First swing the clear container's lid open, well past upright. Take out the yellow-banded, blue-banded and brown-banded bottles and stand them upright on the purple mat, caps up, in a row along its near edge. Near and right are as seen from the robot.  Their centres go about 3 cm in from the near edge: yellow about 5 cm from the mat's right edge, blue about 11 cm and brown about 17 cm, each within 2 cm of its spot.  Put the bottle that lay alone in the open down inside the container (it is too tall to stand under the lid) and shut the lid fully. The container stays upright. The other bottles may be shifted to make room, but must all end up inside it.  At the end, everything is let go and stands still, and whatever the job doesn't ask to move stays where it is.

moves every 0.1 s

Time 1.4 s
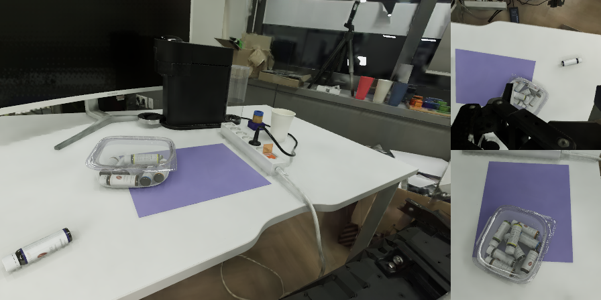C525 R492466314495600505422499438088e588408235

R500512508497508502500
R499524516494515503500
R498534525491522505500
R498540530490525506500
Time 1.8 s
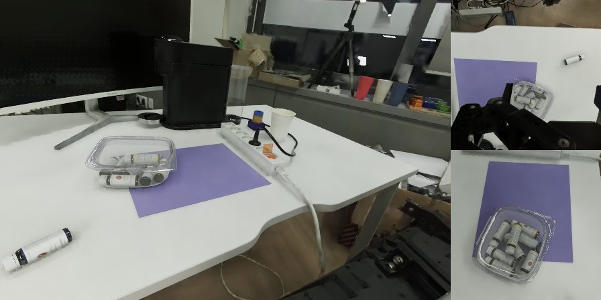C525 R492473318494600501414495449088e585407236

R497541532489527506500
R497541531489527507500
R496540530490527507500
R496539529490528507500
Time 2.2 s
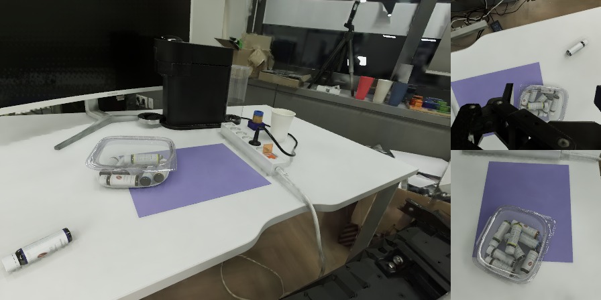C525 R492485327487599493405486473088e578403241

R496539529490528506500
R497539530490528506500
R497539531489528506500
R497539531489528506500
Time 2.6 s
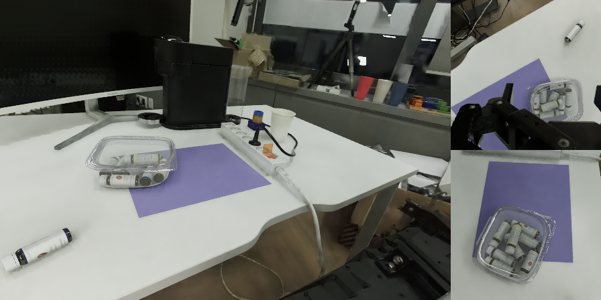C525 R492497334479597487402479501088e572399249

R497539531489528506500
R497540532490528506500
R497540532490528506500
R497540532490528506500
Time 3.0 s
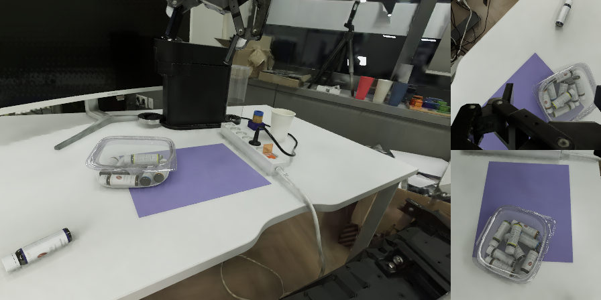C525 R491508343470594484408475529088e566397259

R497540532489528506500
R498540532489528505500
R498540533489527505500
R498540534489527505500
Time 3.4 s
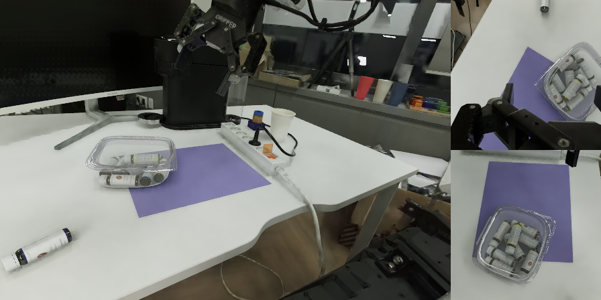C525 R491521350460590483420475554088e561396272

R497539536490527505500
R496539537490528505500
R496540537489528505500
R496540537489528505500
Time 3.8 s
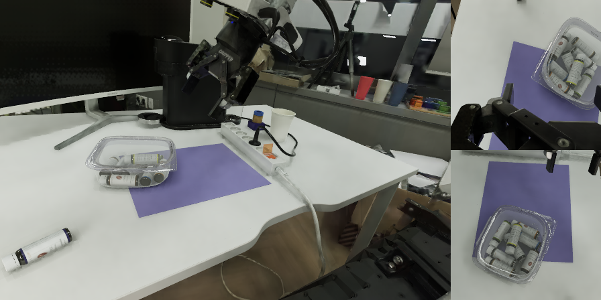C525 R491532358451586486439478576088e555398285

R497541538489527505500
R497541539490527505500
R497542539490527505500
R496544538490526505500
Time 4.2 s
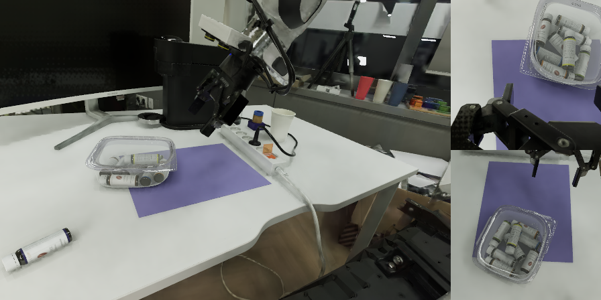C525 R490544366444582491463485592088e549402299

R497533530493518504500
R496535528494517504500
R495534526494516504500
R495533524494515504500
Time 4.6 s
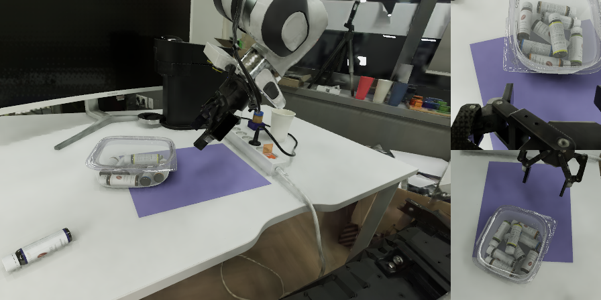C525 R489554372439579494481492598088e545408310

R494532519495512503500
R494529516496509502500
R493524513497507502500
R494519511498506502500
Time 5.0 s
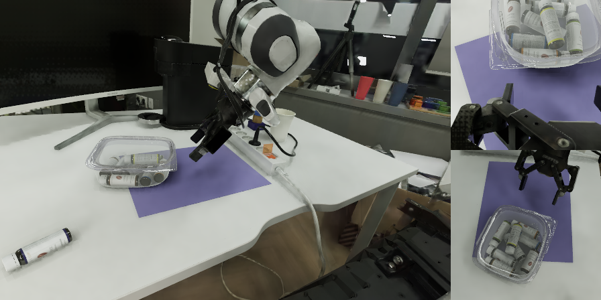C525 R487562374438578495490498599088e542413317

R494514510499505502500
R494511508500504502500
R494509507500503502500
R495508507500503501500
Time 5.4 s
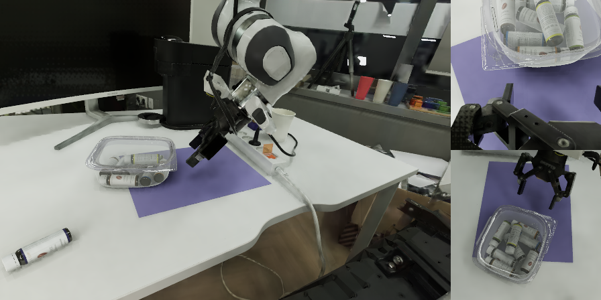C525 R486566375437577496493500600088e541416320

R495509507499503501500
R496507507500503501500
R497505507
R498502506
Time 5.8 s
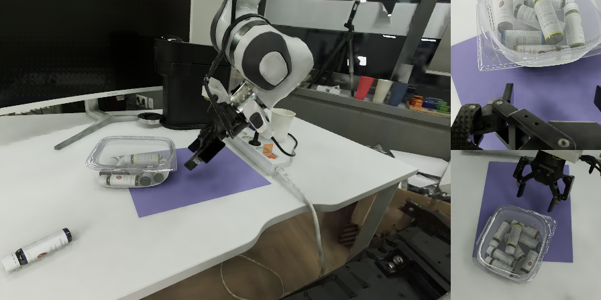C525 R486568375436577496495501600088e540418322

R498500506
R498499506
R498498506
R499499505
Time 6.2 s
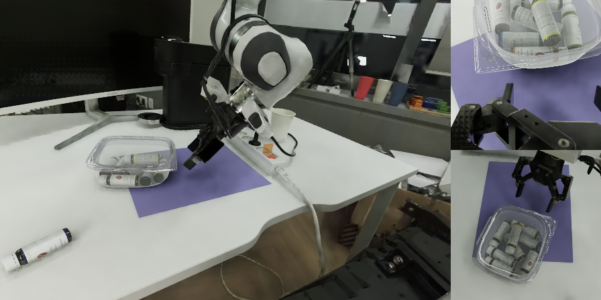C525 R485568376436577497495501600088e540418322

R500500503
hold
hold
hold
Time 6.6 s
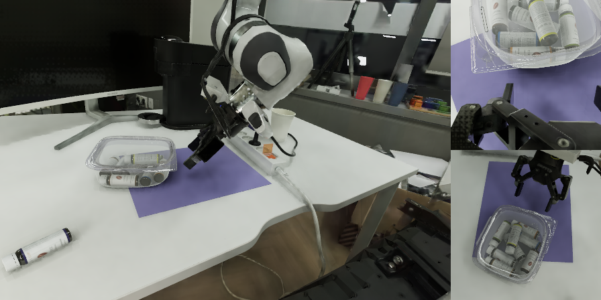C525 R485568376436577497496500600088e541418322

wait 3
R497500499
R493500499
R489501498500499500500
R487502498
R489498498
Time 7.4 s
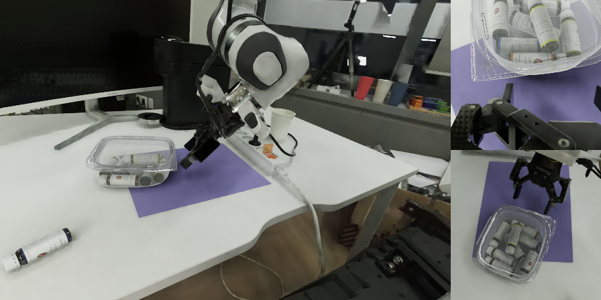C525 R482568376435576497495500600088e540419322

R492495499
R494491499
R495488498
R493484496
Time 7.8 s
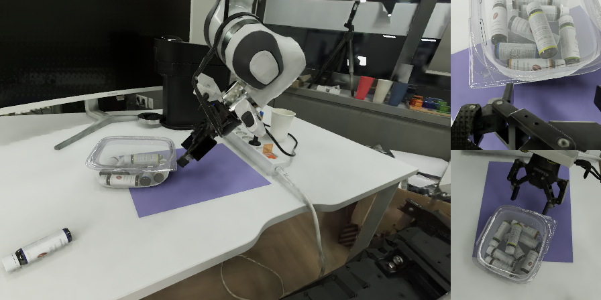C525 R481567377435576497495499600088e540418322

R491480495
R488469498
R486461500
R485452507498499499500
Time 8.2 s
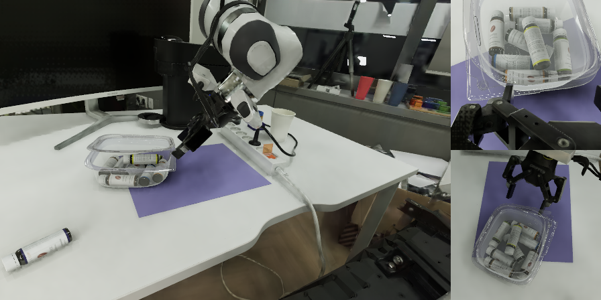C525 R477561378435576498495499600088e540416319

R486447514498498499500
R486451522498495499500
R485458527498492499500
R488469523497491500500
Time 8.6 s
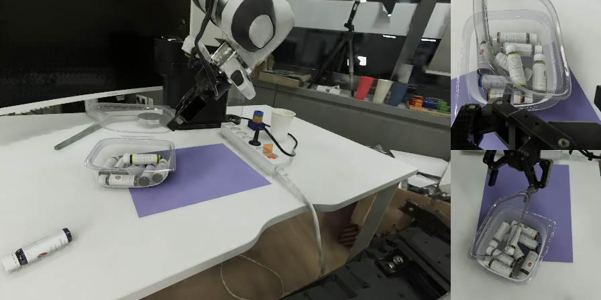C525 R472548386436576496490497599088e542413316

R489480527496491499500
R488488531496490499500
R489495529496491499500
R489505533496493499500
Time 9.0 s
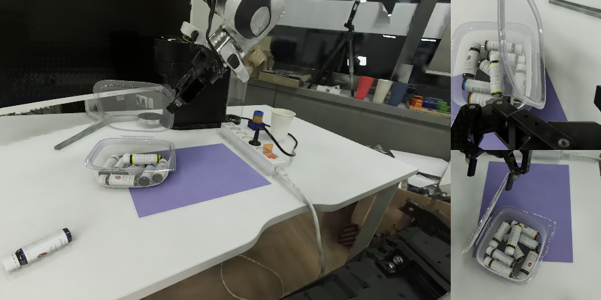C525 R469542396436576491481496598088e541415319

R490513536496495498500
R493515530496497498500
R495526526495498498500
R497535521495498498500
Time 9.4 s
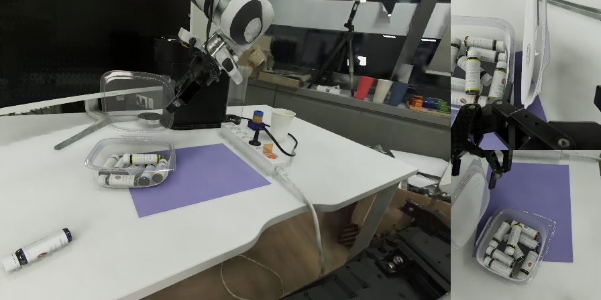C525 R466547405436576489479496598088e539422326

R499531514496498498500
R501537508496498498500
R503541502497498498500
R503538500497498499500
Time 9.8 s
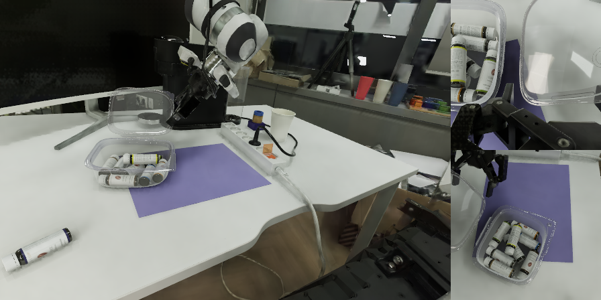C525 R466558408437576487479499598088e537430332

R505540500
R506537502
R506533502
R504526502
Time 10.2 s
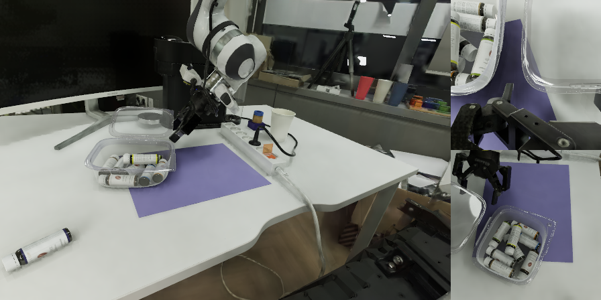C525 R468569408437576486478501598088e536437336

R507518503
R508511504
R510506504
R510504503
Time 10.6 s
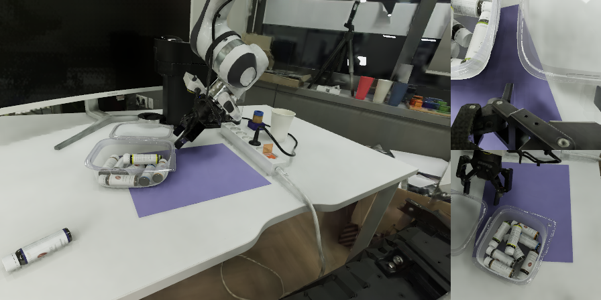C525 R471573409437577486478500598088e536440338

R509503502
R508503500
R508503499
R507503499
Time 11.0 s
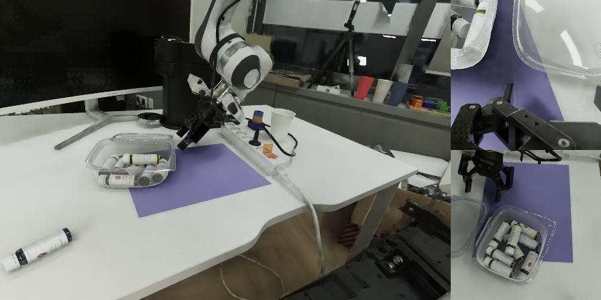C525 R474574410437577487479500598088e537440339

R505502498
R503501498
R501500497
R500500497
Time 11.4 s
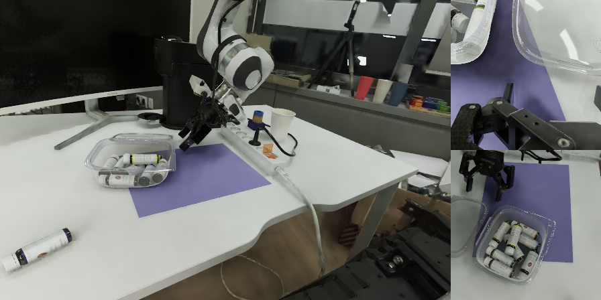C525 R475574410437577487479500598088e538440339

R500500497
R500500497
R500499497
R500499497
R501499498
R502500499
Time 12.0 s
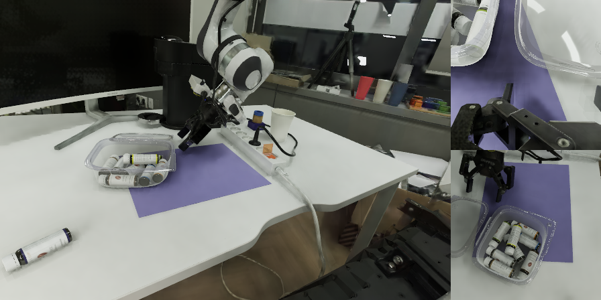C525 R474574410437576486478500598088e538440339

R502500499
R502500500
hold
hold
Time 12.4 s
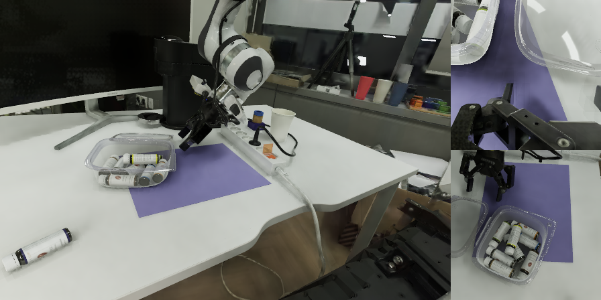C525 R475574410437576485478501598088e538440339

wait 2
R500477499501499496500
R500453499502499494500
R497439492504500488460
R495431483505501483460
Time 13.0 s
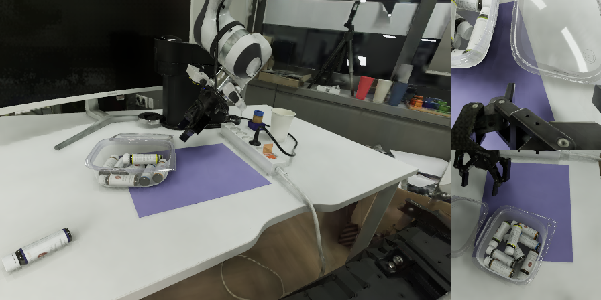C525 R474565411442580486475499597080e536435335

R493444470506501477460
R493460462508502474467
R494476459509502473477
R496485459509502473487
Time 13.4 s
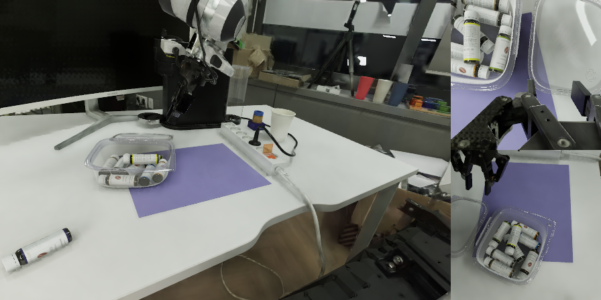C525 R469553403464593491472499596044e529424321

R497490461510502474500
R498491464510502474500
R496491466510502475500
R495492467510502475500
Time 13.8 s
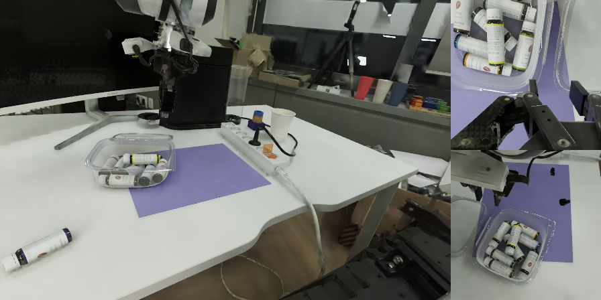C525 R467552393492600499470499595042e521420309

R493494467510502476500
R493497466509501476500
R493500467508501476500
R492504469508501475500
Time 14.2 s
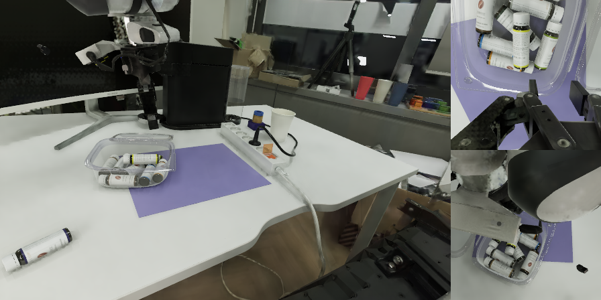C525 R464550382518598507469499595042e513421299

R490508473508501475500
R488511478508500476500
R489511486507500482500
R491515494505500486500
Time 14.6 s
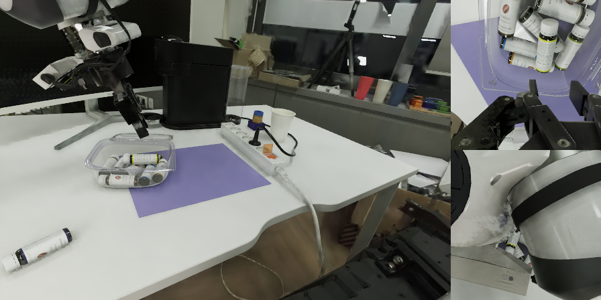C525 R462552373540591514468500595042e505426292

R495516500504501490500
R497516502503501492500
R497515502503501494500
R496513500502500495500
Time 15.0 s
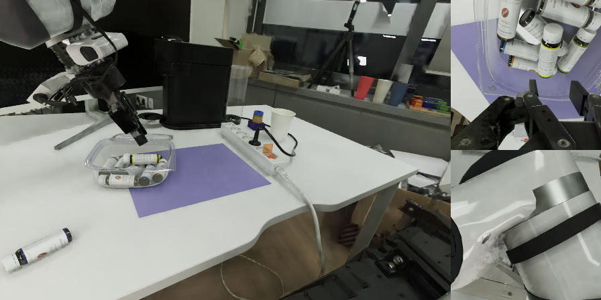C525 R461556373547587516468500595042e500432292

R495512498502500496500
R495511497502500496500
R495512497502500496500
R496509498501500497500
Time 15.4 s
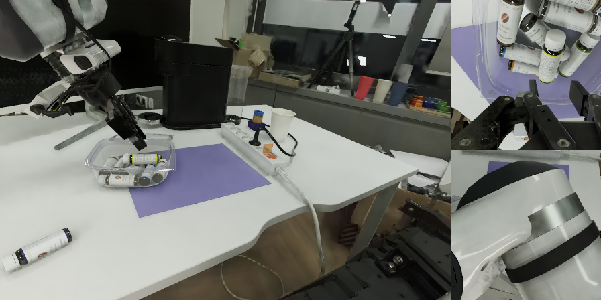C525 R461559373551584517467501595042e498435291

R496507498
R497505499
R497503499
R498503499
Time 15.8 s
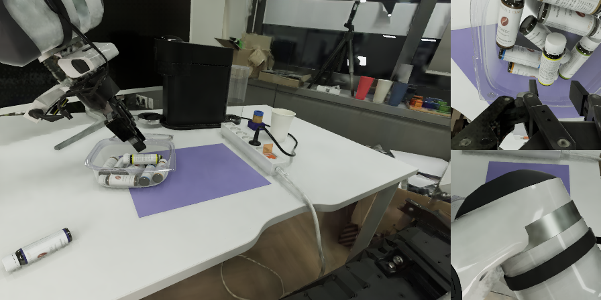C525 R461560373552584518467501594042e497437291

R498503498
R498503498
R498503498
R498502498
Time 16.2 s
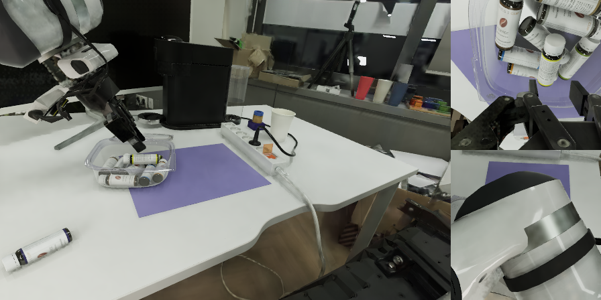C525 R461560373552584518467500595042e497437291

R498502498
R499501498
hold
hold
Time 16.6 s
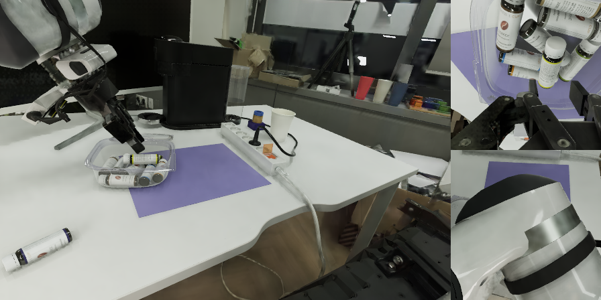C525 R460560372552584518467500595042e497437291

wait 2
R500510500
R500520500500501501500
R501523501
R500524503
R499521505
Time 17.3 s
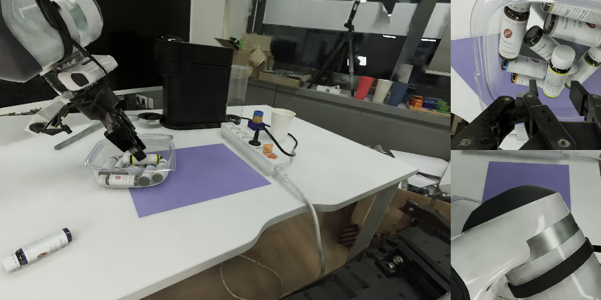C525 R461565372553583517468501595042e496440292

R498518505
R496513505
R496509504
R495506503500501503500
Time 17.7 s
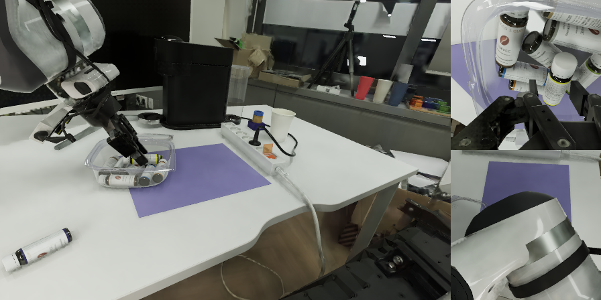C525 R462568372554583517468501595042e495441292

R495505503500501503500
R495504502500500503460
R496505502499500503460
R497504501499500503461
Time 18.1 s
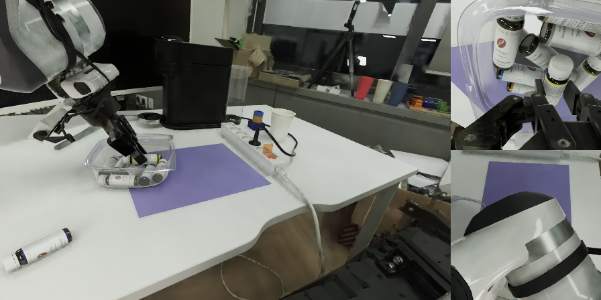C525 R461568373553583518468500595026e495442293

R498504501499500502471
R499503500499500501477
R499503500499500501478
R499503499499499500478
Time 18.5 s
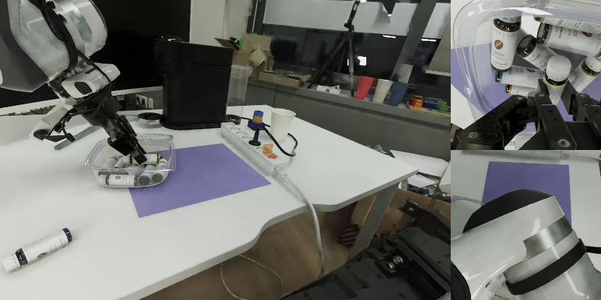C525 R461568373552584517469500595022e495442293

R499503499
R500503499
R500503499
R500502499
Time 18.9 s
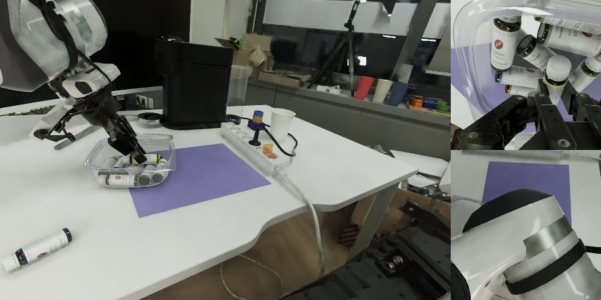C525 R461568373552584517469500595022e495442293

R498488498
R496474497
R497458496494495499490
R500443495489491497490
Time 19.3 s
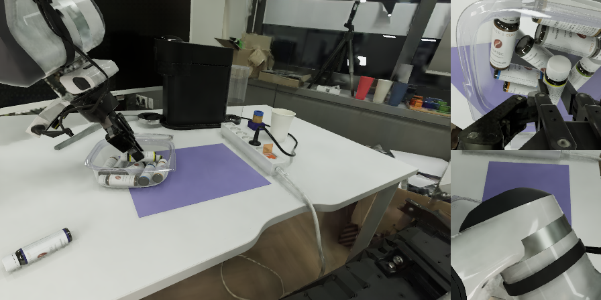C525 R459566373551584517465502594022e496440293

R511443494484488496490
R520450496480486496490
R529463497479485496490
R534474497478484496490
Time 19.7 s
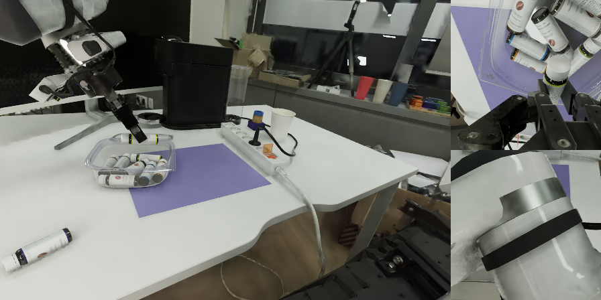C525 R461555374550586510452519586022e500434296

R537480495478484496490
R538481493478483495490
R537481491478483496490
R536479491478483496490
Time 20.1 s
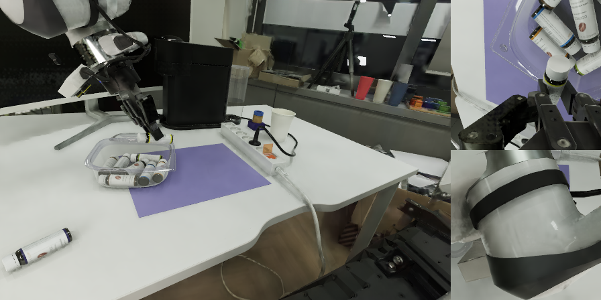C525 R470555375552586500439537570022e504432301

R536479492478483496490
R537478492478483496490
R537479493478483497490
R538479493478483497490
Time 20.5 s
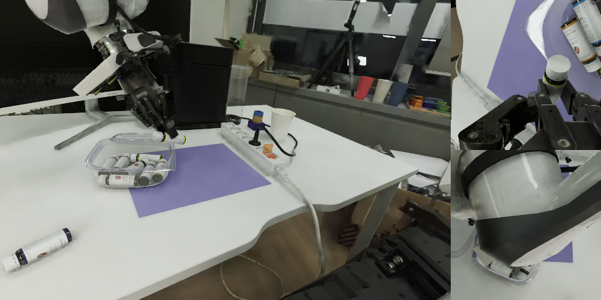C525 R478554375554584491429551548022e507431305

R538480494478483498490
R538480494478483498490
R538480494478483498490
R538480494478483499490
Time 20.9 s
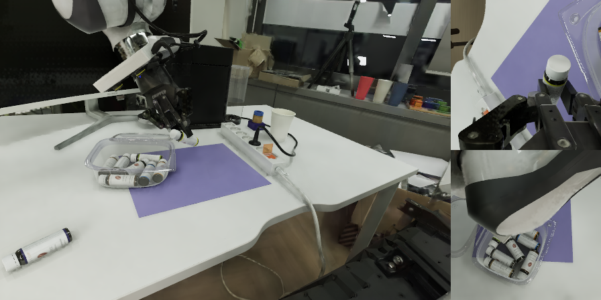C525 R486553375555582482422558523022e510430309

R538481494478483499490
R538481495478483500490
R538481496478483500490
R538482496479484500490
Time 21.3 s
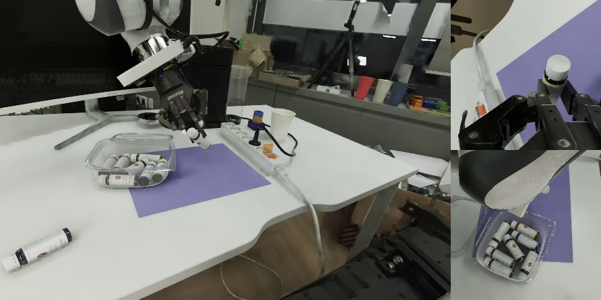C525 R494553375555579473418557496022e513430314

R539482497479484501490
R538483497479484501490
R539484498478484501490
R539485498478484501490
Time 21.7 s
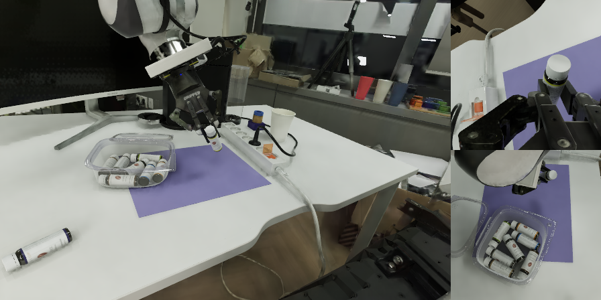C525 R503552375556575465417548472022e517430318

R538487499478484502490
R537489500478484502490
R537489500478484502490
R536490501478484502490
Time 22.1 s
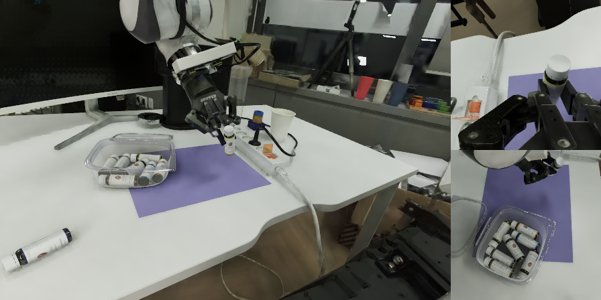C525 R511552375556571457420532450022e520431322

R535490503479485502490
R535490504479485502490
R535493505478485501490
R535496505478484501490
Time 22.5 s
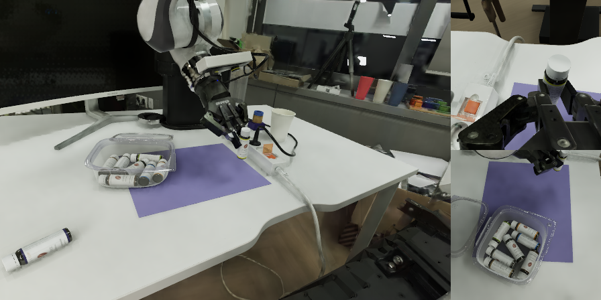C525 R520554375557565451427513433022e523434326

R528507504482487500490
R522515504486490499490
R517517504489492498490
R513515504493494496490
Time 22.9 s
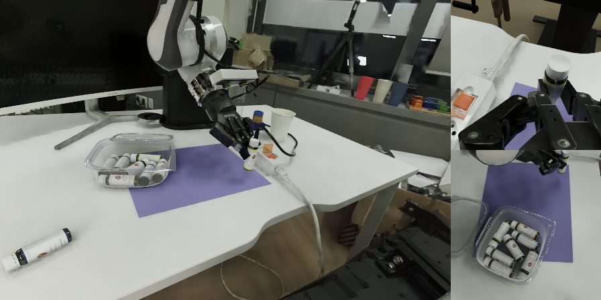C525 R524561375559561446433499426022e523440331

R510510505496496495490
R508505506499497495490
R507500507500497495490
R507498507501498495490
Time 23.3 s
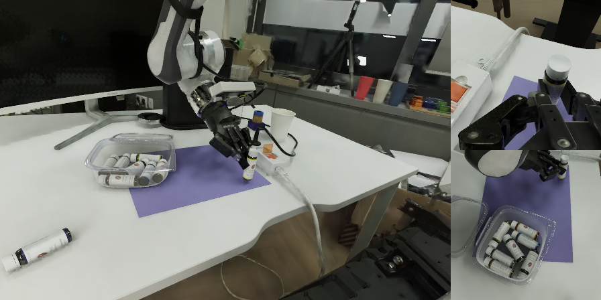C525 R525567374560559446434497425022e522445333

R508497507501498495490
R508497507501498495490
R509498507501498495490
R508499507501498495490
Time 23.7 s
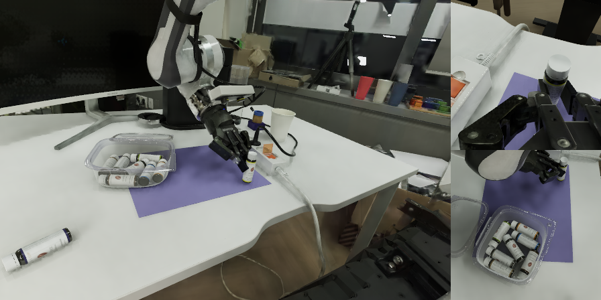C525 R525569375560559445434497425022e522447334

R508497507502498496490
R508495507502498496490
R508495507502498496490
R508495507502498496490
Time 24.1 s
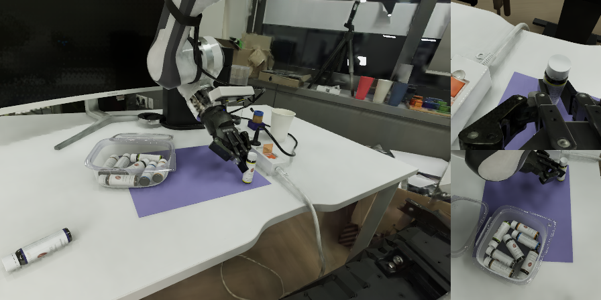C525 R525569375560558445434497425022e522447334

R508495507502498496490
R508495507502498496490
R507495506502499496490
R505495503501500497490
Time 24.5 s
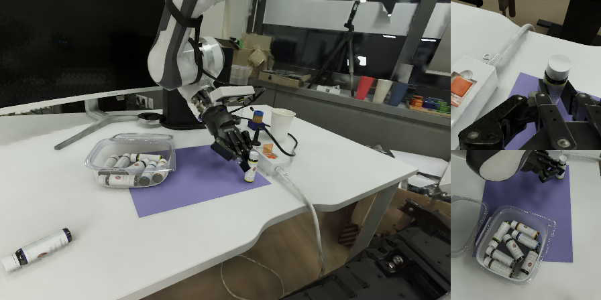C525 R526569376562558447436498423022e522448334

R503495501
R501495500
R501496498
R501496498
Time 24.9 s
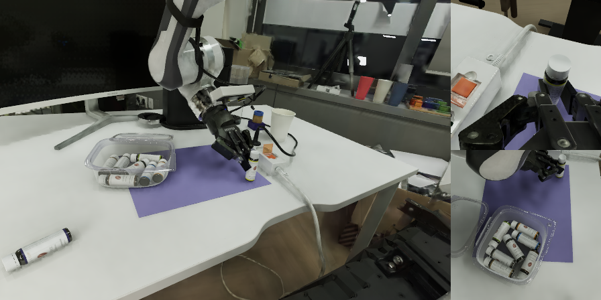C525 R527569377562558447436500424022e522448334

R501496498
R500497498
R500498499
hold
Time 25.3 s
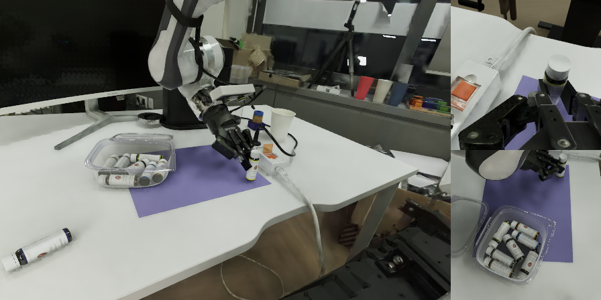C525 R527568376563557447435500424022e522448334

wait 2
R500501499
R499503500
R500503500
R499503500
R500503500500499500517
R499503500500499500517
R499503500500499500517
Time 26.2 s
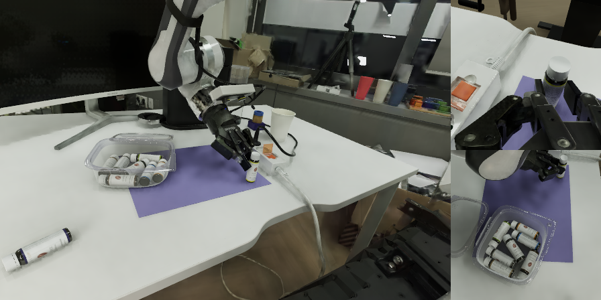C525 R527568376563557447435500424034e522448334

R499503500500499500508
R500503500
R500503500
R500503500
R500502501
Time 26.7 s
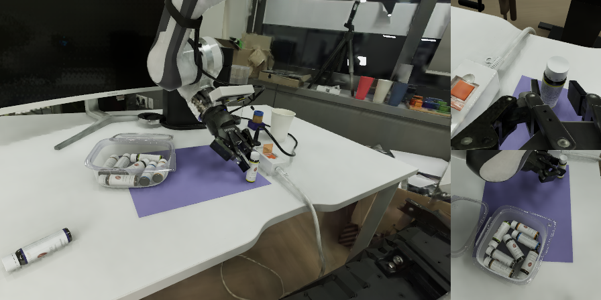C525 R527568376563557447436500424038e522448334

hold
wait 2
R492495509
R483488517
R478470519496496505500
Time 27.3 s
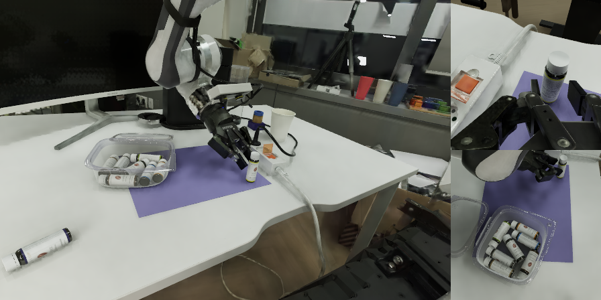C525 R524567379563558448436500423038e521448334

R476454517492492508500
R475455508488488512492
R475460501486485515492
R476470494485484516495
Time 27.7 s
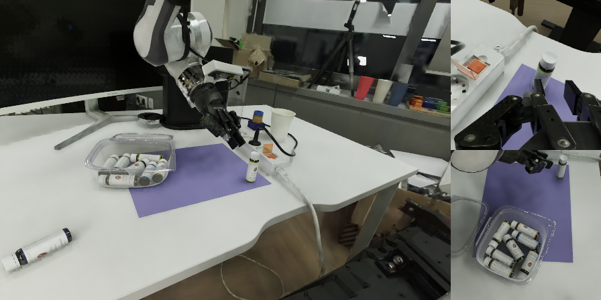C525 R516557383563560450446486417030e521447333

R478477490485483516500
R479483488484483517500
R480486487484482517500
R481487486484482517500
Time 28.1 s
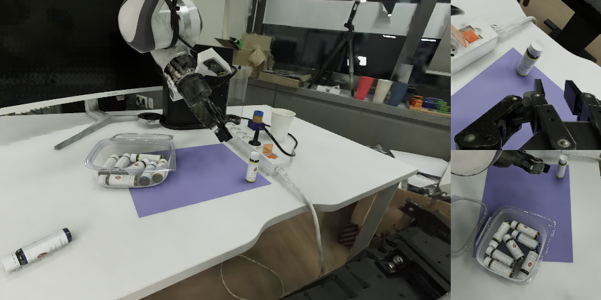C525 R508554381562563453466468412030e521444332

R482488486484482517500
R481488486484482517500
R482489486484482517500
R481490486485482517500
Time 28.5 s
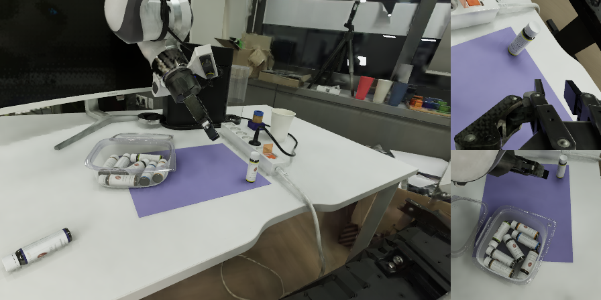C525 R501552378560565454488451414030e521443331

R481490487485482518500
R481491487486481518500
R481492488486481518500
R481493488486480518500
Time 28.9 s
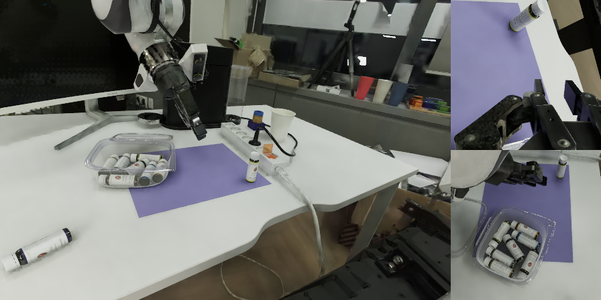C525 R494551375558568456512439422030e521442330

R481494487486480517500
R480496488487480517500
R480496488487480517500
R480497488487479517500
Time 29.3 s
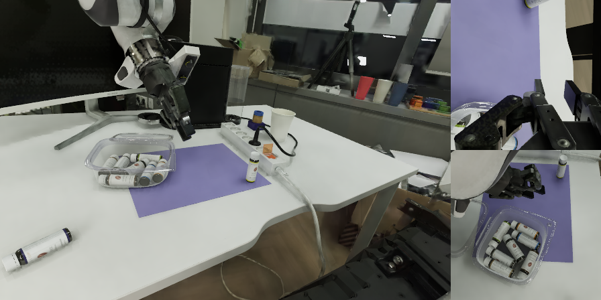C525 R486551372556571457536433435030e521441330

R480497489487479517500
R480497489487479517500
R480498489487479517500
R480499489487479517500
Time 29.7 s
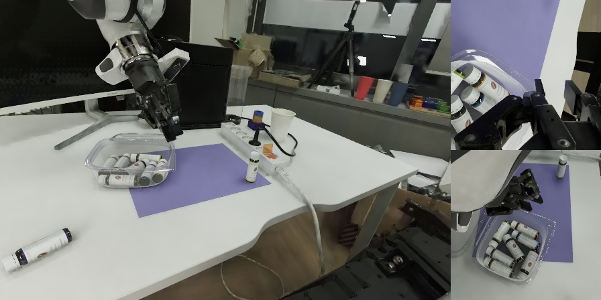C525 R479551369553574460558433453030e521441329

R480500490488479517500
R480501490488478516500
R479502489488478516500
R479504489488478516500
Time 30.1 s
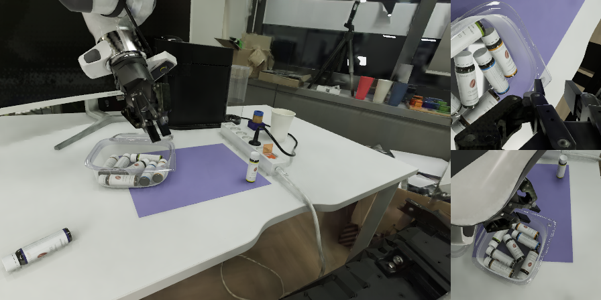C525 R472551367551578462575439474030e520441329

R481506490488480515500
R486506492490485512500
R491508495492488510500
R494509497493490509500
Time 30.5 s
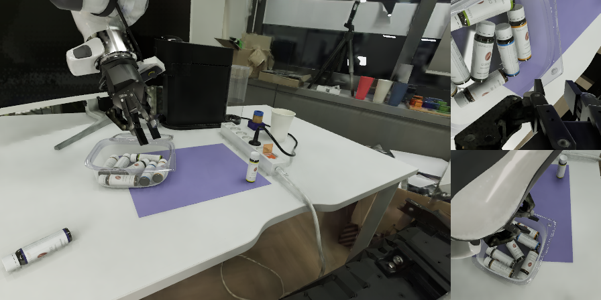C525 R468553365549579463583445491030e520441329

R495510498494492508500
R495510498495493507500
R495510497495493507500
R495510497495493506500
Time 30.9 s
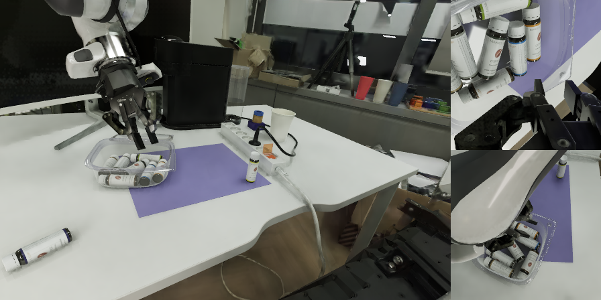C525 R467556364547580463586449499030e520443330

R496508497496494506500
R497505498497496505500
R498502499497497504500
R499500499498498503500
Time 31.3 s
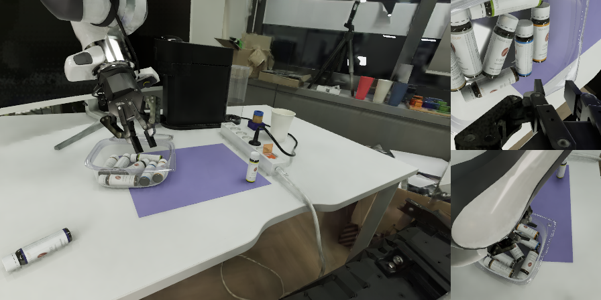C525 R466558364547580463587451503030e520444331

R499500499498499503500
hold
hold
R501501498
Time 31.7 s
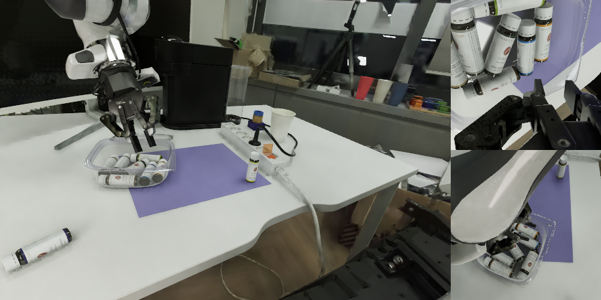C525 R466557364545581463588453504030e521443331

R501500498
R500500498
hold
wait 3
R500511500
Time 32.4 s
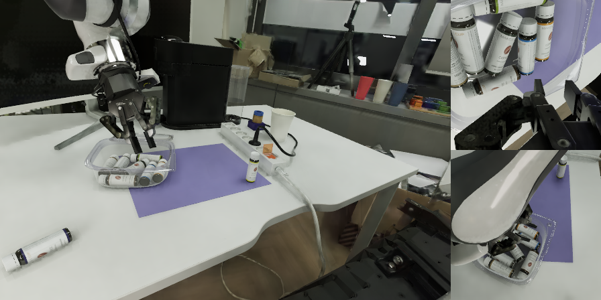C525 R466558364545581462588453504030e521444331

R500521500
R500522500
R501526501
R501526502
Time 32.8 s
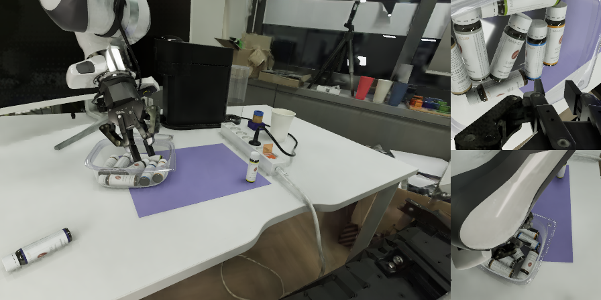C525 R465563363544581462589454505030e521446332

R501524504
R500521504
R500518505
R500515505
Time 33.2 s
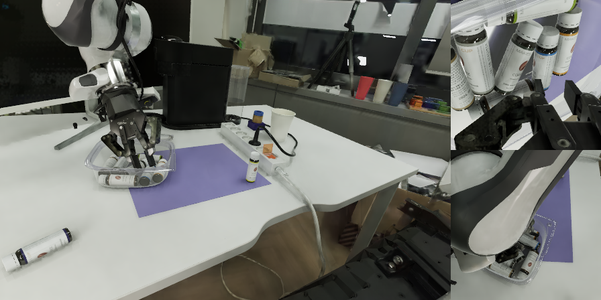C525 R466569362544581461589454505030e520448333

R499514505
R499511505
R499511505
R500512505
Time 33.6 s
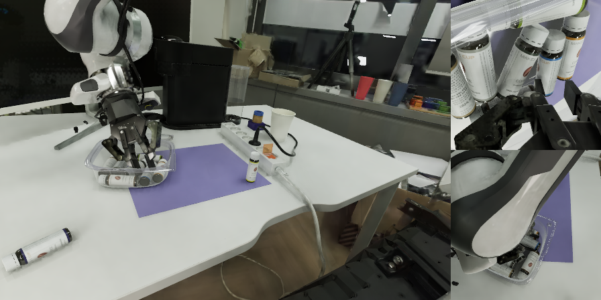C525 R466571362544581461589454505030e520450334

R500511505
R500510505
R499508504
R499507504
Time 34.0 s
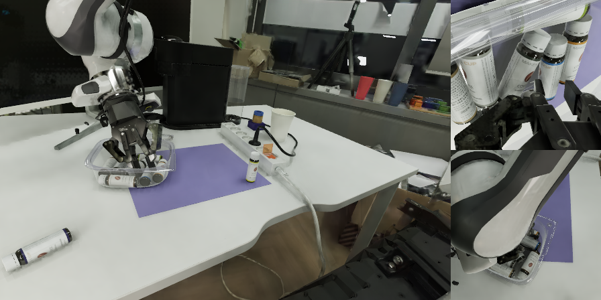C525 R466572362544581461589454505030e520450334

R499506504
R499506504
R499506503
R499503503
R500502502
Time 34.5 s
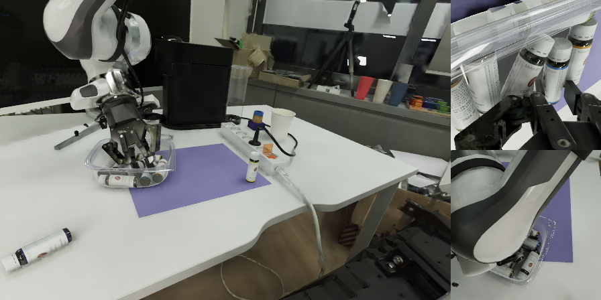C525 R466573363545581463588453504030e519451333

R501501502
R502500501
R501500501
hold
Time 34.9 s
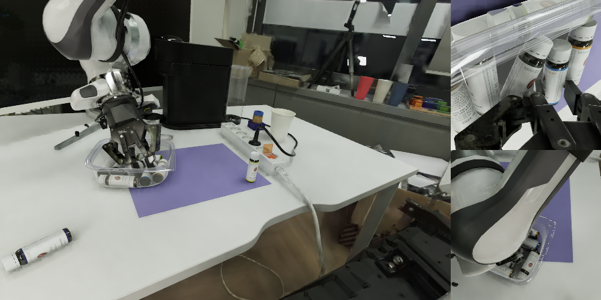C525 R466573363545581463588453504030e518452333

hold
hold
hold
R501500500500499501470
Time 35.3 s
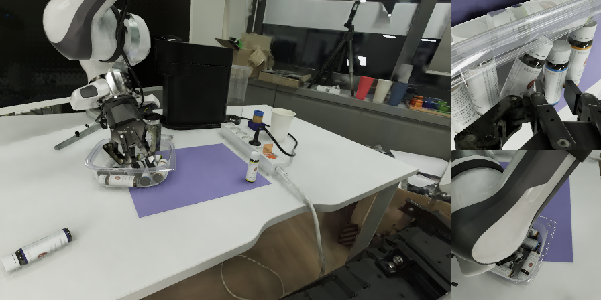C525 R466573363545581463588453504029e518452333

R501500500500499501470
R501500500500499501473
R501500499500499501478
R501500499500499501479
R500500499500499501479
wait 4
R499486500
R498472502
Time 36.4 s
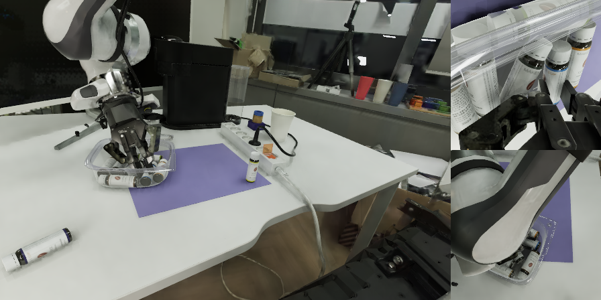C525 R466573364545581463588453504022e518451333

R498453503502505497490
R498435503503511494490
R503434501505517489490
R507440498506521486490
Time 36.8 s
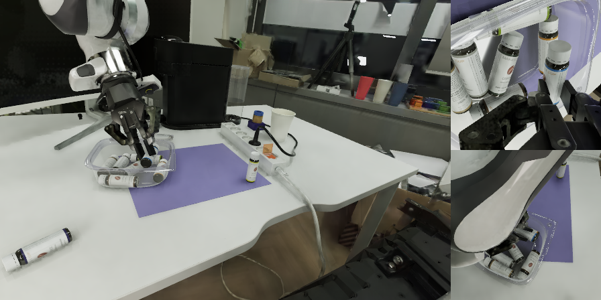C525 R466561366547581464585448495020e519447332

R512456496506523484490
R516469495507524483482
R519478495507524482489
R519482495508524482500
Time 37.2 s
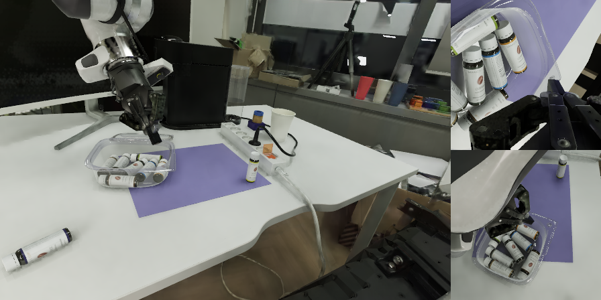C525 R472554367551576460573437473000e520444331

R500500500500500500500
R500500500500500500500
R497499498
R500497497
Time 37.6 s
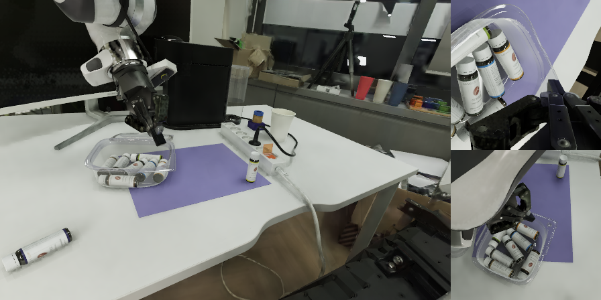C525 R473555368551576460572437471000e520445331

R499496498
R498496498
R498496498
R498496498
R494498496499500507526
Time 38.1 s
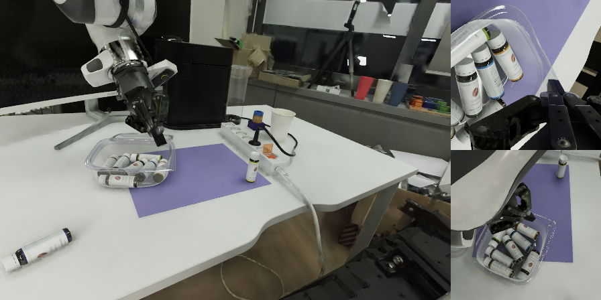C525 R473556368551576460572437471002e520444331

R490499494499498514526
R488500491497497520523
R491497488496496523514
R493495485495496525505
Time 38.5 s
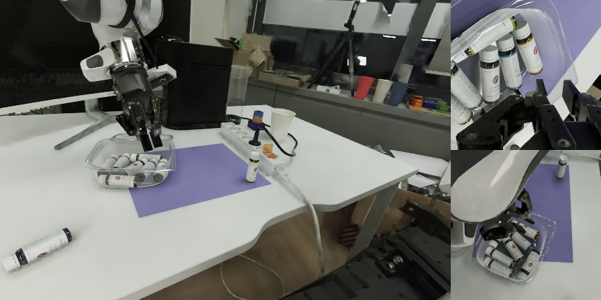C525 R468558367538584461583450474027e523440331

R494494484495496526500
R494495483495495526500
R494495482496495526500
R493497482496495526500
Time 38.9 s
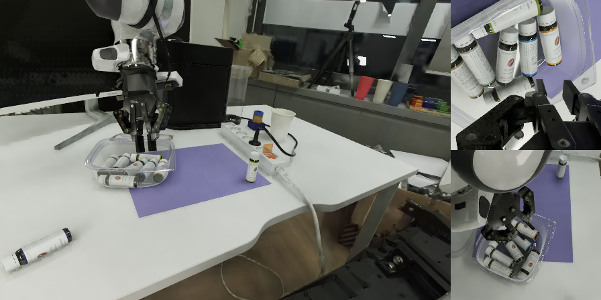C525 R465560365518590459594472479027e532433331

R492498482496495526500
R495500485497496519500
R497501488498497513500
R497501490498498508500
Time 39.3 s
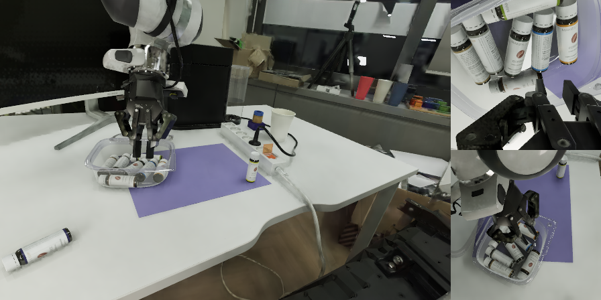C525 R464563363504591458598488483027e537430332

R495501491498498506500
R494501493498499506500
R494502494498499506500
R494502495498500506500
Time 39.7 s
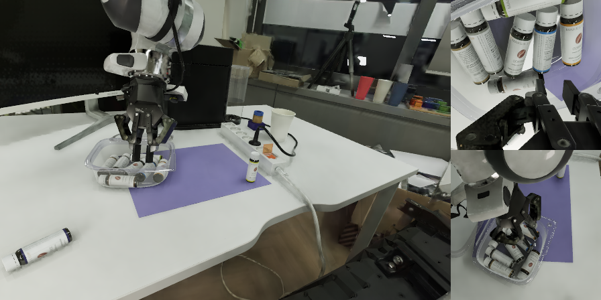C525 R464564362502591458598490484027e538430332

R494500496498500505500
R494498496498500504500
R494497496498500504500
R493496496498500504500
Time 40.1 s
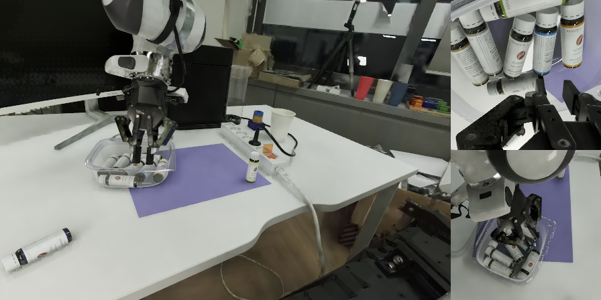C525 R464565362501591458598491484027e538430333

R494496496498500504500
R495497497498500503500
R497498498
hold
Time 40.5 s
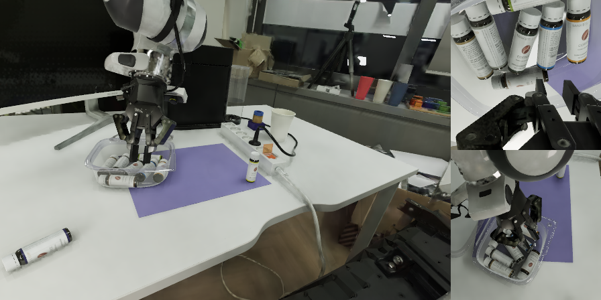C525 R463564361499590457599494484027e539430333

hold
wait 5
R501507502
R501515503500499500500
R501519503
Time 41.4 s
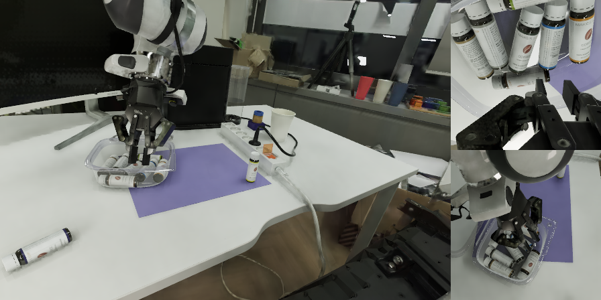C525 R462566360498590456599494484027e539431334

R501521504501498500500
R502520506
R502517507
R503515509502498499500
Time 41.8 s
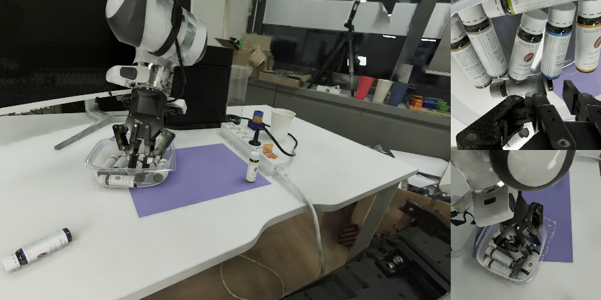C525 R462570359497589455599496484027e539434336

R503514510502498498500
R504512511502498498500
R504511512503498498500
R505509513503498498500
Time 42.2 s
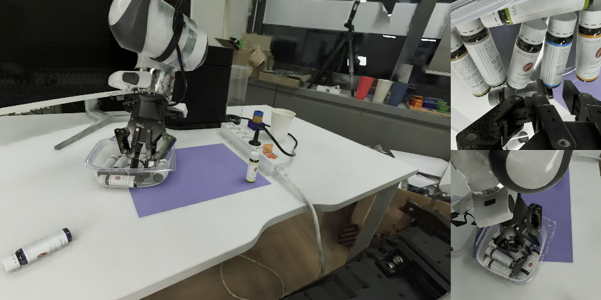C525 R463573360497589455599496484027e539436337

R505508514503498498500
R504507512502498498500
R504506511502498498500
R503505509502498498500
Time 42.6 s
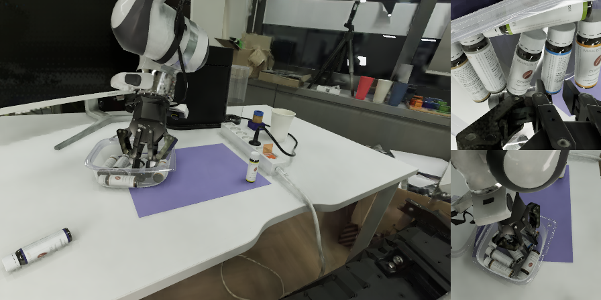C525 R463573362496589455599496484027e539437337

R504505508502498498500
R504504507502498497500
R504504507502498497500
R503504505502499498500
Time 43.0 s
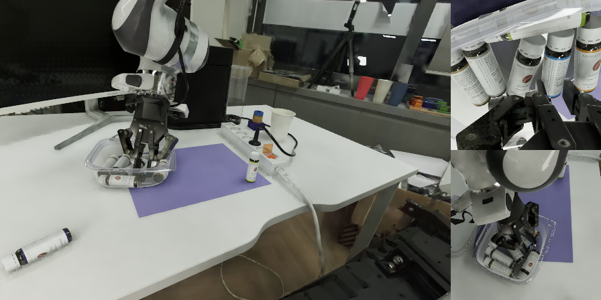C525 R463574363497590456599496485027e539437337

R502503503
R502502502
R503502502
R503501501
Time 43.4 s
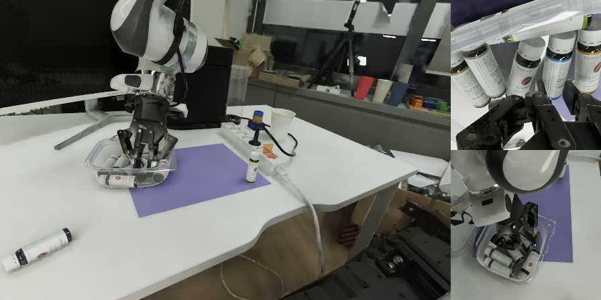C525 R463574363498590457599496486027e538437337

R503501501
R503501501500500498473
R503501501500500498473
R502501501500501499477
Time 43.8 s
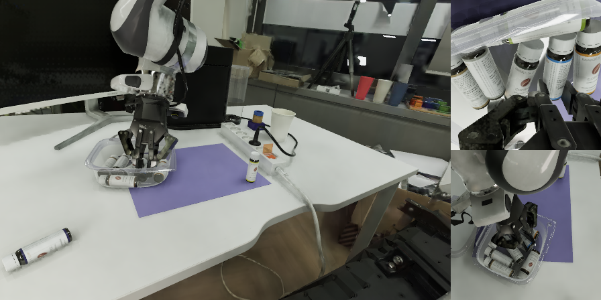C525 R464574364499590457599495486022e538437337

R501501500500501499478
R501501500500501499478
R501501500500501499478
hold
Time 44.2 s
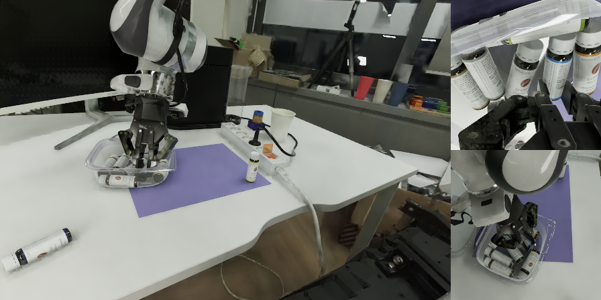C525 R464574364499590457599495486022e538437337

hold
hold
hold
R500487498
R499473497
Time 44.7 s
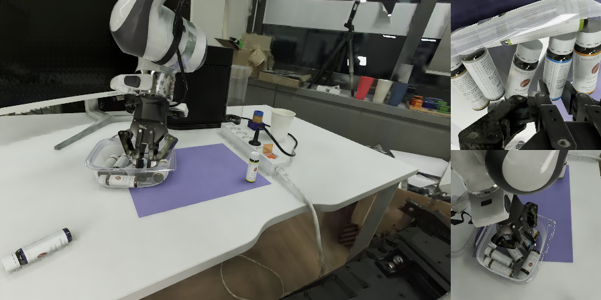C525 R464574364499590457599494485022e538437337

R498454496499504496490
R496436494498508493490
R498433493498513489490
R500437491498516486490
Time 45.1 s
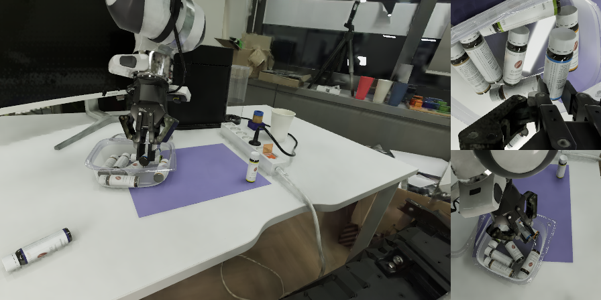C525 R465562365504590456596485477022e538432334

R505452490498518484490
R510465490498519483490
R514476492499520483490
R515481494499520482490
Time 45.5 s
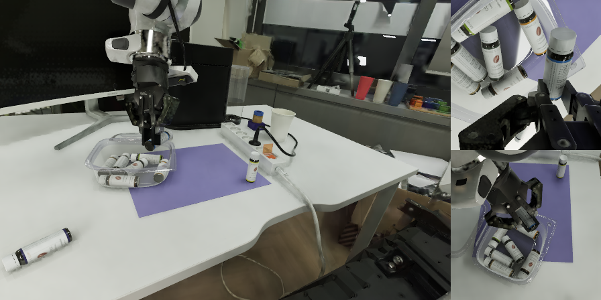C525 R469554364513588455586467460022e536428330

R516483495499520482490
R515483495499520482490
R515483495499520482490
R514484495499520482490
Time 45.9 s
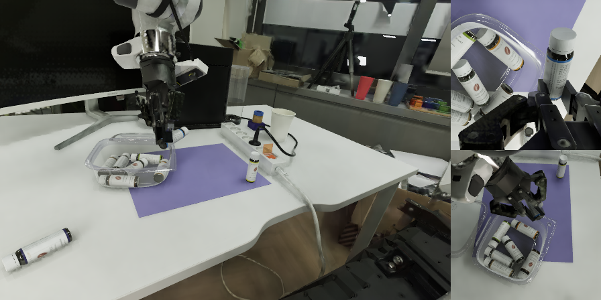C525 R476553365522585452567451445022e534428329

R514485495500519482490
R513486496500519483490
R513488496500519482490
R513490496500519482490
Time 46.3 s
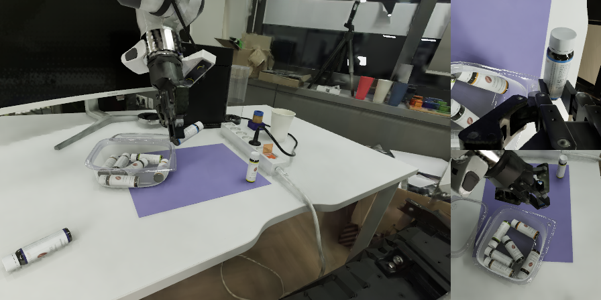C525 R483550366529581449545441433022e533429329

R512492496501519482490
R512493496501518482490
R512494496502518481490
R512494497502518481490
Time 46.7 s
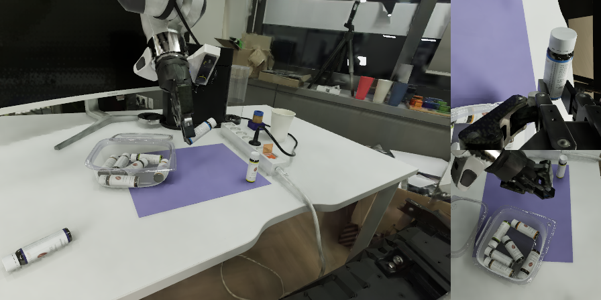C525 R489549366536576445518437425022e531431329

R513495497503517481490
R513495498504516480490
R514496498504516480490
R514496498504515480490
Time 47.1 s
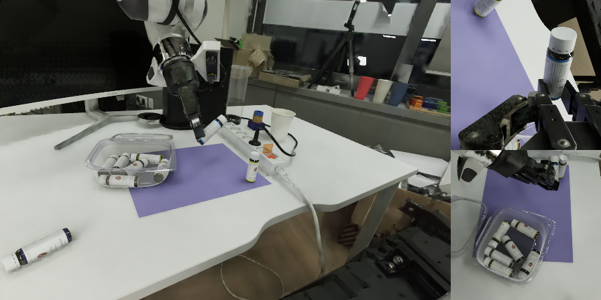C525 R495549367542570443492440420022e529433330

R514497498505515479490
R514498499505515479490
R514499499506514479490
R514499499506514479490
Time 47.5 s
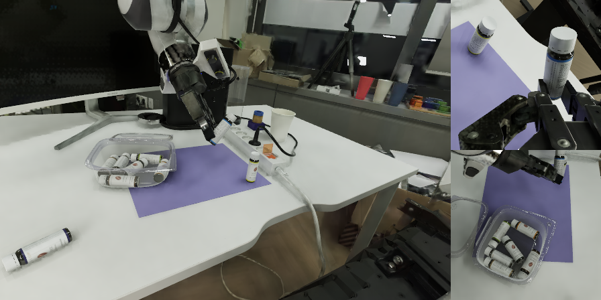C525 R502549367549564441467451420022e527436331

R515499498506513479490
R515499498506513478490
R515501498506513478490
R514502498506513478490
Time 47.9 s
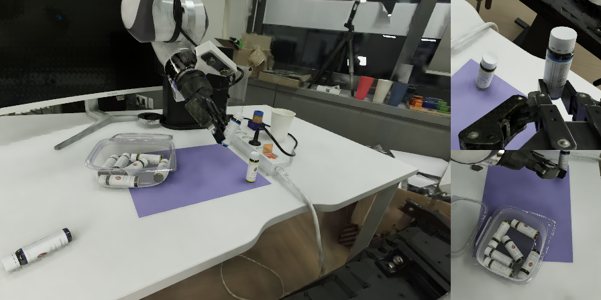C525 R508550368555557439447468422022e524440332

R514505499506513479490
R514508499506513479490
R512518499506513479490
R511528498506513479490
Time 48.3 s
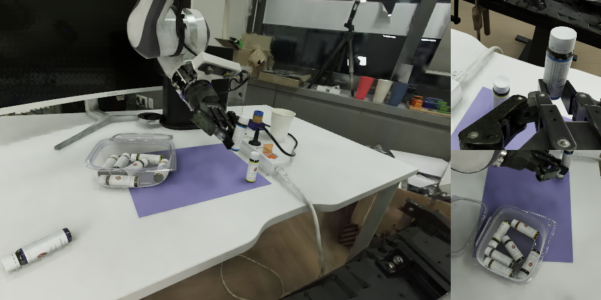C525 R514553369559550436432488428022e522447333

R505537497504510485490
R499540496502507490490
R494537495500505494490
R492525496499503498490
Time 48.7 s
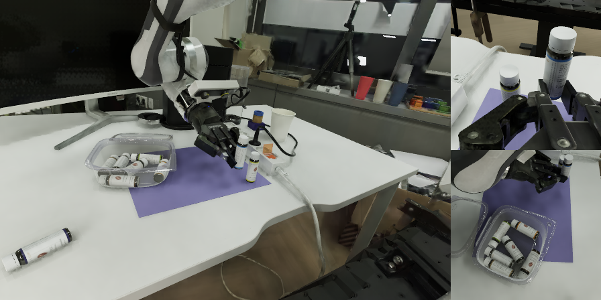C525 R517564369562545435427501432022e520457336

R491519497
R491515497499503501490
R491513496499503501490
R492512495498503501490
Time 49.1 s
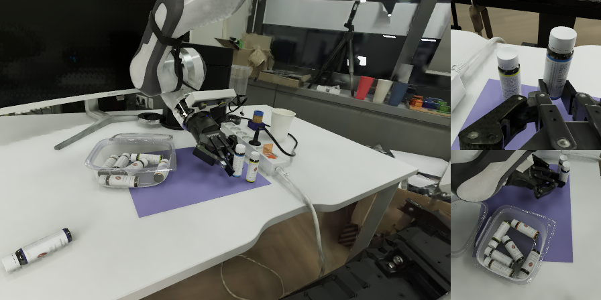C525 R517569370562544435427503432022e519462337

R492512495498503502490
R492511494498503502490
R492510494498503502490
R492510494498503503490
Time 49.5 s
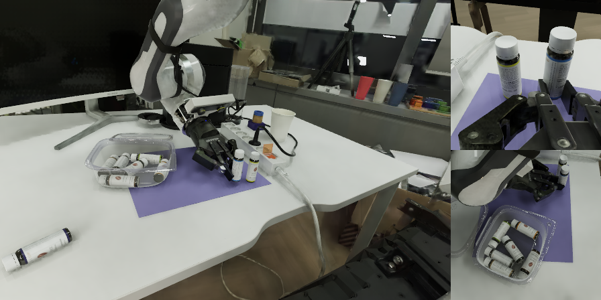C525 R517572370563544435427504432022e518465337

R492510494498502503490
R492507494498502503490
R492505494498503503490
R492503494498503503490
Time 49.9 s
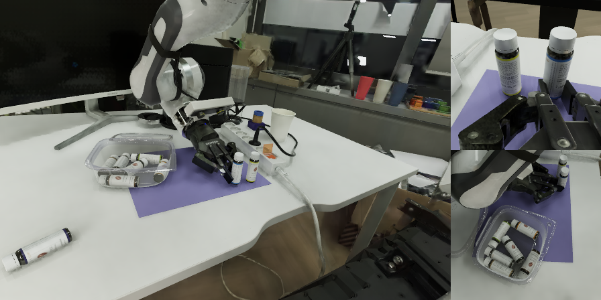C525 R517574370563543435427504432022e518467338

R492502494498503503490
R492501494498503503490
R492501493498503503490
R493501494498502503490
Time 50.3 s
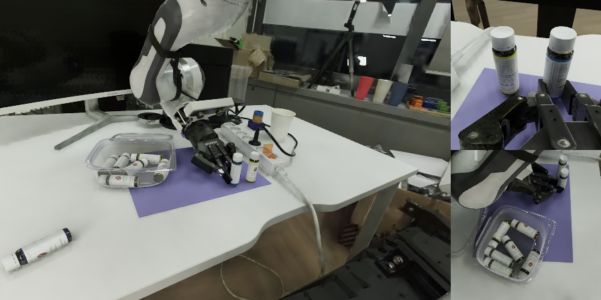C525 R516574369562544435426503432022e518467338

R495500495498502502490
R497500497
R498500498
hold
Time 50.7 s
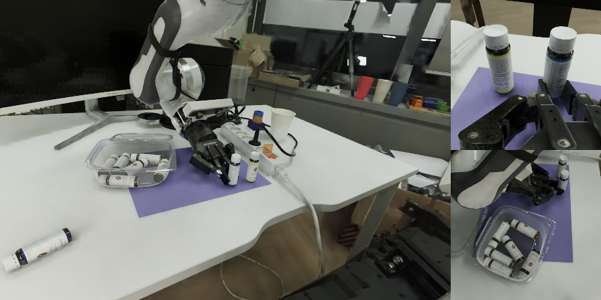C525 R515575368560544433425501433022e518467338

hold
hold
hold
hold
hold
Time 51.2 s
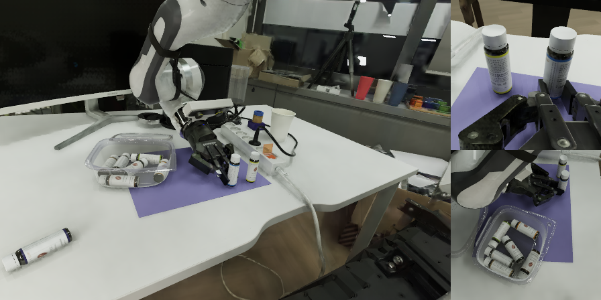C525 R514575368560544433425501434022e518468338

hold
hold
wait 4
R501501500
R501501500500499500517
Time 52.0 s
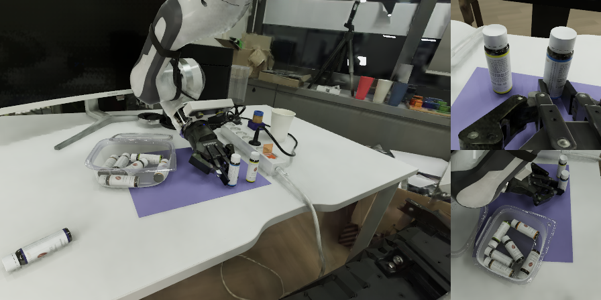C525 R515575368560544433425500434022e519468338

R501501500500499500517
R501501500500499500517
R501501501500499500508
hold
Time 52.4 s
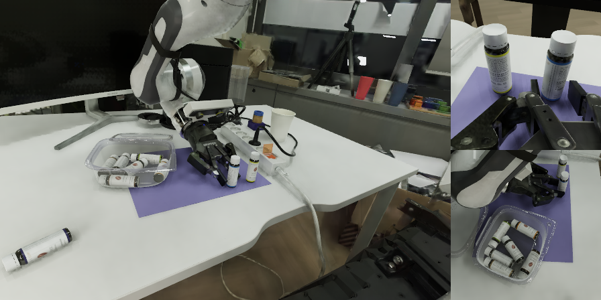C525 R515575368560543433425500434039e519468338

hold
hold
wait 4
R494491507
R489482513501501500500
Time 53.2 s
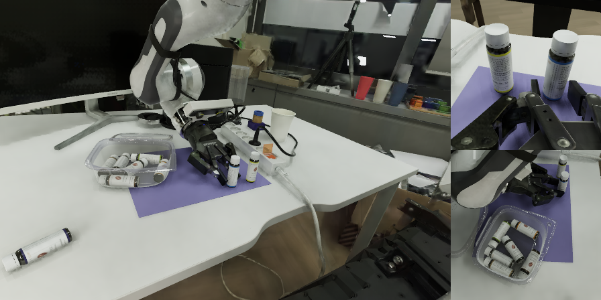C525 R514574369560544433426500433038e519467338

R486462516504503501500
R484446517506505502500
R479441512510510503494
R475439507514515504494
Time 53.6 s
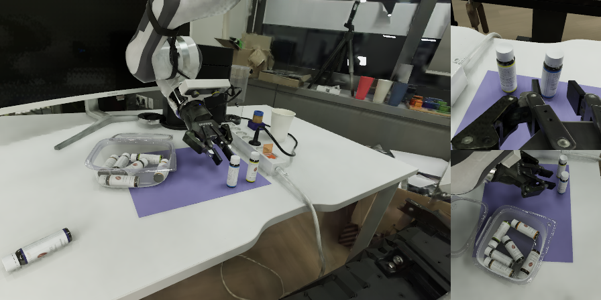C525 R509563375557549435424502435034e519462337

R470451500516520506500
R468465493517522506500
R468479489517523507500
R468487486517524506500
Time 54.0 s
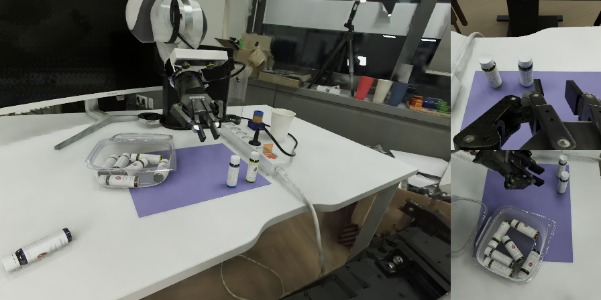C525 R498552377542564435414506450032e522449335

R468491485516524506500
R467492485516524507500
R466492485516525507500
R466492484515525507500
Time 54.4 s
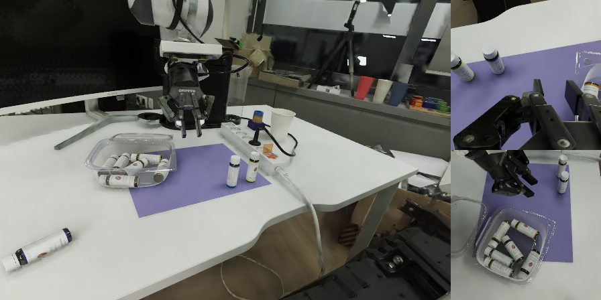C525 R487552377524576439405505470032e524439330

R466492484514525507500
R466493484514526507500
R466495485513526508500
R467496485512527508500
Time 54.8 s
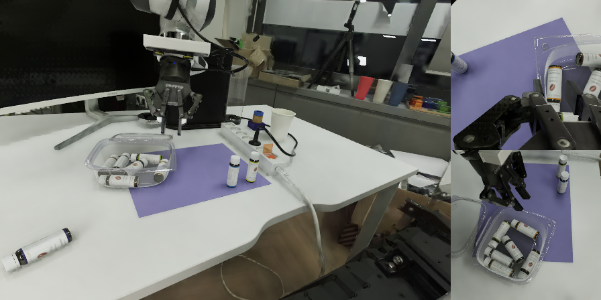C525 R475552376505585447400500491032e526430325

R468497485511527509500
R469498486511527509500
R471499487510526508500
R476500488509525507500
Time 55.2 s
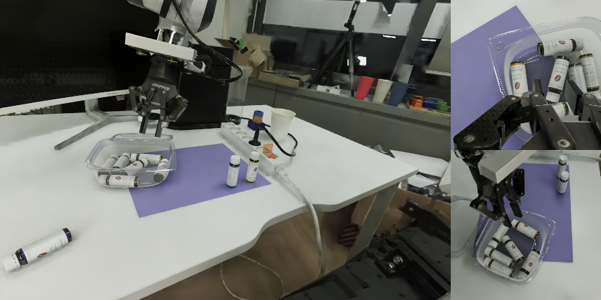C525 R463554374485589458401490512032e527425321

R482499489507521506500
R490502490506517504500
R496504492504514503500
R499505494503513503500
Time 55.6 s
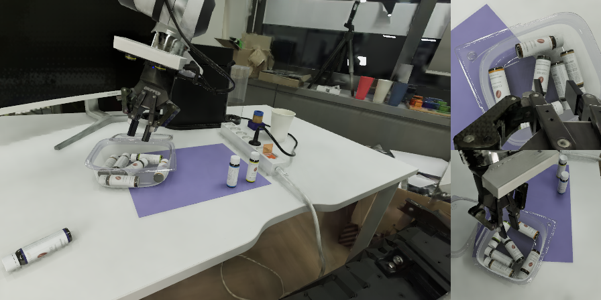C525 R458556373476591465404484524032e527423318

R501505495502512502500
R501504496502510502500
R501504496502510502500
R500504496502509502500
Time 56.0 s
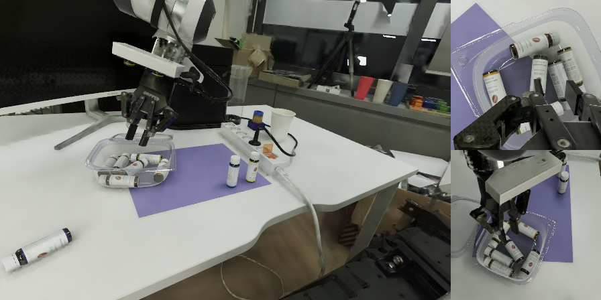C525 R457558373472591468406482529032e526423318

R501504496502509502500
R502502497502507501500
R504501498501506501500
R504499498501505501500
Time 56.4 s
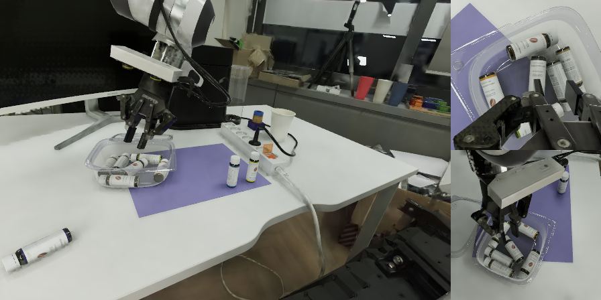C525 R456560372471591470407480531032e526423318

R504498498501505501500
R505498498501505501500
R505498498501504501500
R505498497500503500500
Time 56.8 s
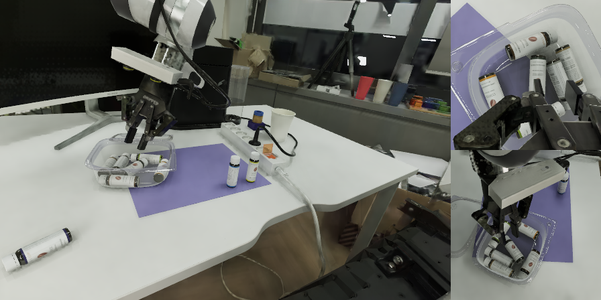C525 R456560372469591471408480534032e526422318

R504496497
R502495499
R501496500
R501498500
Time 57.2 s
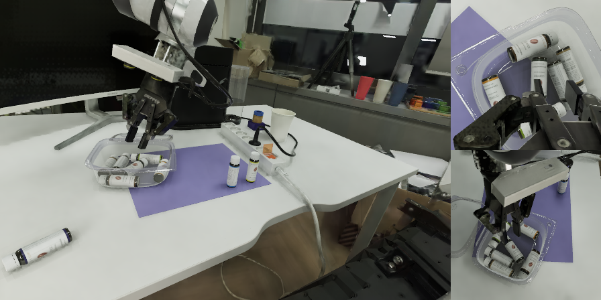C525 R457559372469591471408480535032e527421317

hold
R501502501
R500502501
R500502502
R500502502
R500502502
R500502502
R500502502
R499502501
R499501501
R499501501
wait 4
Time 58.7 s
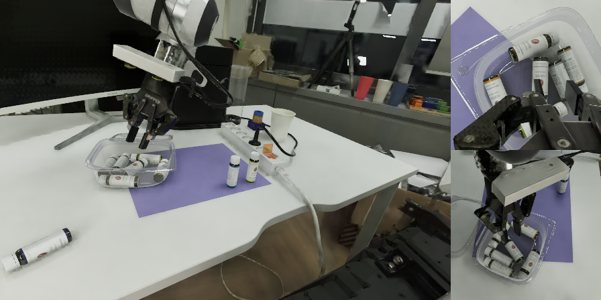C525 R457559372469591471409480535032e527421317

hold
hold
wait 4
R500512499
R500522499
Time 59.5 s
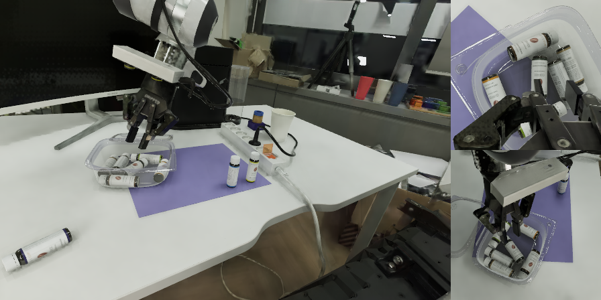C525 R457560372469591471409480535032e527422317

R500523500
R498525501
R497523503
R495521503502499502500
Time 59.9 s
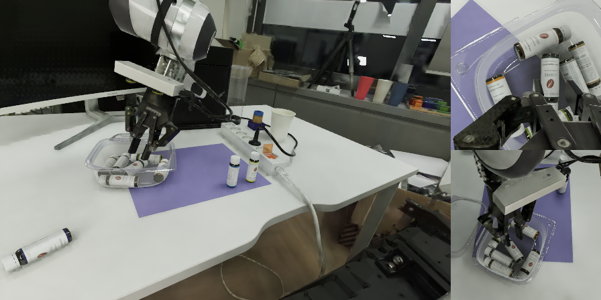C525 R458567371471591470408483536032e525425320

R494518502502499503500
R493515501502499503500
R493512501502499503500
R493511501502499503500
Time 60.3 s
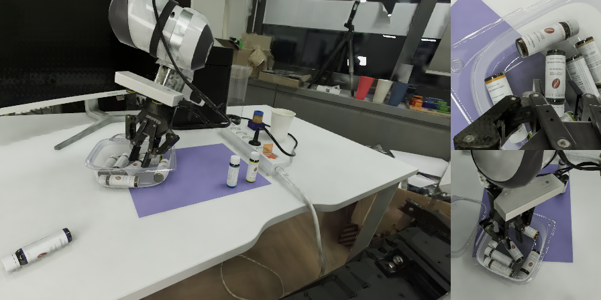C525 R458571371471591470408483535032e523428322

R493510501502499503500
R493510501502499504500
R494509500502499504500
R495507500502499503500
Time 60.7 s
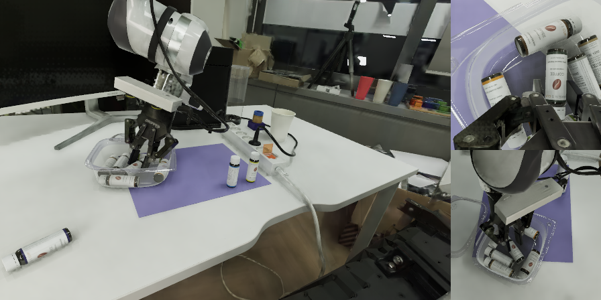C525 R458574371471591470408482535032e523430322

R495504501502499503500
R495502501502500503500
R495500501502500503500
R495500501502500503500
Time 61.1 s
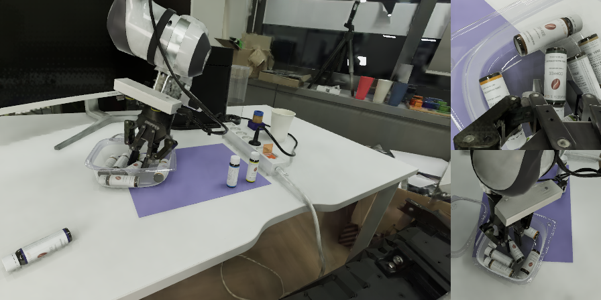C525 R457574372470591471408481535032e522430323

R497500500
hold
hold
R502500499
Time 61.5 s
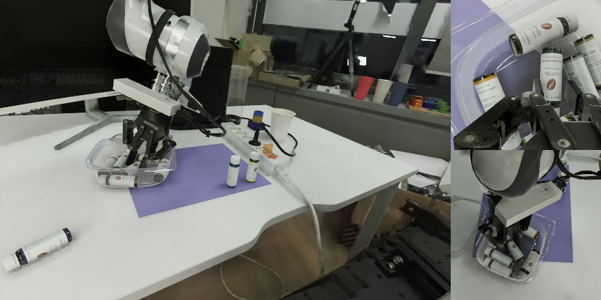C525 R456575372469591472409479535032e522431323

R502500498
R502500498
R501499498
hold
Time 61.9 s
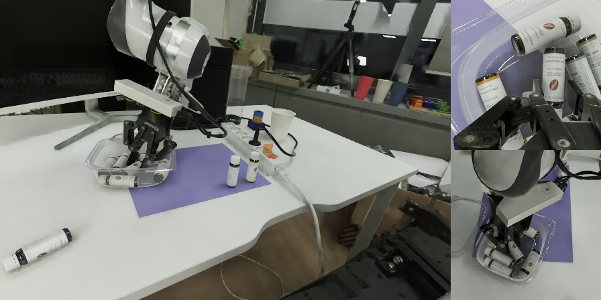C525 R456575372469591472409479535032e523430323

hold
hold
hold
hold
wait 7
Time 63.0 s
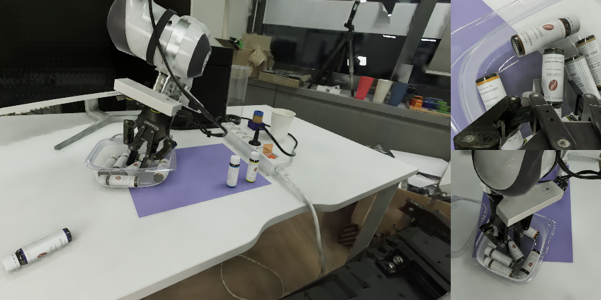C525 R457574371469591472409479535032e523430323

hold
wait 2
R500500500499500500468
R500500500499500500468
R500500500499500500471
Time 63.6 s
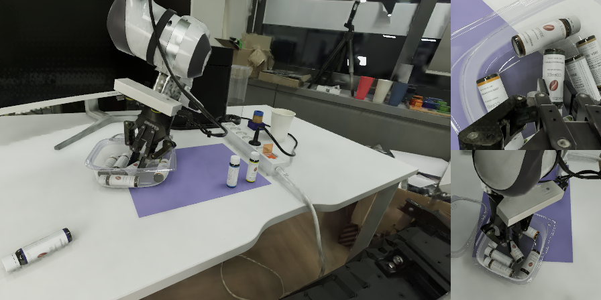C525 R457574371469591472409479535023e523430323

R500500500499500500478
R500500500499500500478
R500500500499500500478
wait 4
R500491501
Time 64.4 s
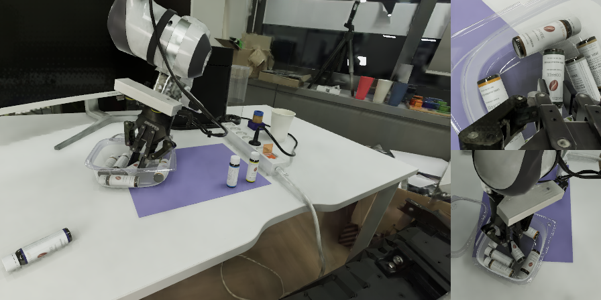C525 R457574371469590471408479535022e523430323

R499482502
R499474502
R500468502
R504473500502494493490
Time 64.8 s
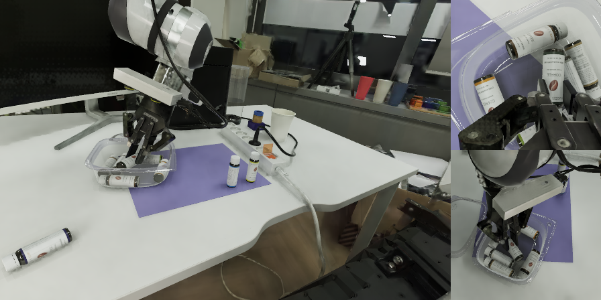C525 R456568372468590470409479535022e524427321

R509481497502488486490
R511489495503483481490
R507493496504482479490
R506496498504481479490
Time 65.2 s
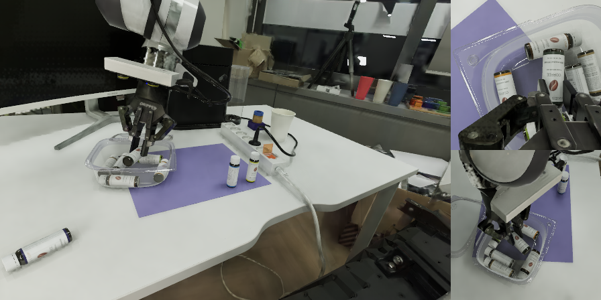C525 R459564370488594467402494519022e522426318

R505499500504481479490
R506503503503481479490
R506507505502480479490
R505511507501480478490
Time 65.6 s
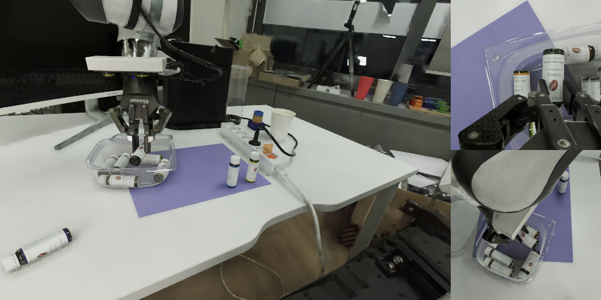C525 R462561367513594468401513499022e517428315

R504513508501480478490
R502515508501480478490
R502516508501480478490
R499519509501484483490
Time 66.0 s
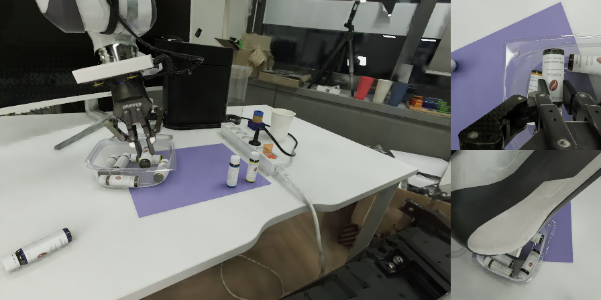C525 R465563366537588470408533480022e510436315

R497522510501488487490
R496519511502492492490
R497518511502495495490
R497516510502496497490
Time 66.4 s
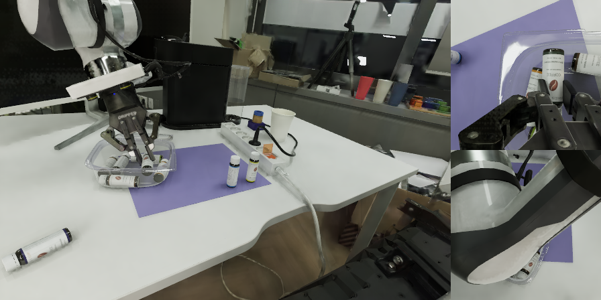C525 R465567367546584472412539474022e506443316

R497514508502497498490
R497514507502497499490
R496515506502497499490
R496516506502497499490
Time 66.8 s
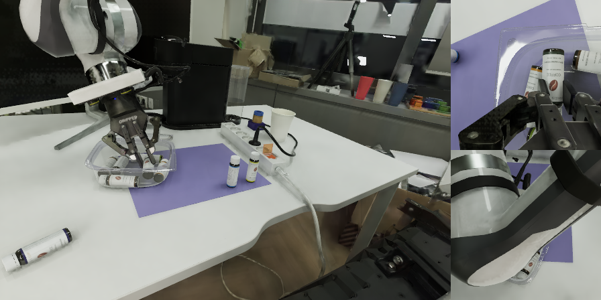C525 R466570367546584472412540474022e505445316

R495514507503497499490
R495512507503497500490
R495510507503497500490
R495508507503497500490
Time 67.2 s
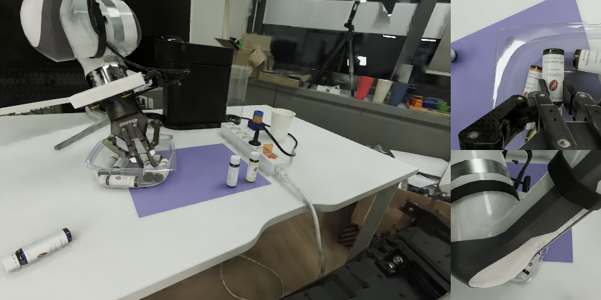C525 R466571367547584472412540474022e505446317

R495508507503497500490
R495508507503497500490
R495508506503497500490
R496507504502498500490
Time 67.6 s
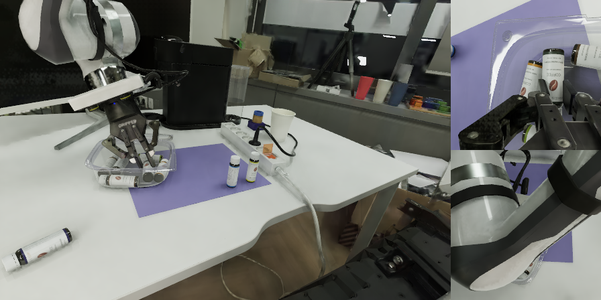C525 R465572368547584474413541473022e504447317

R498504502
R499501502
hold
R500498501
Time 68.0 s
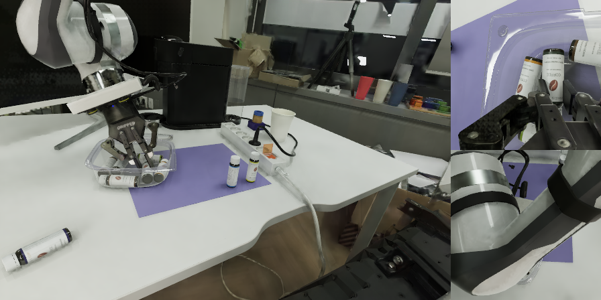C525 R464573369548584475413541473022e503448316

hold
R501499498
R501499498
R501499498
R501499498
R501499498
R501499498
R501499498
R501499498
R501499498
R501499498
R501499498
R501499498
R501499498
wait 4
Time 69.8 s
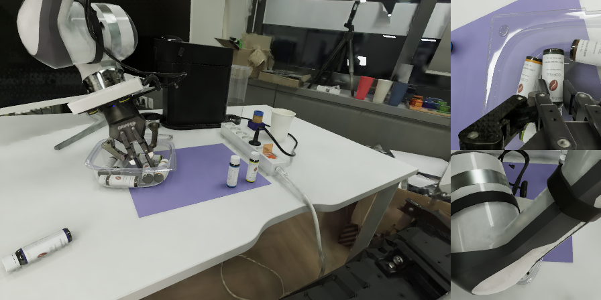C525 R465573369548584475413541473022e503448316

R500498499500500500514
R500499499500500500509
R500499499500500500509
hold
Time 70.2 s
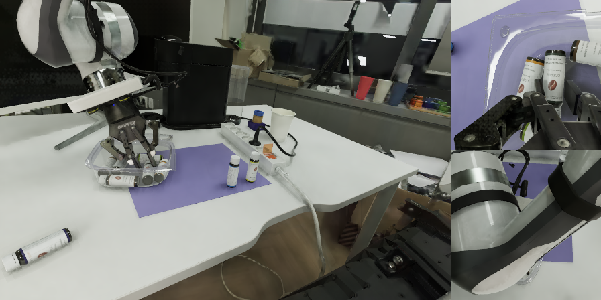C525 R465573369548584475413541473031e504448316

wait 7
R497487502
R494473504501502500500
R494457503504509498500
R494445502507516496500
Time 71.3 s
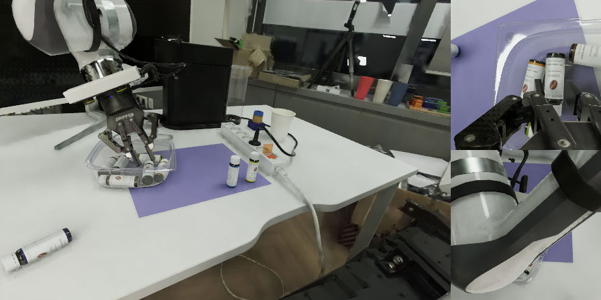C525 R464566369547584475412542477031e505445316

R495450500509521494500
R495461498510523493500
R495475495510524493500
R494485493510525492500
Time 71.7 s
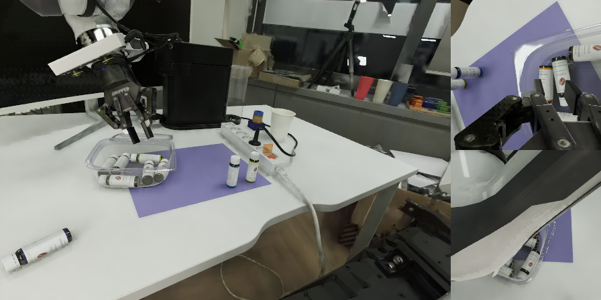C525 R463554368546584472413548501031e507439314

R492491492510525492500
R491492493510525492500
R490493494511525492500
R490493494511525491500
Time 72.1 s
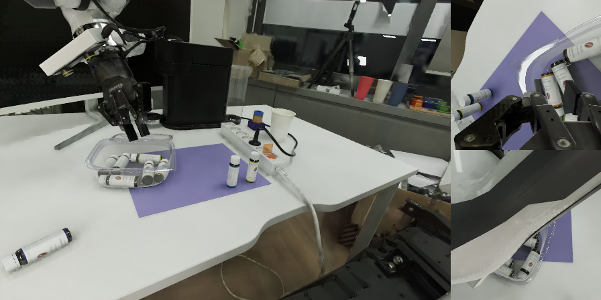C525 R462552366546583469420554527031e506439312

R490494494511525491500
R490495493511525491500
R489497494510525491500
R489499493510525491500
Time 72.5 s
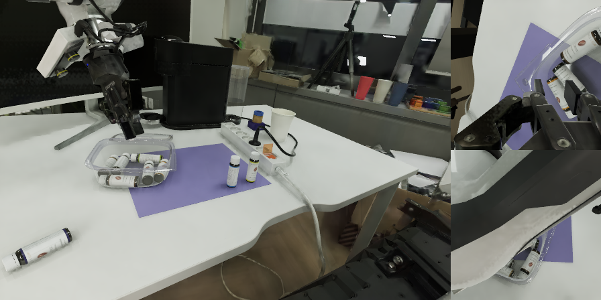C525 R460550363545583466435556551031e505439311

R489501494510524491500
R489504494510524491500
R488506494510524490500
R488509494510524490500
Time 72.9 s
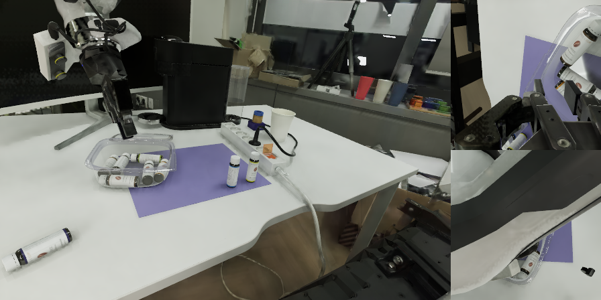C525 R458550360543582463454555570031e504439310

R488512495510524490500
R488514496510524490500
R489515498509520491500
R490515500507515493500
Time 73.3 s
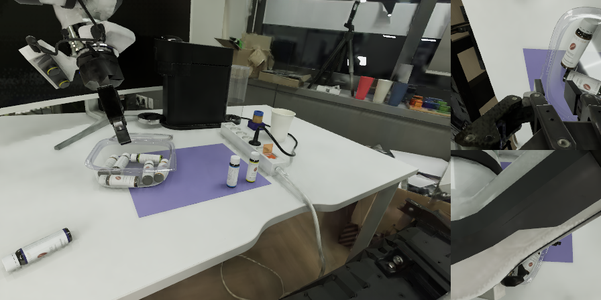C525 R457552358542582461476552582031e503440309

R491515502506512494500
R491515503505510495500
R491515503505509496500
R491514504504508497500
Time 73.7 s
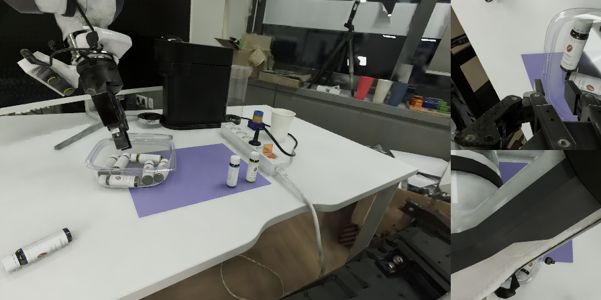C525 R457555357542581460488549586031e502442309

R491511504503505498500
R491508505503503499500
R491507505
R491506504
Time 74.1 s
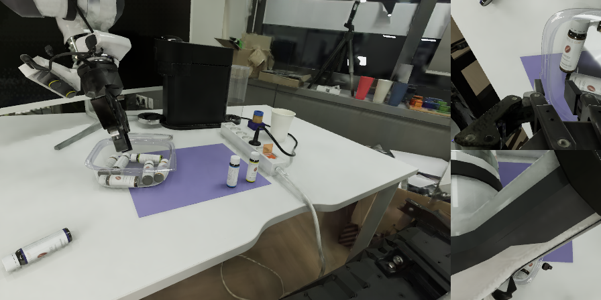C525 R457556357542581459491548587031e501444309

R491506504
R492506504
R495505503
R498503502
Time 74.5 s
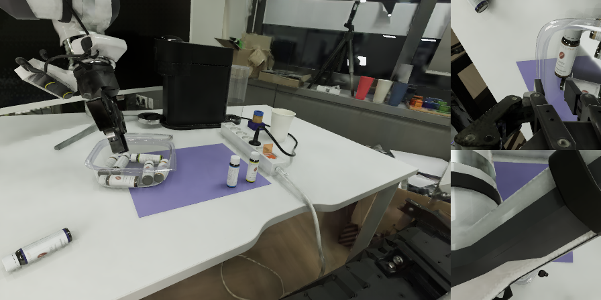C525 R455558358542582461491547588031e500445309

hold
hold
R501497500
R501497499
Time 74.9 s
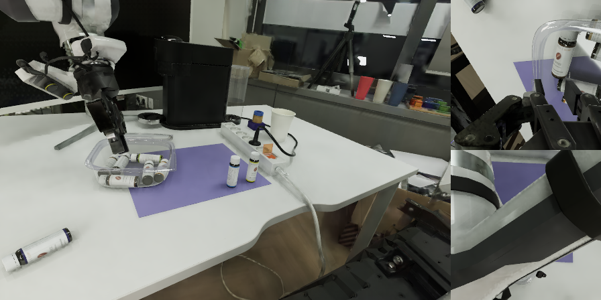C525 R455558359542582461491546588031e499446309

R501498498
R501498498
R501498498
R501498498
R501498499
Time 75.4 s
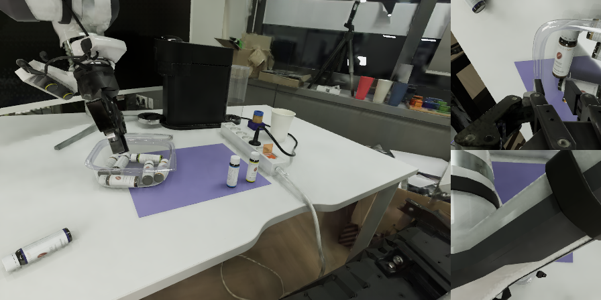C525 R455558359542582461492547588031e499446309

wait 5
R500511499
R500522499499501500500
R500524498
R500530499
R498532501
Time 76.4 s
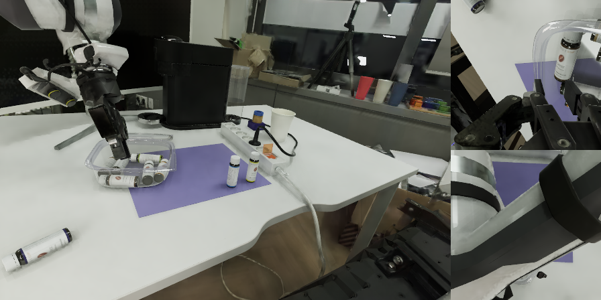C525 R456561357542581459493548587031e499448310

R496531503501501501500
R495528504
R495525504
R495523504
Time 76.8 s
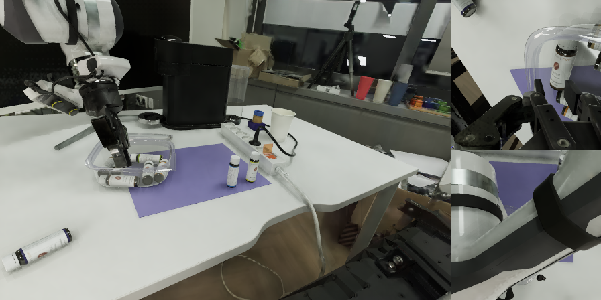C525 R456566357542581458494549587031e499451310

R495524503
R495521502
R495520502
R495520501
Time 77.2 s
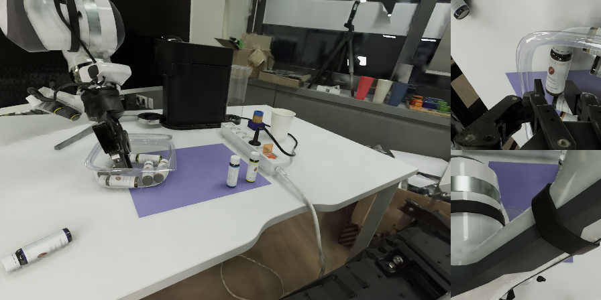C525 R457569357542581458494549587031e498452311

R495519501
R495517501
R495515502
R495513502
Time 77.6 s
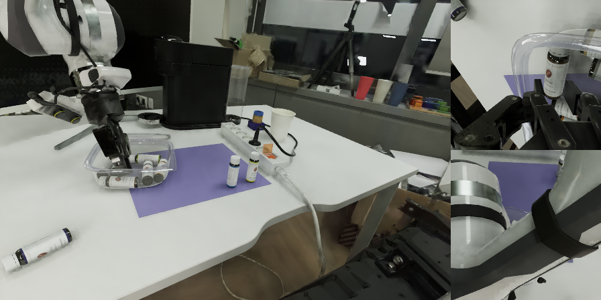C525 R457570357542581458494549587031e498453311

R494512502
R494512503
R495511503
R497508503
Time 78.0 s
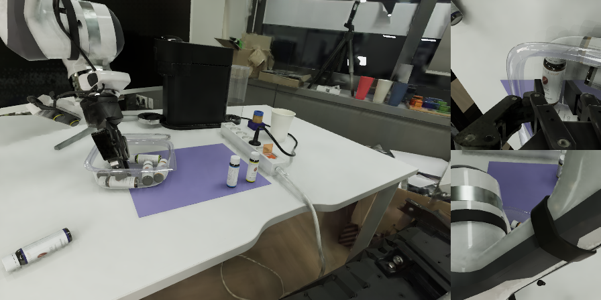C525 R456573357541581459493548587031e498454311

R498504502
R499500502
R499498501
hold
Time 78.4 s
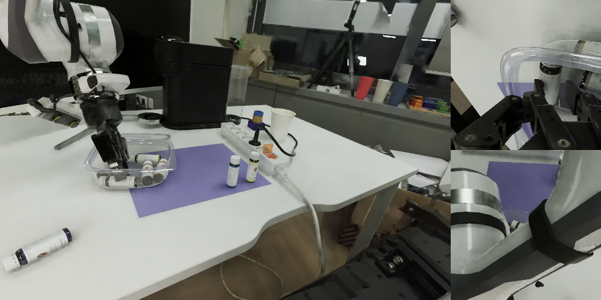C525 R455574358541582459493547588031e498455312

hold
hold
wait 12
R501499499500500499470
R501499499500500499470
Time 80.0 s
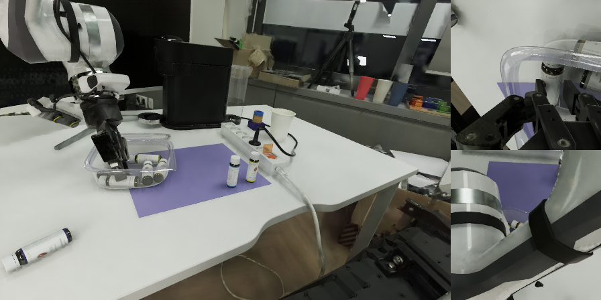C525 R455574358541582459493547588025e498455312

R501499499500500500473
R501499500500500500478
R501499500500500500479
R501499500500500500479
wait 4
R502485501
R503471502
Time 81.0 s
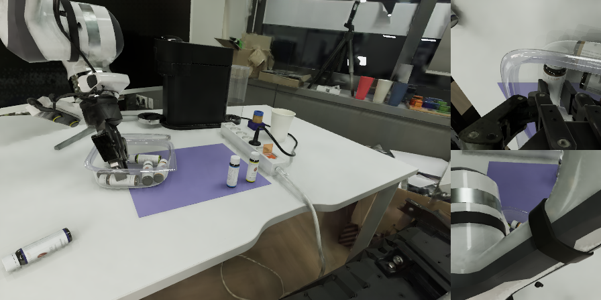C525 R455573358541582459493547588022e498454312

R506452503496496502490
R509438504492493504490
R515442505487488508490
R521452504483486511490
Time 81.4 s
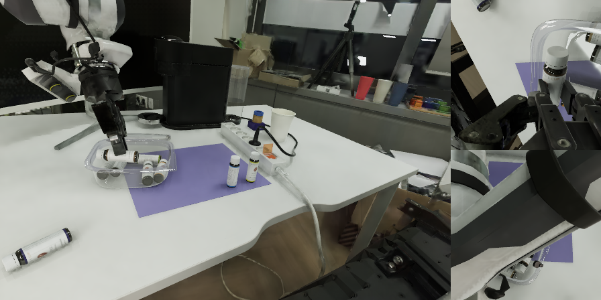C525 R456557359539580456486553584022e501447312

R526469503481484514490
R528482501480484515490
R529490499480484515490
R528493497480484516490
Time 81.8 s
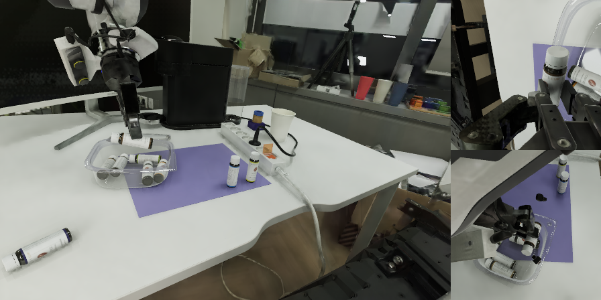C525 R463551361536577446467564569022e506443316

R527494497480484517490
R526493497480484517490
R525493497480484518490
R525493498481485518490
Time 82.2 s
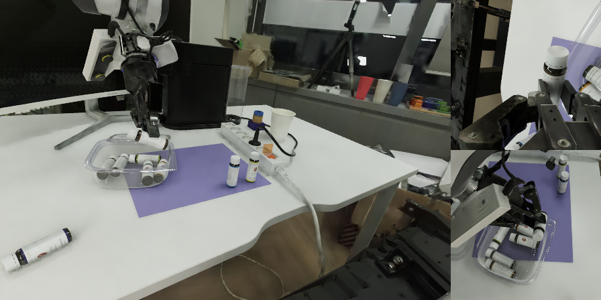C525 R471549361533571437447568550022e511442321

R525494498481485519490
R525495498481486519490
R526496499482486520490
R526497500482486520490
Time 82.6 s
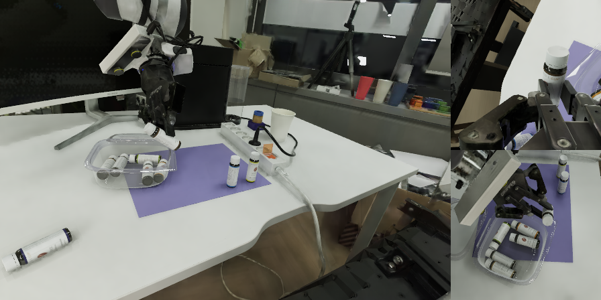C525 R478548361529565429429564529022e515442326

R526499500482487521490
R526500500482487521490
R527503501483488521490
R527506502483488521490
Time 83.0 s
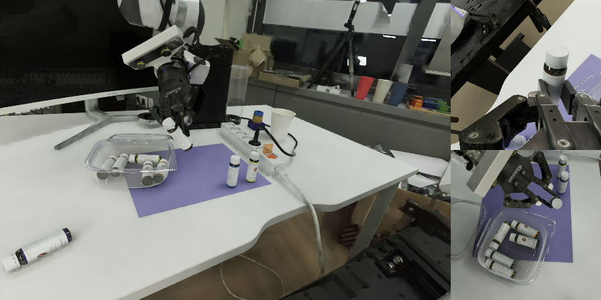C525 R485546360524557422415551511022e520442330

R527508502483489521490
R527509503483489522490
R527510504483489522490
R527511505484489522490
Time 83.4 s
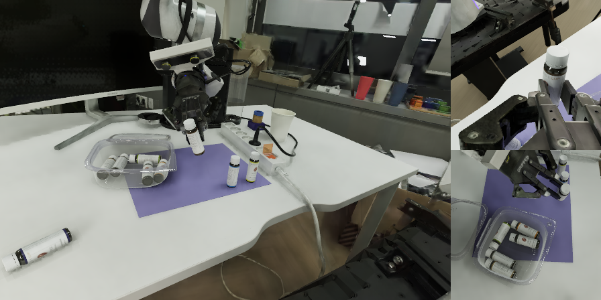C525 R493547360521549415405531495022e525445335

R525515506484489522490
R524519507484489522490
R519530507486491519490
R513538507489493515490
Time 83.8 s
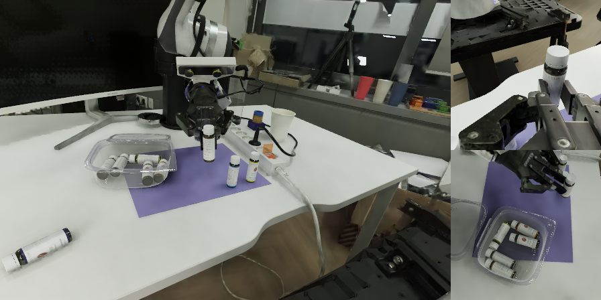C525 R500551360519541410402510484022e529451340

R509541507492494511490
R505538506495495507490
R503532506497496505490
R502526507498497503490
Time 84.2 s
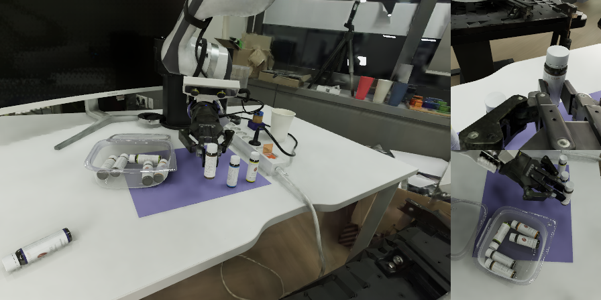C525 R501561360518537409402502481022e529460343

R502518507499498502490
R502516508
R503515507
R503515506
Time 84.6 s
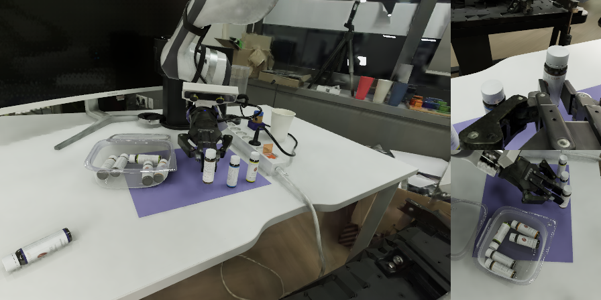C525 R500564360518537409402501481022e529463343

R504516505
R504517505
R504518505
R504515505
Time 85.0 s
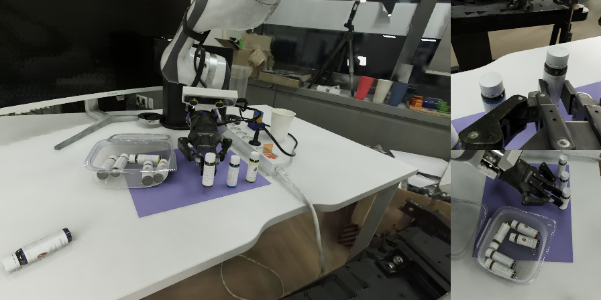C525 R500566360518537409402501481022e529466344

R504513505
R504510505
R504508505
R504508505
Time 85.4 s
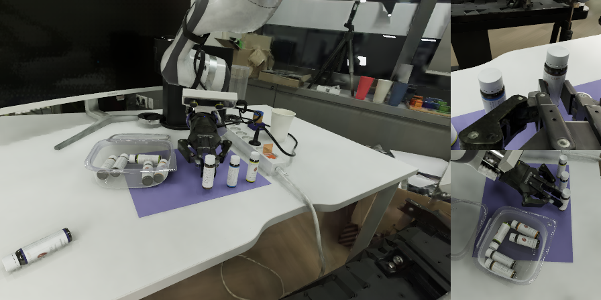C525 R500567361518537409402501481022e529467344

R504508505
R503507504
R502505502
R501502501
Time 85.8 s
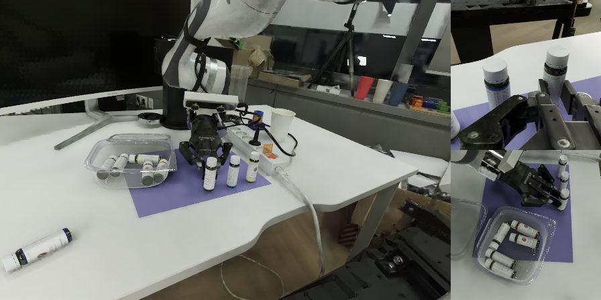C525 R501569362519537409402500480022e529469344

hold
hold
R500498500
hold
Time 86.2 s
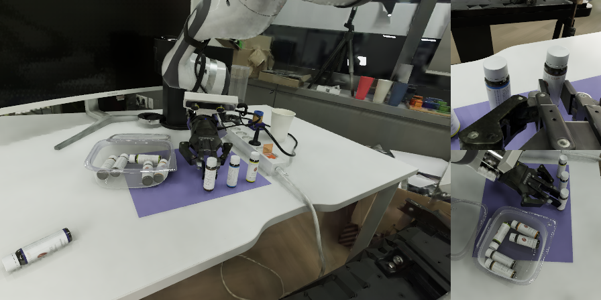C525 R501569362519537409402500479022e529470345

hold
hold
R500499499500500500517
R500499499500500500517
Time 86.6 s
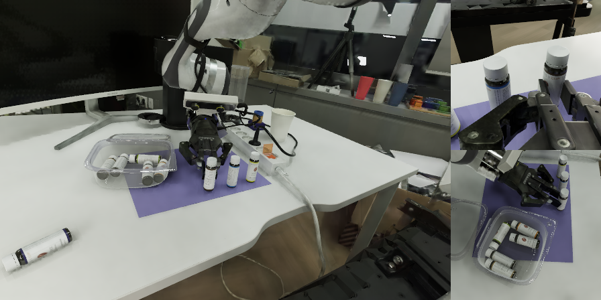C525 R501569362519537409402500479026e529470345

R500499499500500500517
R500499499500500500509
hold
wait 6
R498490509
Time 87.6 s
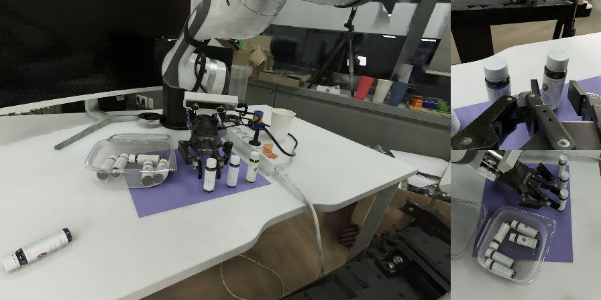C525 R501569362519536409402500479039e529470345

R496481519
R492462517505501498506
R489447513509503496506
R481452497515506493500
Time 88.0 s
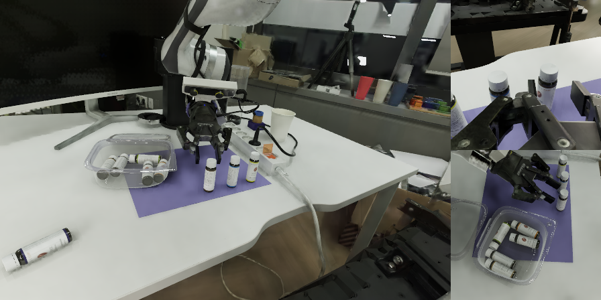C525 R499560366519540410402501480045e529465343

R474461481518508491500
R475477474517507492500
R473487464517508491500
R473494461518509491500
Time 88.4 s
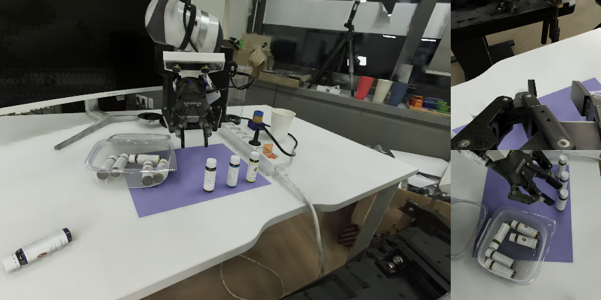C525 R490551361519553417402511485045e527446336

R478498467517510492500
R477497467518511492500
R475496468520512493500
R478495473518511494500
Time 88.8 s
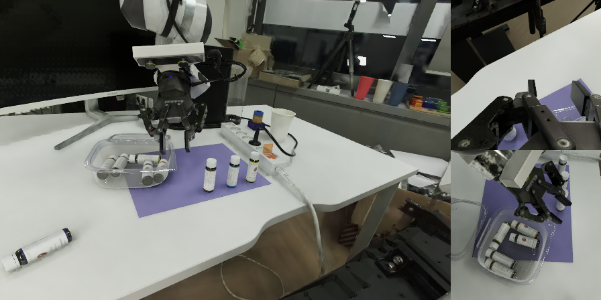C525 R482551351518564425402520494045e525433326

R476495471518511494500
R473495470520512494500
R475497475518512495500
R473497473518513495500
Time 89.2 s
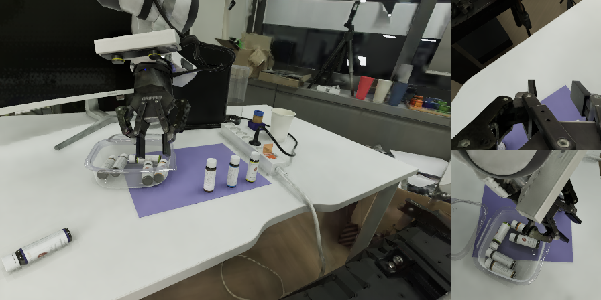C525 R474550342517575436403526504045e524423316

R471498472519514496500
R475499477517513497500
R473499475518513497500
R470499474519514498500
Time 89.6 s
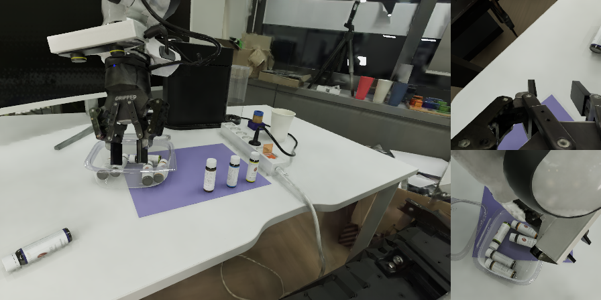C525 R467551334515584448406528517045e524417307

R472499478517514498500
R470500475517514499500
R468500474518515499500
R472501478516513499500
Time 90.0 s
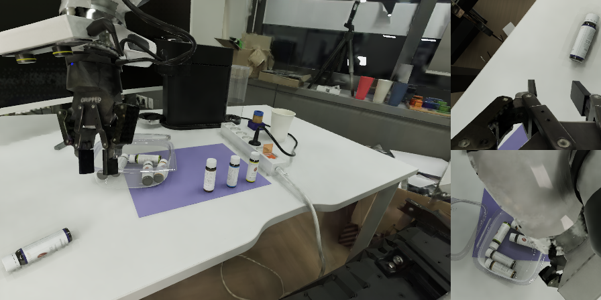C525 R458552325512591461409526532045e523413298

R471501476517513499500
R469502476519514499500
R472501481517513499500
R473510480517513500500
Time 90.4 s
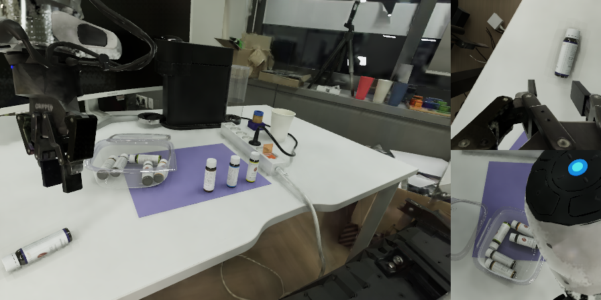C525 R450553317511596475413521545045e522411291

R474516483516512500500
R477520487515512500500
R483524494512510500500
R487526502509508501500
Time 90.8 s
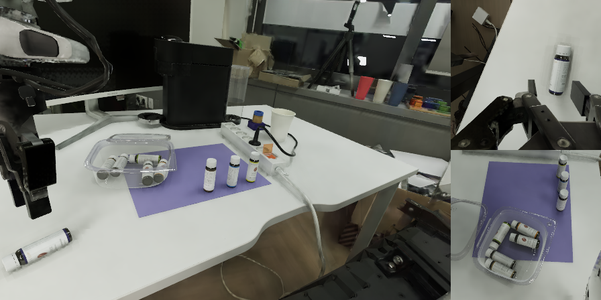C525 R445557310510599487417516554045e519412287

R491526509506506501500
R493523512505505501500
R492520512504505501500
R491517510504504501500
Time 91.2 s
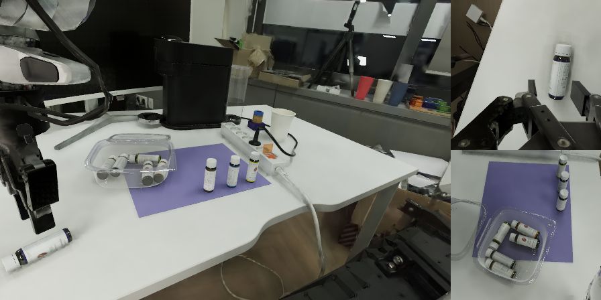C525 R446563311510599489419514557045e516414287

R491515508504504501500
R490514507504503501500
R490514507504503501500
R490512507504503501500
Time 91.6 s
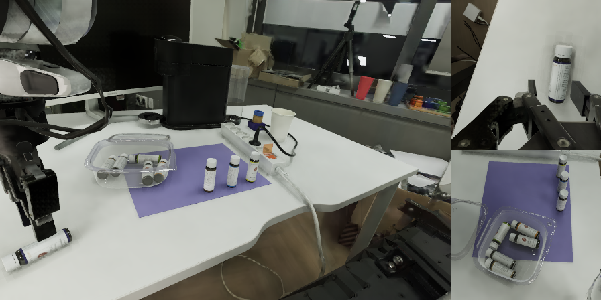C525 R446566311510599491419513557045e515415287

R491510508503503501500
R491507508503503501500
R491505508502503501500
R490505508502503501500
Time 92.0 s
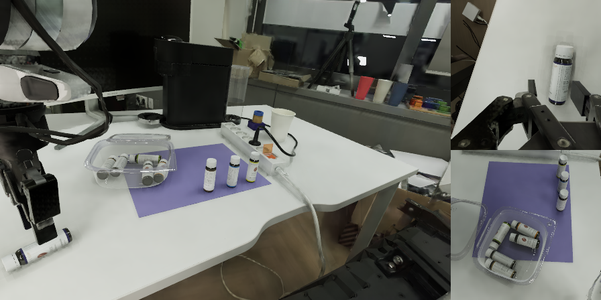C525 R446567311509599491419513558045e514416287

R490505508502503501500
R491504507502502501500
R493504505
R495503502
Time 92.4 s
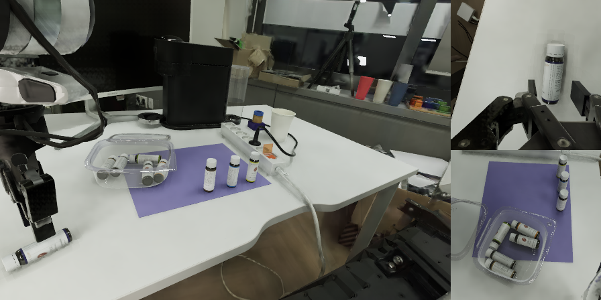C525 R444568313508599493421511560045e513417287

R497501501
hold
hold
R502499500
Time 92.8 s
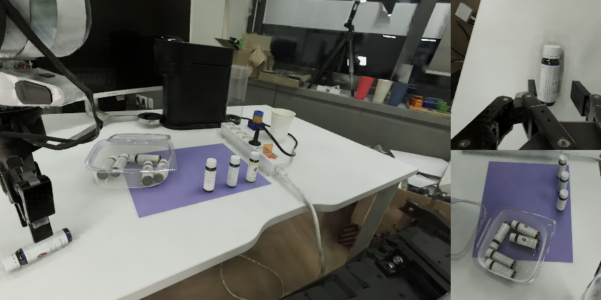C525 R443568313508599493421511560045e512418287

R502499500
R502499499
R502499499
R502499499
R502499499
R502499499
R502499499
R502499499
R502499499
R502499499
R501499499
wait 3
R497508495500501500500
R494518490501502500500
R493523489
R492527490
R493526494
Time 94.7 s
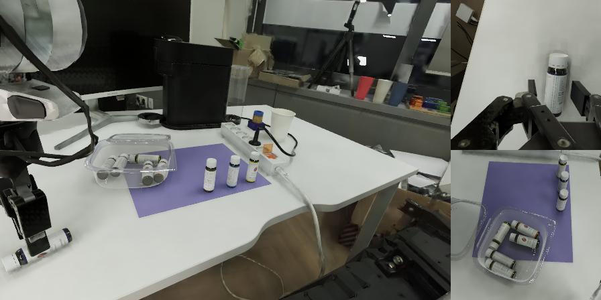C525 R443572310509599493421511560045e510419287

R493524498
R492518500
R491513500
R490509500
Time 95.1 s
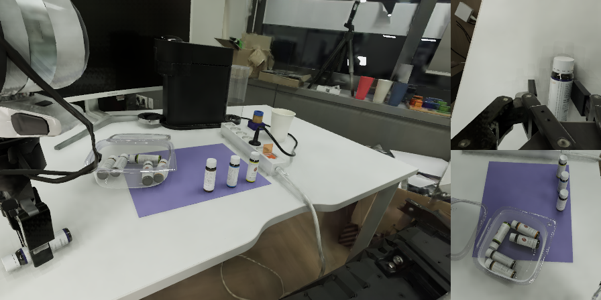C525 R444575309509599494421511561045e508421287

R490507500
R491506500500502501460
R494505500499501500460
R497504499499501500460
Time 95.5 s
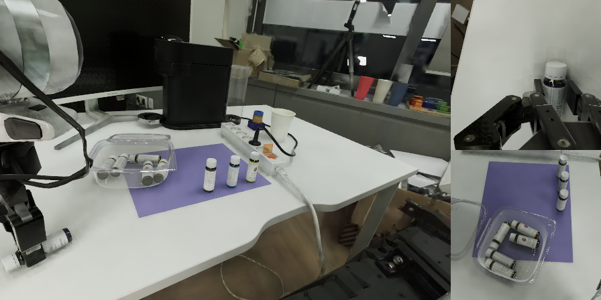C525 R441577310509599494422510561027e506423287

R499502499499501500469
R501500499499501500477
R502500499499501500478
R502500499499500500478
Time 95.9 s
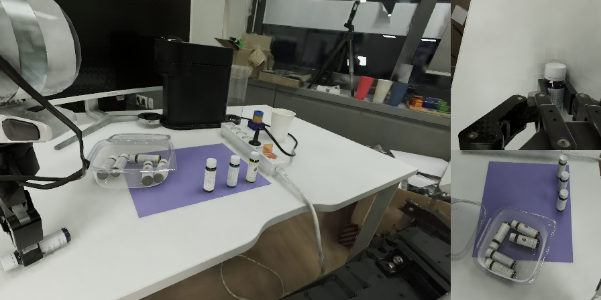C525 R441577310508599494422510562022e506423287

R502500499
R502500499
R502500499
R502500499
R502486500
R502472500
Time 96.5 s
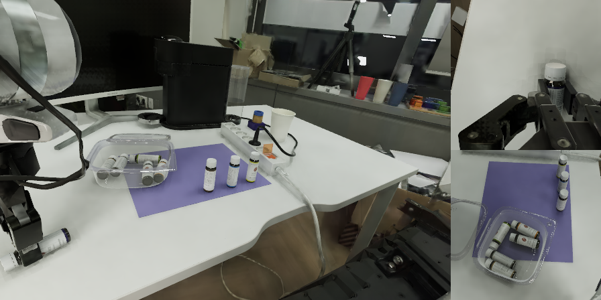C525 R441577310508599493422510562022e507423287

R502453500500498499490
R503435500500496499490
R507425510501489499490
R513422520501483498490
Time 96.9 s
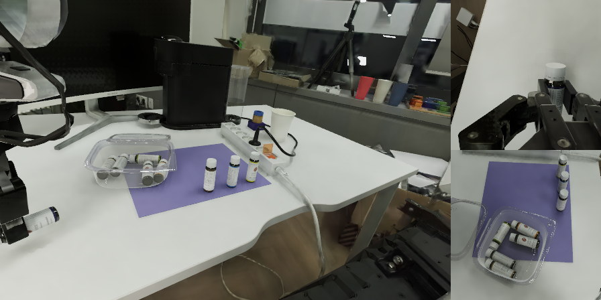C525 R439564310508599492419511558022e512417286

R520438534502479498490
R525456545502478497490
R525474543502480497490
R525484545502480496490
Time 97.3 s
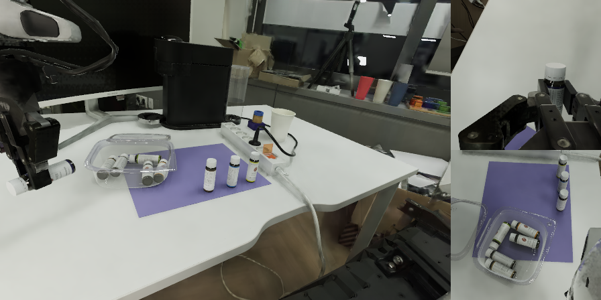C525 R443552320510599494410512541022e520411287

R523488545502479496490
R519488541502480496490
R517487544502480496490
R516488547501479496490
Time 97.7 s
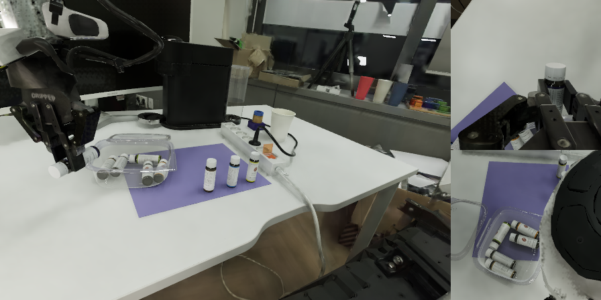C525 R448551331513599497404513523022e521411291

R514490544501480496490
R514494547501480496490
R514497549502479495490
R513499545502480495490
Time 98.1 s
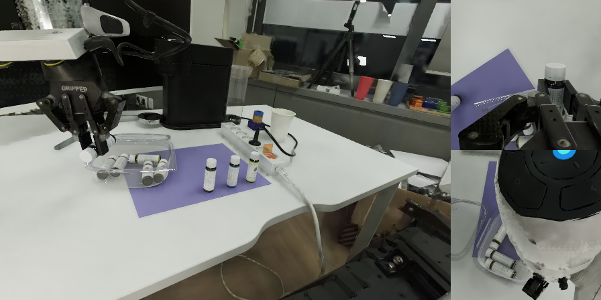C525 R452550343515599499401515504022e521412294

R513503547501480495490
R513505549501479495490
R512506546501481495490
R510517539502484495490
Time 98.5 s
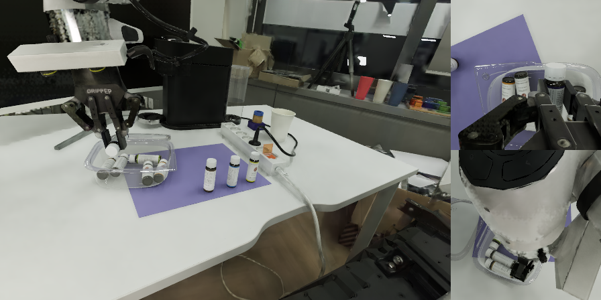C525 R455553354517598501402517486022e520415299

R507527531502488496490
R504529524502490496490
R501530519503493498490
R499527516503495498490
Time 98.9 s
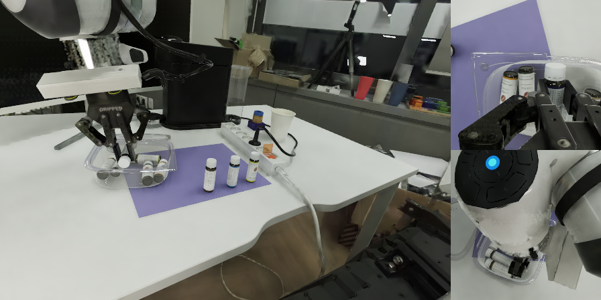C525 R457562358520598501404520479022e516420303

R498522514503497499490
R499522513503497499490
R500520512504498499490
R499522512504498499490
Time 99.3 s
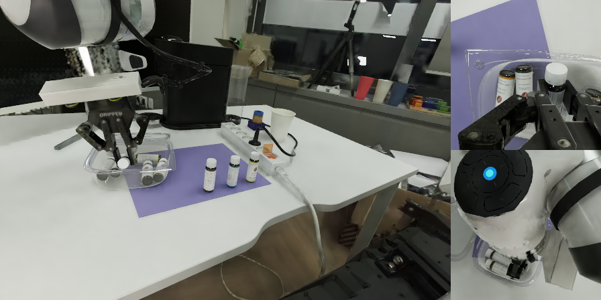C525 R457565359520598501404520478023e514422304

R500523510503498499490
R501521509503498499490
R500514510503498499490
R499508510503499499490
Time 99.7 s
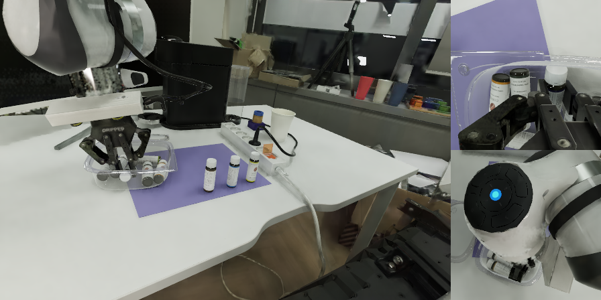C525 R457572359520598501405520478022e512426306

R498505510504499499490
R499505510504499499490
R499505510504499500490
R499504510504499500490
R499504510504499499490
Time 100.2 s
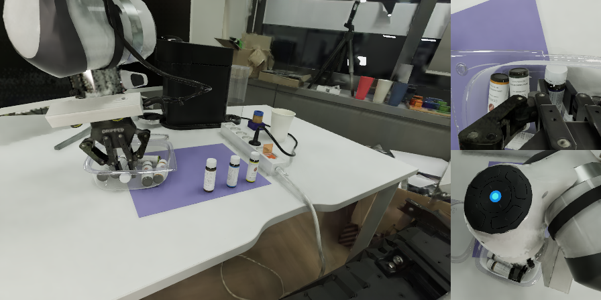C525 R457573359520598501405520477022e511426306

R500503510503499499490
R500503510503499499490
R500503509503499499490
R500502509503499499490
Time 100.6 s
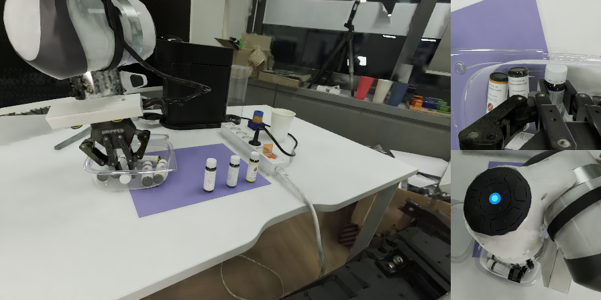C525 R457573360520598502405520477022e511427306

R500501508503499499490
R500501507
R500499504
R500499502
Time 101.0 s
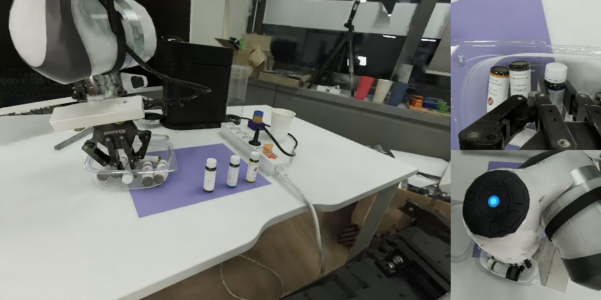C525 R457574362521598504405521477022e511428307

R499498500
R499497499
R499497499
R500497499
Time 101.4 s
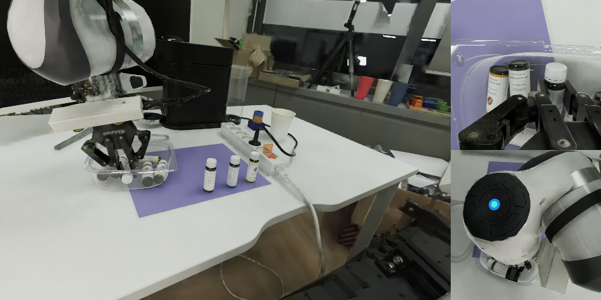C525 R457574362521598505405521477022e510428306

R500497499
R501498499
R501498499
R501498499
R501498499
R501498499
R501498499
R501498499
R501498499
R501498499
R501498499
R501498499
R501499499
R502499499
R502499499
R502499499
R502500499
hold
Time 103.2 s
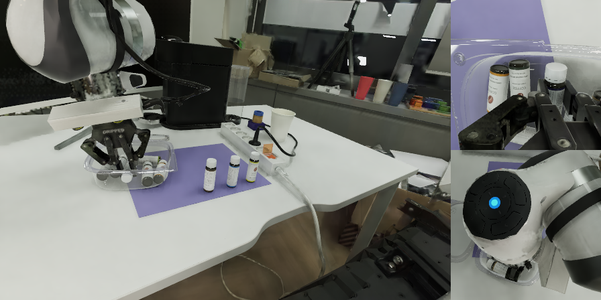C525 R457574362521598505405521477022e510428306

hold
hold
hold
hold
R500500500500500500514
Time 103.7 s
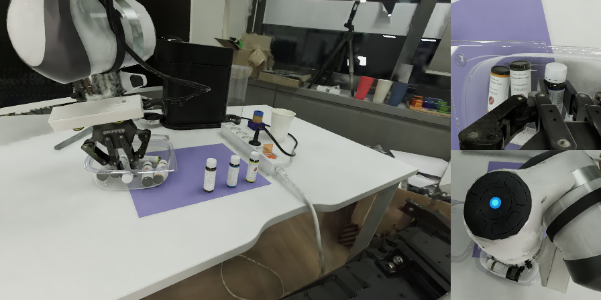C525 R457574362521598505405521477022e510428306

R500500500500500500507
R500500500500500500507
hold
hold
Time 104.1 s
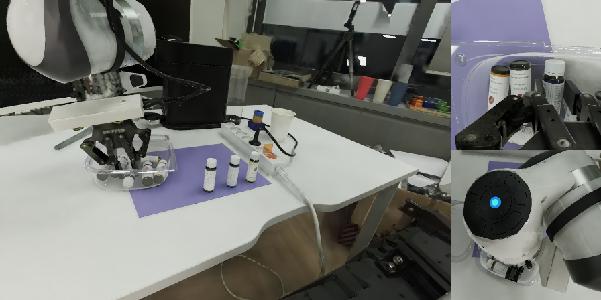C525 R457573362521598505405521477029e511427306

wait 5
R498485500500501501500
R497470499
R500452502499507504525
R503440504499512507525
R509448509497518510522
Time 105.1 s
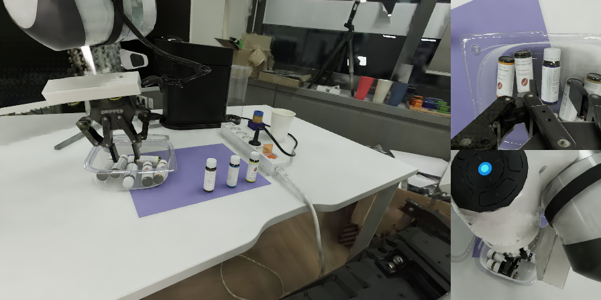C525 R456562364517598504403518483046e515422304

R514462512496522512513
R517479515495524513500
R517491516495525514500
R513497518496525515500
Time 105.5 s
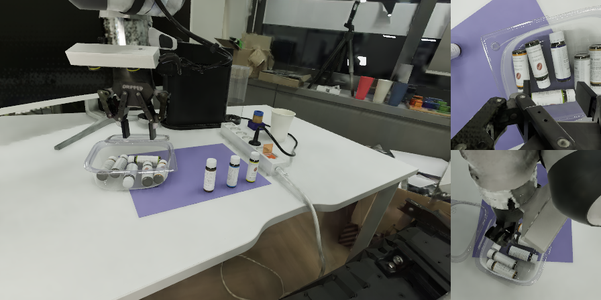C525 R462553369506600497400506507054e524415305

R510498519496525515500
R509498519495524515500
R508497520495524515500
R508497521495524515500
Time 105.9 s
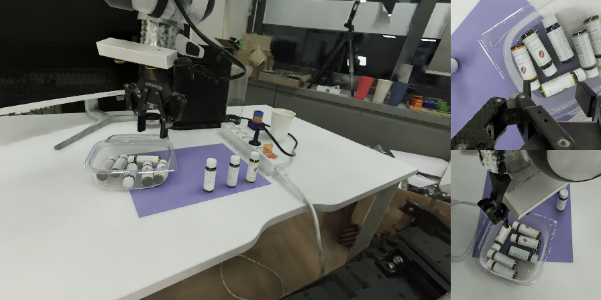C525 R467553375492599491406495533054e528414308

R509497522494523514500
R509498523494523514500
R509499524493523514500
R509500525492523514500
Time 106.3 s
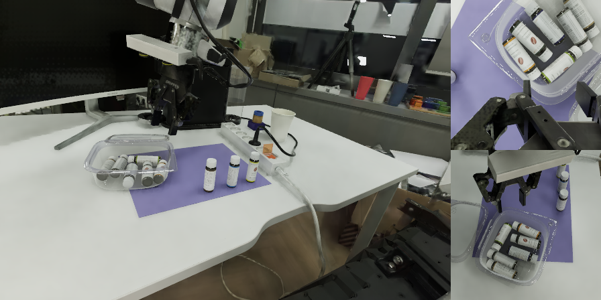C525 R471552382477597488418488556054e533414312

R509502525491522513500
R508505525490522513500
R507507525488521513500
R506509526487521513500
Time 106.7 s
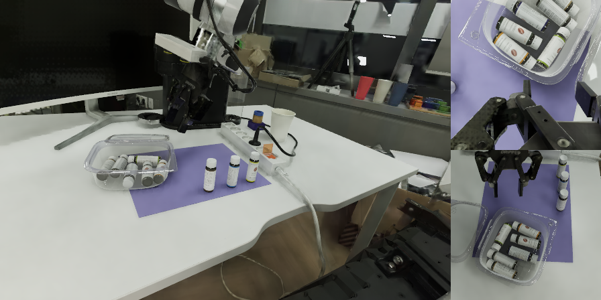C525 R477552387463592485436486575054e537415316

R504510529487521513500
R503513530487521513500
R502516530486522513500
R497529527487521513500
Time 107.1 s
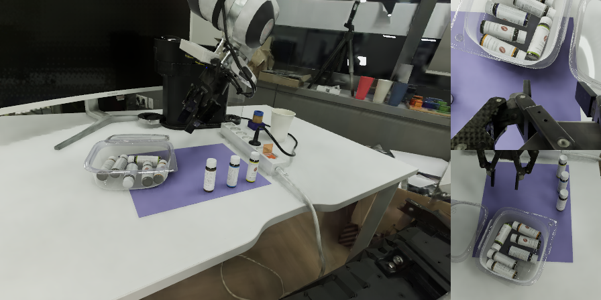C525 R481554393450585483455491589054e541418322

R494538523487519511500
R491538519490514509500
R487538514493510507500
R485533512495507506500
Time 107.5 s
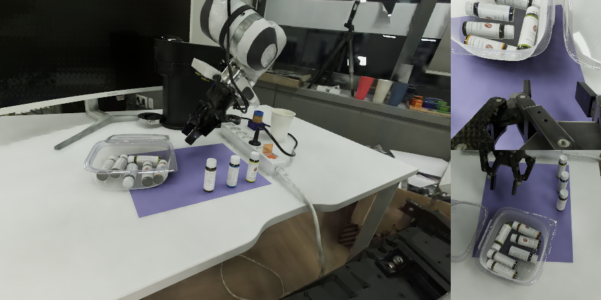C525 R482563396443580482468498595054e542425329

R485528510497505505500
R487525510498503504500
R489521511499503504500
R491519511500503504500
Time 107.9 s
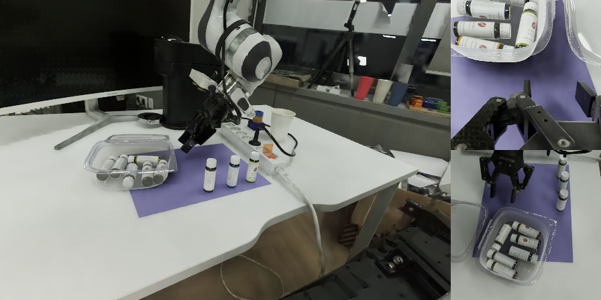C525 R479569396441579481471501596054e541429333

R492517511500503504500
R492517511500502503500
R493517510501502503500
R492516510501502503500
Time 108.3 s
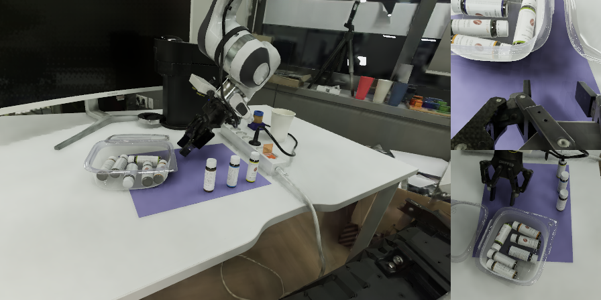C525 R479572396440578481472502596054e540432334

R493514510501502503500
R494511510501502503500
R495509511502502503500
R495508510502502503500
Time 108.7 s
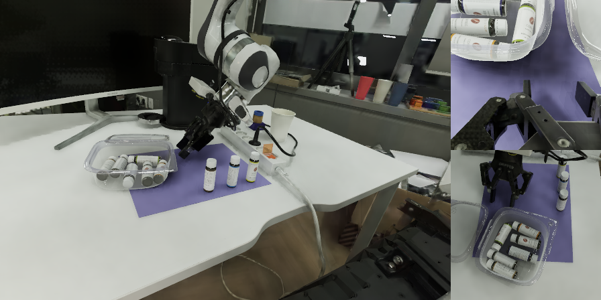C525 R478573396440577481472502596054e540433335

R495507510502502502500
R495507509502501502500
R496507508
R498506506
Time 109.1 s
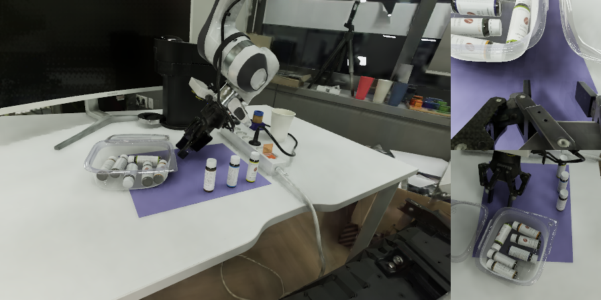C525 R477574397438577482473501596054e540434336

R499504504
R499502502
hold
hold
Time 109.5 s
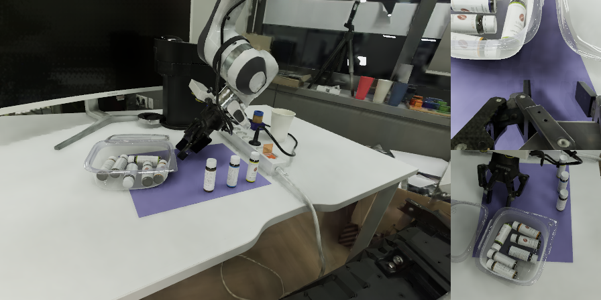C525 R477576398438576483473500596054e540436337

R500498499
R501498499
R501499499
R501499499
R501499499
R501499499
R501499499
R501499499
R501499499
R501499499
R501499499
R501499499
R501499499
R494499497
R486500495
R479500493
R473501492
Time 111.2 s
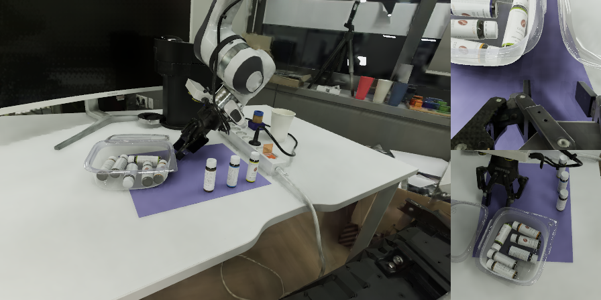C525 R474575397438576482472500596054e539436337

R478498496
R484496499
R491492504499502500506
R494488506499503500506
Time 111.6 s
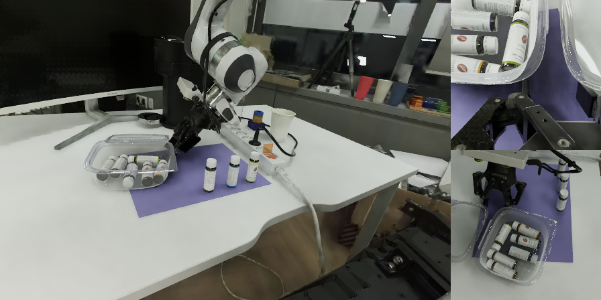C525 R470574396438577482472500596058e538435336

R494482509
R494477510
R493465512
R494455512
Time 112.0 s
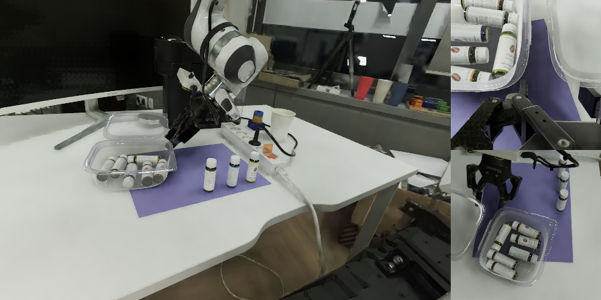C525 R468568400438577485474498597061e538432334

R495446506
R497441500
R503450482497499499500
R509462464497498499500
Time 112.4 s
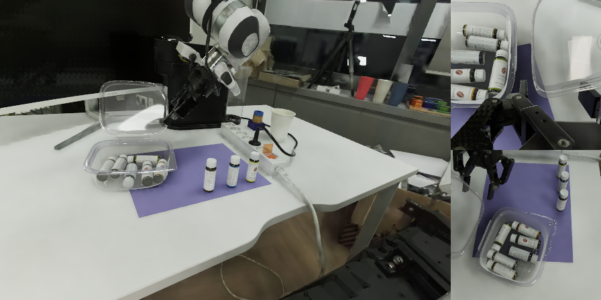C525 R466552402437576486475497597061e540425328

R511477459497498498500
R514489452497499498500
R515496449
R512499459
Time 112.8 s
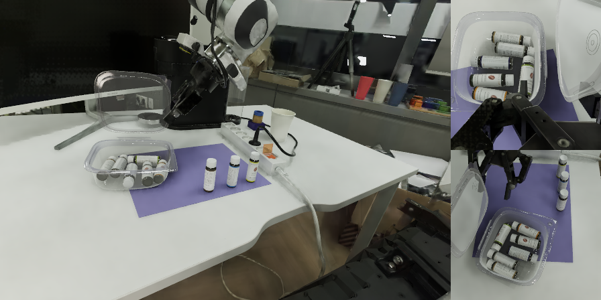C525 R470548390438577483474501597061e542418322

R511513468
R510526477
R510536487
R511542495
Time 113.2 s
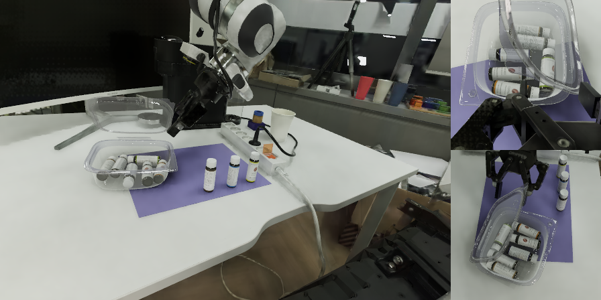C525 R474554383439577483474501597061e542416321

R511536502
R513529507
R517516511500500502528
R520505515501500502528
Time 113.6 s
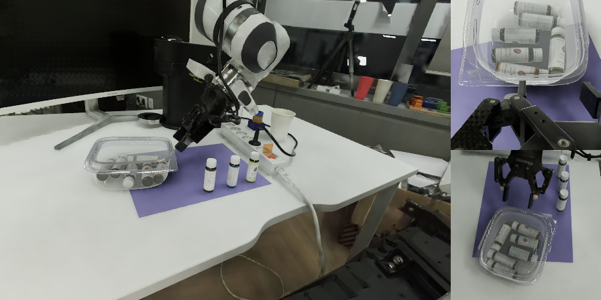C525 R479562383439578483474501597068e542419324

R514501514501500502525
R511482510500499502515
R509464506499498502506
R505465503499498502500
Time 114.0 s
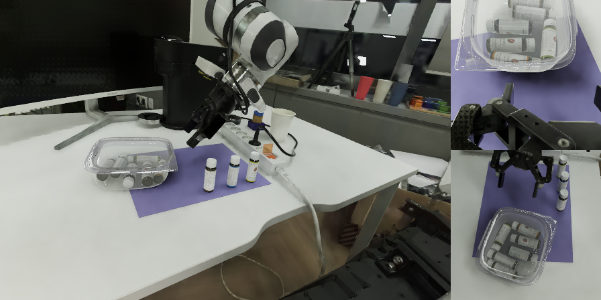C525 R483558386439578484475499597088e544418324

R504472501
R503484496
R503494493497499501500
R503499493497499500500
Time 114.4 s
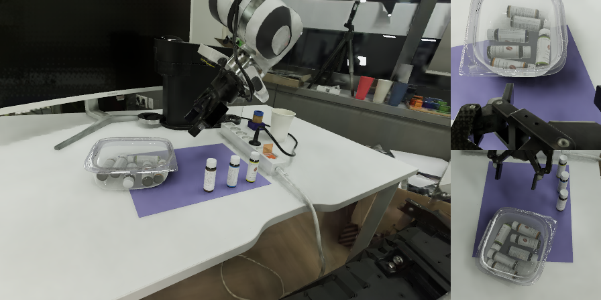C525 R483553387438577484474499597088e545415321

R503499496
R502499499
R500498501
R499498501
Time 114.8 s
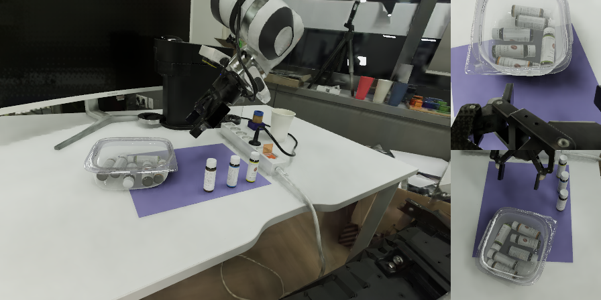C525 R484553386438577483474501597088e546415321

R499498501
R499499501
hold
hold
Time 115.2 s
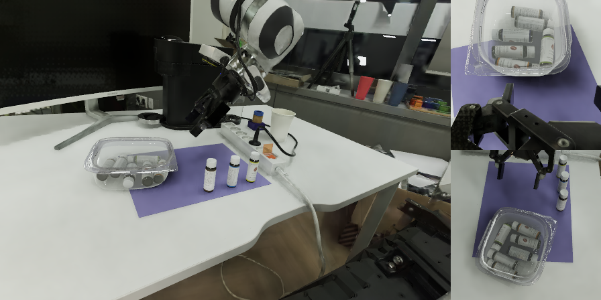C525 R484553386438577483474500597088e546415321

hold
hold
hold
hold
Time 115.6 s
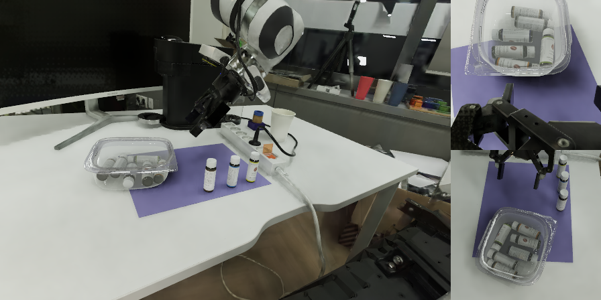C525 R484553386438577483474500597088e546415321

hold
hold
hold
hold
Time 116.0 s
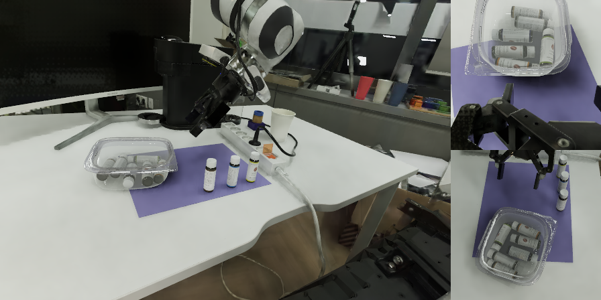C525 R484553386438577483474500597088e546415321

hold
hold
hold
hold
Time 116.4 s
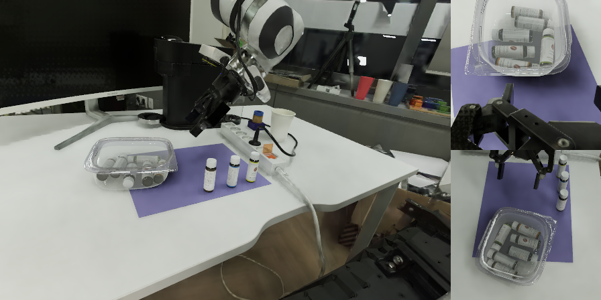C525 R484553386438577483474500597088e546415321

done
